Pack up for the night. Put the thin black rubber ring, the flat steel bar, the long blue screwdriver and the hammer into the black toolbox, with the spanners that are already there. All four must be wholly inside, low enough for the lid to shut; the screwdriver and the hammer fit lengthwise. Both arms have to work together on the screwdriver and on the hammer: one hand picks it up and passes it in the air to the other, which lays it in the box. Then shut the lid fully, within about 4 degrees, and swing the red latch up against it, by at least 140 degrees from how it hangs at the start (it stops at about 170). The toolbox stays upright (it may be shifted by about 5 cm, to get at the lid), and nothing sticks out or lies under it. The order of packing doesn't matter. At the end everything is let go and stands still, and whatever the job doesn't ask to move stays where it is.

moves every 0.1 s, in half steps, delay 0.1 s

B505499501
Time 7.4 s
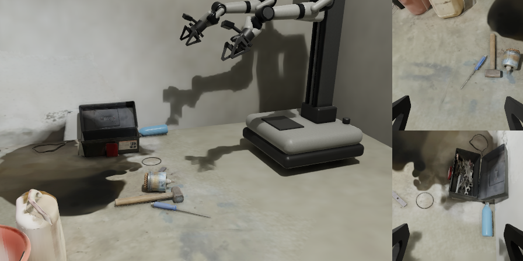C520 R484566773427567487465480591089e597512803 L531565639436566460469525592089e636511690

L502504501 B510498501
L502504501 B514497501
B518496502
B519495502
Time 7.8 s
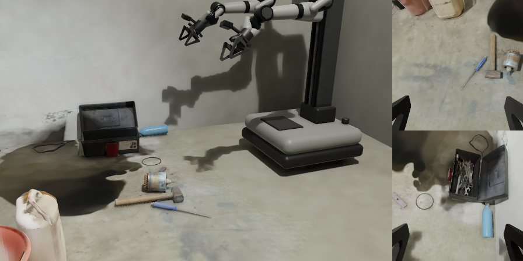C520 R482566773427567487465480591089e595512802 L529565639436566460468525592089e634511689

B519495502
B519495502
B519495502
B519495502
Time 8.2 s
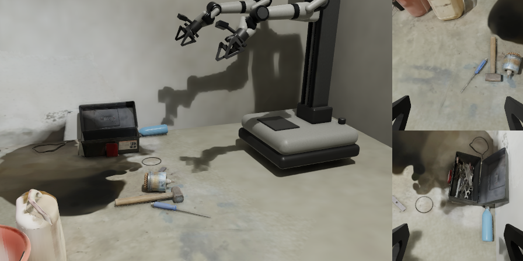C520 R477566771427567486464480591089e590512801 L525565637436566460468525591089e630511689

B519494502
B519494502
B519494502
B519495502
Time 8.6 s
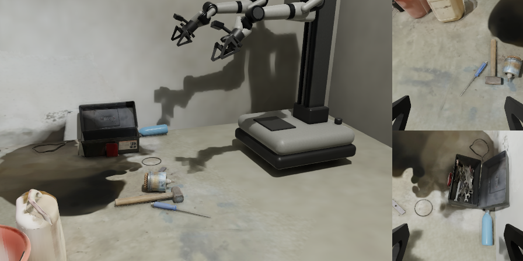C520 R472566770427567486464480591089e584512801 L520565636436566460468525591089e625511688

B519495502
B518495502
B518495502
B518495502
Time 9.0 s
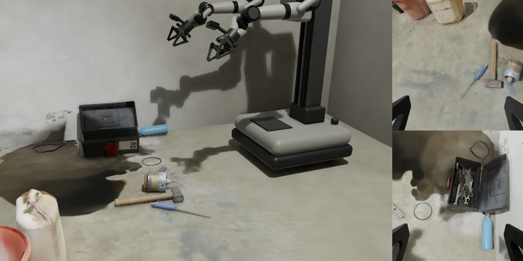C520 R467566769427567486464480591089e580512800 L516565635436566459467525591089e621511687

B519495502
B519495502
B519494502
B519494502
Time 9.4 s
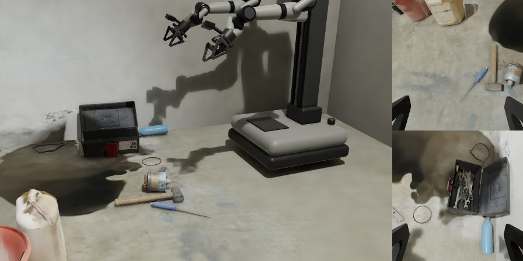C520 R462566767427567486463480591089e575512799 L512565634436566459467525591089e616511686

B519494502
B519495501
B519495501
B519495502
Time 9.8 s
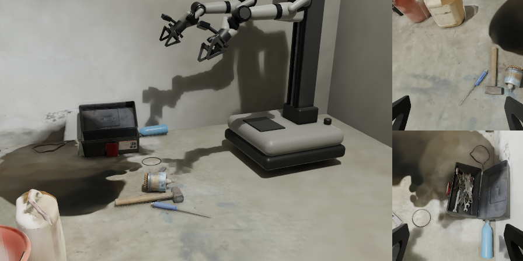C520 R456566766427567485463480591089e569512798 L506565633437566459467525591089e611511686

B519495502
B519494502
B519494502
B519494502
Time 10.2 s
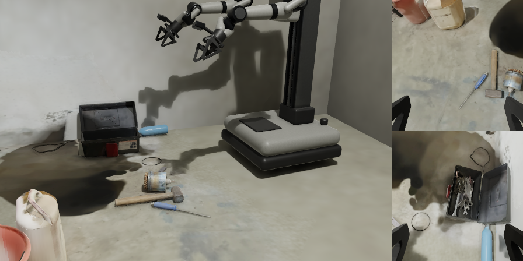C520 R451566764427567485462480590089e564512797 L502565631437566459466525591089e606511685

B519495502
B519495502
B519495502
B519495502
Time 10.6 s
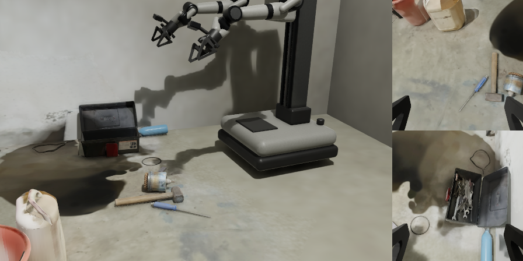C520 R447566763428567485462480590089e559512796 L498565630437566458466525591089e602511684

B519495502
B519495502
B519494502
B519494502
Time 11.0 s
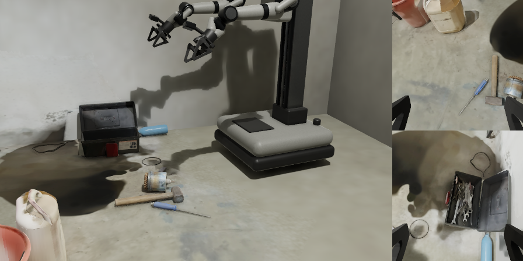C520 R441566761428567484462480590089e553512795 L493565629437566458465525591089e596511683

B519494502
B519495502
B518495502
B518495502
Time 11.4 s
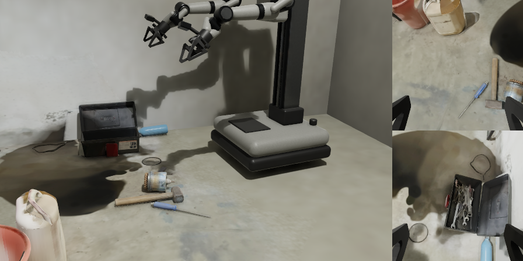C520 R436566760428567484461480590089e548512794 L488565627437566458465525590089e591511682

B518495502
B519495502
B519495502
B519494502
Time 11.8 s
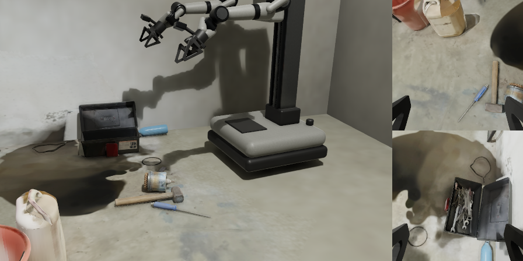C520 R431566758428567484461480590089e543512793 L484565626438566458465525590089e587511681

B519494502
B519494502
B519495502
B519495502
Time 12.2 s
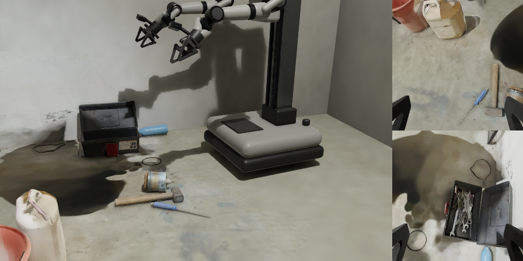C520 R426566757428567484461480590089e538512792 L479565625438566457464525590089e582511680

B519495502
B519495502
B519494502
B519494501
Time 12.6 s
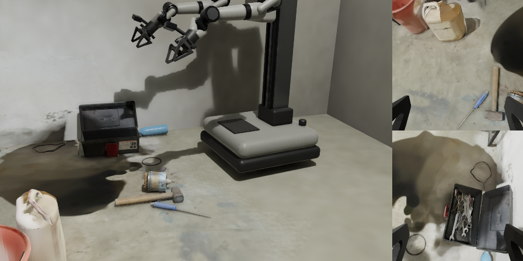C520 R422566755428567483460480589089e533512790 L475565623438566457464525590089e578511679

B519494501
B519495502
B519495502
B519495502
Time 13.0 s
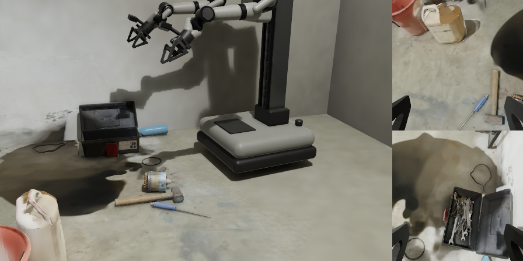C520 R416566754428567483460480589089e527512789 L470565622438566457464525590089e572511678

B519495502
B518494502
B518494502
B518494502
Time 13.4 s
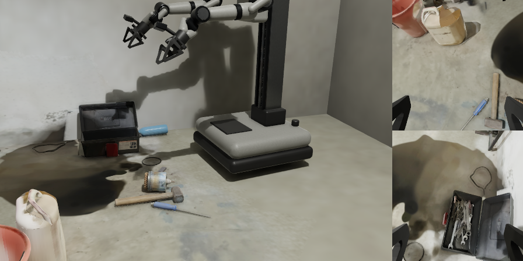C520 R411566752428567483460480589089e522512788 L466565621438566457463525590089e568511677

B519495502
B519495502
B519495502
B519495502
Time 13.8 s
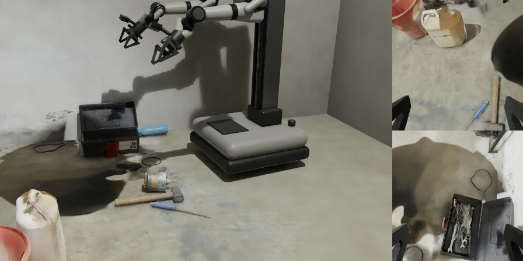C520 R406566750428567482459480589089e517512787 L461565619438566456463525590089e563511676

B519495502
B519495502
B519494502
B519494502
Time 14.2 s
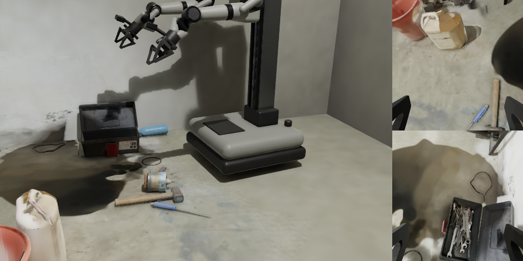C520 R401566749428567482459480589089e512512786 L457565618439566456463525589089e558511675

B519494502
B519495502
B519495502
B519495502
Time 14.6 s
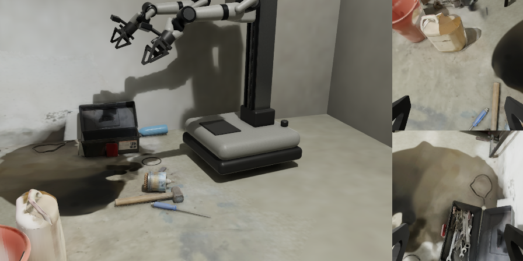C520 R396566747428567482458480589089e506512784 L452565616439566456462525589089e554511674

B519495502
B519494502
B518494501
B518494501
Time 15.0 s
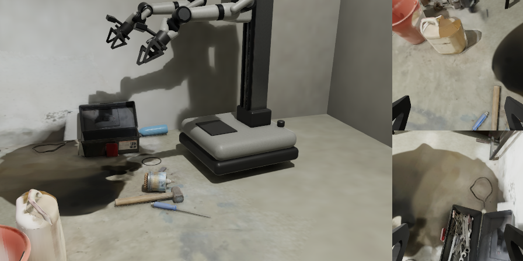C520 R391566745428567481458480588089e501512783 L448565615439566456462525589089e549511673

B518495502
B519495502
B519495502
B519495502
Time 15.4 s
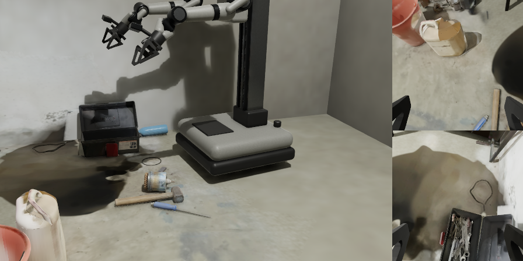C520 R386566744428567481458480588089e496512782 L443565613439566455461525589089e544511672

B519494502
B519494502
B519494502
B514496501
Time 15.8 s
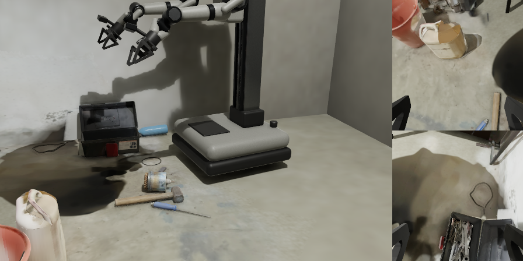C520 R381566742428567481457480588089e491512781 L439565612439566455461525589089e540511671

B509497501
hold
hold
hold
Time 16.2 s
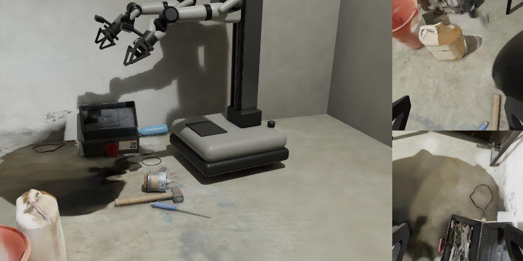C520 R378566741428567481457480588089e488512780 L436565611439566455461525589089e537511670

hold
R517526497501498498500 L504524500503500497500
R531550494501496494500 L509548500506498492500
R545572492502494492500 L508560502509498491500
R537558497503496493500 L496530500
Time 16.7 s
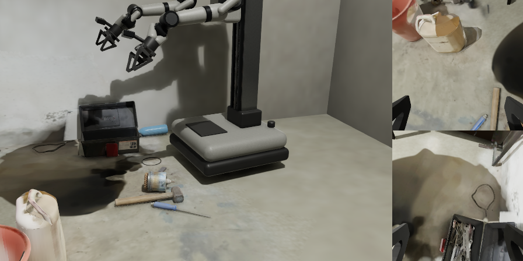C520 R380570740429568480456480587089e489513780 L439573611443570457461524589089e535511670

R536552494501494494500 L493524497503500499500
R534554489501494494500 L498538495504500495500
R541566488502492492500 L503554497508500493500
R537554491502494492500 L501532498504500495500
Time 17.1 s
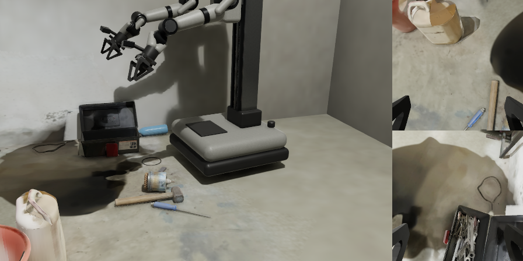C520 R387581739433571479452480586089e491514780 L440583611446574459462522590089e531509670

R535550492501494494500 L495526498503498497494
R536554488500494496500 L493536497506498496494e451480502
R543566487500494491500 L498550499508500493500
R534548489499494493500 L493530506
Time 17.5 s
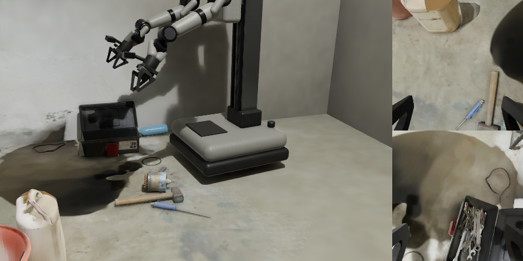C520 R393591739436573477449481584089e493515779 L443593610451578462462520590083e523506670

R534548489501494494500 L487526505505500498500
R536554488501494494500 L488536497505500498500
R545572488501492494500 L495556496507500494500
R538566500502494495500 L497546501504500495500
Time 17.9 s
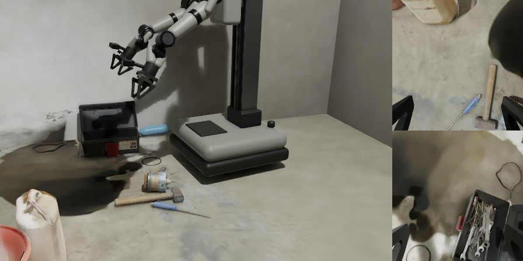C520 R399599736439575475445483582089e495518779 L443600610455582465462518591083e515504669

R539566500503496493500 L498548505504500495495
R538564493502494492500 L489544506505502498495
R522546495500496496500 L485534504505500498500
R533558500501494494500 L494544504504500495500
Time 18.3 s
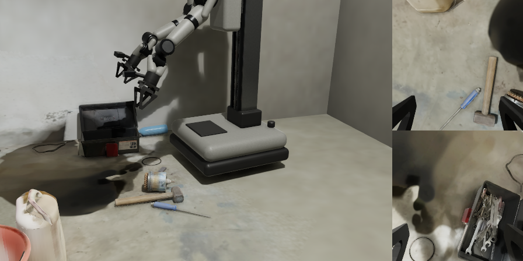C520 R405608735442577474443484580089e497526780 L444608610458584467462517591078e511507669

R525544498502496496500 L496532498
R534558493501494494500e518552504 L498546499506500496500
R541568492502494492500 L505554504507500494500
R530552496501496494500 L497542501505498494500
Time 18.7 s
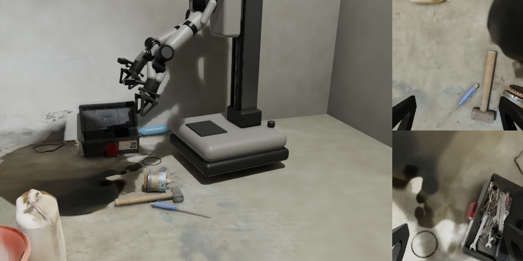C520 R410617735446580473440485578089e500534782 L446616611461587470463515592078e509514669

R534556493501496494500 L493544501504500495500
R520538496 L488526497503500497500
R516532499 L496522498
R525544498501496494500 L501532498503500497495
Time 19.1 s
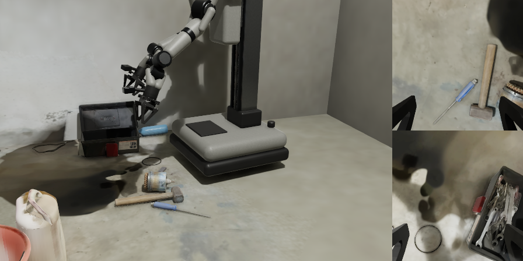C520 R414625734448581473438486577089e503543784 L446623611464589472462513592078e508521669

R520536496501496494500 L499526497503500497495
R530552492501494494500 L505540498504498495500
R522540495500496496500 L499528493
R533554495501494494500 L502540495502500495500
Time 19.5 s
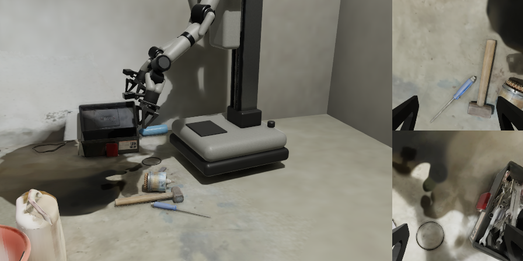C520 R417630733450582473436487576089e504548785 L446628611466591475462512592073e507525668

R523540497500496496500 L502530496502500495500
R519532498 L500524496
R524544496501496494500 L501530494503500497500
R520536496501496494500 L501526494
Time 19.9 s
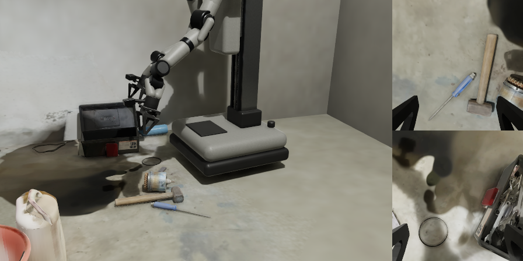C520 R420636733452583472435487575089e506554786 L447633611469592476462511592073e507530668

R529554494500494491500 L506540496504498495500
R520538496500496496500 L502530495502498495500
R529554494501496494500 L505540494502500495500
R520540496 L497528492502500496500
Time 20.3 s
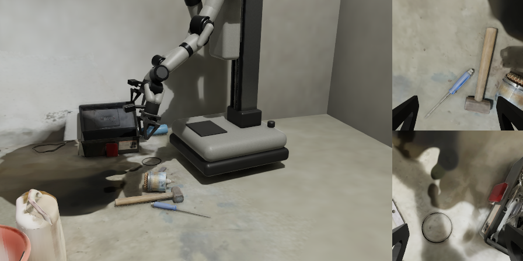C520 R424643732456585472432489573089e506561788 L448639612472594479462509592073e506537668

R518532499 L501522494
R521544497500496496490 L507534494502500496500
R520536496500496496490 L505528494502500495495
R527554495501494494500 L507540494505498494500
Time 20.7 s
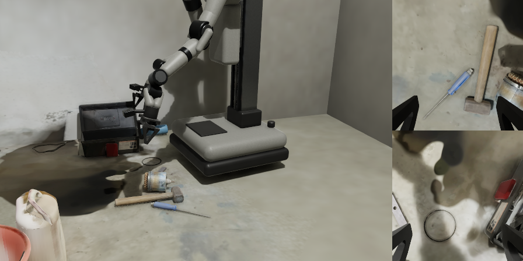C520 R426647732457586472431490572084e507566789 L448643612473594481462508592073e506541667

R519542498500496496500 L501528489
R527556495501494494500 L506540492502500496500
R519540498502496496500 L505530489502500495500
R517530497 L502522490
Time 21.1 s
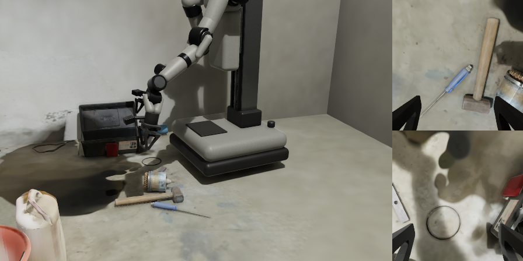C520 R430655731460587471429491570079e508574790 L449650612477596484462506592069e505548667

R519544498500496496489 L504530491500500496500
R519538498501496494489 L503526493502500495500
R524554496501496494495 L506542496504500495500
R516540494 L499528488502500496500
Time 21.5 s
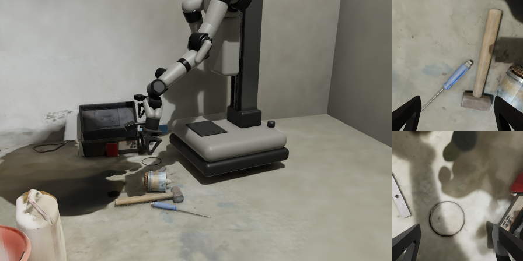C520 R432661731463588471428492569067e508580791 L450655612480597486462505592069e505554666

R525556494501494494500 L508542493502500495500
R519542498501496494500 L503530493501500494500
R512532497 L502522492
R512542497502496496488 L503530493502500496500
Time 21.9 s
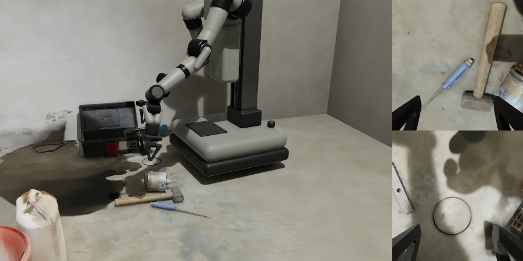C520 R435668731466590471426493567067e509587792 L451661612483598488461504592069e504559665

R512538497502496496488 L501526494
R521554497501494494494 L510542493502500495500
R510538498 L504530491502500495500
R519554498501494494500 L506540492502500495500
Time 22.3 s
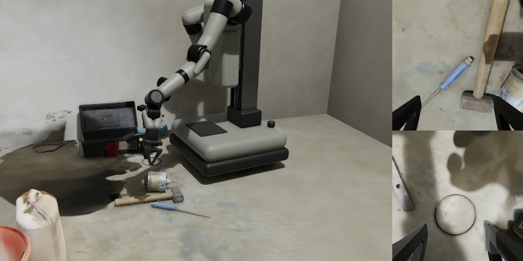C520 R438675730468590472425494566054e509594793 L452667612485599491461503592069e504566665

R513540495 L499526488502500496500
R512532497 L502522492
R515544496502496496488 L506532492500500496493
R513538495502496496488 L504526491501500494493
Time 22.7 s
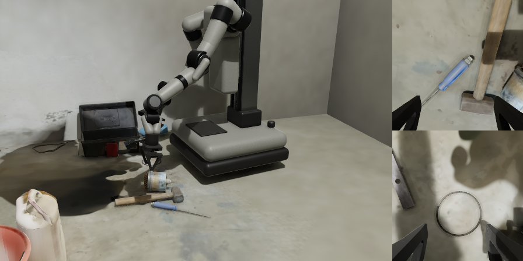C520 R439680730470591471423495564051e508602795 L452672612488599493461502592067e503572664

R520554496502494495495 L508544493506498492500
R517564497501494494500 L508548493
R517550497501496494500 L504540491503498493500
R513538501 L503530493503498493500
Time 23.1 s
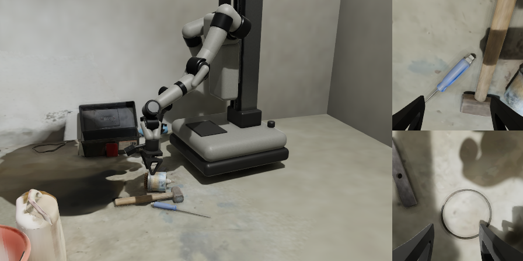C520 R442689729474592472421497562042e508610795 L454678612492600496461501592062e502579664

R509538495499496497488 L499530488502500495500
R513550500502496496488 L499532488502500496500
R517550501502496495494 L508538493502498495500
R513540495500496496500 L510536493
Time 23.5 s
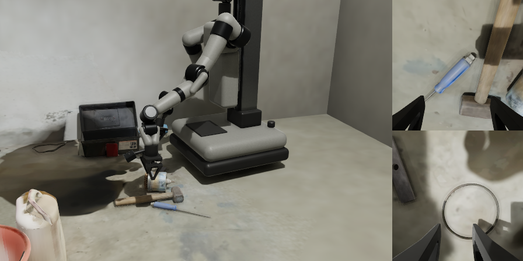C520 R444695729476593472420498560029e508619797 L454683612495600498460499592062e501587663

R512534497 L504526491500500496500
R510528498500496496500 L503518493
R508524497 L502514492
R508522497 L504514495501500498500
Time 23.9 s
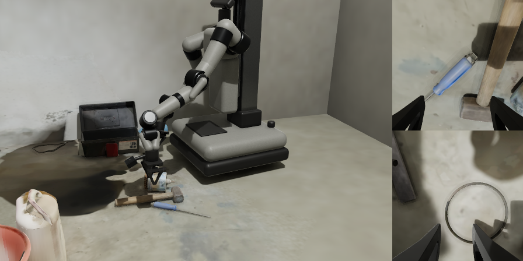C520 R445700729478593472419499559029e508626798 L455688611497600499460500592062e501592662

R508518497e496528505 L503514497
R509522495502498496500 L505518494502500496500
R507518499 L495504487e504530502
R498510499 L491498487e510536507
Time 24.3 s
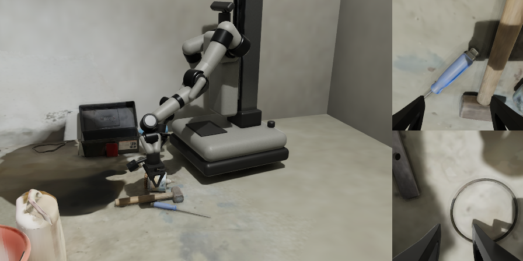C520 R448703729481594472419501558029e507629798 L456690612499600501460499592062e500592661

R496502500 L503504499
R496502500 L509512509
L505506504
hold
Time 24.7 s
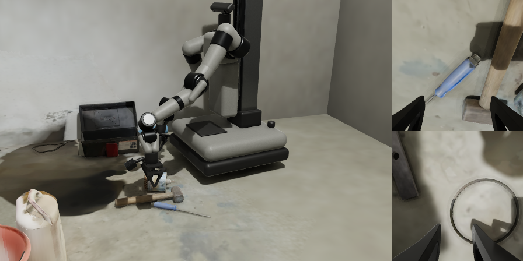C520 R447703729481594472419501558029e507630798 L455690610498600500460499592062e500595661

hold
L502502496e503504499
L509504484497496501500e511514496
L522506466495494502500e520522494
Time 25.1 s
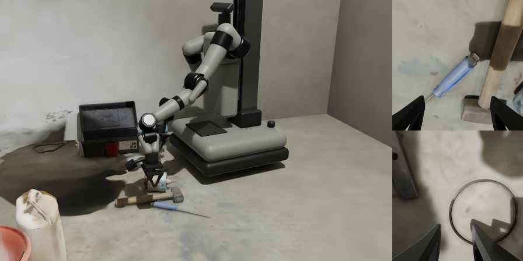C520 R447703729480594473419500558029e507630798 L455690611498600500460499592062e501595661

L539510448490490502500e531532490
L549514441490490502500e538538489
L556516440489490504500e548542487
L560512435485492504500e561550486
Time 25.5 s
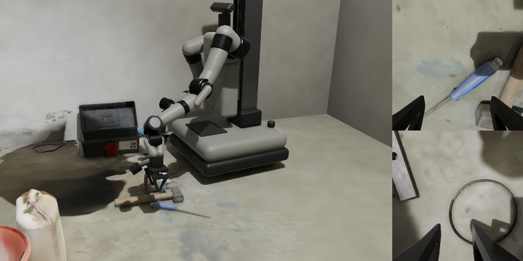C520 R447703729480594473419500558029e507630798 L461692601495600495454502589062e507602659

L566510438483494503500e570550486
L569510450486496502500e574546488
L566508462487502500500e581544491
L562504476488506501500e587542493
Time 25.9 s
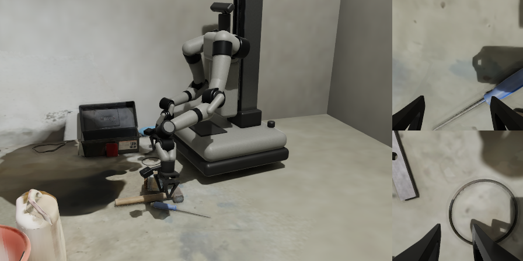C520 R447703729480594473419500558029e507630798 L471692590490598484452509587062e522612657

L554504496490510502500e593540499
L550508516493514501500e597534500
L544512542496518500500e596526502
L541512560498522499500e595520504
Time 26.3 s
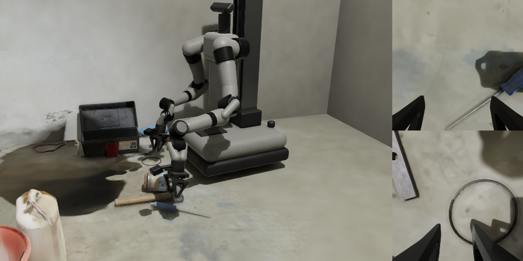C520 R447703729480594473419500558029e507630798 L478692590486597479457513589062e537618656

L538514577503524497500e588512505
L533514590508524497500e581506506
L531514600510526498500e576500506
L532512603510524498500e568496505
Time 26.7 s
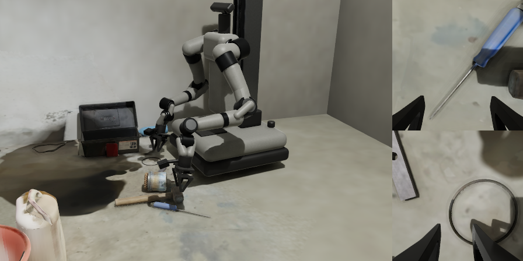C520 R447703729480594473419500558029e507630798 L484694605482597484472511595062e554621657

L535512602511522496500e560494503
L530510593511520496500e548492505
L525506580511516496500e539492502
L522504558508512497500e528494502
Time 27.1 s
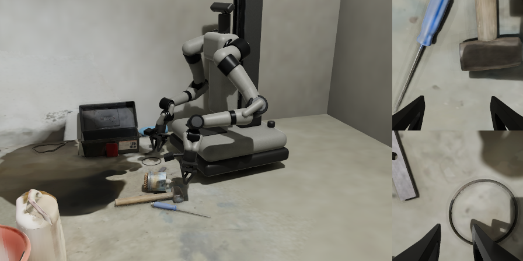C520 R447703729480594473419500558029e507630798 L488695626480598494488503599062e566620659

L515502533503508497500e517496501
L508502512e507498499
L503502503
hold
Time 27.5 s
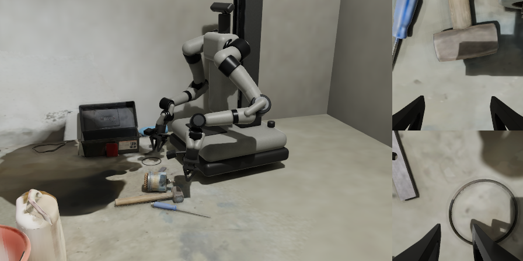C520 R447703729480594473419500558029e507630798 L491696634481598499494500600062e570620659

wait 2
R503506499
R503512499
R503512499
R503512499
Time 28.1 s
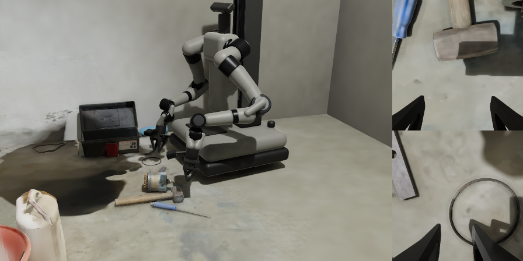C520 R447705729481594473419500558029e507630798 L491696634482598499494500600062e570620659

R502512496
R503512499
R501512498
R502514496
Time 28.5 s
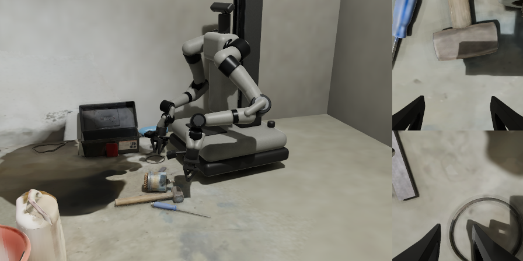C520 R448707728481594472419501558029e507630797 L491696634482598499494500600062e570620659

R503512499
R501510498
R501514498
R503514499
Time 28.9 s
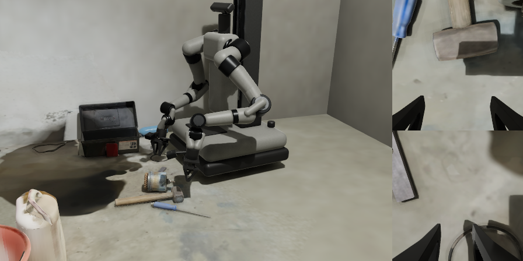C520 R448709728481594472419501558029e507630797 L491696634482598499494500600062e570620659

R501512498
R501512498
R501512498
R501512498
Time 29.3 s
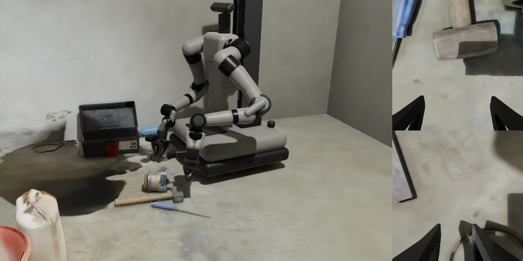C520 R449712728481594473419501558029e507631796 L491696634482598499494500600062e570620659

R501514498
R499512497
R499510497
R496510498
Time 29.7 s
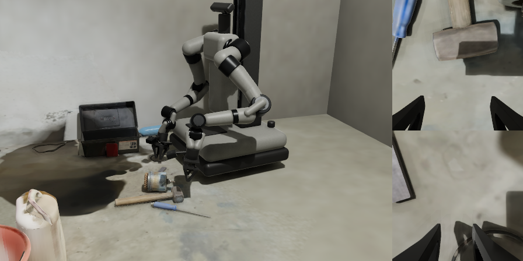C520 R450715728481594473419501558029e507631795 L491696634482598499494500600062e570620659

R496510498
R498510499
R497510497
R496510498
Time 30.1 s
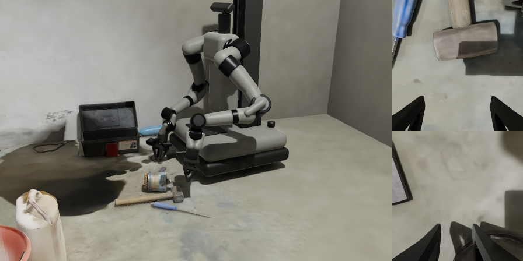C520 R449717728481594473419500558029e507631794 L491696634482598499494500600062e570620659

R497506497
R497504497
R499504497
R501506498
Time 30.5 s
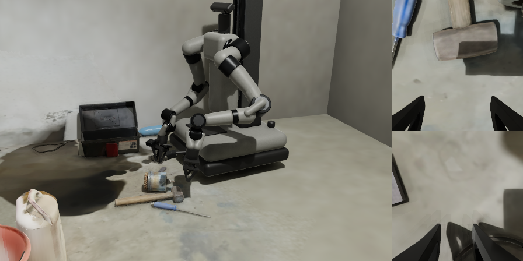C520 R449719728481594473419500558029e507632793 L491696634482598499494500600062e570620659

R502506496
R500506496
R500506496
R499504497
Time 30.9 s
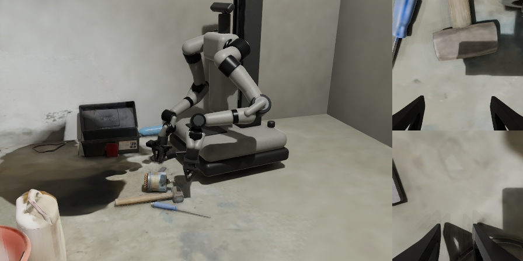C520 R449720728481594473419500559029e507632793 L491696634482598499494500600062e570620659

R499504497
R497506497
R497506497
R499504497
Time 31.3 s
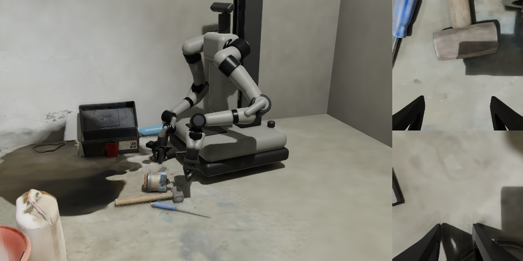C520 R449721728480594473419500559029e507632792 L491696634482598499494500600062e570620659

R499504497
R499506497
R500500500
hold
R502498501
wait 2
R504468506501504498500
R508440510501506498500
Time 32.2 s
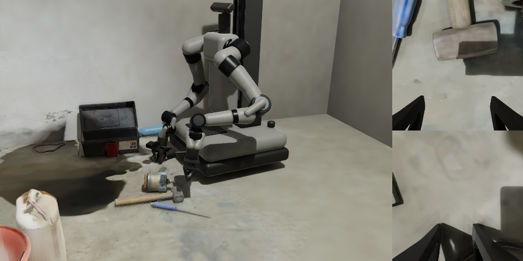C520 R449722728480594473419500559029e507632792 L491696634482598499494500600062e570620659

R509454515504516495500
R513486526511524490500
R519498520510530487500
R520492509505530489500
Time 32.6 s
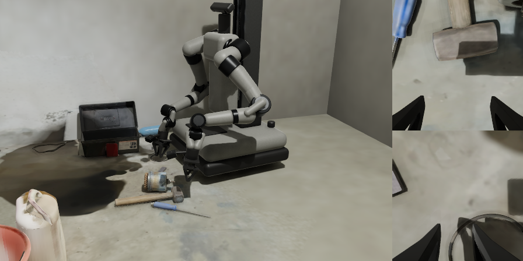C520 R450713732481596480426500568029e511633792 L491696634482598499494500600062e570620659

R517492512505528489500
R516496514507522490500
R513496510505518494500
R511496509502518495500
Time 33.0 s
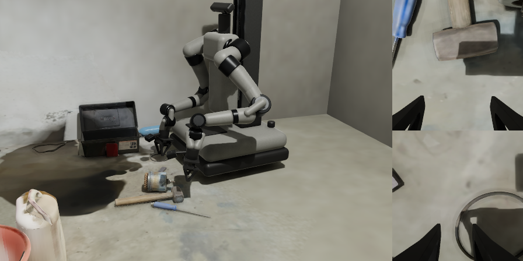C520 R453711734485598488439500579029e517635785 L491696634482598499494500600062e570620659

R514496513505520494500e532508460
R514496513506520492500e532508455
R511498505502514495500
R506500501499506497500
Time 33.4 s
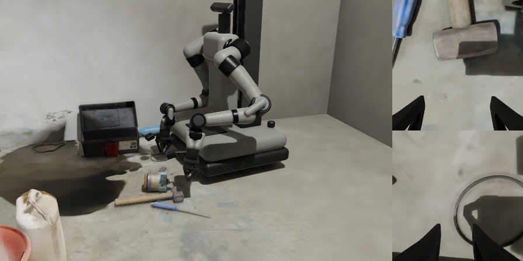C520 R454711736487599493448499585029e522637778 L491696634482598499494500600062e570620659

R505502502
R505502504
R503500503
R503500503
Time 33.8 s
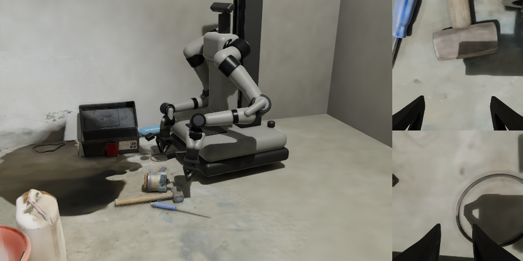C520 R455710736487599493450500587029e522637777 L491696634482598499494500600062e570620659

hold
hold
hold
hold
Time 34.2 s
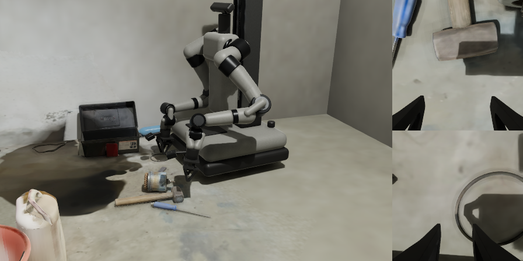C520 R455710736487599493450500587029e523637777 L491696634482598499494500600062e570620659

hold
R501506503
R501512503
R501512503
R501516503
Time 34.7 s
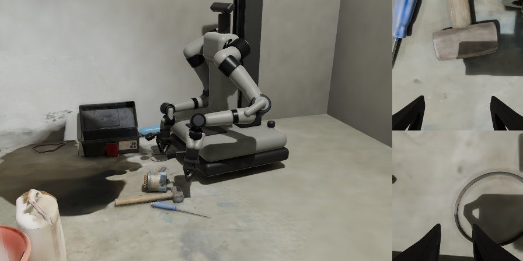C520 R455711736488599493450500587029e523637777 L491696634482598499494500600062e570620659

R501518503
R501514503
R499512502
R499516502
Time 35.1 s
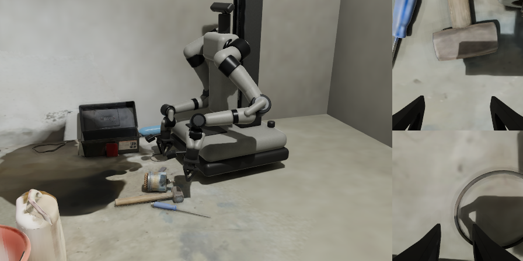C520 R456713737488599493451500587029e523637777 L491696634482598499494500600062e570620659

R499514502e503502488
R497514501e503502488
R501516498
R503514499
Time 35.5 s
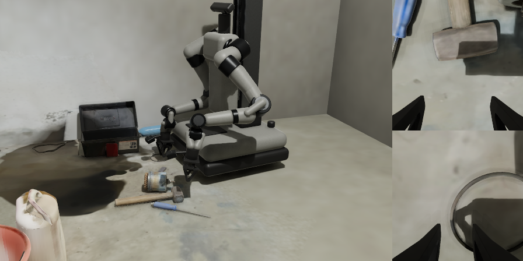C520 R455715737487599494450499587029e523637776 L491696634482598499494500600062e570620659

R501514498
R499516497
R499514497
R499510497
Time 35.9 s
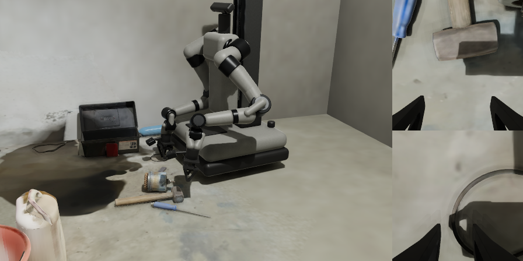C520 R456718738488599494450499587029e523637775 L491696634482598499494500600062e570620659

R497512497
R497512497
R496508498
R493506497
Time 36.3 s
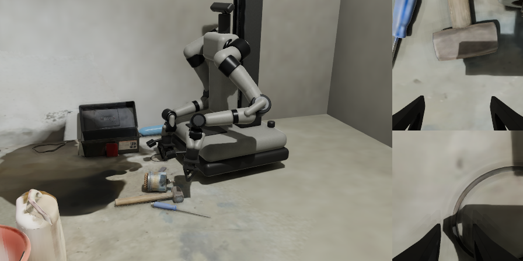C520 R457720738488599494451500587029e523637775 L491696634482598499494500600062e570620659

R493506497
R495506498
R493506497
R493508497
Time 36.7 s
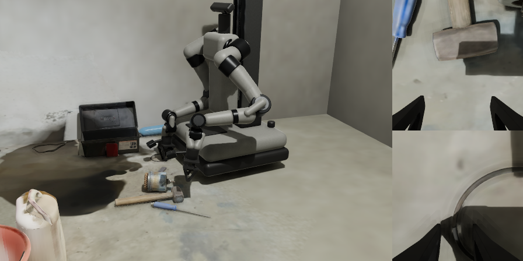C520 R457721738488599493451500587029e523637775 L491696634482598499494500600062e570620659

R493506497
R500500500
hold
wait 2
R496500498500500500471
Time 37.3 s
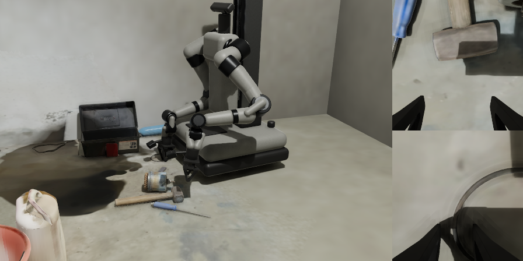C520 R457722737488599493451500587029e523637775 L491696634482598499494500600062e570620659

R499500497500500500471
R500500500500500500486
hold
hold
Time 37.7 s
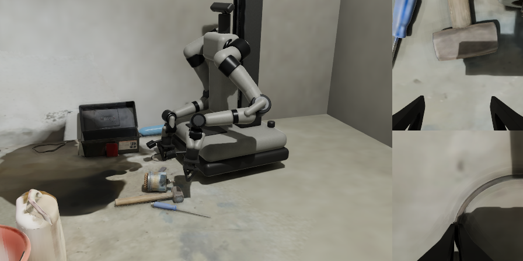C520 R457722737488599493451500587004e523637775 L491696634482598499494500600062e570620659

hold
R498488499
R498476499
R496436505
R499406506
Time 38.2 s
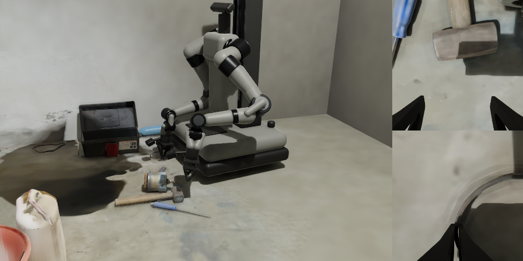C520 R455717738488599493451500587004e523637776 L491696634482598499494500600062e570620659

R478396514500496500497
R461402528500492500497
R435416541500488500497
R409422559505486504497e394452583
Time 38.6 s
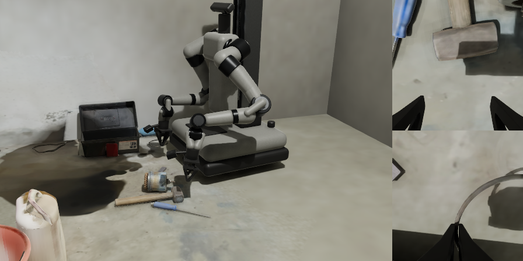C520 R454700739491599491449503586004e521636781 L491696634482598499494500600062e570620659

R410446562506488505497e405452569 L501494498e500488504
R426476552505488502497 L493492497
R439496547504490500497
R459496532502494501497
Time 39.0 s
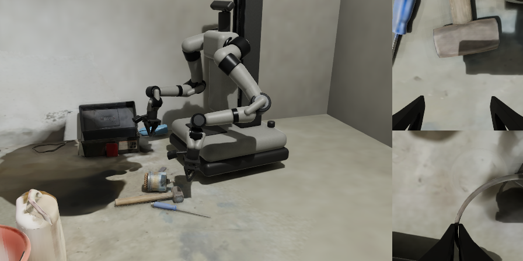C520 R436690750489599492441501581004e501628796 L492696634483598499494500600062e570618659

R453492527499494502497
R446498530498492499497
R433496546502490501497
R449490529502492501497
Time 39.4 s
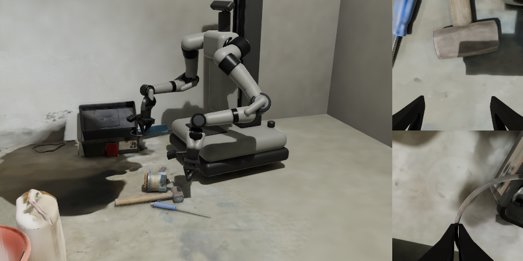C520 R427691757490599491437501578004e491621803 L492696634482598499494500600062e570618659

R454492529502492501497
R448496531500490500497
R438492544502492501497
R446484537503494503497
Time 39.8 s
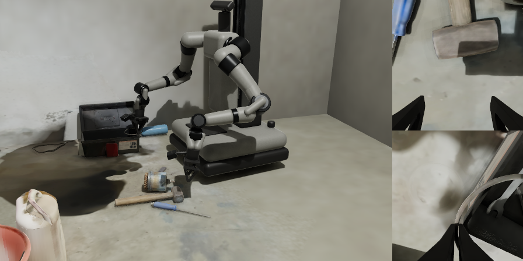C520 R417691762491599490433502574004e482612807 L492696634482598499494500600062e570618659

R458484525
R469490519500494500497
R469490523
R471486520
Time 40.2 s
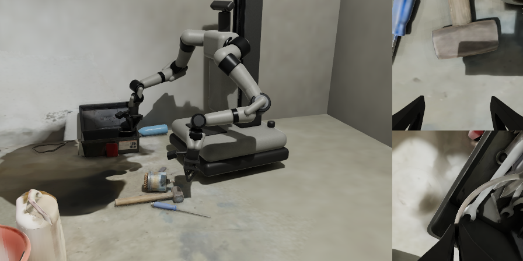C520 R410689767491599490430501572004e476605808 L492696634482598499494500600062e570618659

R477488516502496501497
R484492510e482474501
R486494511
R482490511
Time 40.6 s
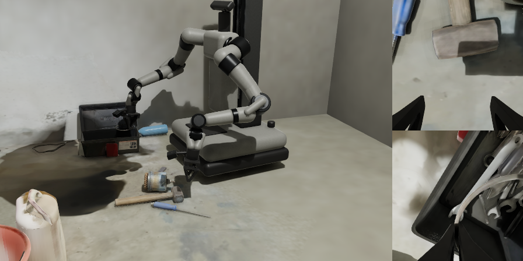C520 R406687770491599490429500570004e473601809 L492696634482598499494500600062e570618659

R484492510500498500497
R490494508
R491494509
R493496506
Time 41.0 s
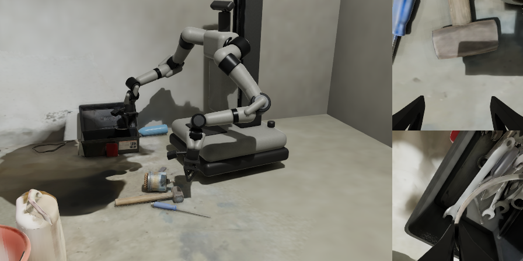C520 R403686771491599490428501570004e471599808 L492696634482598499494500600062e570618659

R498498504
hold
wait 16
R496524494
R492552488500502500497
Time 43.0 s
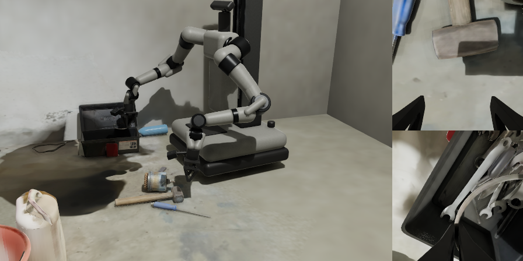C520 R402687772490599491428500569004e471599808 L492696634482598499494500600062e570618659

R501562483
R506558477
R500552487
R501552489
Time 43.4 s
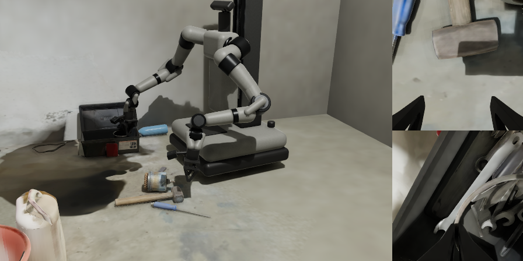C520 R401699772490599491429499570004e470604801 L492696634482598499494500600062e570618659

R502540486
R504528486
R500520487
R498518490
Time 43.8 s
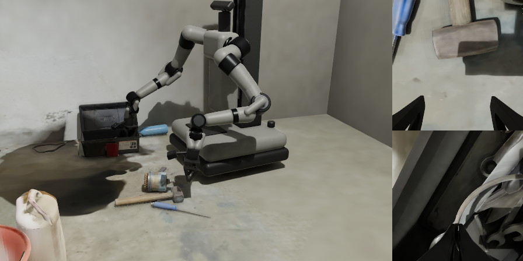C520 R402707772491599491429500570004e469606796 L492696634482598499494500600062e570618659

R501510489
R501502489
R497498492497502501514
R496496494497502501513
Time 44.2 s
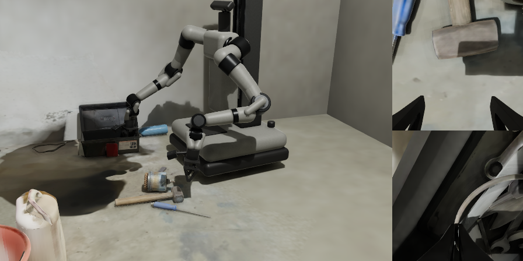C520 R402710771491599491428500570004e469607794 L492696634482598499494500600062e570618659

R498496495498502499510
R499498493
R500496496
R499496497
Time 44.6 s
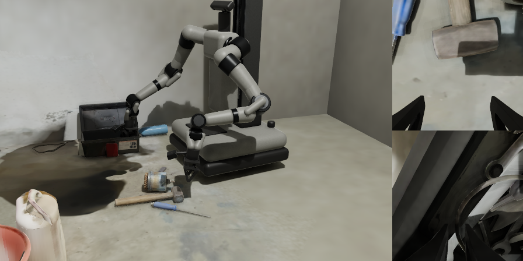C520 R402710771491599490429500570015e469607794 L492696634482598499494500600062e570618659

R499452502
R500408500
R502390496502496505500
R518402495505496504500
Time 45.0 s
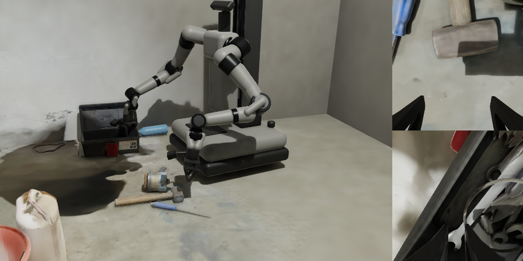C520 R401697767491599488429502570015e470604800 L492696634482598499494500600062e570618659

R539450472502492501500
R550490457500490500500
R554504450499490502500
R539506467
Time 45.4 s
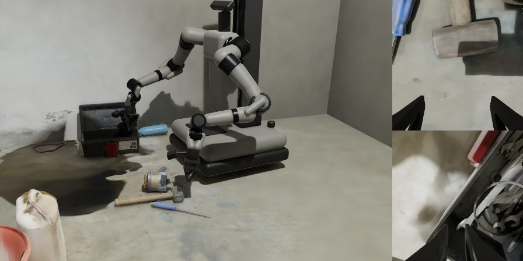C520 R406686761488598487425500566015e472602806 L492696634482598499494500600062e570618659

R536504466500494500500
R541500455499492502500
R552502434496488500500
R539506458498492499500
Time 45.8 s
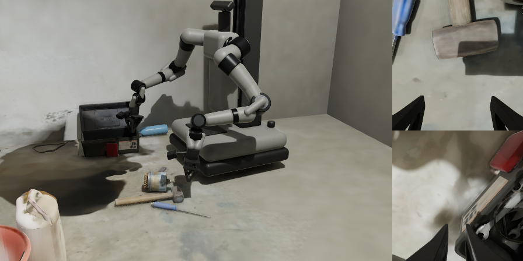C520 R413686752487598485421499562015e475605806 L492696634482598499494500600062e570618659

R534504465499494502500
R539500454498492504500
R551502437497490501500
R538504460498492499500
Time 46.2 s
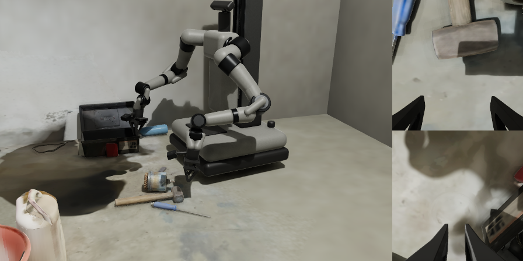C520 R418686744487597482419500558015e476608805 L492696634482598499494500600062e570618659

R532502464499494502500
R536500455498492504500
R549500437497488503500
R538502460497492501500
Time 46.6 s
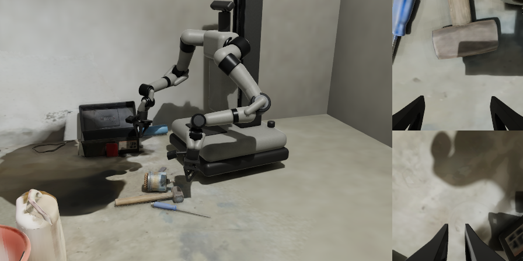C520 R427687733487597479415500552015e478612802 L492696634482598499494500600062e570618659

R529500465499494502500
R533500456498492504500
R547500436497488503500
R530498459497494503500
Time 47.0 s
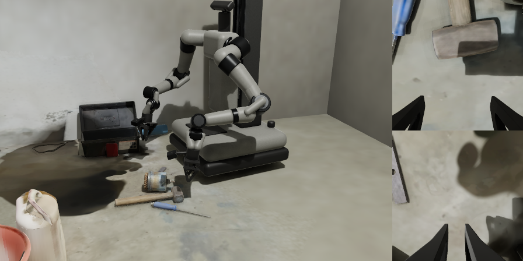C520 R434688724488596476412501547015e480614798 L492696634482598499494500600062e570618659

R526506463498494504500
R532516455498492504500
R547520436495488502500
R539528443497490503520
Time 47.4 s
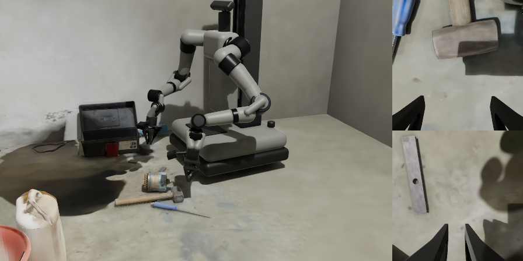C520 R439689717488596473410501543015e481617795 L492696634482598499494500600062e570618659

R531540452498492504520
R529542456498494504511
R519522469
R516518474497496501516
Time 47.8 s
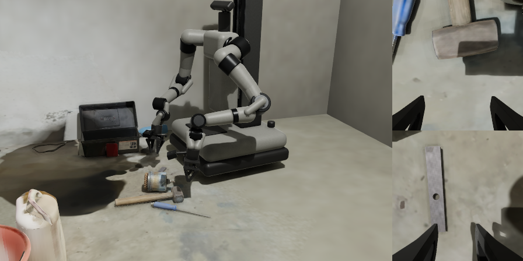C520 R447697706489595470407501537035e483620787 L492696634482598499494500600062e570618659

R514524480499496502515
R522526481500496500508
R516516479
R515514482498496499500
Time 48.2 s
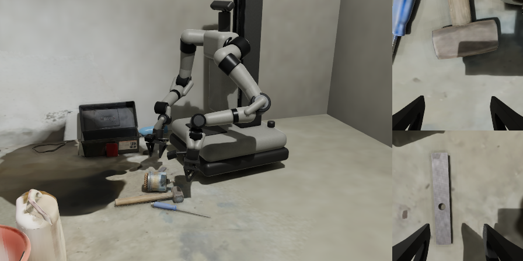C520 R449701702488594469406500535049e483621784 L492696634482598499494500600062e570618659

R517514488
R516512490e515508491
R512510488e515508491
R518512489498498499500
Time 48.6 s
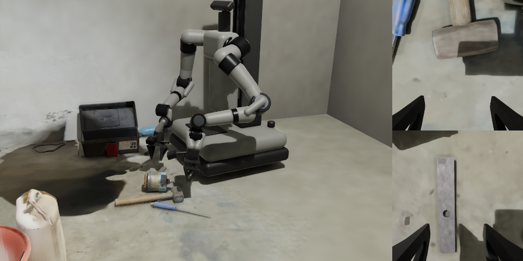C520 R450704699488594468406500533050e484622782 L492696634482598499494500600062e570618659

R512512492
R509508495
R511504494
R511502496
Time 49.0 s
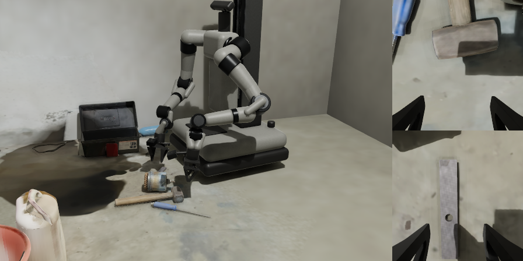C520 R450705699488594468406499533050e485623781 L492696634482598499494500600062e570618659

R512502499
R512502499
R512502499
R507500499
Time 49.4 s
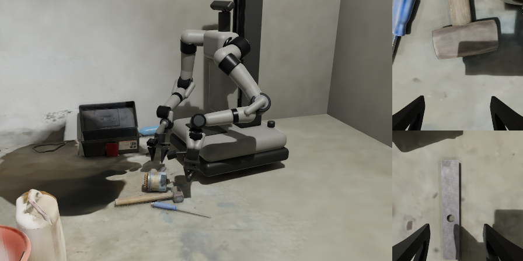C520 R451706698488594468406500533050e485623780 L492696634482598499494500600062e570618659

hold
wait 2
R502504501
R502510501
R502510501
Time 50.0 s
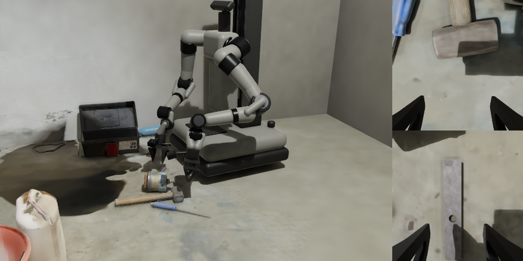C520 R452707698488594468406500533050e486623780 L492696634482598499494500600062e570618659

R503510499
R503510497
R503508499
R503510499
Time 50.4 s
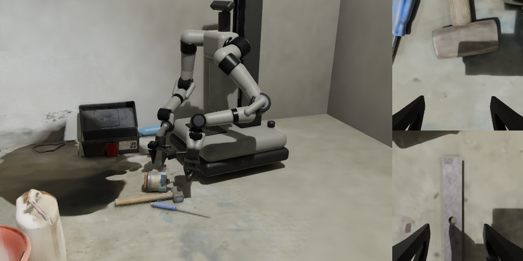C520 R452709698488594468406499533050e486624779 L492696634482598499494500600062e570618660

R503510499
R503508499
R501508498
R501510498500498500500
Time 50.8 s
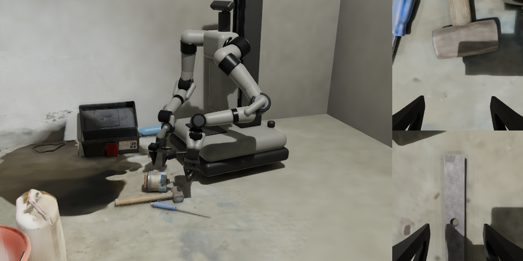C520 R453712698489594468405500533050e487624778 L492696634482598499494500600062e570618660

R500508500
R500508500
R499508497
R499508497
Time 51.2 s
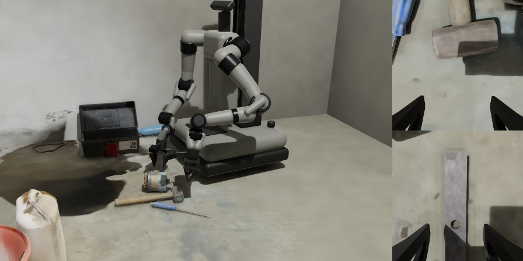C520 R453714698489594468405499532050e487624777 L492696634482598499494500600062e570618660

R498508499
R498510499
R498508499
R500508500
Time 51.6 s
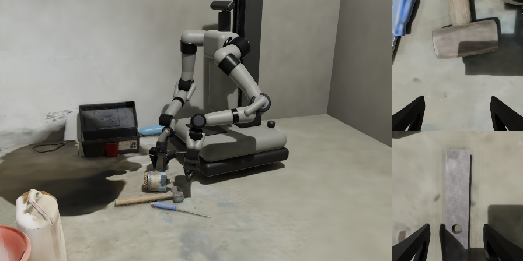C520 R453717698489594468405499531050e487624776 L492696634482598499494500600062e570618660

R498510499
R497510501
R496508500
R494506499
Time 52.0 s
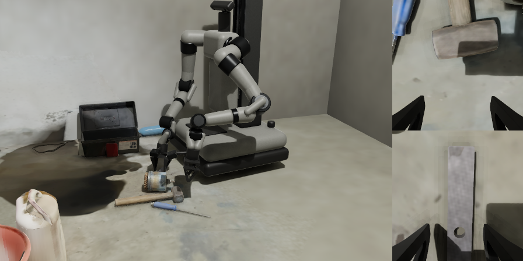C520 R454719698489594468405500531050e487625775 L492696634482598499494500600062e570618660

R495506502
R495504502
R495502502
R496502500
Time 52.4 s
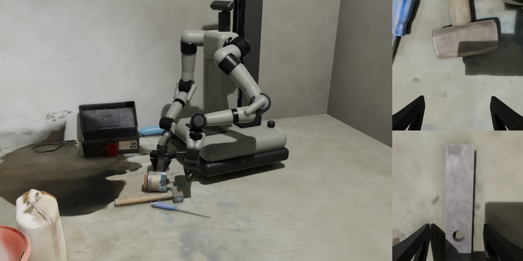C520 R454721698489594468405499531050e487625774 L492696634482598499494500600062e570618660

R496502500
R496504500
R496504500
R500500500
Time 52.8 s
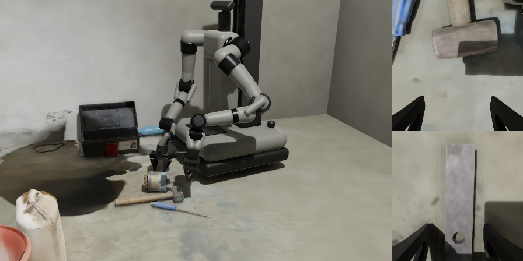C520 R454722698489594468405500531050e487625773 L492696634482598499494500600062e570618660

R500500500
R501498503
hold
R500496504
R501496503
R498498505
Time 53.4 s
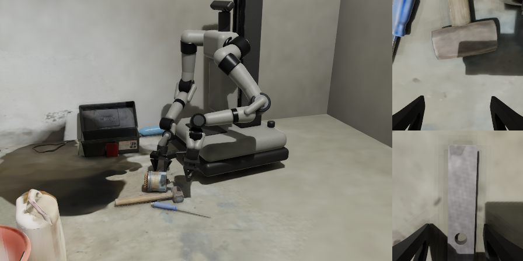C520 R454721697489594468405500531050e488625773 L492696634482598499494500600062e570618660

R496498505
R496498505
R497496503
R497498503
R498498504
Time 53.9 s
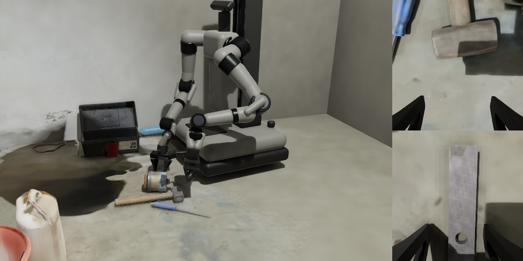C520 R454721697489594467405500531050e488625774 L492696634482598499494500600062e570618660

R497500503
hold
hold
hold
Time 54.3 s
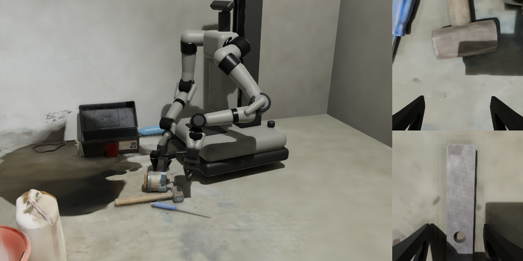C520 R454721698489594468405500531050e488625774 L492696634482598499494500600062e570618660

hold
R498498499500498500460
R500498500500498500460
R502498501500498500466
R503498499500498500478
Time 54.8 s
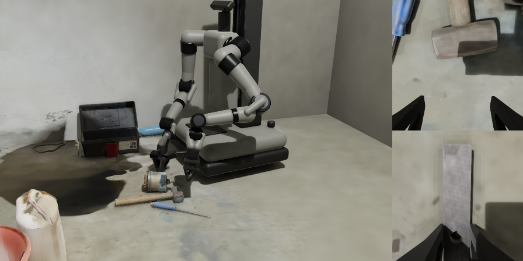C520 R454721698489594468405500531024e488625774 L492696634482598499494500600062e570618660

R500498500500500500478
R500498500500500500478
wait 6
R502488501
R502476501
R500450500
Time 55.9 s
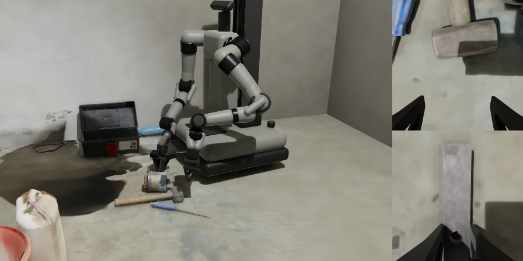C520 R454720699489594468405500531023e488625775 L492696634482598499494500600062e570618660

R496428500
R493422501
R486430522501508503490
R484434535501518503490
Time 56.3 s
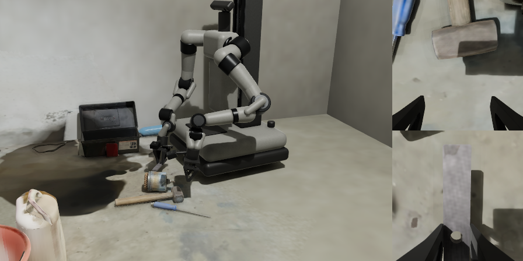C520 R454708700490594468405501532023e487624782 L492696634482598499494500600062e570618660

R483444536499520502490
R492458547500520500490
R491458553500522500490e550516534
R487456558500524500490e557518530
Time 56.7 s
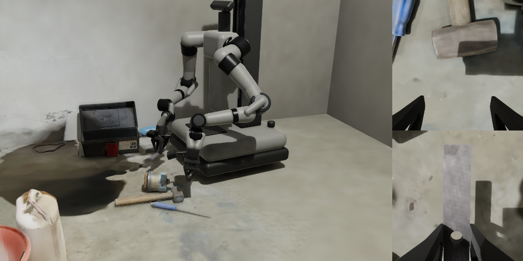C520 R451696708485594470411500545023e491624789 L492696634482598499494500600062e570618660

R491466558498526499490 L493498510
R493478563499528497490 L488500521
R493488549501522498490 L487500518
R492492547500522500490e554514498 L489498515499502502500e494496495
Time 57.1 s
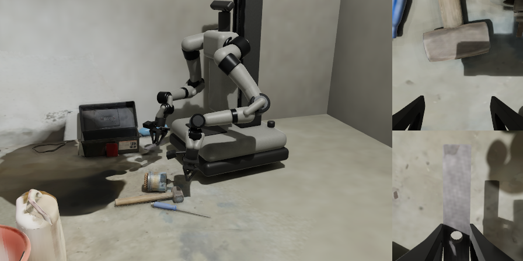C520 R447691720479594473420500560023e502628794 L491697638482598500495499600062e569619661

R488492556500528500490e564518494 L487496514e492496494
R490494546498524499490 L491496516
R497496540496522498490 L487496514
R489494552496526500490 L485498519500502500500
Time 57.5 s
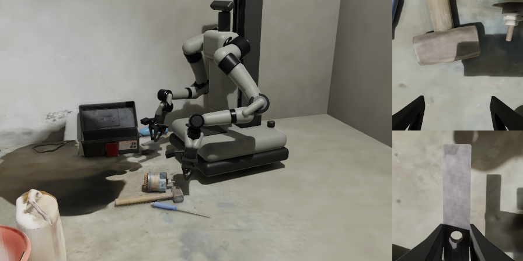C520 R445690731475594478431499573023e511630794 L489697640482598500495499600062e568619661

R486496549500522500490 L487498518
R490498546498524499490e538508480 L487496514498502499500
R487494551496528500490e543510474 L486496516
R486496551500524500490 L488498517
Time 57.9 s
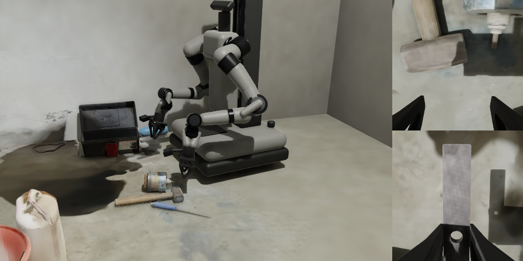C520 R442690742472594482445499583024e518631793 L487697645481598501497498600062e567620662

R491498544498522499490 L490498513497502501500
R485494552496528500490 L486496516
R486494551499524502490 L489498515
R491494538496524498490 L486498516498502499500e486498496
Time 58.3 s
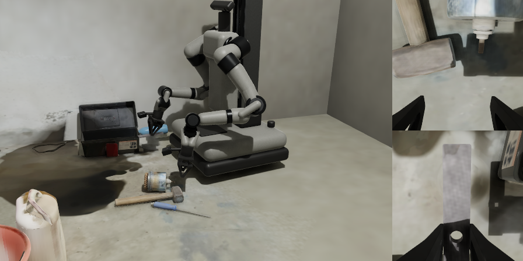C520 R438690755468594489460498592024e524633789 L485698649481598501498499600062e565621663

R487492551496530498490 L485496517e485498495
R485492546499524502490 L489496515
R488490536497520501490 L492498512
R486488544497522501490 L492500516501502498500
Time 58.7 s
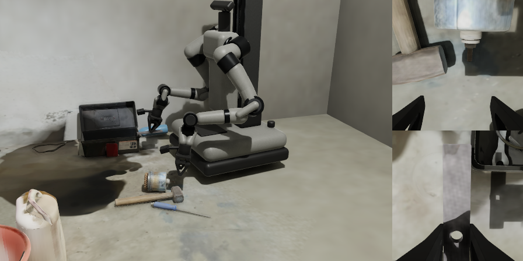C520 R436689764468594493476499597024e526634785 L482698652481598500499500600062e563622663

R483486556499522502490 L490500517
R489490528497514501490 L492498507
R490490517497512501490 L494496504
R488488516497512501490 L496498505
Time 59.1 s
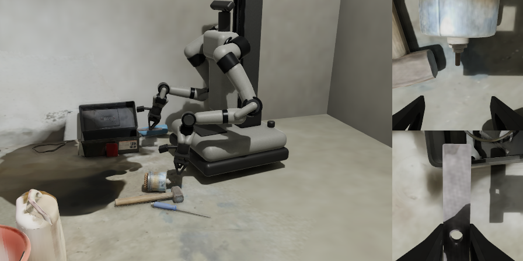C520 R435688773467594498488498599024e526634782 L481698656481598502500498600062e562623664

R487488523497512501490 L496498505
R490490517497510501490 L497498503e495494491
R492492512497508501490 L496498500e494492489
R492492507497506501490 L496498500500502500500
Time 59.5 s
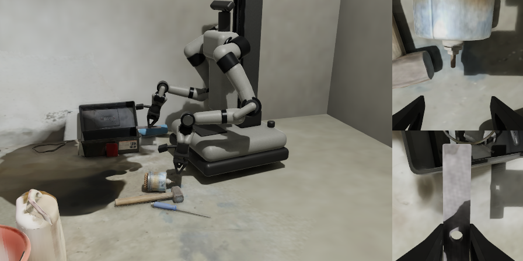C520 R433687777466594500495498600024e525634780 L480698658482598501499499600062e561623665

R491492509497506501490 L497498497
R491492509497506501490 L499498502
R493494510497506501490 L498498504
R494494504
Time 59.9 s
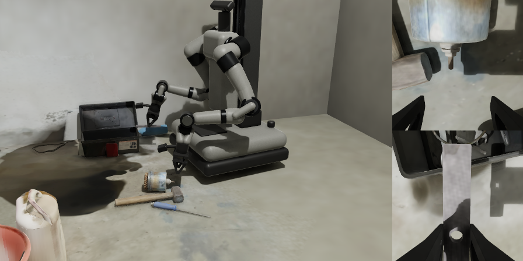C520 R433686780466594501498498600024e524635779 L480698658482598501500499600062e560623664

R495496497
R496496494
R496496494
R495496496
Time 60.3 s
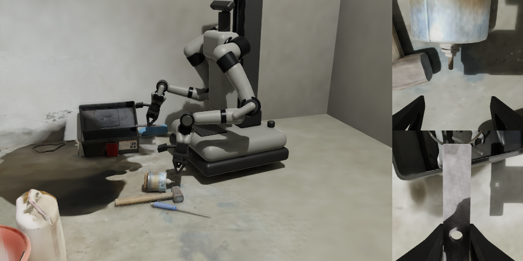C520 R432686781466594502500498600024e524635779 L479698658482598501500499600062e560622664

R495496496
R497496497
hold
B506498504
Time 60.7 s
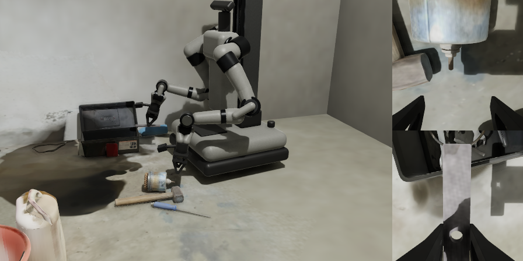C520 R432686780466594501500499600024e524635778 L479698658482598501500499600062e560622664

B510497508
B515496512
B518496513
B519495514
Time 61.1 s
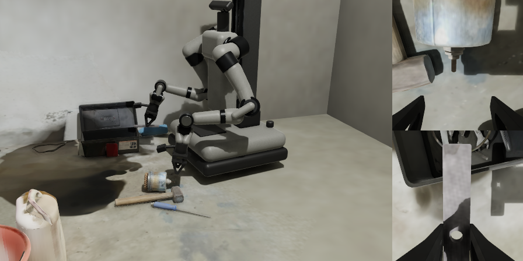C520 R430686779466594501499499600024e522635778 L479698657482598501499499600062e559622663

B519495514
B518495514
B518495514
B518495514
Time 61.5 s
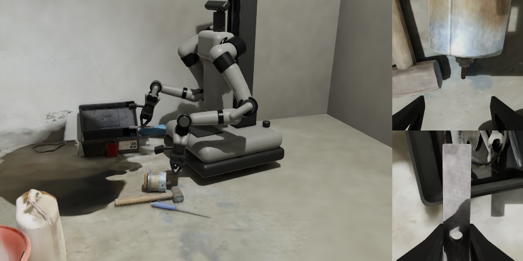C520 R423686774466594499496499600024e515635775 L476698653482598500496499600062e556622663

B518495514
B518495513
B518495513
B519495513
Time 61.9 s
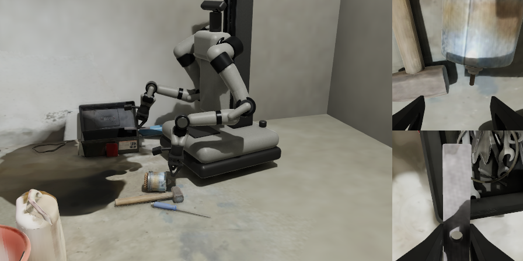C520 R417686769466594498493499600024e509635773 L474698650482598500493499600062e554622662

B519495514
B519495514
B518495514
B518495514
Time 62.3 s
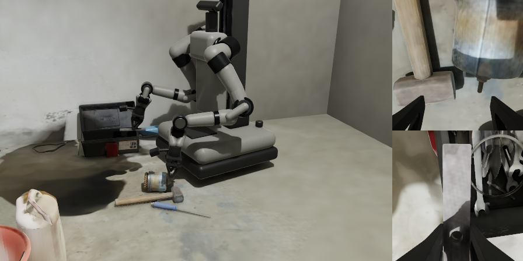C520 R412686765466594497490499600024e504635772 L472698647482598499491499600062e552622661

B518495514
B518495514
B518495514
B518495514
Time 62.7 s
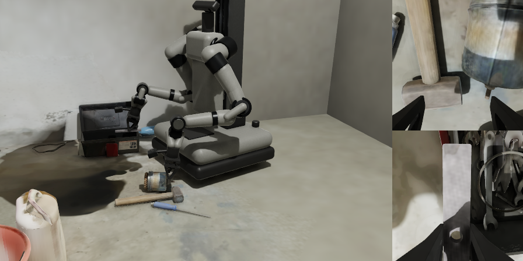C520 R406686759466594496487499599024e498635769 L470698644482598499487499599062e549622660

B518495514
B518495514
B519495513
B519495513
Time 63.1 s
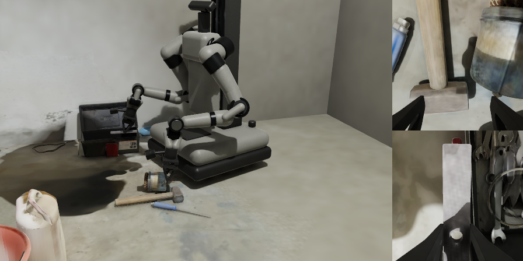C520 R402686754466594495484499599024e493635767 L468698641482598498484499599062e547622660

B519495513
B519496514
B518496514
B518496514
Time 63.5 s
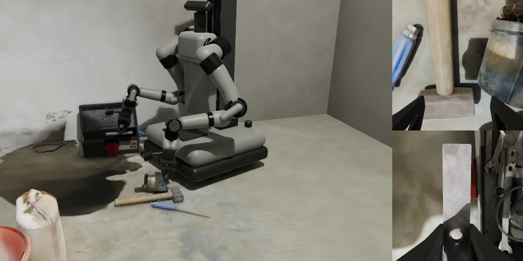C520 R395686749466594494481499598024e486635764 L465698638482598498481499598062e544622659

B518497514
B519497514
B519497514
B514498509
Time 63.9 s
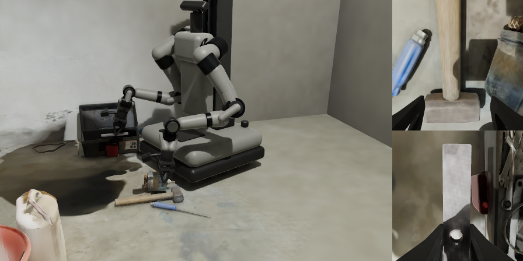C520 R390686743467594493478499598024e481635762 L464698634482598497478499598062e541622658

B510499505
B505500502
hold
hold
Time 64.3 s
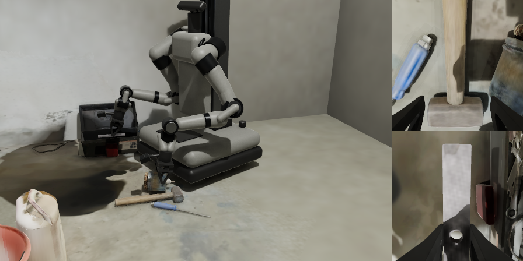C520 R388685741467594493477499597024e477635760 L462698633482598497477499597062e540622657

hold
R488500529
R475500554
R473498557
R472496549
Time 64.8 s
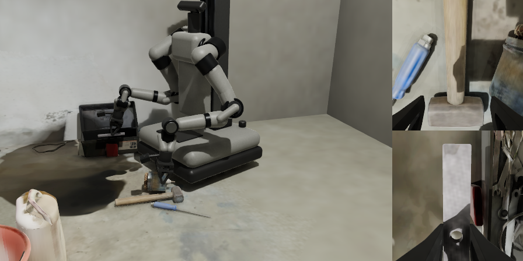C520 R386686747468594493478500597024e476634764 L462698633482598497477499597062e540622657

R471496543
R468494556
R479494530
R482494519
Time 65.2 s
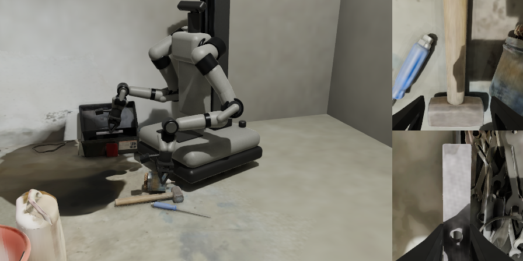C520 R382687755468594493477500597024e473633769 L462698633482598497477499597062e540622657

R483494522
R479494530502502501490
R484494523
R486494514e487490523
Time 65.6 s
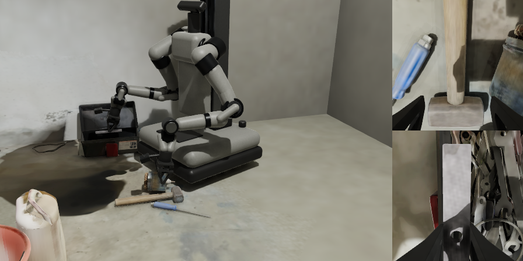C520 R379687760468595493478500597024e470632772 L462698633482598497477499597062e540622657

R486494517e490490525
R487494526
R488496529
R488496521
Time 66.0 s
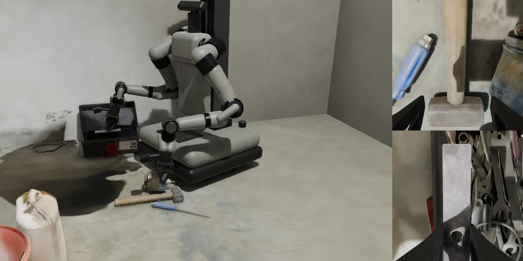C520 R378686761468594491477501597024e469631775 L462698633482598497477499597062e540622657

R492496514
R492494507
R493494505
R493494505
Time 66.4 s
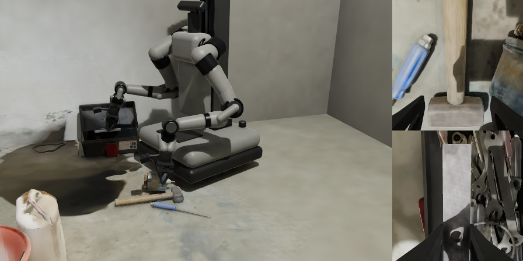C520 R377687763468595492478500597024e468631776 L462698633482598497477499597062e540622657

R495496503
hold
hold
hold
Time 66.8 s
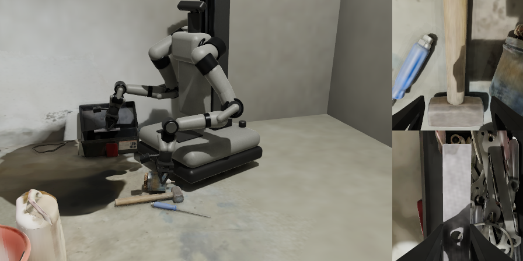C520 R377686764468594493478500597024e468630776 L462698633482598497477499597062e540622657

R501500506 L503504500
R499502512 L506510499
R500504513 L506510502
R504508514 L506510502500500500494
R504508514 L507512501497500500494
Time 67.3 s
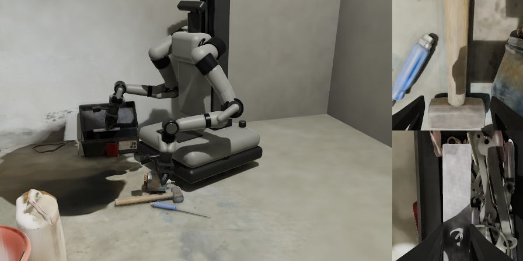C520 R375686765467594493477500597024e467630777 L463699632482598497477499597060e540622657

R503508515 L510514503
R506508515498498499490 L512516504
R504510514e501490521 L510516503e505492494
R506508515 L512514501e505492491
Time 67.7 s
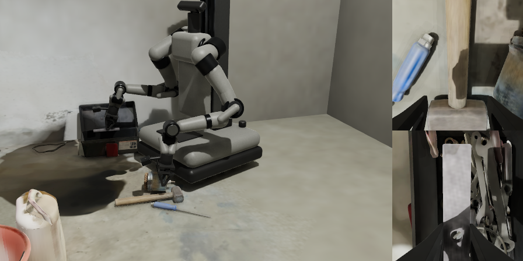C520 R375687767467594491476501597024e467629779 L463701632481598495476500597056e540623658

R506508518 L510512503501500498495
R504510521 L504508498500500500495
R504508518 L504508498
R506510515 L503508500
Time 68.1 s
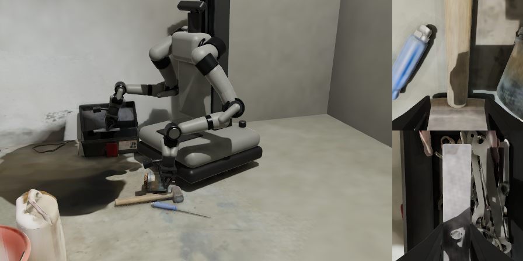C520 R375688769467594491476501597024e467628781 L466704633483598496476500597051e541622657

R506512512 L504510501
R507512511 L504510501
R507514511e500492516 L506512502500500500495
R505516509501498498490e499492517 L507514501500500500495
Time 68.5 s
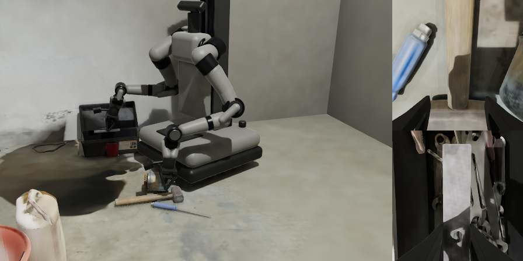C520 R374690771467594490476502597024e467628782 L466706632482598496476500597050e541622657

R507514513 L504512501
R508516509 L503512502
R508518506 L502514504
R508516506 L502512504
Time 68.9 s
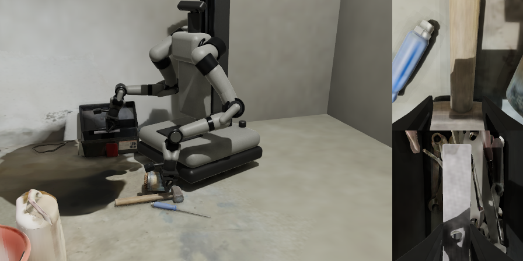C520 R374692772466594491476501597024e467627784 L467709632483598495475500597046e541622657

R506516505 L501512506
R508518503 L498512506
R509518502 L498512506
R507516501 L496512505
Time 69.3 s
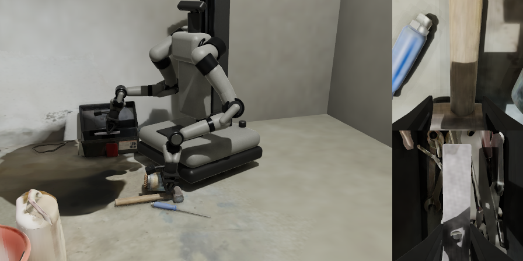C520 R374695773466594491476501597024e466627784 L468711632483598495475500597046e541622658

R507518501 L495512503
R508516499 L495508503
R507516501 L493508502
R506516499 L493512502
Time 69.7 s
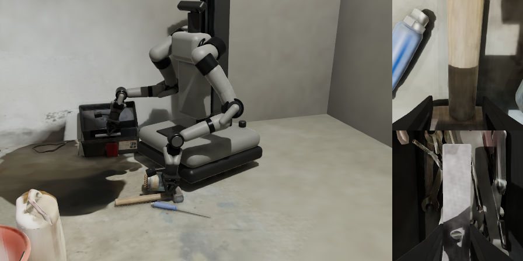C520 R375697773467594491476501597024e466627784 L469714632483598495475500597046e540623658

R506516499 L492510504
R502514497 L492508504
R502514497 L492510501
R502512497 L493510502
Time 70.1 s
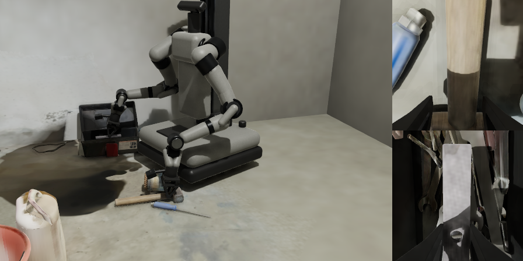C520 R375700774467594492476500597024e466627784 L469717632483598495475500597046e539623658

R502514497 L495508503
R502514497 L492506504
R504512495 L493506502
R502514497 L493502502
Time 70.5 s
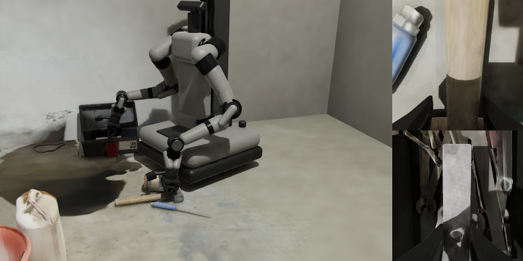C520 R375702774467594492476500597024e466627783 L469719632483598495475500597046e538623658

R504516495 L493502502
R504514495 L492500504
R502512497 L493502502
R501510496 L493502502
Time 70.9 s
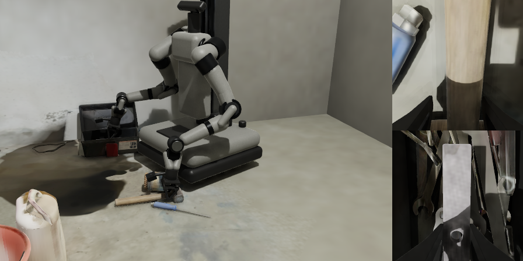C520 R375705774467594492476500597024e466627783 L469719632483598495475500597046e538624658

R502512494 L493502502
R502512494 L492498504
R504512495 L492498504
R505512497 L493498502
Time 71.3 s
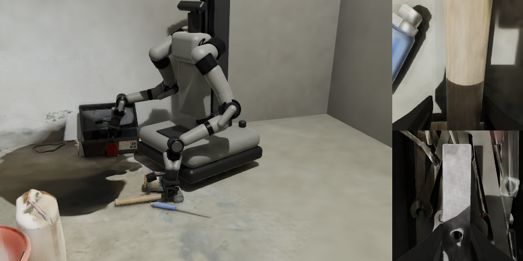C520 R375707774467594492476500597024e465627783 L469720632483598495475500597046e537624658

R504512495 L493498502
R504514495 L496498502
R502512494
R504512495
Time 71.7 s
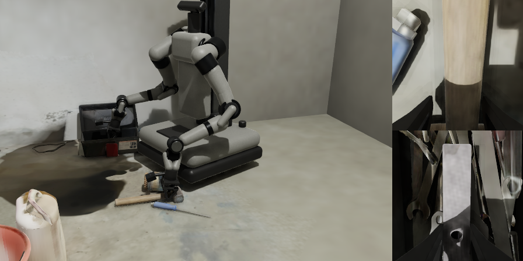C520 R375709774467594492476500597024e464628782 L468720632483598496476500597046e537624659

R504512495
R505514494
R500500500500500500490 L500500500
R500500500
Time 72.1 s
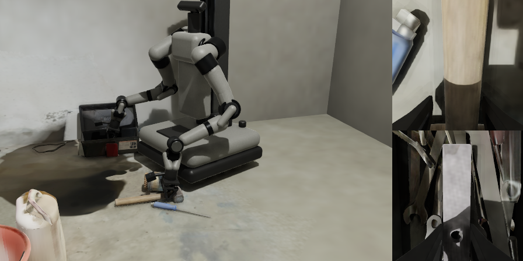C520 R374710775466594492476500597024e463628782 L468720632482598496476500597046e537624659

hold
R504504495
R505502497500500500514 L507500501
R504502498500500500514 L512500501
R507504498500500500512 L516498502
R508504499 L519500505
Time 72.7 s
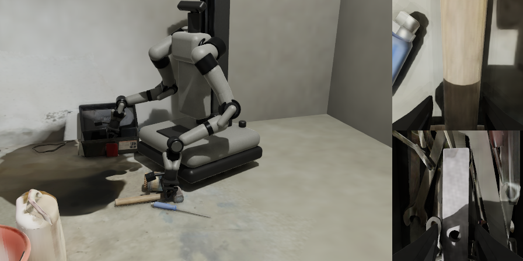C520 R373709775466594492476500597035e463628782 L468720632482598496476500597046e537624659

R506504499 L522500502
R504502501 L520500500
R503480500 L517500501500498500460
R503460500 L516500500500498497460
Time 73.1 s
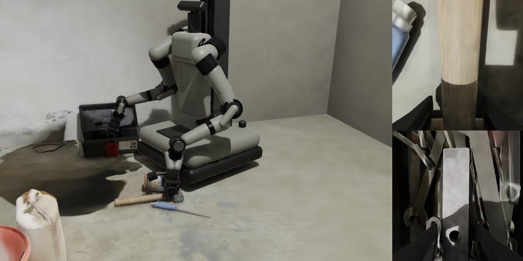C520 R373710774466594492476500597036e463628782 L469720633481598496477500597046e539623659

R502440501 L516502500500498497468
R503432502 L512502497500500497472
R506428502 L514502498500500497472
R505456504 L512500497500498497472
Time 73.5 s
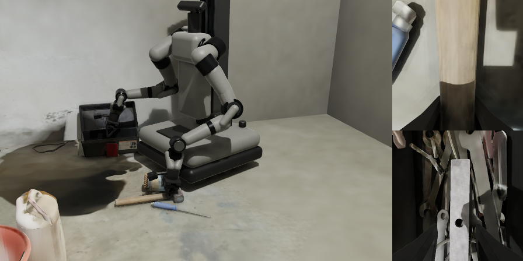C520 R373699773465593491476500597036e466627783 L469719633481598496476499597029e540623659

R514466483492498494500 L512500497
R524460463484494488500 L510502497
R514460466485494493500 L508500496
R517476460485494493500 L507488498
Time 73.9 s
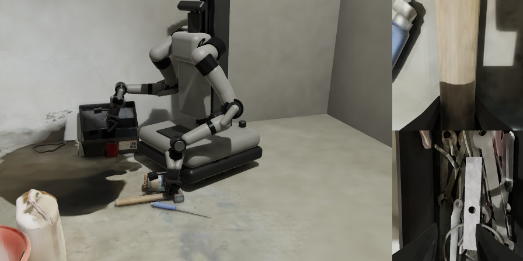C520 R376689769469594485475507596036e467627785 L470719633481598496476499597029e540623659

R525486446479494488500 L507476498
R525486439476492489500 L500450497
R523488445479494488500 L482424496
R517488455483494492500 L469418491498502509490
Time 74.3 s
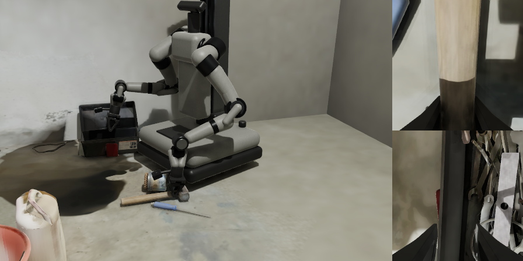C520 R380687761476593473472520594036e467627785 L475718635486599497475500597028e543623659

R516486454482494494500e494494508 L469422494498502509490
R521486448479494491500e494494508 L472418496497502508490
R517492462486494492500 L467420494497502508490
R521492458485494490500 L465430503507498513490
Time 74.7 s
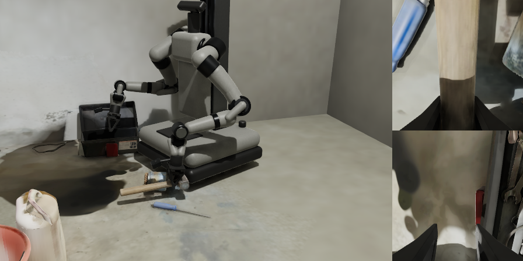C520 R383684750482589458470536588036e466627785 L475703635487599497476500597028e548620658

R529490441477492487500 L461432507518494516490
R529484431473490486500 L455440508525494520490
R529484431473490486500 L451450510530492524490
R529486434476492486500 L452456513531492525490
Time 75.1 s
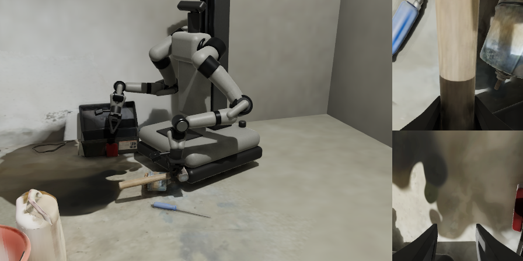C520 R388682740492583445468550581036e465627784 L473694637481598511471484594028e549619658

R531488435474492485500 L453460511533492523490e495488478
R528488435473492486500e483490512 L452466518535492523490e493486477
R526488441474492485500e479486517 L449462513534490524490
R523492455480492487507 L441456507532488528490
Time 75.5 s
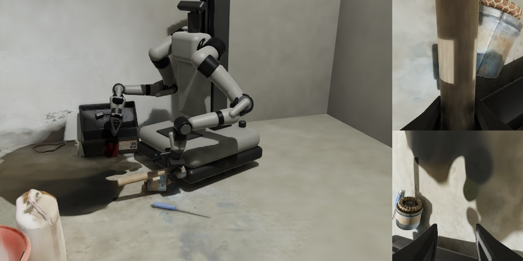C520 R395679726504571429470568567036e463627783 L471691643471590534467458585028e550618655

R520492455480492487507 L437452512532488528490
R521486445476492486507 L429450526533488529490
R518486448476492486500e469484514 L424446535535486530490e484506500
R518486448476492486506e465480518 L423444536535484530490e485508503
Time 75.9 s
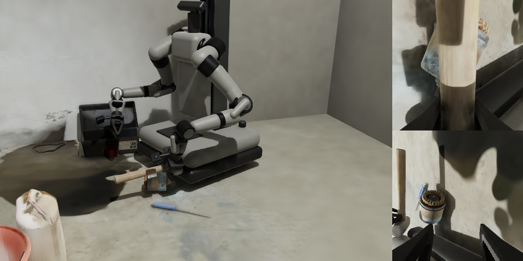C520 R400678716514558420474580554044e460626784 L466688647459577549465437569028e549619656

R519490454477492487500 L425446530531484529490
R517488452477492487506 L423446533532482530490
R521488450476492486500 L419442541534482534490
R516488451476492486505 L418442550536482536490e485518526
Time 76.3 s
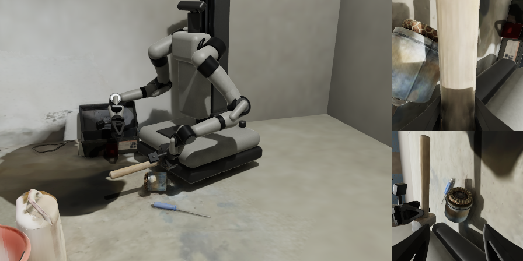C520 R405676705524541412481591537051e454624785 L458684654445560558466420551028e547621659

R516490454477492487500e462486493 L420444549536482536490e486518527
R516488451479492488506e462486490 L420446549534482534490
R516486454477492487505 L417444554534482537490
R512486456477494487506 L417442554532484538490
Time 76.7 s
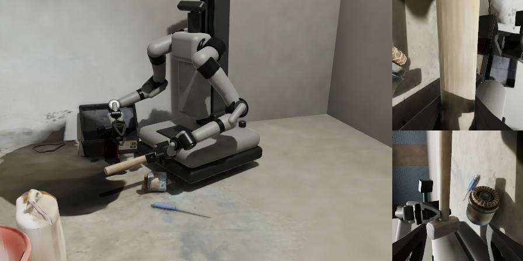C520 R409676696531526409488596523056e448622783 L450681662432542561473409532028e546625664

R510492462482494491500 L423442546528486535490
R509490466485496493500 L431446532524488531490
R507490472488496493500 L439448523521490529490
R503492480491498495500 L444450519515492527490
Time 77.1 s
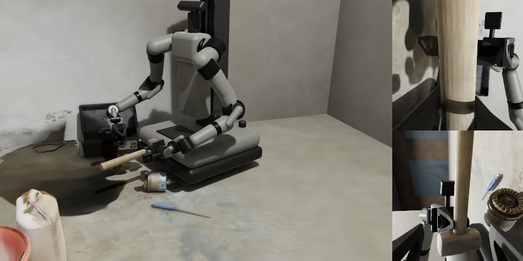C520 R412674688537511408495599509061e444622779 L441679671423522560483402514028e543628671

R504494482492498497500 L448452515511494524490
R504494485492498497500 L453450511510494523490
R504496488495498496500 L455450508510494523490
R503496490495498496500 L454448507510494523490
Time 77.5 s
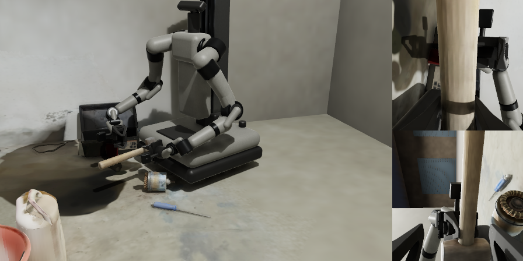C520 R413673685539504408498600504061e442622776 L437679676420513559489401506028e541630673

R504494488495498496500 L455450508510496520490
R504496488494498498500 L455450508510496520490
R502496491 L456448504508496522490
R501496496 L460448499504496521490
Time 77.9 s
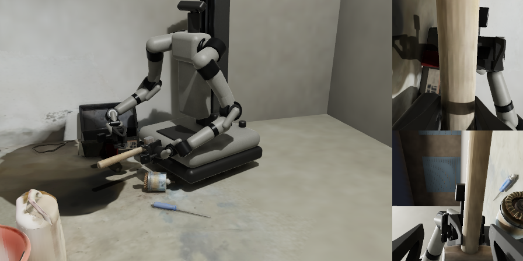C520 R414673683540501408500600500061e441622774 L436679678419508558491400502028e540630674

R500496497 L462448496504496518490
L463448492504496518490
L463448492504496518490
L465448493504498518490
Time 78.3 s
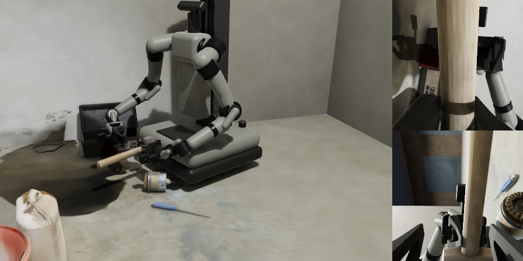C520 R414673683540500408500600500061e441622774 L435679679419507558492400501028e539630675

L465448493504498518490
L471458492502498514490
L482472496501498508490
L493486499
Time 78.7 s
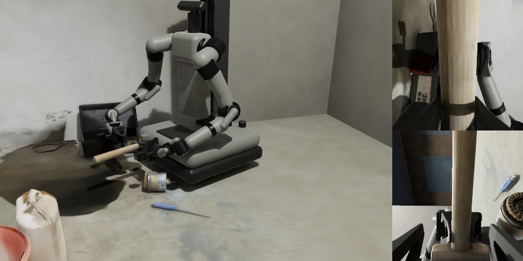C520 R414673682540500408499600500061e440622774 L432674678418502557498400500028e538631674

L499494502
L499494502
L499494502
L499496502
hold
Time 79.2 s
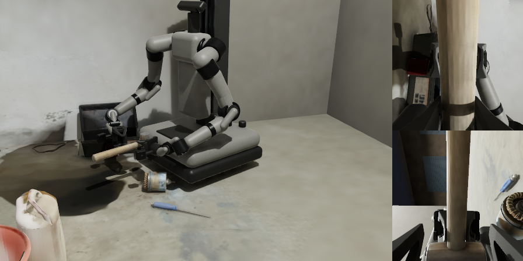C520 R414673682540500408500600500061e440622774 L431673678418500557500400500028e538631674

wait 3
R519500479500500497500
R535500459
R532502466
R529502472502500497500
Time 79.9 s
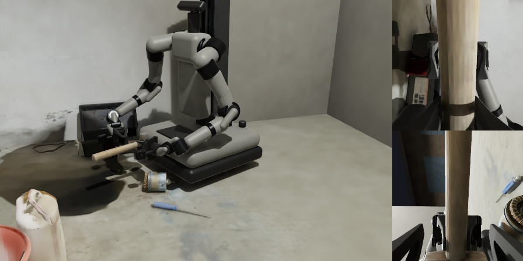C520 R417672678540499408500600499061e442624772 L431672678418500557500400500028e538631674

R527506475
R527500475
R523502480
R521504483
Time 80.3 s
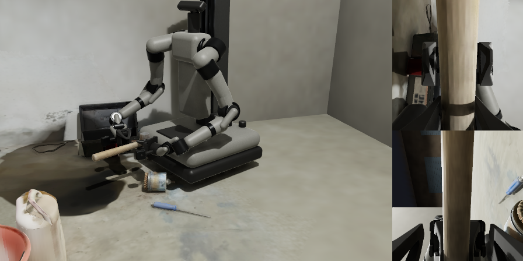C520 R421673673540499408501600500061e445626769 L431672678418500557500400500028e538631674

R520502485
R513500493
R511500493
R512502491
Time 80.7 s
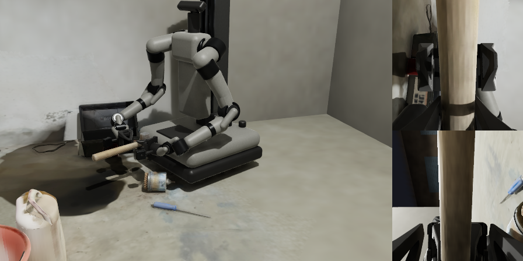C520 R424673670540499408502600500061e447627768 L431672678418500557500400500028e538631674

R516502490
R516502490
R515502491
R509502495
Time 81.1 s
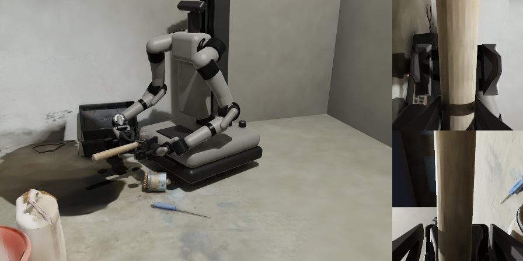C520 R426673668540499408502600500061e448628767 L431672678418500557500400500028e538631674

R504502498
R503502500502502501460
R503502500502502501460
R502502501502500501460
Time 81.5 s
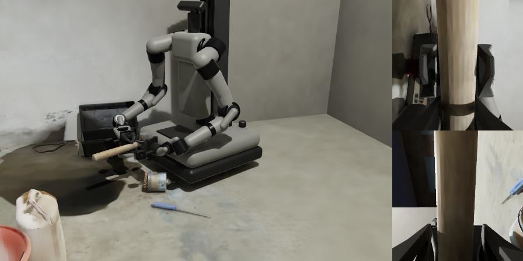C520 R427673667540499408502600500047e449628767 L431672678418500557500400500028e538631674

R500504503502500501472
R502502501502500501472
R502500501502500501472
hold
hold
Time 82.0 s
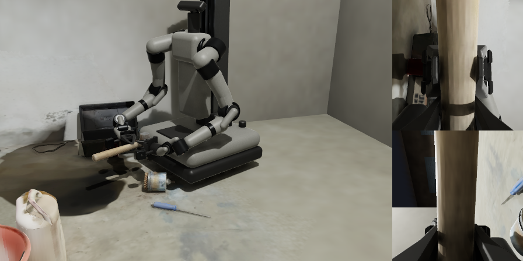C520 R427673667540499408502600500030e449628767 L431672678418500557500400500028e538631674

hold
hold
L500500500500500500532
L500500500500500500532
L500500500500500500528
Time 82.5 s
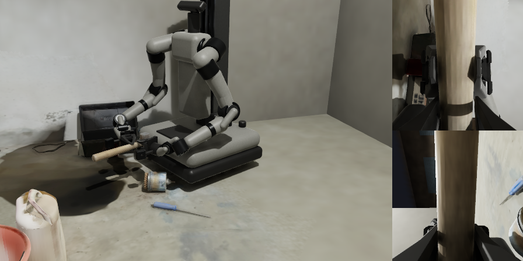C520 R427673667539500408501600500030e449628767 L431672678418500557500400500032e538631675

R501488498 L502506497498500499508
R500486497495500496490 L505510497
R500486497495500496490 L505510497
R498488496 L505510497
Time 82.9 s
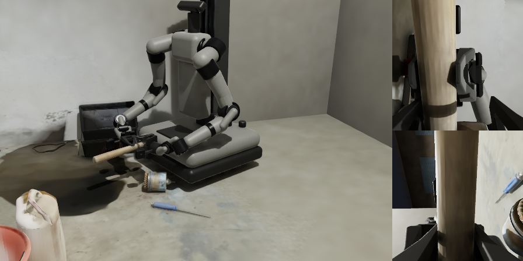C520 R427675668540503408500600503030e450628768 L430671678418498557502400499060e538631675

R498488496 L504510498
R498488496 L504510498
R497488495 L504508498
R498490496 L504506498
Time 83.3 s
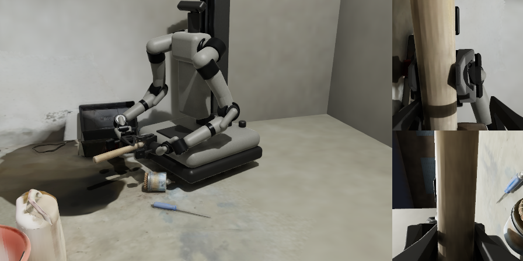C520 R427675668539502408501600503030e450628768 L430671678418498557502400499060e538631674

R498490496 L523506477
R498490496 L543504455
R497494495 L549506454
R487494507 L547504463
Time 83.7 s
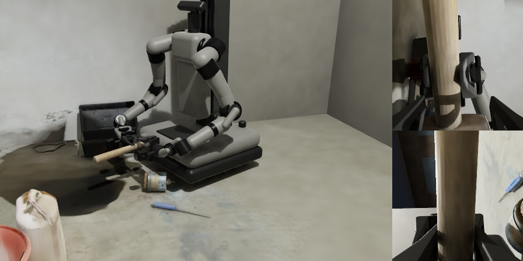C520 R428675668540501408502600502030e449628768 L434671671417499555502400502060e540629672

R475494519 L548504462504504495500
R473498522 L545508459
R468504534506502505490 L532508472493512489500
R467502542508504506490 L524508483485520483500
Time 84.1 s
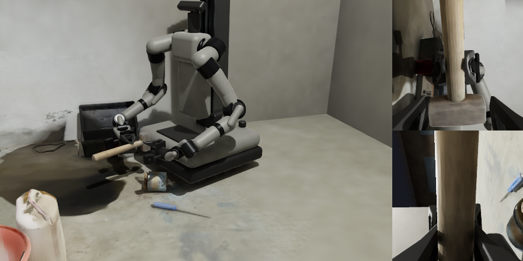C520 R425674671540500408502600501030e449627770 L441672662418501557501400503060e543626665

R466504560518508516490 L520510478478524480500
R470510570527510524490 L521514476476526479500
R478516579530510524490 L521514481478526480500
R482520580531510522490 L520514478479522481500
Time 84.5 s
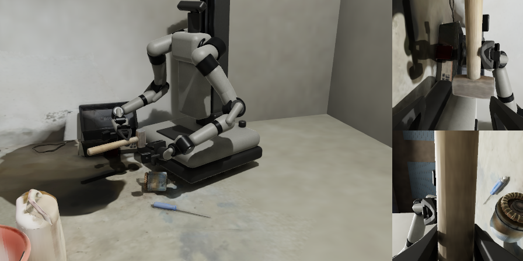C520 R418673681534514407491599511030e452626777 L444673657428519567491402519060e541622656

R489516555523506513490 L518514486487514484500
R486512553520506513490 L518516486488516483500
R475510564525510520490 L522520485483520479500
R476510553520508516490 L516510482486514486500
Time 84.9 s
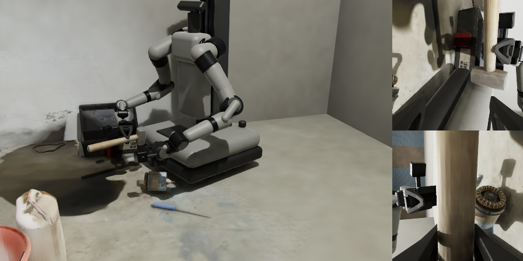C520 R416674692527530408481595526030e458625784 L446676653439535572485407532060e538617649

R481516556524508514490 L513506480486514486500
R481514566529510518490 L522518485485520480500
R478512557524508514490 L520514488488514486500
R477514555524508514490 L515506478486512486500
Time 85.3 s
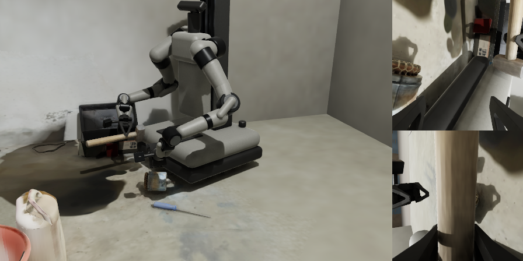C520 R413675702519544412475589539030e463624788 L447678650450547573481412544060e534613643

R476512565528510517490 L522516479482518481500e474460465
R478512557524508514490 L516512482487514484500e478462467
R482524565528508512490 L515510471483514486500
R482524575534510514490 L518516471480518484500
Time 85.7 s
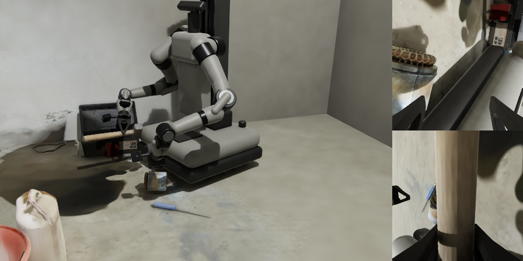C520 R408675711508556418468580552030e468624791 L449679646463559572479420556060e529607637

R484524569530510511490 L515512484487512487500
R488528570529510508490 L511510483486512492500
R487530584537510511490 L516516482480518490500
R490532578534508509490 L511512489486514492500
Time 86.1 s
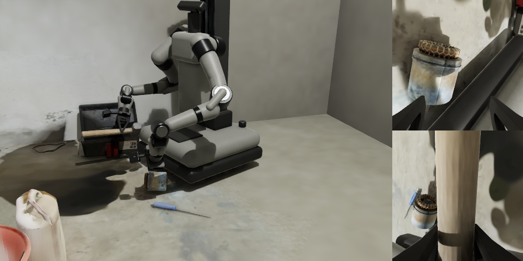C520 R404675718499565424466572561030e471623792 L451682641473570567480428567060e525603634

R491534579535508507490 L508510483485512496500e487478487
R486528583537510511490 L513518480480518497500e491476488
R488526574534508509490 L514514486484512498500
R482524575533510510490 L517514475481512498500
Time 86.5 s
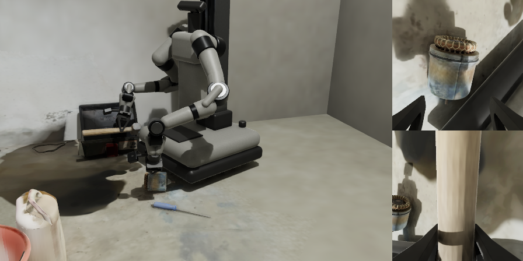C520 R401678732490578439465555576030e475622793 L452685637483579559488439578060e522599632

R479522582536512513490 L521520473475518496500
R477520578533510510490 L518516484482514496500
R473516576533510510490 L512514481481512498500
R464512581536512516490e511510483 L518520474474518497500
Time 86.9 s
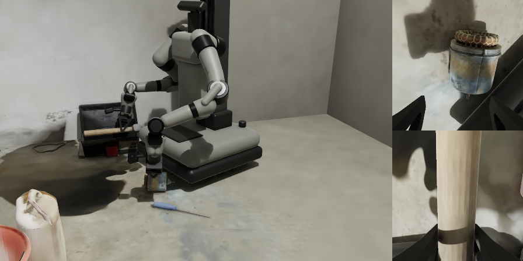C520 R400682742485586451467542585030e477622794 L454687632488586549495450587060e522597631

R464510578534512514490e512512479 L517516485482514496500
R465506574531512512490 L516516482484512498500
R460504573533510513490 L517520472476516499500
R460504573532510515490 L518518481482512496500
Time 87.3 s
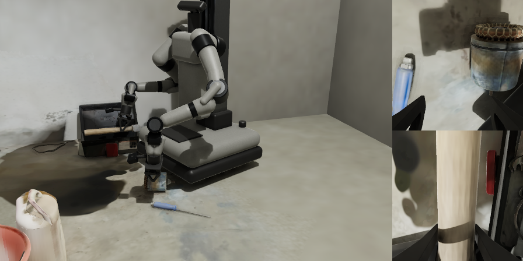C520 R397684752478592466470527592030e479624791 L455691628493593537506464593060e522596631

R463506576533512513490e504508482 L517516485484512498500
R465504577534512514490e505512478 L513516480481514498500
R466502575533512513490 L516518482482512496500
R473494547520506510490 L513512490490506497500
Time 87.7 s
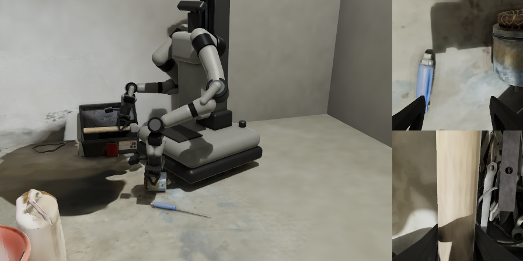C520 R394687762472594482474510596030e480625789 L457693624496596526514475596060e522596631

R475492539518504509490 L511514486486510499495
R477492535517504508490e501506486 L514518483481514498495
R477492535517504508490e501508483 L517518485482514496500
R479488527511504509490 L515512491490506497500
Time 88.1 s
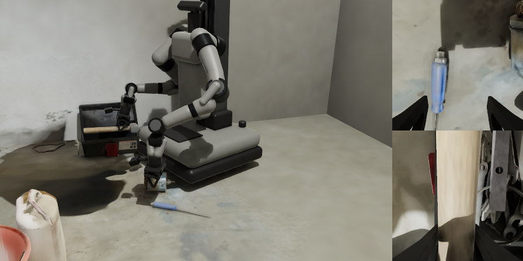C520 R393688764471595486475506597030e480626787 L457695621497599516522485596056e522596631

R479486524511502509490 L513510490491504498500
R482486526512502507490 L513512490490506497500
R488492521509502505490 L516514490488508496500
R496496512 L516514490487508497500
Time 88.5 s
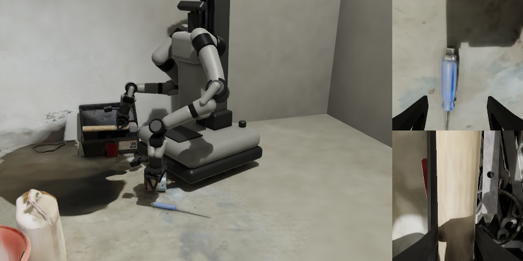C520 R391687766469594489476504597030e480626786 L458697618498600509527492596056e522596631

R498498506e503506487 L511512489488508499500
R498498503e504506485 L511510496491506498500
L511508499
R501500496 L510506503
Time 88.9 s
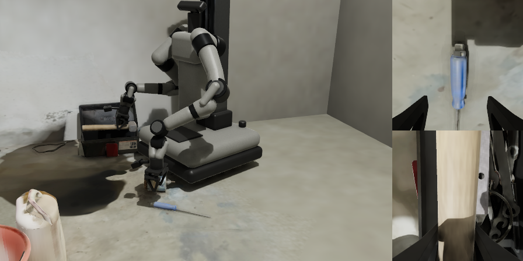C520 R390686768467594492476500597030e481627785 L459699616498600501532500595056e522596631

L509506505
L509506505
L510506503
L510504503
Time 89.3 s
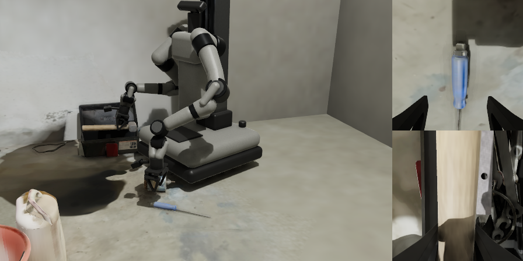C520 R390686767467594491476501597030e481627785 L459699616498600500533500595056e522596631

L506502502
L503502502
L503502502
L504502501
hold
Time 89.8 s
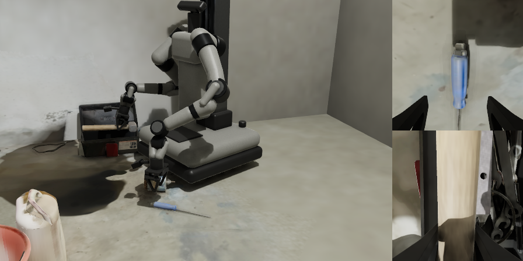C520 R390686767467594491476501597030e481627785 L459699616498600500533501594056e522596631

hold
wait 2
R501498506500500497490 L502504501
R499498512 L502510501
R496498515501500496490 L503512500501498498500
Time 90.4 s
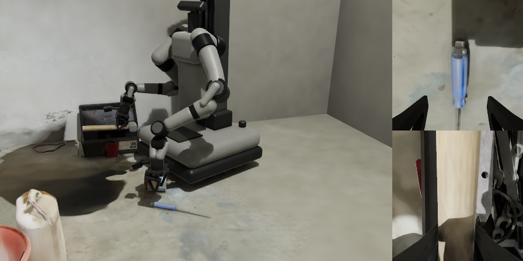C520 R391686767469594491476501597030e480627785 L460700615499600500532501595056e522596632

R493498522 L495512503
R497498520502500497490 L489510504
R495498519 L490508503
R497500520501500496490 L493508502
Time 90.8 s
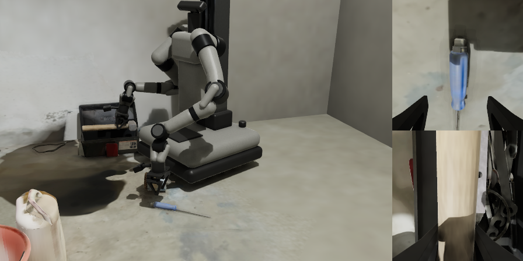C520 R390686770470595492475501597030e479626786 L461703615501600499532500595056e521598632

R497500520502500494490 L493510502
R497498520 L492508504
R494498521502500497490 L493508505502498504495
R495500522 L492510501502498504495
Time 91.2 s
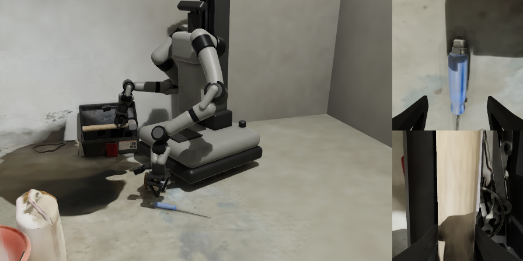C520 R389686772473596492475501597030e477626788 L462705615500600500532500595055e521599633

R497498523501500496490 L494510501
R497498520 L493510502
R498500522502500494490 L490510503
R498500522 L490508503
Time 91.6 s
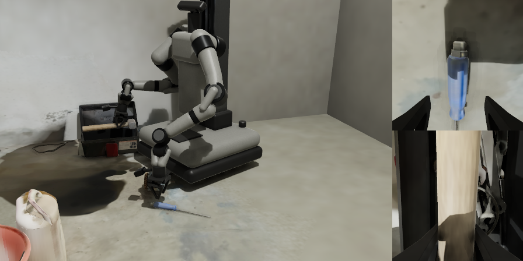C520 R389686774474596492474501597030e475625789 L462707615500600500531500595051e520600634

R495498522502502497490 L492508504
R494496523502502497490 L490510503
R495498522e485486519 L492508501
R495498522501500496490e484484520 L493508502
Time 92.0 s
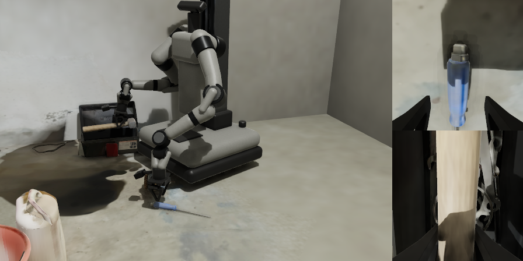C520 R388686777478597492474502597030e473624791 L462710615500600500531500595051e519602635

R493498528504500495490 L492510501
R498500532505502497490 L493510502
R499502527505502497490 L491510505
R497504523504500495490 L489510504
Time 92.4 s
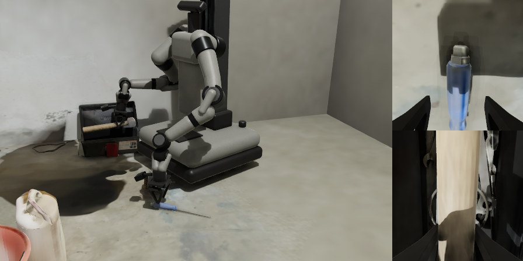C520 R388686779480598493473502596030e471622794 L462713615500600500531500595051e518603636

R497504523504500495490 L490508503
R498506519 L492508504
R499510514 L492510504
R499512514502502497490e490488513 L492510504
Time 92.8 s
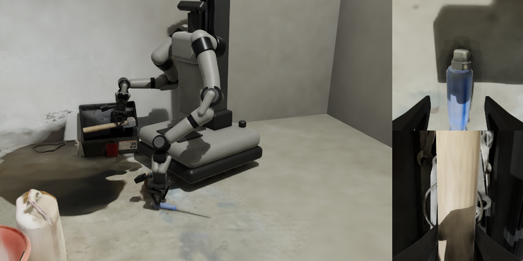C520 R387687781482598493473502596030e469621795 L462715615500600499531501595051e517605637

R502514514e490488513 L491508505
R502514514 L492506504
R502514517 L491504505
R504514518 L492502504
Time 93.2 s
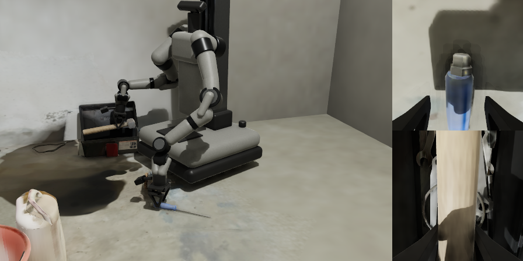C520 R387690781483598492473503596030e468620796 L462717615500600499531501595051e516606638

R505516517 L492502504
R505516517 L492500501
R504516518 L493502502
R502516520505502497490 L492502504
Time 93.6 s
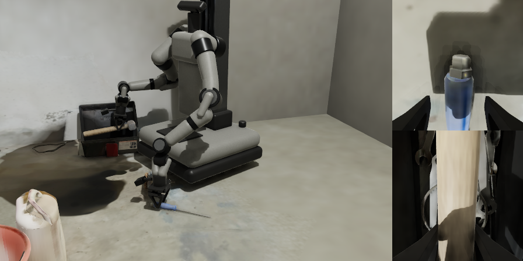C520 R388693781483598492473503596030e468620796 L462718615500600499531501595051e515606639

R504514518 L492502504
R496510515 L492500504
R489508511 L492500504
R490508513 L492500504
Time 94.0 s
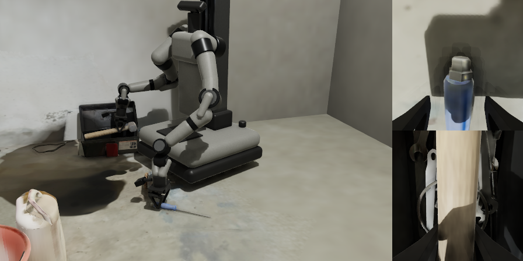C520 R388696781485599493473503596030e467620796 L462719615500600499531501595051e515607639

R489506511 L492500504
R489508511 L492498501
R488506509 L492496501
R489506511 L492496501
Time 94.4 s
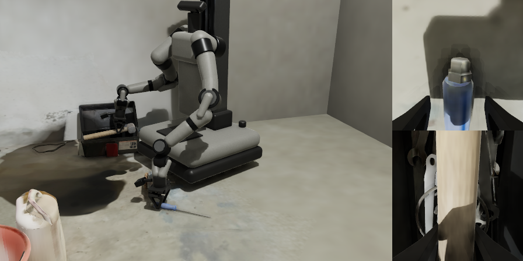C520 R387697781485599493473503596030e465620796 L462720615500600500531501595051e515607639

R487510510502502504490 L492496501
R484508510 L493496502
R500500500500500500490 L500500500
R500500500 L500500500
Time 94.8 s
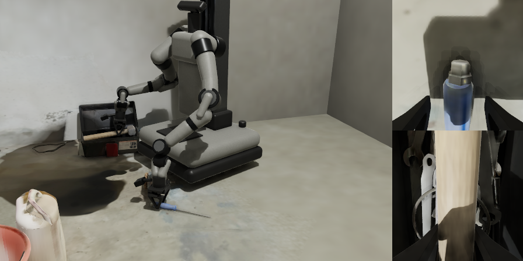C520 R387700781485599493473503596030e465620795 L461719615499600500531500595051e515607639

hold
R498500503
R497498508
R497500508
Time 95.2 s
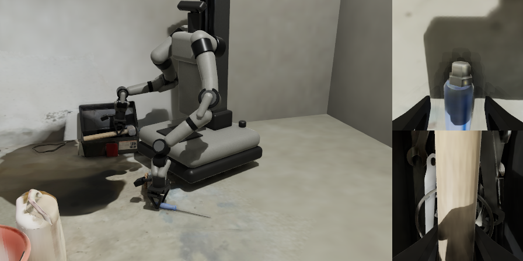C520 R387700780486599493473503596030e465620795 L461719615499600500531500595051e515607639

R494500513501502506490
R494504518501502508490
R500500500500500500490
R500500500500500500490
hold
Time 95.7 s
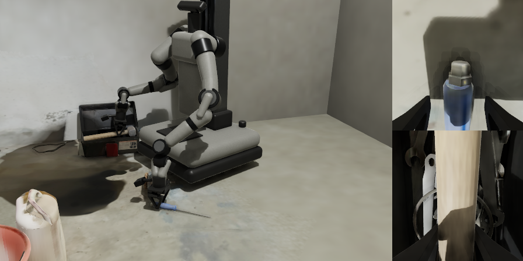C520 R387701780484598492472503596030e466620795 L461720615499600500531500595051e515607639

R502502504
hold
hold
hold
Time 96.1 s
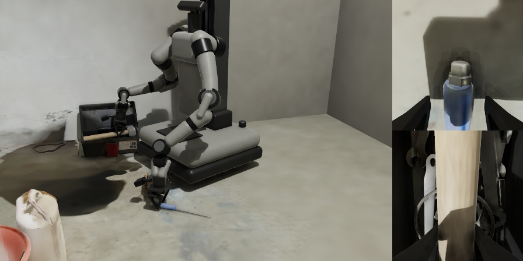C520 R387701780484598492472503596030e466620795 L461720615499600500531500595051e515607639

R499502507501500506490
R497506513501502508490
R496506518501502511490
R497506520501502511490
R496502518503502510490
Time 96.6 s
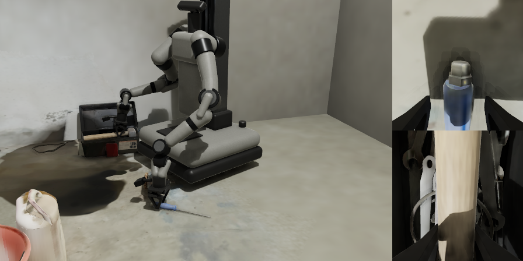C520 R387703781478597492473502596030e468620796 L461720615499600500531500595051e515607639

R499506512501502508490
R499510507498500509490
R501512506499500507490
R502510504e510508490
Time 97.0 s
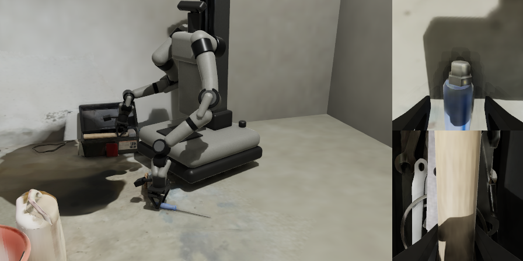C520 R386704783472596492473501596030e471620796 L461720615499600500531500595051e515607639

R502512504e507508488
R500510503
R499510502499502502490
R496508502
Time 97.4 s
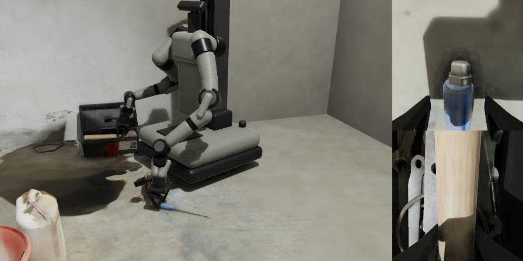C520 R387706783471595492473500596030e472622795 L461720615499600500531500595051e515607639

R499510502
R500512503
R499510502
R499512502
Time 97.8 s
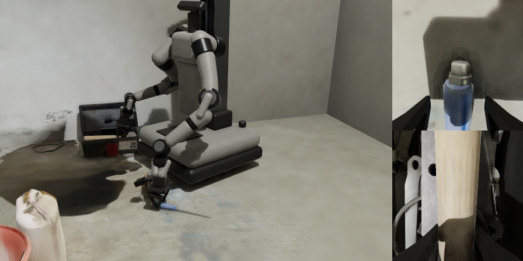C520 R387708783470595492474500596030e472622794 L461720615499600500531500595051e515607639

R499512502499500502490
R500500500
R500500500
hold
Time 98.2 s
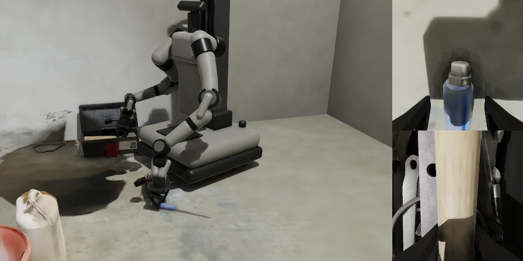C520 R387709783470595491474500596030e472622794 L461720615499600500531500595051e515607639

hold
R500500500500500500518 L500498500500500500460
R500500500500500500518 L500498500500500500460
R502500501500500500516 L500498500500500500464
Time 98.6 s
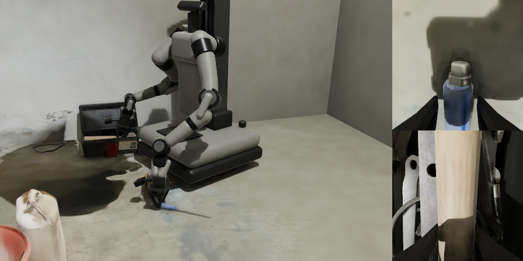C520 R386708783469595491473500596037e472622794 L461720615499600500531500595030e515607639

R515510504 L500498500500500500477
R521514506502502494500 L500498500500500500477
R518510506 L498498499500500500477
R513508506
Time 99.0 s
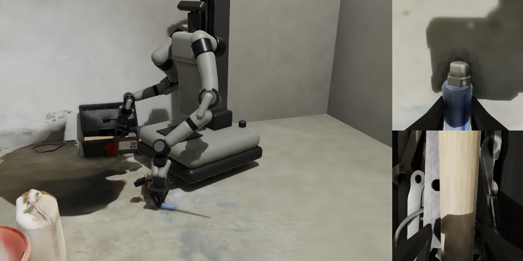C520 R383707782467594491473500596046e471622794 L461720615499600500531500595024e515607639

R512508504
R508504503
R505502504
hold
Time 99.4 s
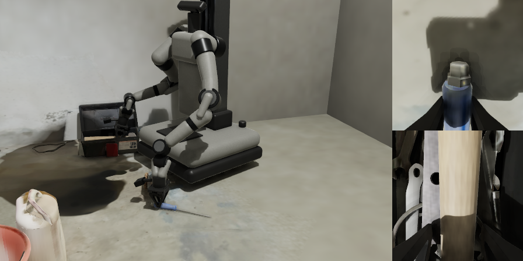C520 R385708782469595491473500596046e472622794 L461720615499600500531500595024e515607639

R500480503
R499460502
R498436499 L502492501
R495424493 L502482501
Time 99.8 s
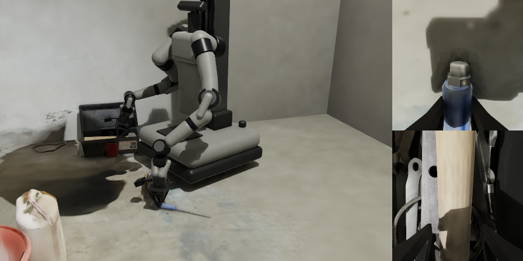C520 R386704784470595493474499596046e473622794 L461720615499600500531500595024e515607639

R496422492 L499478502
R504430465488496496500 L505446494
R507432437476494491500 L505412491
R506448428473494492500e492508484 L498402483
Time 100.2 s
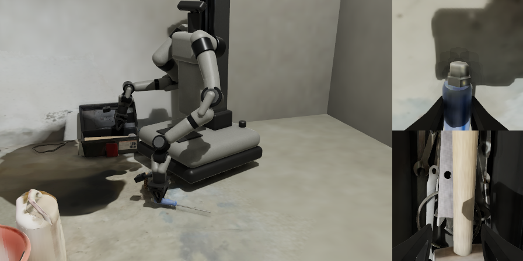C520 R387690780472595489473504596046e475621796 L461713619499600503531497595024e518604637

R500464432477496494500e489512481 L500412477
R497474442481496495500 L506434487
R499472440481494495500 L495438496501494498490
R498470435479494494500 L485432503504488498490
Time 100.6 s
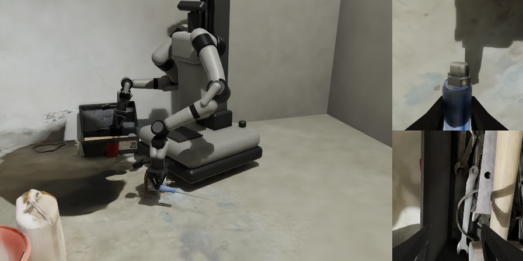C520 R389684769479595476471518594046e474622793 L460698617499600502530498595024e523596631

R498470438479496494500 L478436503503490500490
R498472438478496495500 L466440504506484499490
R502472433477494494500e482502494 L463442512510476497490
R501472437479494494500e480500497 L454446517511478499490
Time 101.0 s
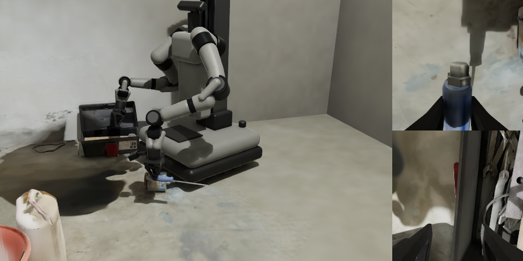C520 R390680759484592463471531590046e471624790 L457687618502600506519493598024e522593629

R499472443482494494500 L443444527516480502490
R499472443481496492500 L446444526517478501490
R501476447482496494500 L455454518513482500490
R500474442479496494500 L455456521519482502490
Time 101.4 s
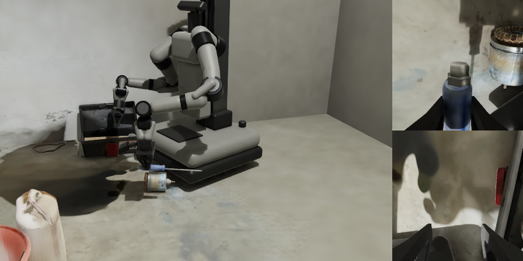C520 R391676748491587452470544585046e468625788 L448677623500599517504483599024e516594630

R505470432476496491500 L452454526526478503490
R501474444481496495500e483500492 L463464514516484502490
R498476450484496495500 L457462519518484504490
R500472442481496492500 L453458527524478501490e462490503
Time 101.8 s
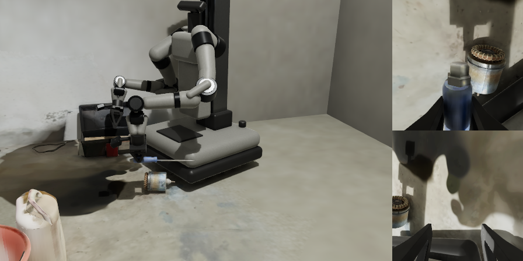C520 R393672737497580441471556577046e465626784 L440670626496595530491470595024e510594631

R497474452484496495500 L462468519516486502490e471484498
R497474455484496495500 L464468513516488505490
R503474444479496491500 L458462518527482508490
R504466430473494489500 L449458526533480510490
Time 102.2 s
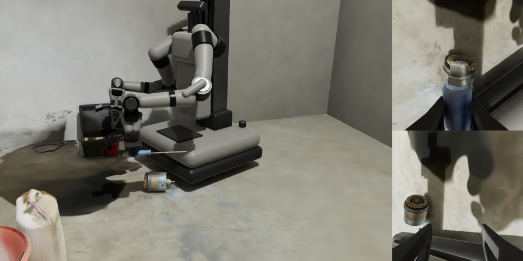C520 R394669729502575433472565571046e462627782 L434665630491591541482458589024e505594631

R501466434473496489500 L447460532531482512490
R501470437475496490506 L450462532531482512490
R502468436475494490506e474488507 L456466529531482512490e481498505
R504466434473494489506e469484516 L464472533531484512490e492500504
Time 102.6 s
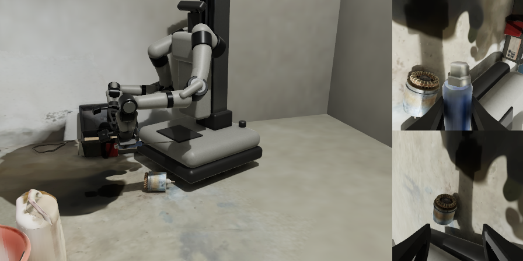C520 R396664714512559420477580556050e458628778 L423657636475576561473434571024e500595633

R500466442475496490500 L463474527530484516490
R500464439472496491500 L464474530531484519490
R501462434470496489500e465484506 L470480538535484517490
R499464433473496489505e461480510 L474488543533486516490e509512505
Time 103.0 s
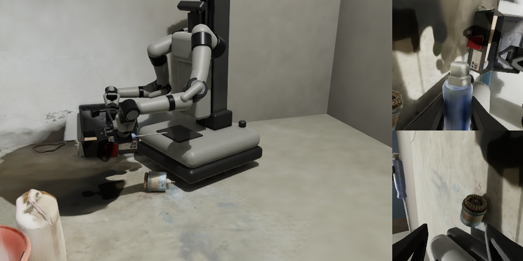C520 R398659702520543412483590540053e453626778 L416651641460557572474418551024e499596634

R499466443475494490505 L472486539532486518490e510502500
R496462441472496491505 L476486530529490518490
R498464438473496489500e463484492 L475484519531488522490
R500466439475496490500e462482496 L479492524528492519490
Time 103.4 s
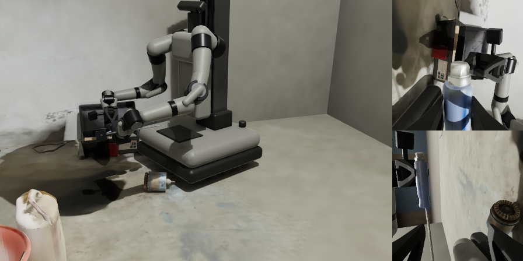C520 R400655690527525407490597523059e447624777 L410648650448532579483405528024e500599636

R496468456479496494500 L483498528523494516490
R489472466482500496500 L484494523519494515490e499502504
R493480477490500497500 L489494514511496509490e498492499
R497482478490500497506e479486504 L495496509509498505490
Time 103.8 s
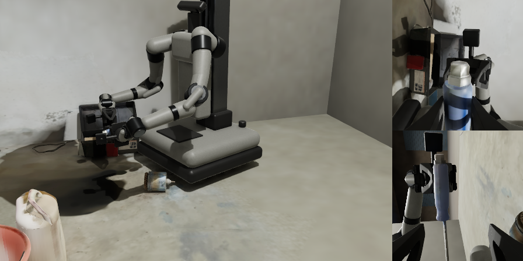C520 R401651681530512405495599511060e442623775 L407648655442514580492401512024e500602638

R496482479490500497506e475482506 L488484499508496509490
R495480483490498497500 L490488503508496509490
R491480485491500498500 L491494505507498508490
R494480482491500498500 L491494508508498506490
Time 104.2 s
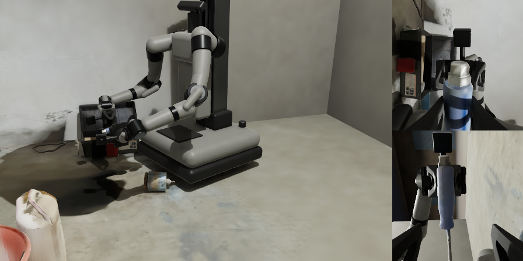C520 R402650678531506405498600506065e440621775 L406647655440508580496400506024e500602638

R496482482491500498500 L491496508508498506490
R496484482491500498500e485490496 L491494508508498506490
R495484483491500498500e484488500 L493496505506498505490
R492486494 L496496502
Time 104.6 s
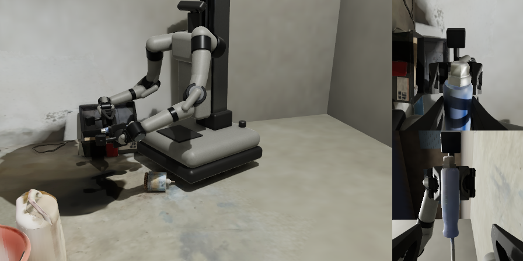C520 R402649675532502405500600502065e439621774 L404647657439501579499400501024e499603639

R490488500
R492488501 L497496500
R493488499 L497496500
R493490499 L497496500
R494490498
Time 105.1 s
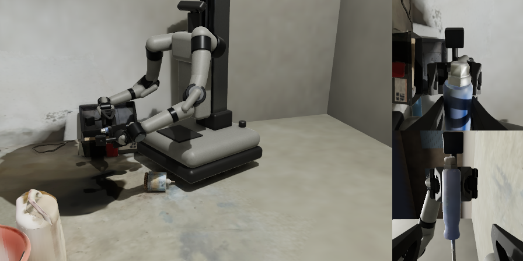C520 R402648674532501405501600501065e438620774 L404647657439499579500400499024e498603639

R496492499
R497496500
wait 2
R519498479
R538496459502500497500
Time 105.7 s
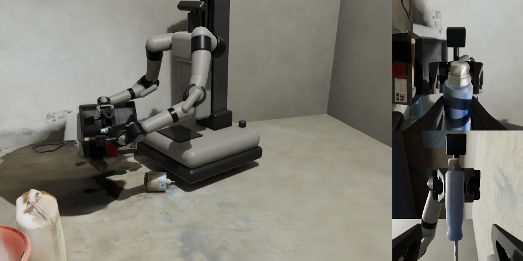C520 R401648674531500405500600500065e438620773 L404647657439499579501400499024e498603639

R534496466
R532502472501498496495
R527506473504500498495
R529502472
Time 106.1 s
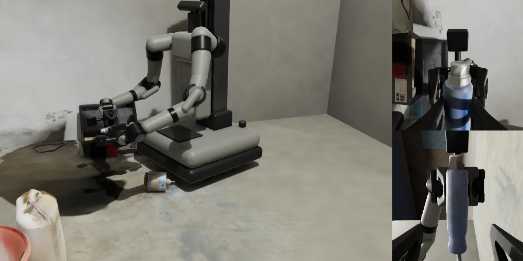C520 R406647668532501405501600501062e440622771 L404647657439499579501400499024e498603639

R527500475
R519504479
R522502479
R517502488
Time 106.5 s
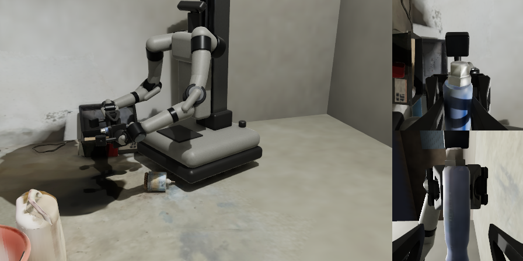C520 R410646663532501405502600501060e441624769 L404647657439499579501400499024e498603639

R515504491
R513504490
R516504487
R516504487
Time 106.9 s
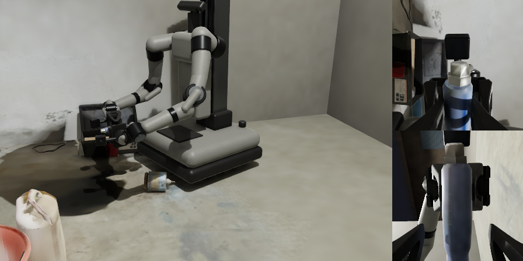C520 R412646661532501405502600501060e442624768 L404647657439499579501400499024e498603639

R516504487
R513504490
R511504496
R506506499
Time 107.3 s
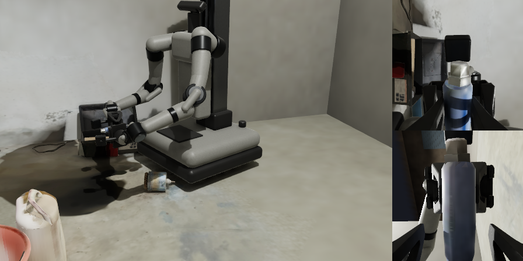C520 R413646659532500405503600501060e443625767 L404647657439499579501400499024e498603639

R506506499503500500460
R506506499503500500460
R506506499503500500460
R506500499501500498477
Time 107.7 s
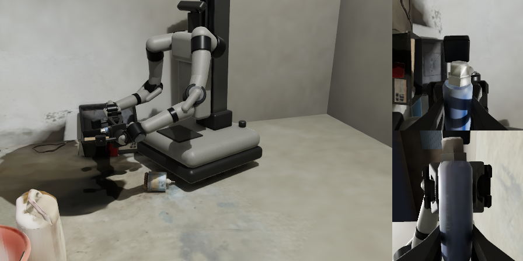C520 R413647659531501405502600502024e443625767 L404647657439499579501400499024e498603639

R506500499501500498478
R504502501500500500478
R504502501500500500478
hold
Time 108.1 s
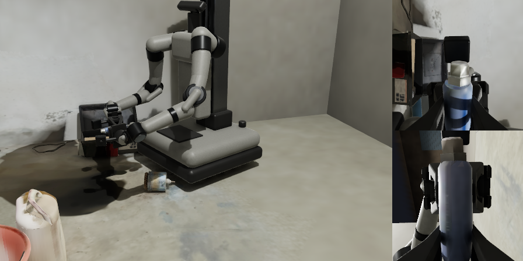C520 R413647659531501405502600502023e443625767 L404647657439499579500400499024e498603639

hold
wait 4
L500498500500500500537
L500498500500500500537
L500498500500500500531
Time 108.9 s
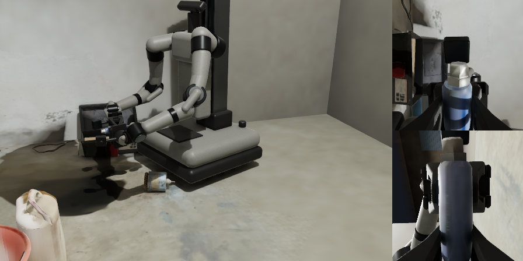C520 R414647659531501405502600502023e444625768 L404647657439499579500400499028e499603639

R494492498 L501500498498500499511
R494492498
R496496499
R496496499
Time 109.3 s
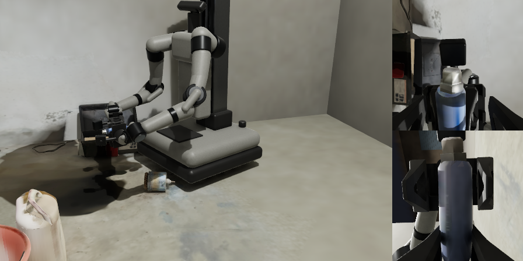C520 R415648659531502405503600503023e444626768 L404646657439499579501400499058e499603639

R496496499
R496496499
R497496498
hold
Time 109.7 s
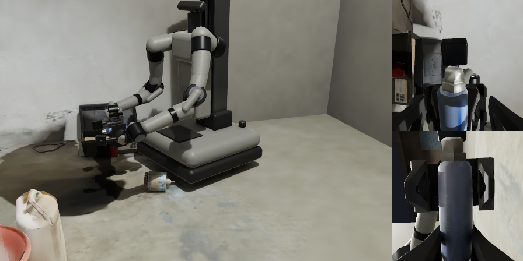C520 R414648659531502405503600503023e444626768 L404647657439499579501400499058e499603639

L519498476
L536500454
L537504450
R489500514 L543504452
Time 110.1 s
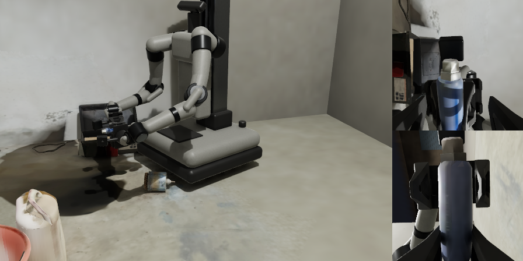C520 R414647659531501405503600502023e444626768 L406646654439497579502400499058e500602638

R478500528 L551502454
R479498527 L545506459
R478500531 L554504476
R479500540500500500490 L566500494
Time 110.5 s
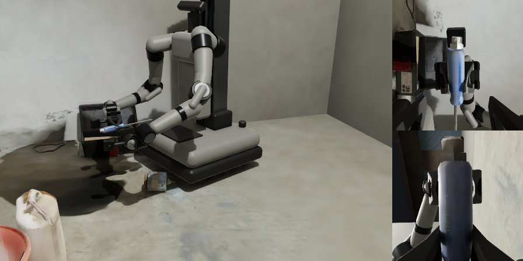C520 R411647662531502405502600502023e443624769 L415646645438499579502400500058e506599634

R474502543502504501490 L572506493
R475506554503506502490 L578520495499498494500
R478508564505506504490 L575512505
R474510571506506505490 L572508509
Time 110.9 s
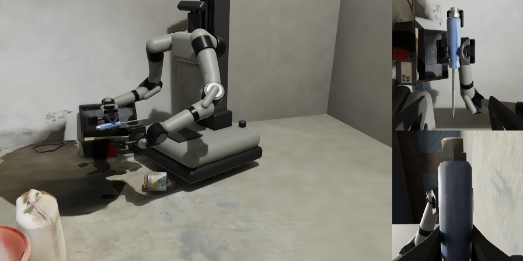C520 R405647671528504404499600504023e442623774 L428645644439499579502400500058e519599632

R487506546 L550512504
R487506546502504501490 L552512502
R481506556503506502490 L559504506
R470514573508508506490 L572506506
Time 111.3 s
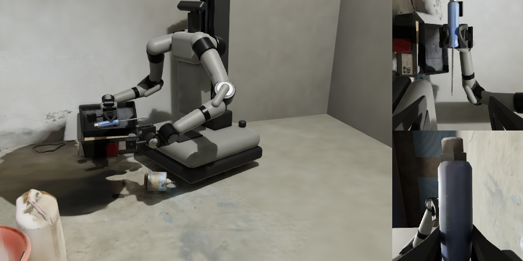C520 R400649681524507403496600507023e443621780 L438645645439499579502400500058e529598631

R488508547505502504490 L553510504
R490512545509502505490 L523504503
R481516556517504508490 L504498501
R471520572521508512490
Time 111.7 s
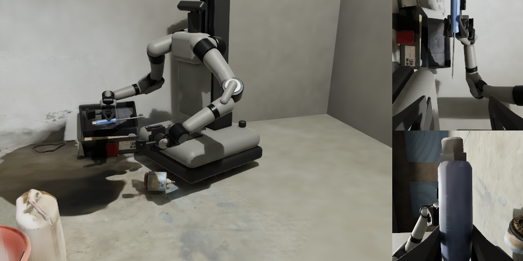C520 R395651692520514403492599512023e444619786 L447647646438500579500400501058e536595631

R487514546515504507490
R491518544515504504490
R482524555518504506490
R473528570523506510490
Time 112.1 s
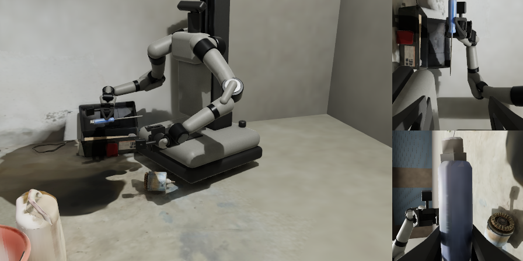C520 R391653700515523404487597522023e445616790 L446647646438500579501400501058e536595631

R486520547515504507490
R486522547518504506490
R481530559527506508490
R481526554525506510490
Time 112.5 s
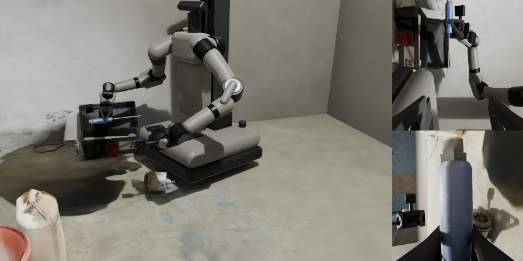C520 R386656710510534407483593532023e446614794 L446646646438500579501400500058e536595631

R483524548525504510490
R481532556531504512490
R483522548523504510490
R484522543521504509490
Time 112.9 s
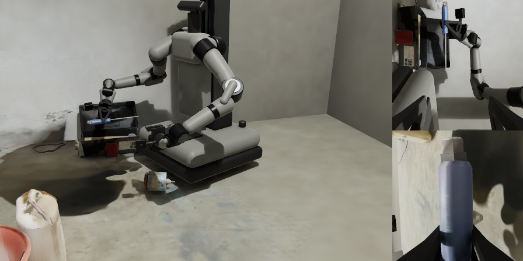C520 R381662722502553415477583552023e447612797 L446646646438500579501400500058e536595631

R479530555528506512490
R481524546525506510490
R482522542524504509490
R479530552528504512490
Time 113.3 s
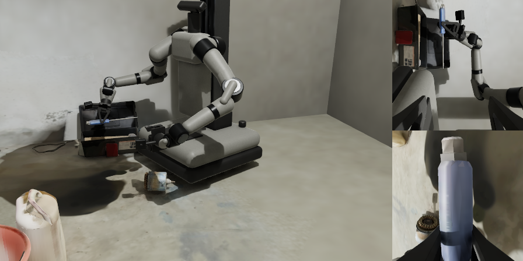C520 R377666730495565425474572564023e448611798 L446646646438500579501400500058e536595631

R484524543523504510490
R486522540524504509490
R482526545533504510490
R476530553538504513490
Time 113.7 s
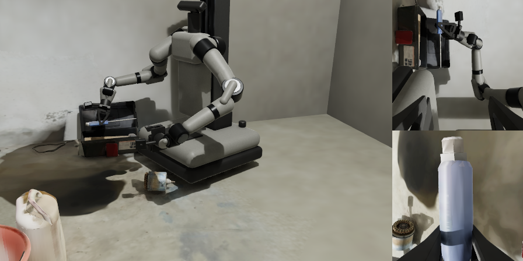C520 R374671737489575434472561574023e448610799 L446646646438500579501400500058e536595631

R478530551537504511490e500508490
R479532549537504511490e501512486
R477528545536506513490
R487516526522504507490
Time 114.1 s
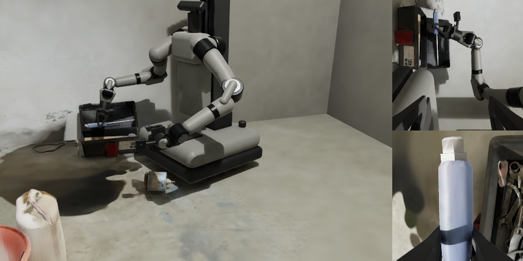C520 R368678750479589460470533590023e447611798 L446646646438500579501400500058e536595631

R486514524518504506490
R481516531521504509490
R483518535524504509490e505520478
R491510524515502504490e510526475
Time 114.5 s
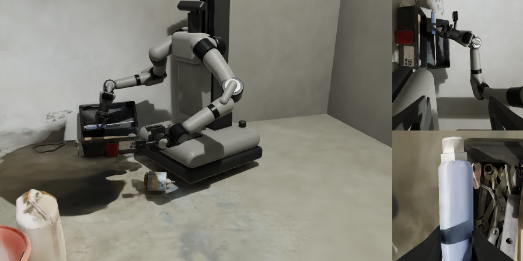C520 R366682755473593474470518594023e447612797 L446646646438500579501400500058e536595631

R494508513509502502490
R489504514509502505490
R489506517512502504490e506516479
R494508518512502504490e510520475
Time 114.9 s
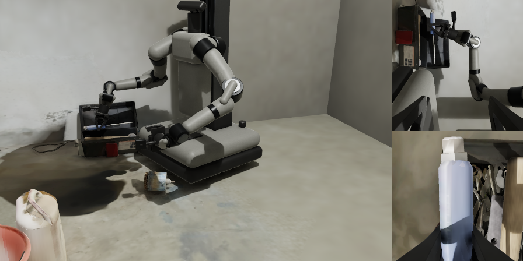C520 R364683757471594480471511595023e448616794 L446646646438500579501400500058e536595631

R497510510507502501490
R493506512508502503490
R490504513509502505490
R497506510509502502490e510516477
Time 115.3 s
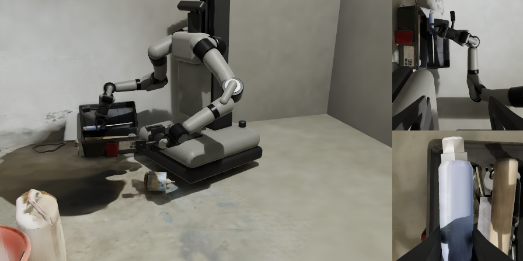C520 R363685760468594488472503596023e449619790 L446646646438500579501400500058e536595631

R498502509e509516479
hold
R497494500
R497494500
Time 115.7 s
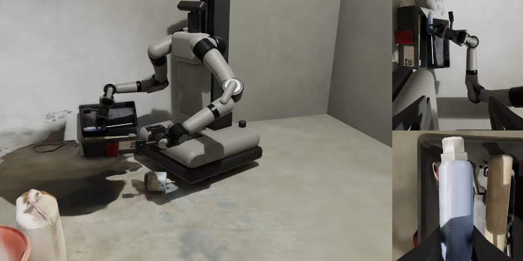C520 R363687762468594492473499596023e450621787 L446646646438500579501400500058e536595631

R497494500
R498496499
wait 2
R500504500
R500510500500498500490
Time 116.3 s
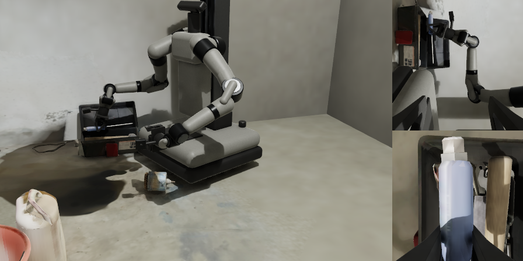C520 R363687762468594491473500596023e450621787 L446646646438500579501400500058e536595631

R502514501
R505516504e510510485
R503518505e510514480
R506518502498500499490
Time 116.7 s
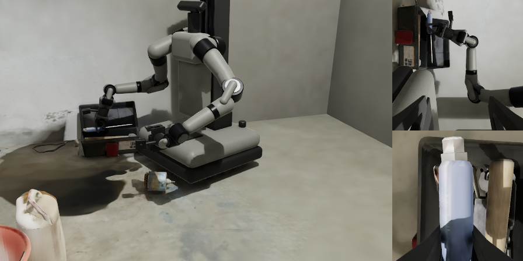C520 R362688761467594491471499596023e450621787 L446646646438500579501400500058e536595631

R503514500
R502518504
R505520507e506508487
R505520504e505510484
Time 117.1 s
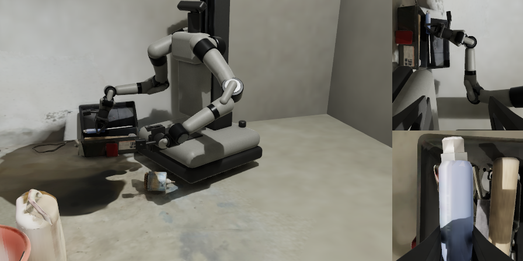C520 R362690761467594490471500596023e451622785 L446646646438500579501400500058e536595631

R504518498
R502514501
R500516503
R503520500
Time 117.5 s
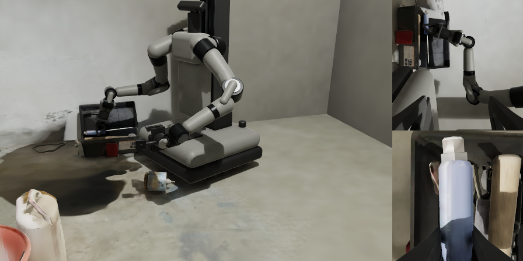C520 R362693762467594490472500596023e452623784 L446646646438500579501400500058e536595631

R504518501
R503516502
R502518501e502508484
R503518500e504508482
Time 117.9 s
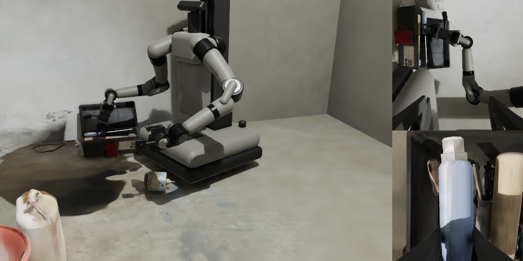C520 R362695762467594490472500596023e451623783 L446646646438500579501400500058e536595631

R505518497
R503518500
R503516500
R504516498
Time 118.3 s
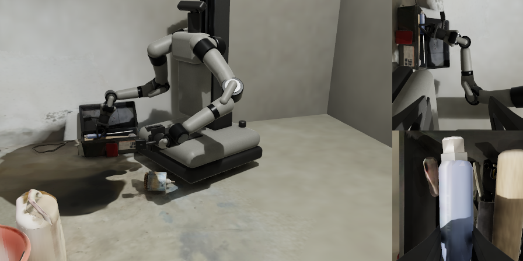C520 R362698762467594490472500596023e452625781 L446646646438500579501400500058e536595631

R503518500
R503518500
R503518500
R503518500
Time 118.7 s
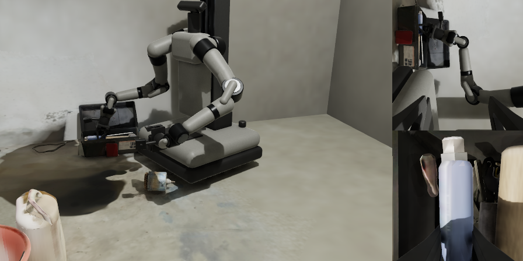C520 R362701762467594490472500596023e451625781 L446646646438500579501400500058e536595631

R504516498
R504518498
R503518500
R503516500
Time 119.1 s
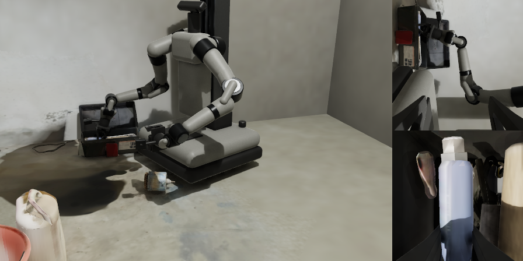C520 R362703762467594490472500596023e451625780 L446646646438500579501400500058e536595631

R503514500
R504514498
R502514497
R503516500
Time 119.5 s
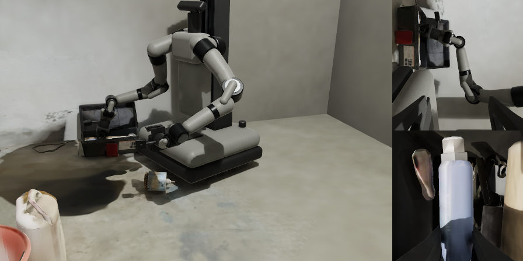C520 R362705762467594490472500596023e450625780 L446646646438500579501400500058e536595631

R503516500
R503514500
R504514498
R504516498
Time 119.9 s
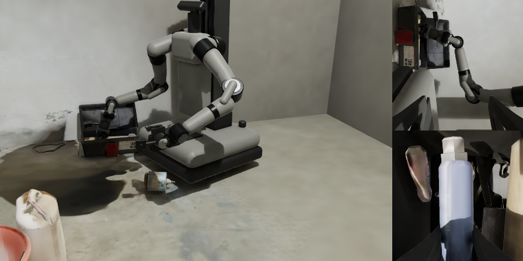C520 R362707762467594490472500596023e450625779 L446646646438500579501400500058e536595631

R504516498
R504516498
R502514497
R504514498
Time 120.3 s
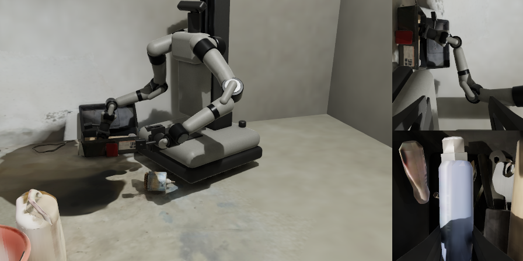C520 R362710762467594490472500596023e449625779 L446646646438500579501400500058e536595631

R504510498
R504506498
R504506498
R504506498
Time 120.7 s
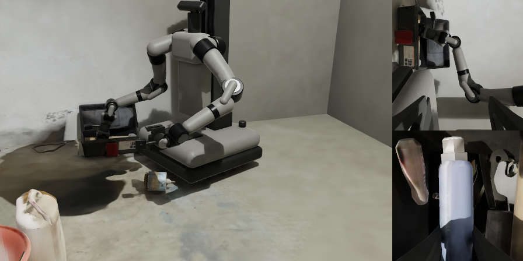C520 R362711762467594490472500596023e449625778 L446646646438500579501400500058e536595631

R503504500
hold
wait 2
R503500500500498500517
R503500500500498500517
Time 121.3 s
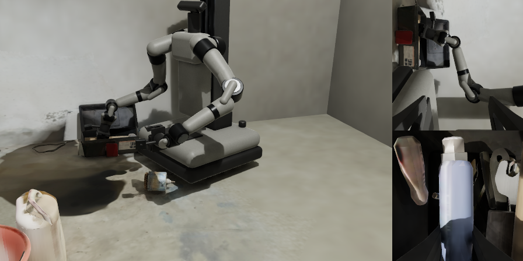C520 R362711762467594491472500596024e449625778 L446646646438500579501400500058e536595631

R503500500500498500515
R502498504
R500498503
hold
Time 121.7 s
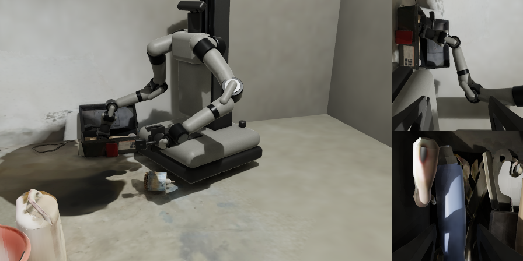C520 R362711761467594490471500596038e449625778 L446646646438500579501400500058e536595631

hold
hold
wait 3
R500478500
R500458500
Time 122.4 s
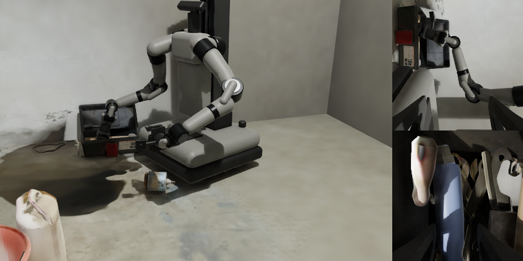C520 R363711762467594490471500596038e449625778 L446646646438500579501400500058e536595631

R497424500
R496402505
R491400521508502503500
R491410534513502506500
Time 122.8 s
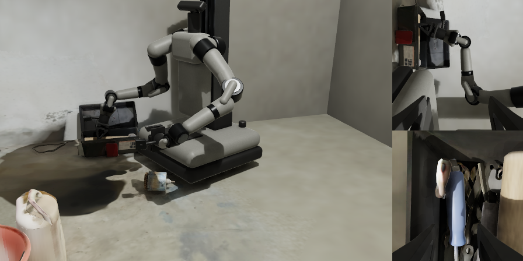C520 R362695761467594489470501595038e452624782 L446646646438500579501400500058e536595631

R485430557524502509500
R479444572530502514500
R476450583533502516500
R476450585534502514500
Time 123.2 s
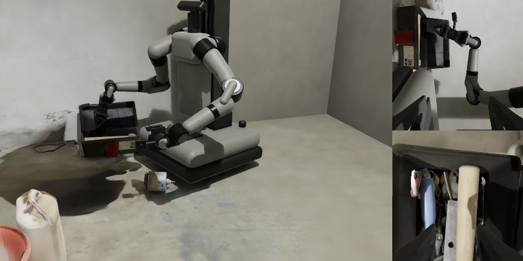C520 R358682771460592503471484595038e453622786 L446646646438500579501400500058e536595631

R474448584536502516505e504492514
R473444583535502517505e506492512
R476450575530500516500
R478452577532500515500
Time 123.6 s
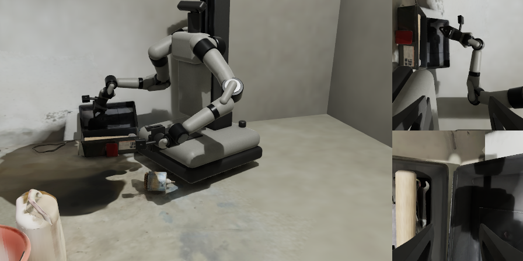C520 R353672788450583524475459588042e453620790 L446646646438500579501400500058e536595631

R472452577532500515500
R469454572530502516500
R480472551521502512500e502502494
R482486549509502505500e498502493
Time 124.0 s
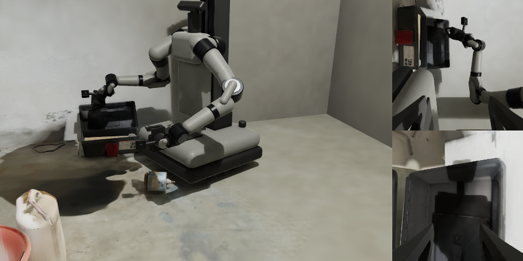C520 R348664799443573537479443579042e453617794 L446646646438500579501400500058e536595631

R477496543
R476490540
R471488528
R473496522
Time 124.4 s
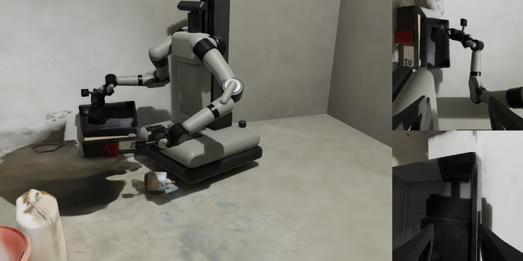C520 R345664809442571541480439577042e452617794 L446646646438500579501400500058e536595631

R477500523
R482502514
R485504509
R487504507
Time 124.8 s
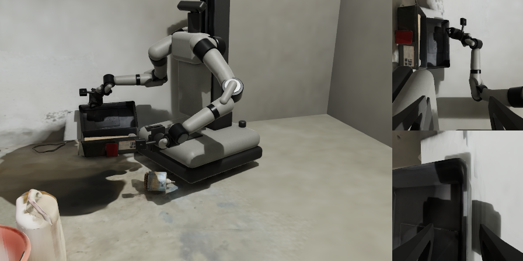C520 R341664813442570541481439577042e449615794 L446646646438500579501400500058e536595631

R486504504
R485504506
R485504506
R489502504
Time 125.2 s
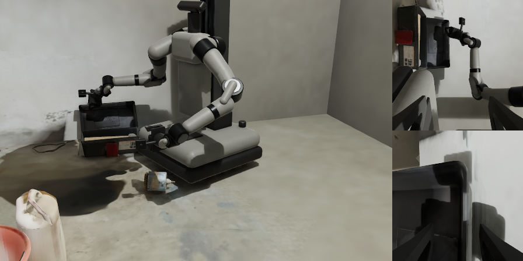C520 R339667815442570541481439577042e447615793 L446646646438500579501400500058e536595631

R494498501
R496496499
R494496501
R496496499
R496496499
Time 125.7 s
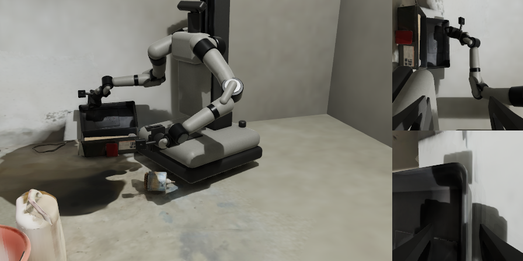C520 R339667815442570541481439577042e446615793 L446646646438500579501400500058e536595631

R497496500
hold
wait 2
R500498500500500500495
R498498499500500500495
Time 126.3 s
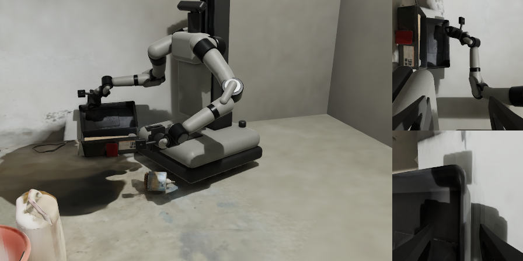C520 R338667815442570541481439577042e446615793 L446646646438500579501400500058e536595631

R498498499500500500491
R500498500500500500491
R502500501500500500491
R502500501500500500491
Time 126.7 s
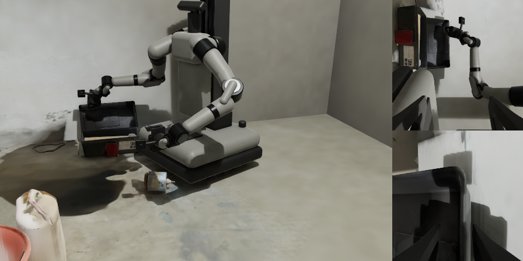C520 R338667815442570541481439577028e446615793 L446646646438500579501400500058e536595631

R500498500500500500491
R500498500500502500491
R502500501500502500492
R501500498500500500493
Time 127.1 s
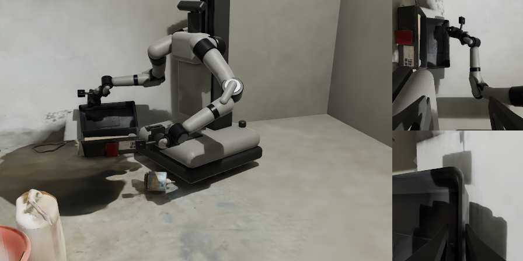C520 R338666815441570541481438577015e446615793 L446646646438500579501400500058e536595631

R501500498500500500495
R501502498500500500495
R501500498500500500495
R502502497500500500495
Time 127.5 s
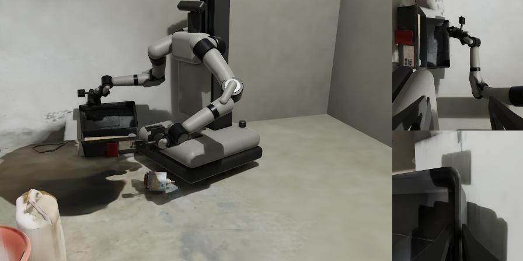C520 R338666816441569542481438576010e446615793 L446646646438500579501400500058e536595631

R506492482507500501506
R509480466515500504500
R513474444522500505500
R515474433525500507500
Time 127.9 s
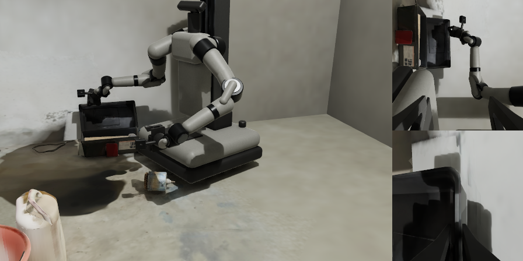C520 R339663812440564548483431571010e446616792 L446646646438500579501400500058e536595631

R514486450516500502500
R515494446513500503500e511530460
R517494430522500505500e514536447
R518498432516500502500
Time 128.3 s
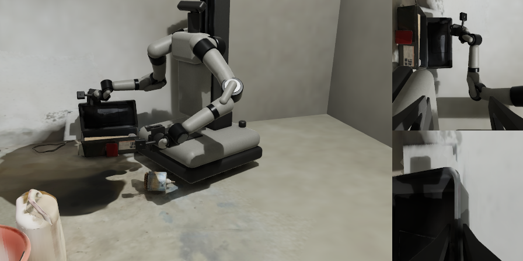C520 R341658803438551559487419557011e447620787 L446646646438500579501400500058e536595631

R516506434513498503506
R517510424519498505500
R517514430516498502500e510528442
R515522433512498501500e512528436
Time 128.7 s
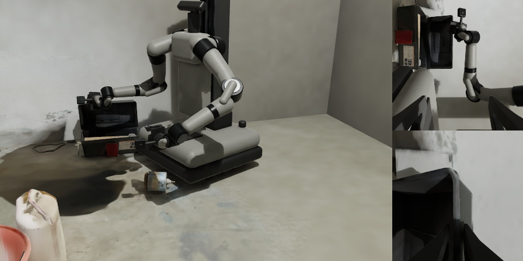C520 R344656791436537567491409541013e448624778 L446646646439500579501400500058e536595631

R517528427513500500500
R517530427510498500500
R517538427507498498505
R516546424510498500500
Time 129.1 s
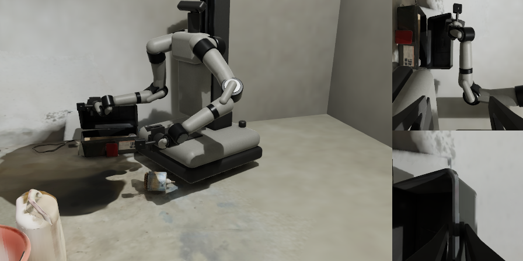C520 R347657781435526572494405530015e450629767 L446646646439500579501400500058e536595631

R514542437e523514406
R513548441495498496505
R511550447498498496500
R510550449485498493540
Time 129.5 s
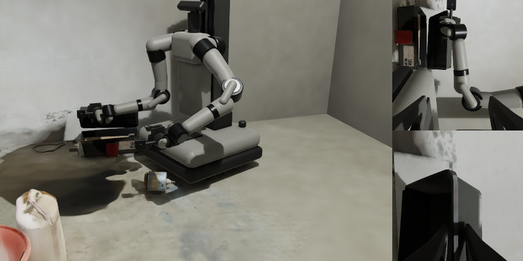C520 R349661771435516574497402519016e454631749 L446646646439500579501400500058e536595631

R509548453470496489540
R506542477472500491540e515494461
R506542492477502494540e510492455
R511556483479502494529
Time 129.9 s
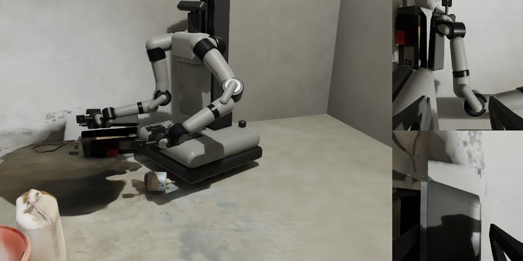C520 R350672762434532568491407536070e456631738 L446646646438500579501400500058e536595631

R505554478479500494512
R507524465490500500500
R510496452e506484454
R514488453503496492500e517490462
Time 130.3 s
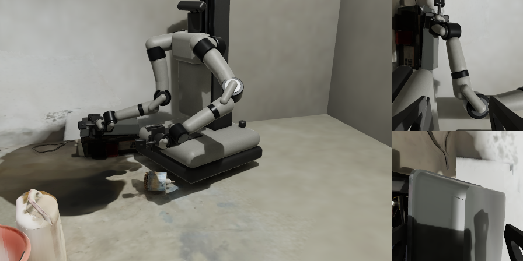C520 R353682757436543564487412546090e457630733 L446646646438500579501400500058e536595631

R518488461504490482500
R522492482506486477500
R531504499511484470500
R523504516508492481500e515514540 Le502500501
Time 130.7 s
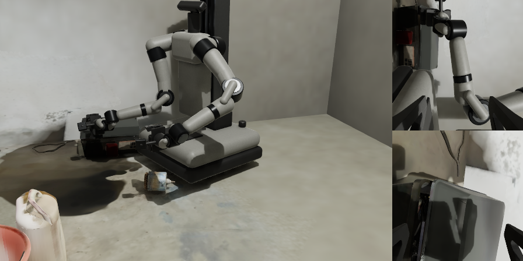C520 R356680746436550559472414543090e461630730 L446646646438500579501400500058e536595631

R518498512506492482500
R523496500508486473500
R525494497511482470500
R527496508511484470500
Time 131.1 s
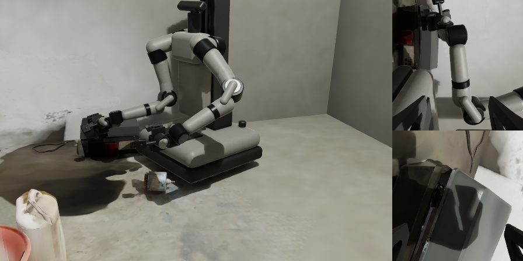C520 R360680744440558555456418537090e463632738 L447647646438499579501400500058e537595631

R527498508511482470500
R524500501510482472500
R523504503511482470500e518502529
R523506500509482469500e517502526
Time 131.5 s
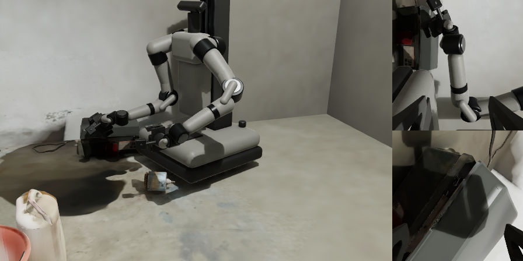C520 R365681743447567551435429526090e464634749 L446646646438499579501400500058e537595631

R527512501508482471500
R527516501508482471500
R529524502509482469500
R526524503511480470500
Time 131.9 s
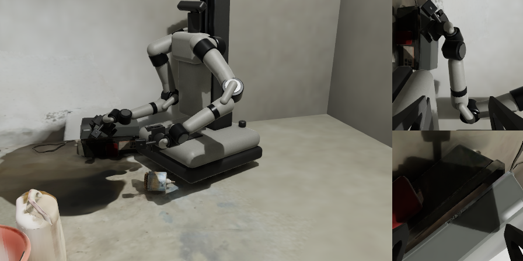C520 R371685741458577547416447512090e467634754 L446646646438499579501400500058e537595631

R525526504511480470500
R525530507509482469500
R525532507509482469500
R523534506508482471500
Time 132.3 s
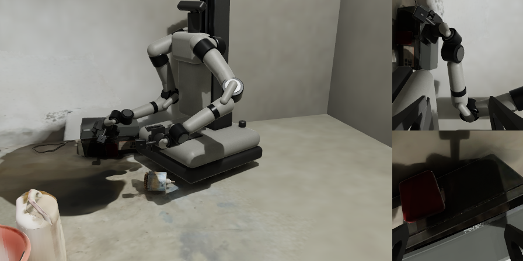C520 R376690741467582547407464498090e466634759 L446646646438499579501400500058e537595631

R515520507506490482500
R514518508505492484500
R515520504506488479500
R515522507506488479500
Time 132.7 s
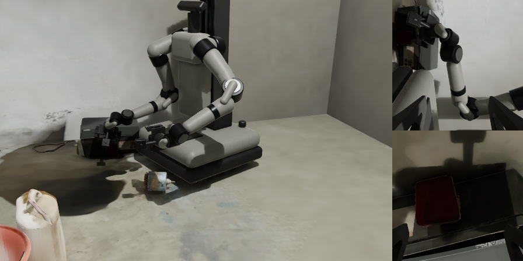C520 R380696741477586546403481487090e465633762 L446646646438499579501400500058e537595631

R505508507505494491500
R501504506503496492500
R505508504505494491500
R506510505504494488500e502500494
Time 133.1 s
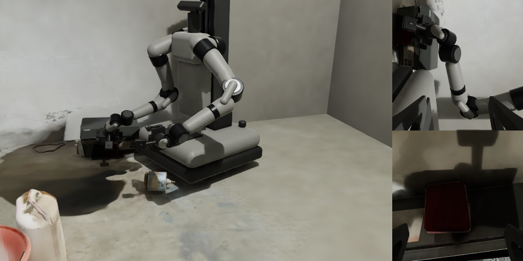C520 R382699741482587547402490482090e464633763 L446646646438499579501400500058e537595631

R506510505504494488500e503500492
R507510508503496490500
R508510509505496491500
R503502510505498494500
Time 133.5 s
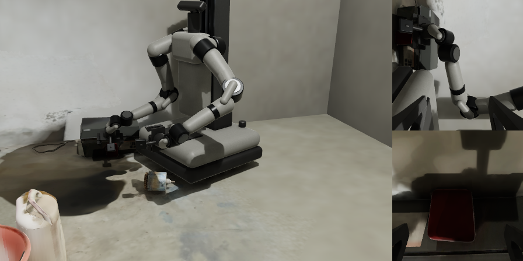C520 R384702740486587547403498476090e464633763 L446646646438499579501400500058e537595631

R498498509
R494494508
R494496508
R497498508
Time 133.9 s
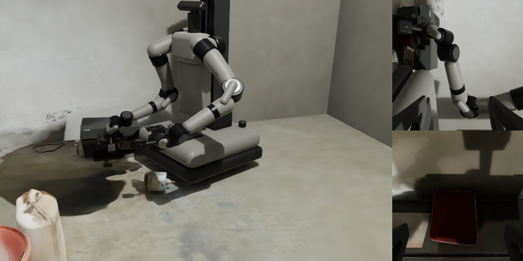C520 R384702740488587548403500476090e464633762 L446646646438499579501400500058e537595631

R497496508
R497496508
R495496506
R498496503
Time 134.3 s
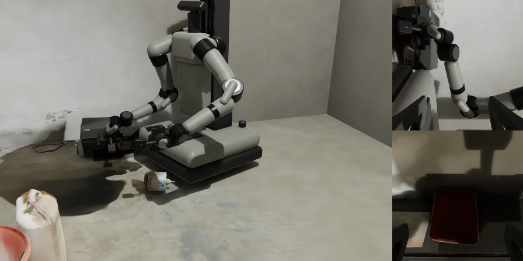C520 R384702741488587548403500476090e463633763 L446646646438499579501400500058e537595631

hold
hold
R499518512
R499538524
R498550529
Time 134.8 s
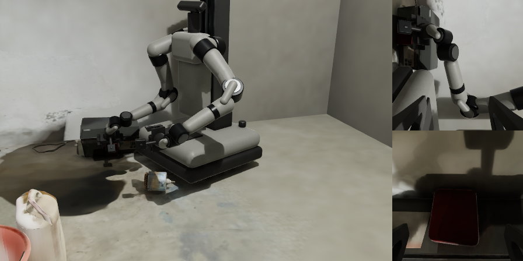C520 R384704743489586549403501476090e463633763 L446646646438499579501400500058e537595631

R498546522
R495524509
R492520507
R491524505
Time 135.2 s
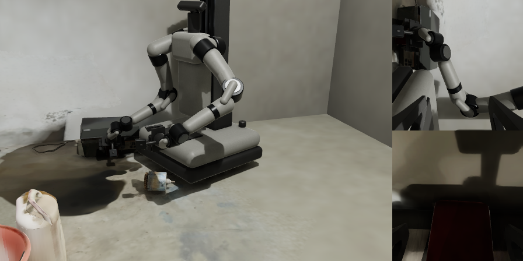C520 R384712748489586550403502476090e462633762 L446646646438499579501400500058e537595631

R495524509e501500486
R498520503e504502485
R497516500
R496514502
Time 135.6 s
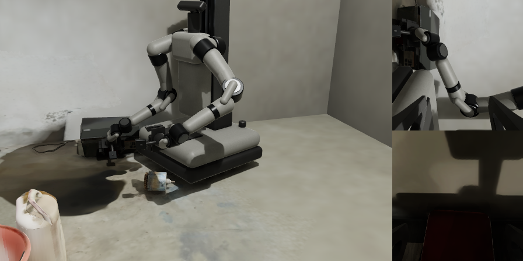C520 R383717750489586550403501476090e462633760 L446646646438499579501400500058e537595631

R493512502
R494512501
R496512499
R496512499
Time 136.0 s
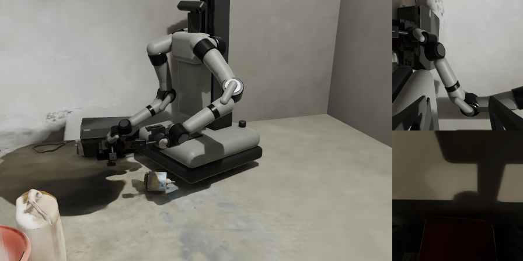C520 R383719752489586550403501476090e461633759 L446646646438499579501400500058e537595631

R495506496
R497500495
R498500493
R498500493
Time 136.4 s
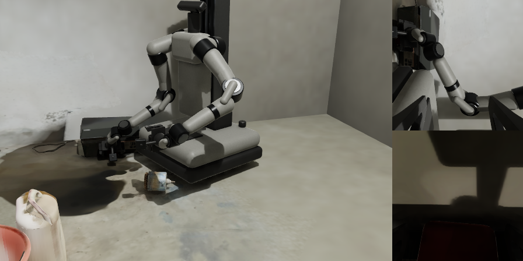C520 R383720753489586550403502476090e460633759 L446646646438499579501400500058e537595631

R497500495
R497500495
R498500496
hold
hold
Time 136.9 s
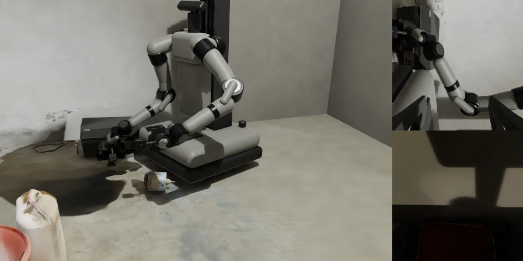C520 R382720752488586549403501476090e460633759 L446646646438499579501400500058e537595631

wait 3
R500498500500500500495
R499500502500500500495
R499500502500500500492
R500500500500500500492
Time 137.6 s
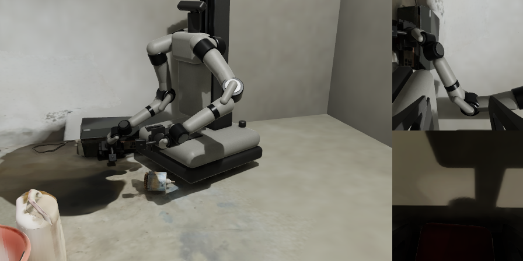C520 R382721752488586549403500476083e460633759 L446646646438499579501400500058e537595631

R501500498500500500492
R500500500500500500492
R500498500500500500492
R500498500500500500492
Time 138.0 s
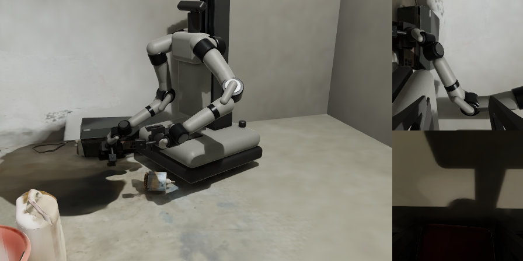C520 R382721752488586549403500476070e460633758 L446646646438499579501400500058e537595631

R500498500500500500492
R500498500500500500492
R500498500500500500495
R500498500500500500495
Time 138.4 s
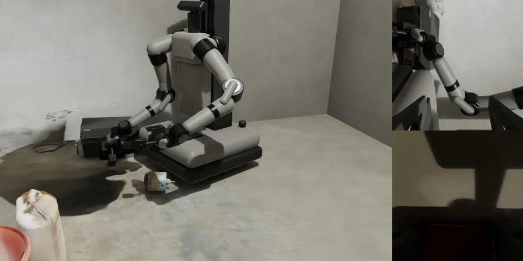C520 R382721752488586549403500476064e460633758 L446646646438499579501400500058e537595631

R504488485500500500506
R508482471
R512472456
R511462450
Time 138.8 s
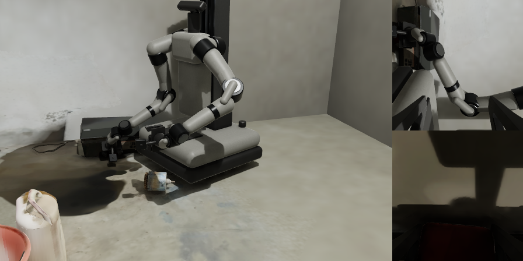C520 R383720748488587549403501475063e461633758 L446646646438499579501400500058e537595631

R511446457
R509434463
R504424482
R499422502
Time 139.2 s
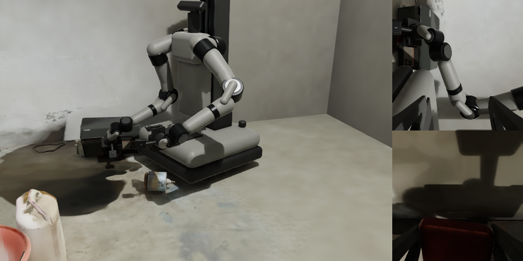C520 R386711740489587548403501476063e463634757 L446646646438499579501400500058e537595631

R494428523
R490434538
R486446550
R485456557505502504500e521498519
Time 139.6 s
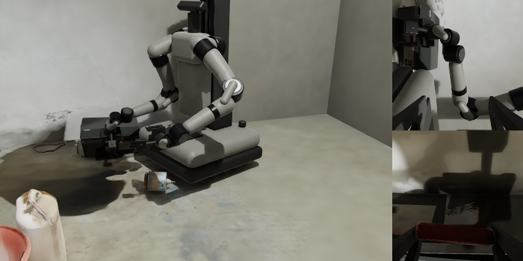C520 R386698739489588546403501475063e466633763 L447646646438499578501400500058e537595631

R483464560506502505500e524500509
R483468560506502505500
R484476556508502503500
R482478555506502505500e514500501
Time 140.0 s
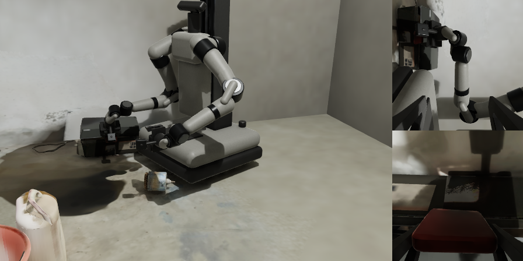C520 R384691745489589545403501475063e469633766 L447646646438499578501400500058e537595631

R490486538506502505500
R485488552508502503500
R485488552508502503500e526508470
R491486537506504502500e539514444
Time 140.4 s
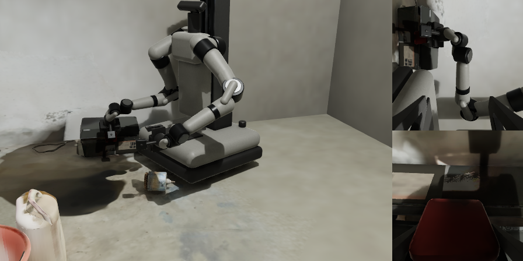C520 R383689750488588546403500474063e469632770 L447646646438499578501400500058e537595631

R490490545507504501500e543518432
R492496532502506504500
R497500510
R496498512
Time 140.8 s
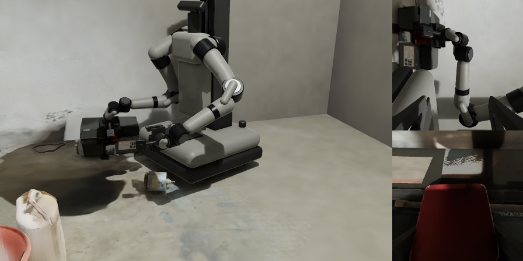C520 R381688755489587548403501476063e473634763 L447646646438499578501400500058e537595631

R494496518e512502482
R494494518e516502474
R493492515
R494490513
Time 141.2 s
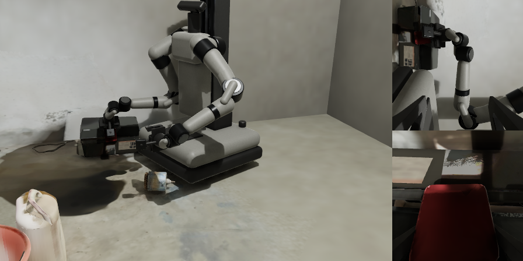C520 R381688755489588547403501475063e474635760 L447646646438499578501400500058e537595631

R494490513
R496490512
R500500500500500500500
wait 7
R499498502500500500518
R499498502500500500518
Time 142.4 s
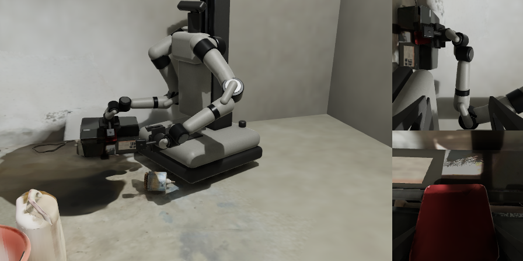C520 R381688755489588547403501475063e474635760 L447646646438499578501400500058e537595631

R502498501500500500511
hold
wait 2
R506490479
R511480460
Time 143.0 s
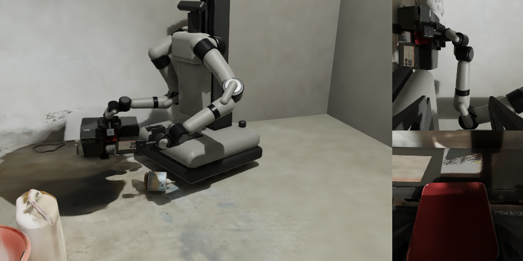C520 R381688756489588547403501475079e474635760 L447646646438499578501400500058e537595631

R514474450500492500500
R513476462504488501500e515500484
R511484476504488501500e517500485
R514492476501490498506
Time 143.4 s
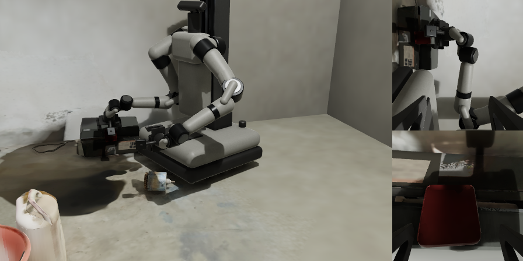C520 R382683748484586548405500469079e476635758 L447646646438499579501400500058e537595631

R509490479503490500506
R506490482503492500500
R506492489503494500500
R507492491504494501500
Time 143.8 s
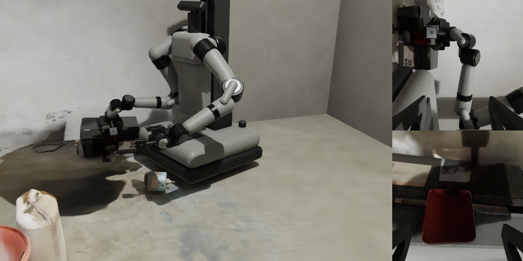C520 R383681744481586547407500463085e478635757 L446646646438499579501400500058e537595631

R507492488503492500500
R507492488503492500500
R505494494e508498496
R505498497e508498493
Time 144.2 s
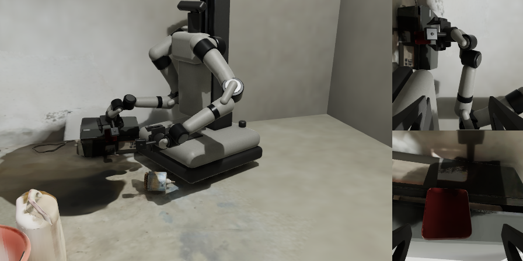C520 R384680741478585548409499458085e478635758 L446646646438499579501400500058e537595631

R506500499
R503498500
hold
hold
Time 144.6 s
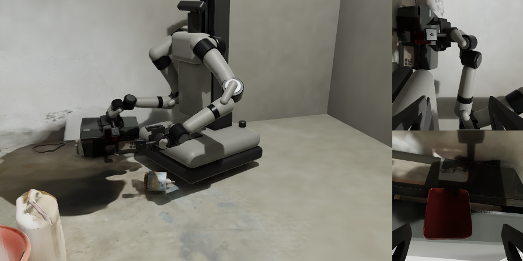C520 R384680741478585548409500458085e479635757 L446646646438499579501400500058e537595631

hold
hold
hold
hold
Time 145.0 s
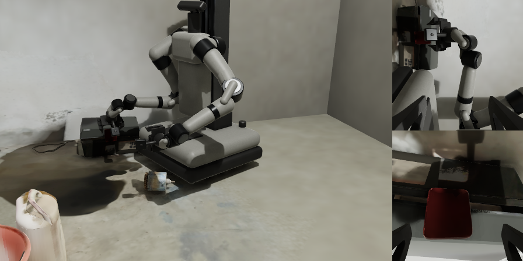C520 R384680741478585548409500458085e479635757 L446646646438499579501400500058e537595631

hold
hold
hold
hold
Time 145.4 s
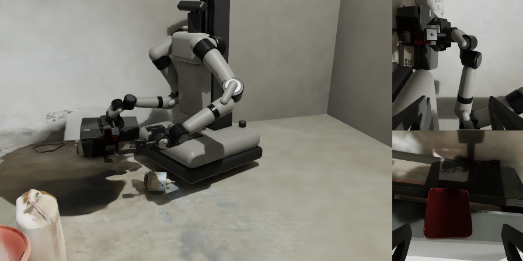C520 R384680741478585548409500458085e479635757 L446646646438499579501400500058e537595631

hold
hold
hold
hold
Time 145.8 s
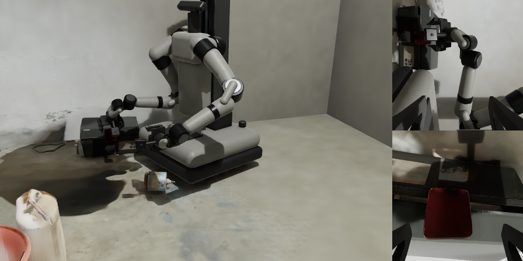C520 R384680741478585548409500458085e479635757 L446646646438499579501400500058e537595631

done
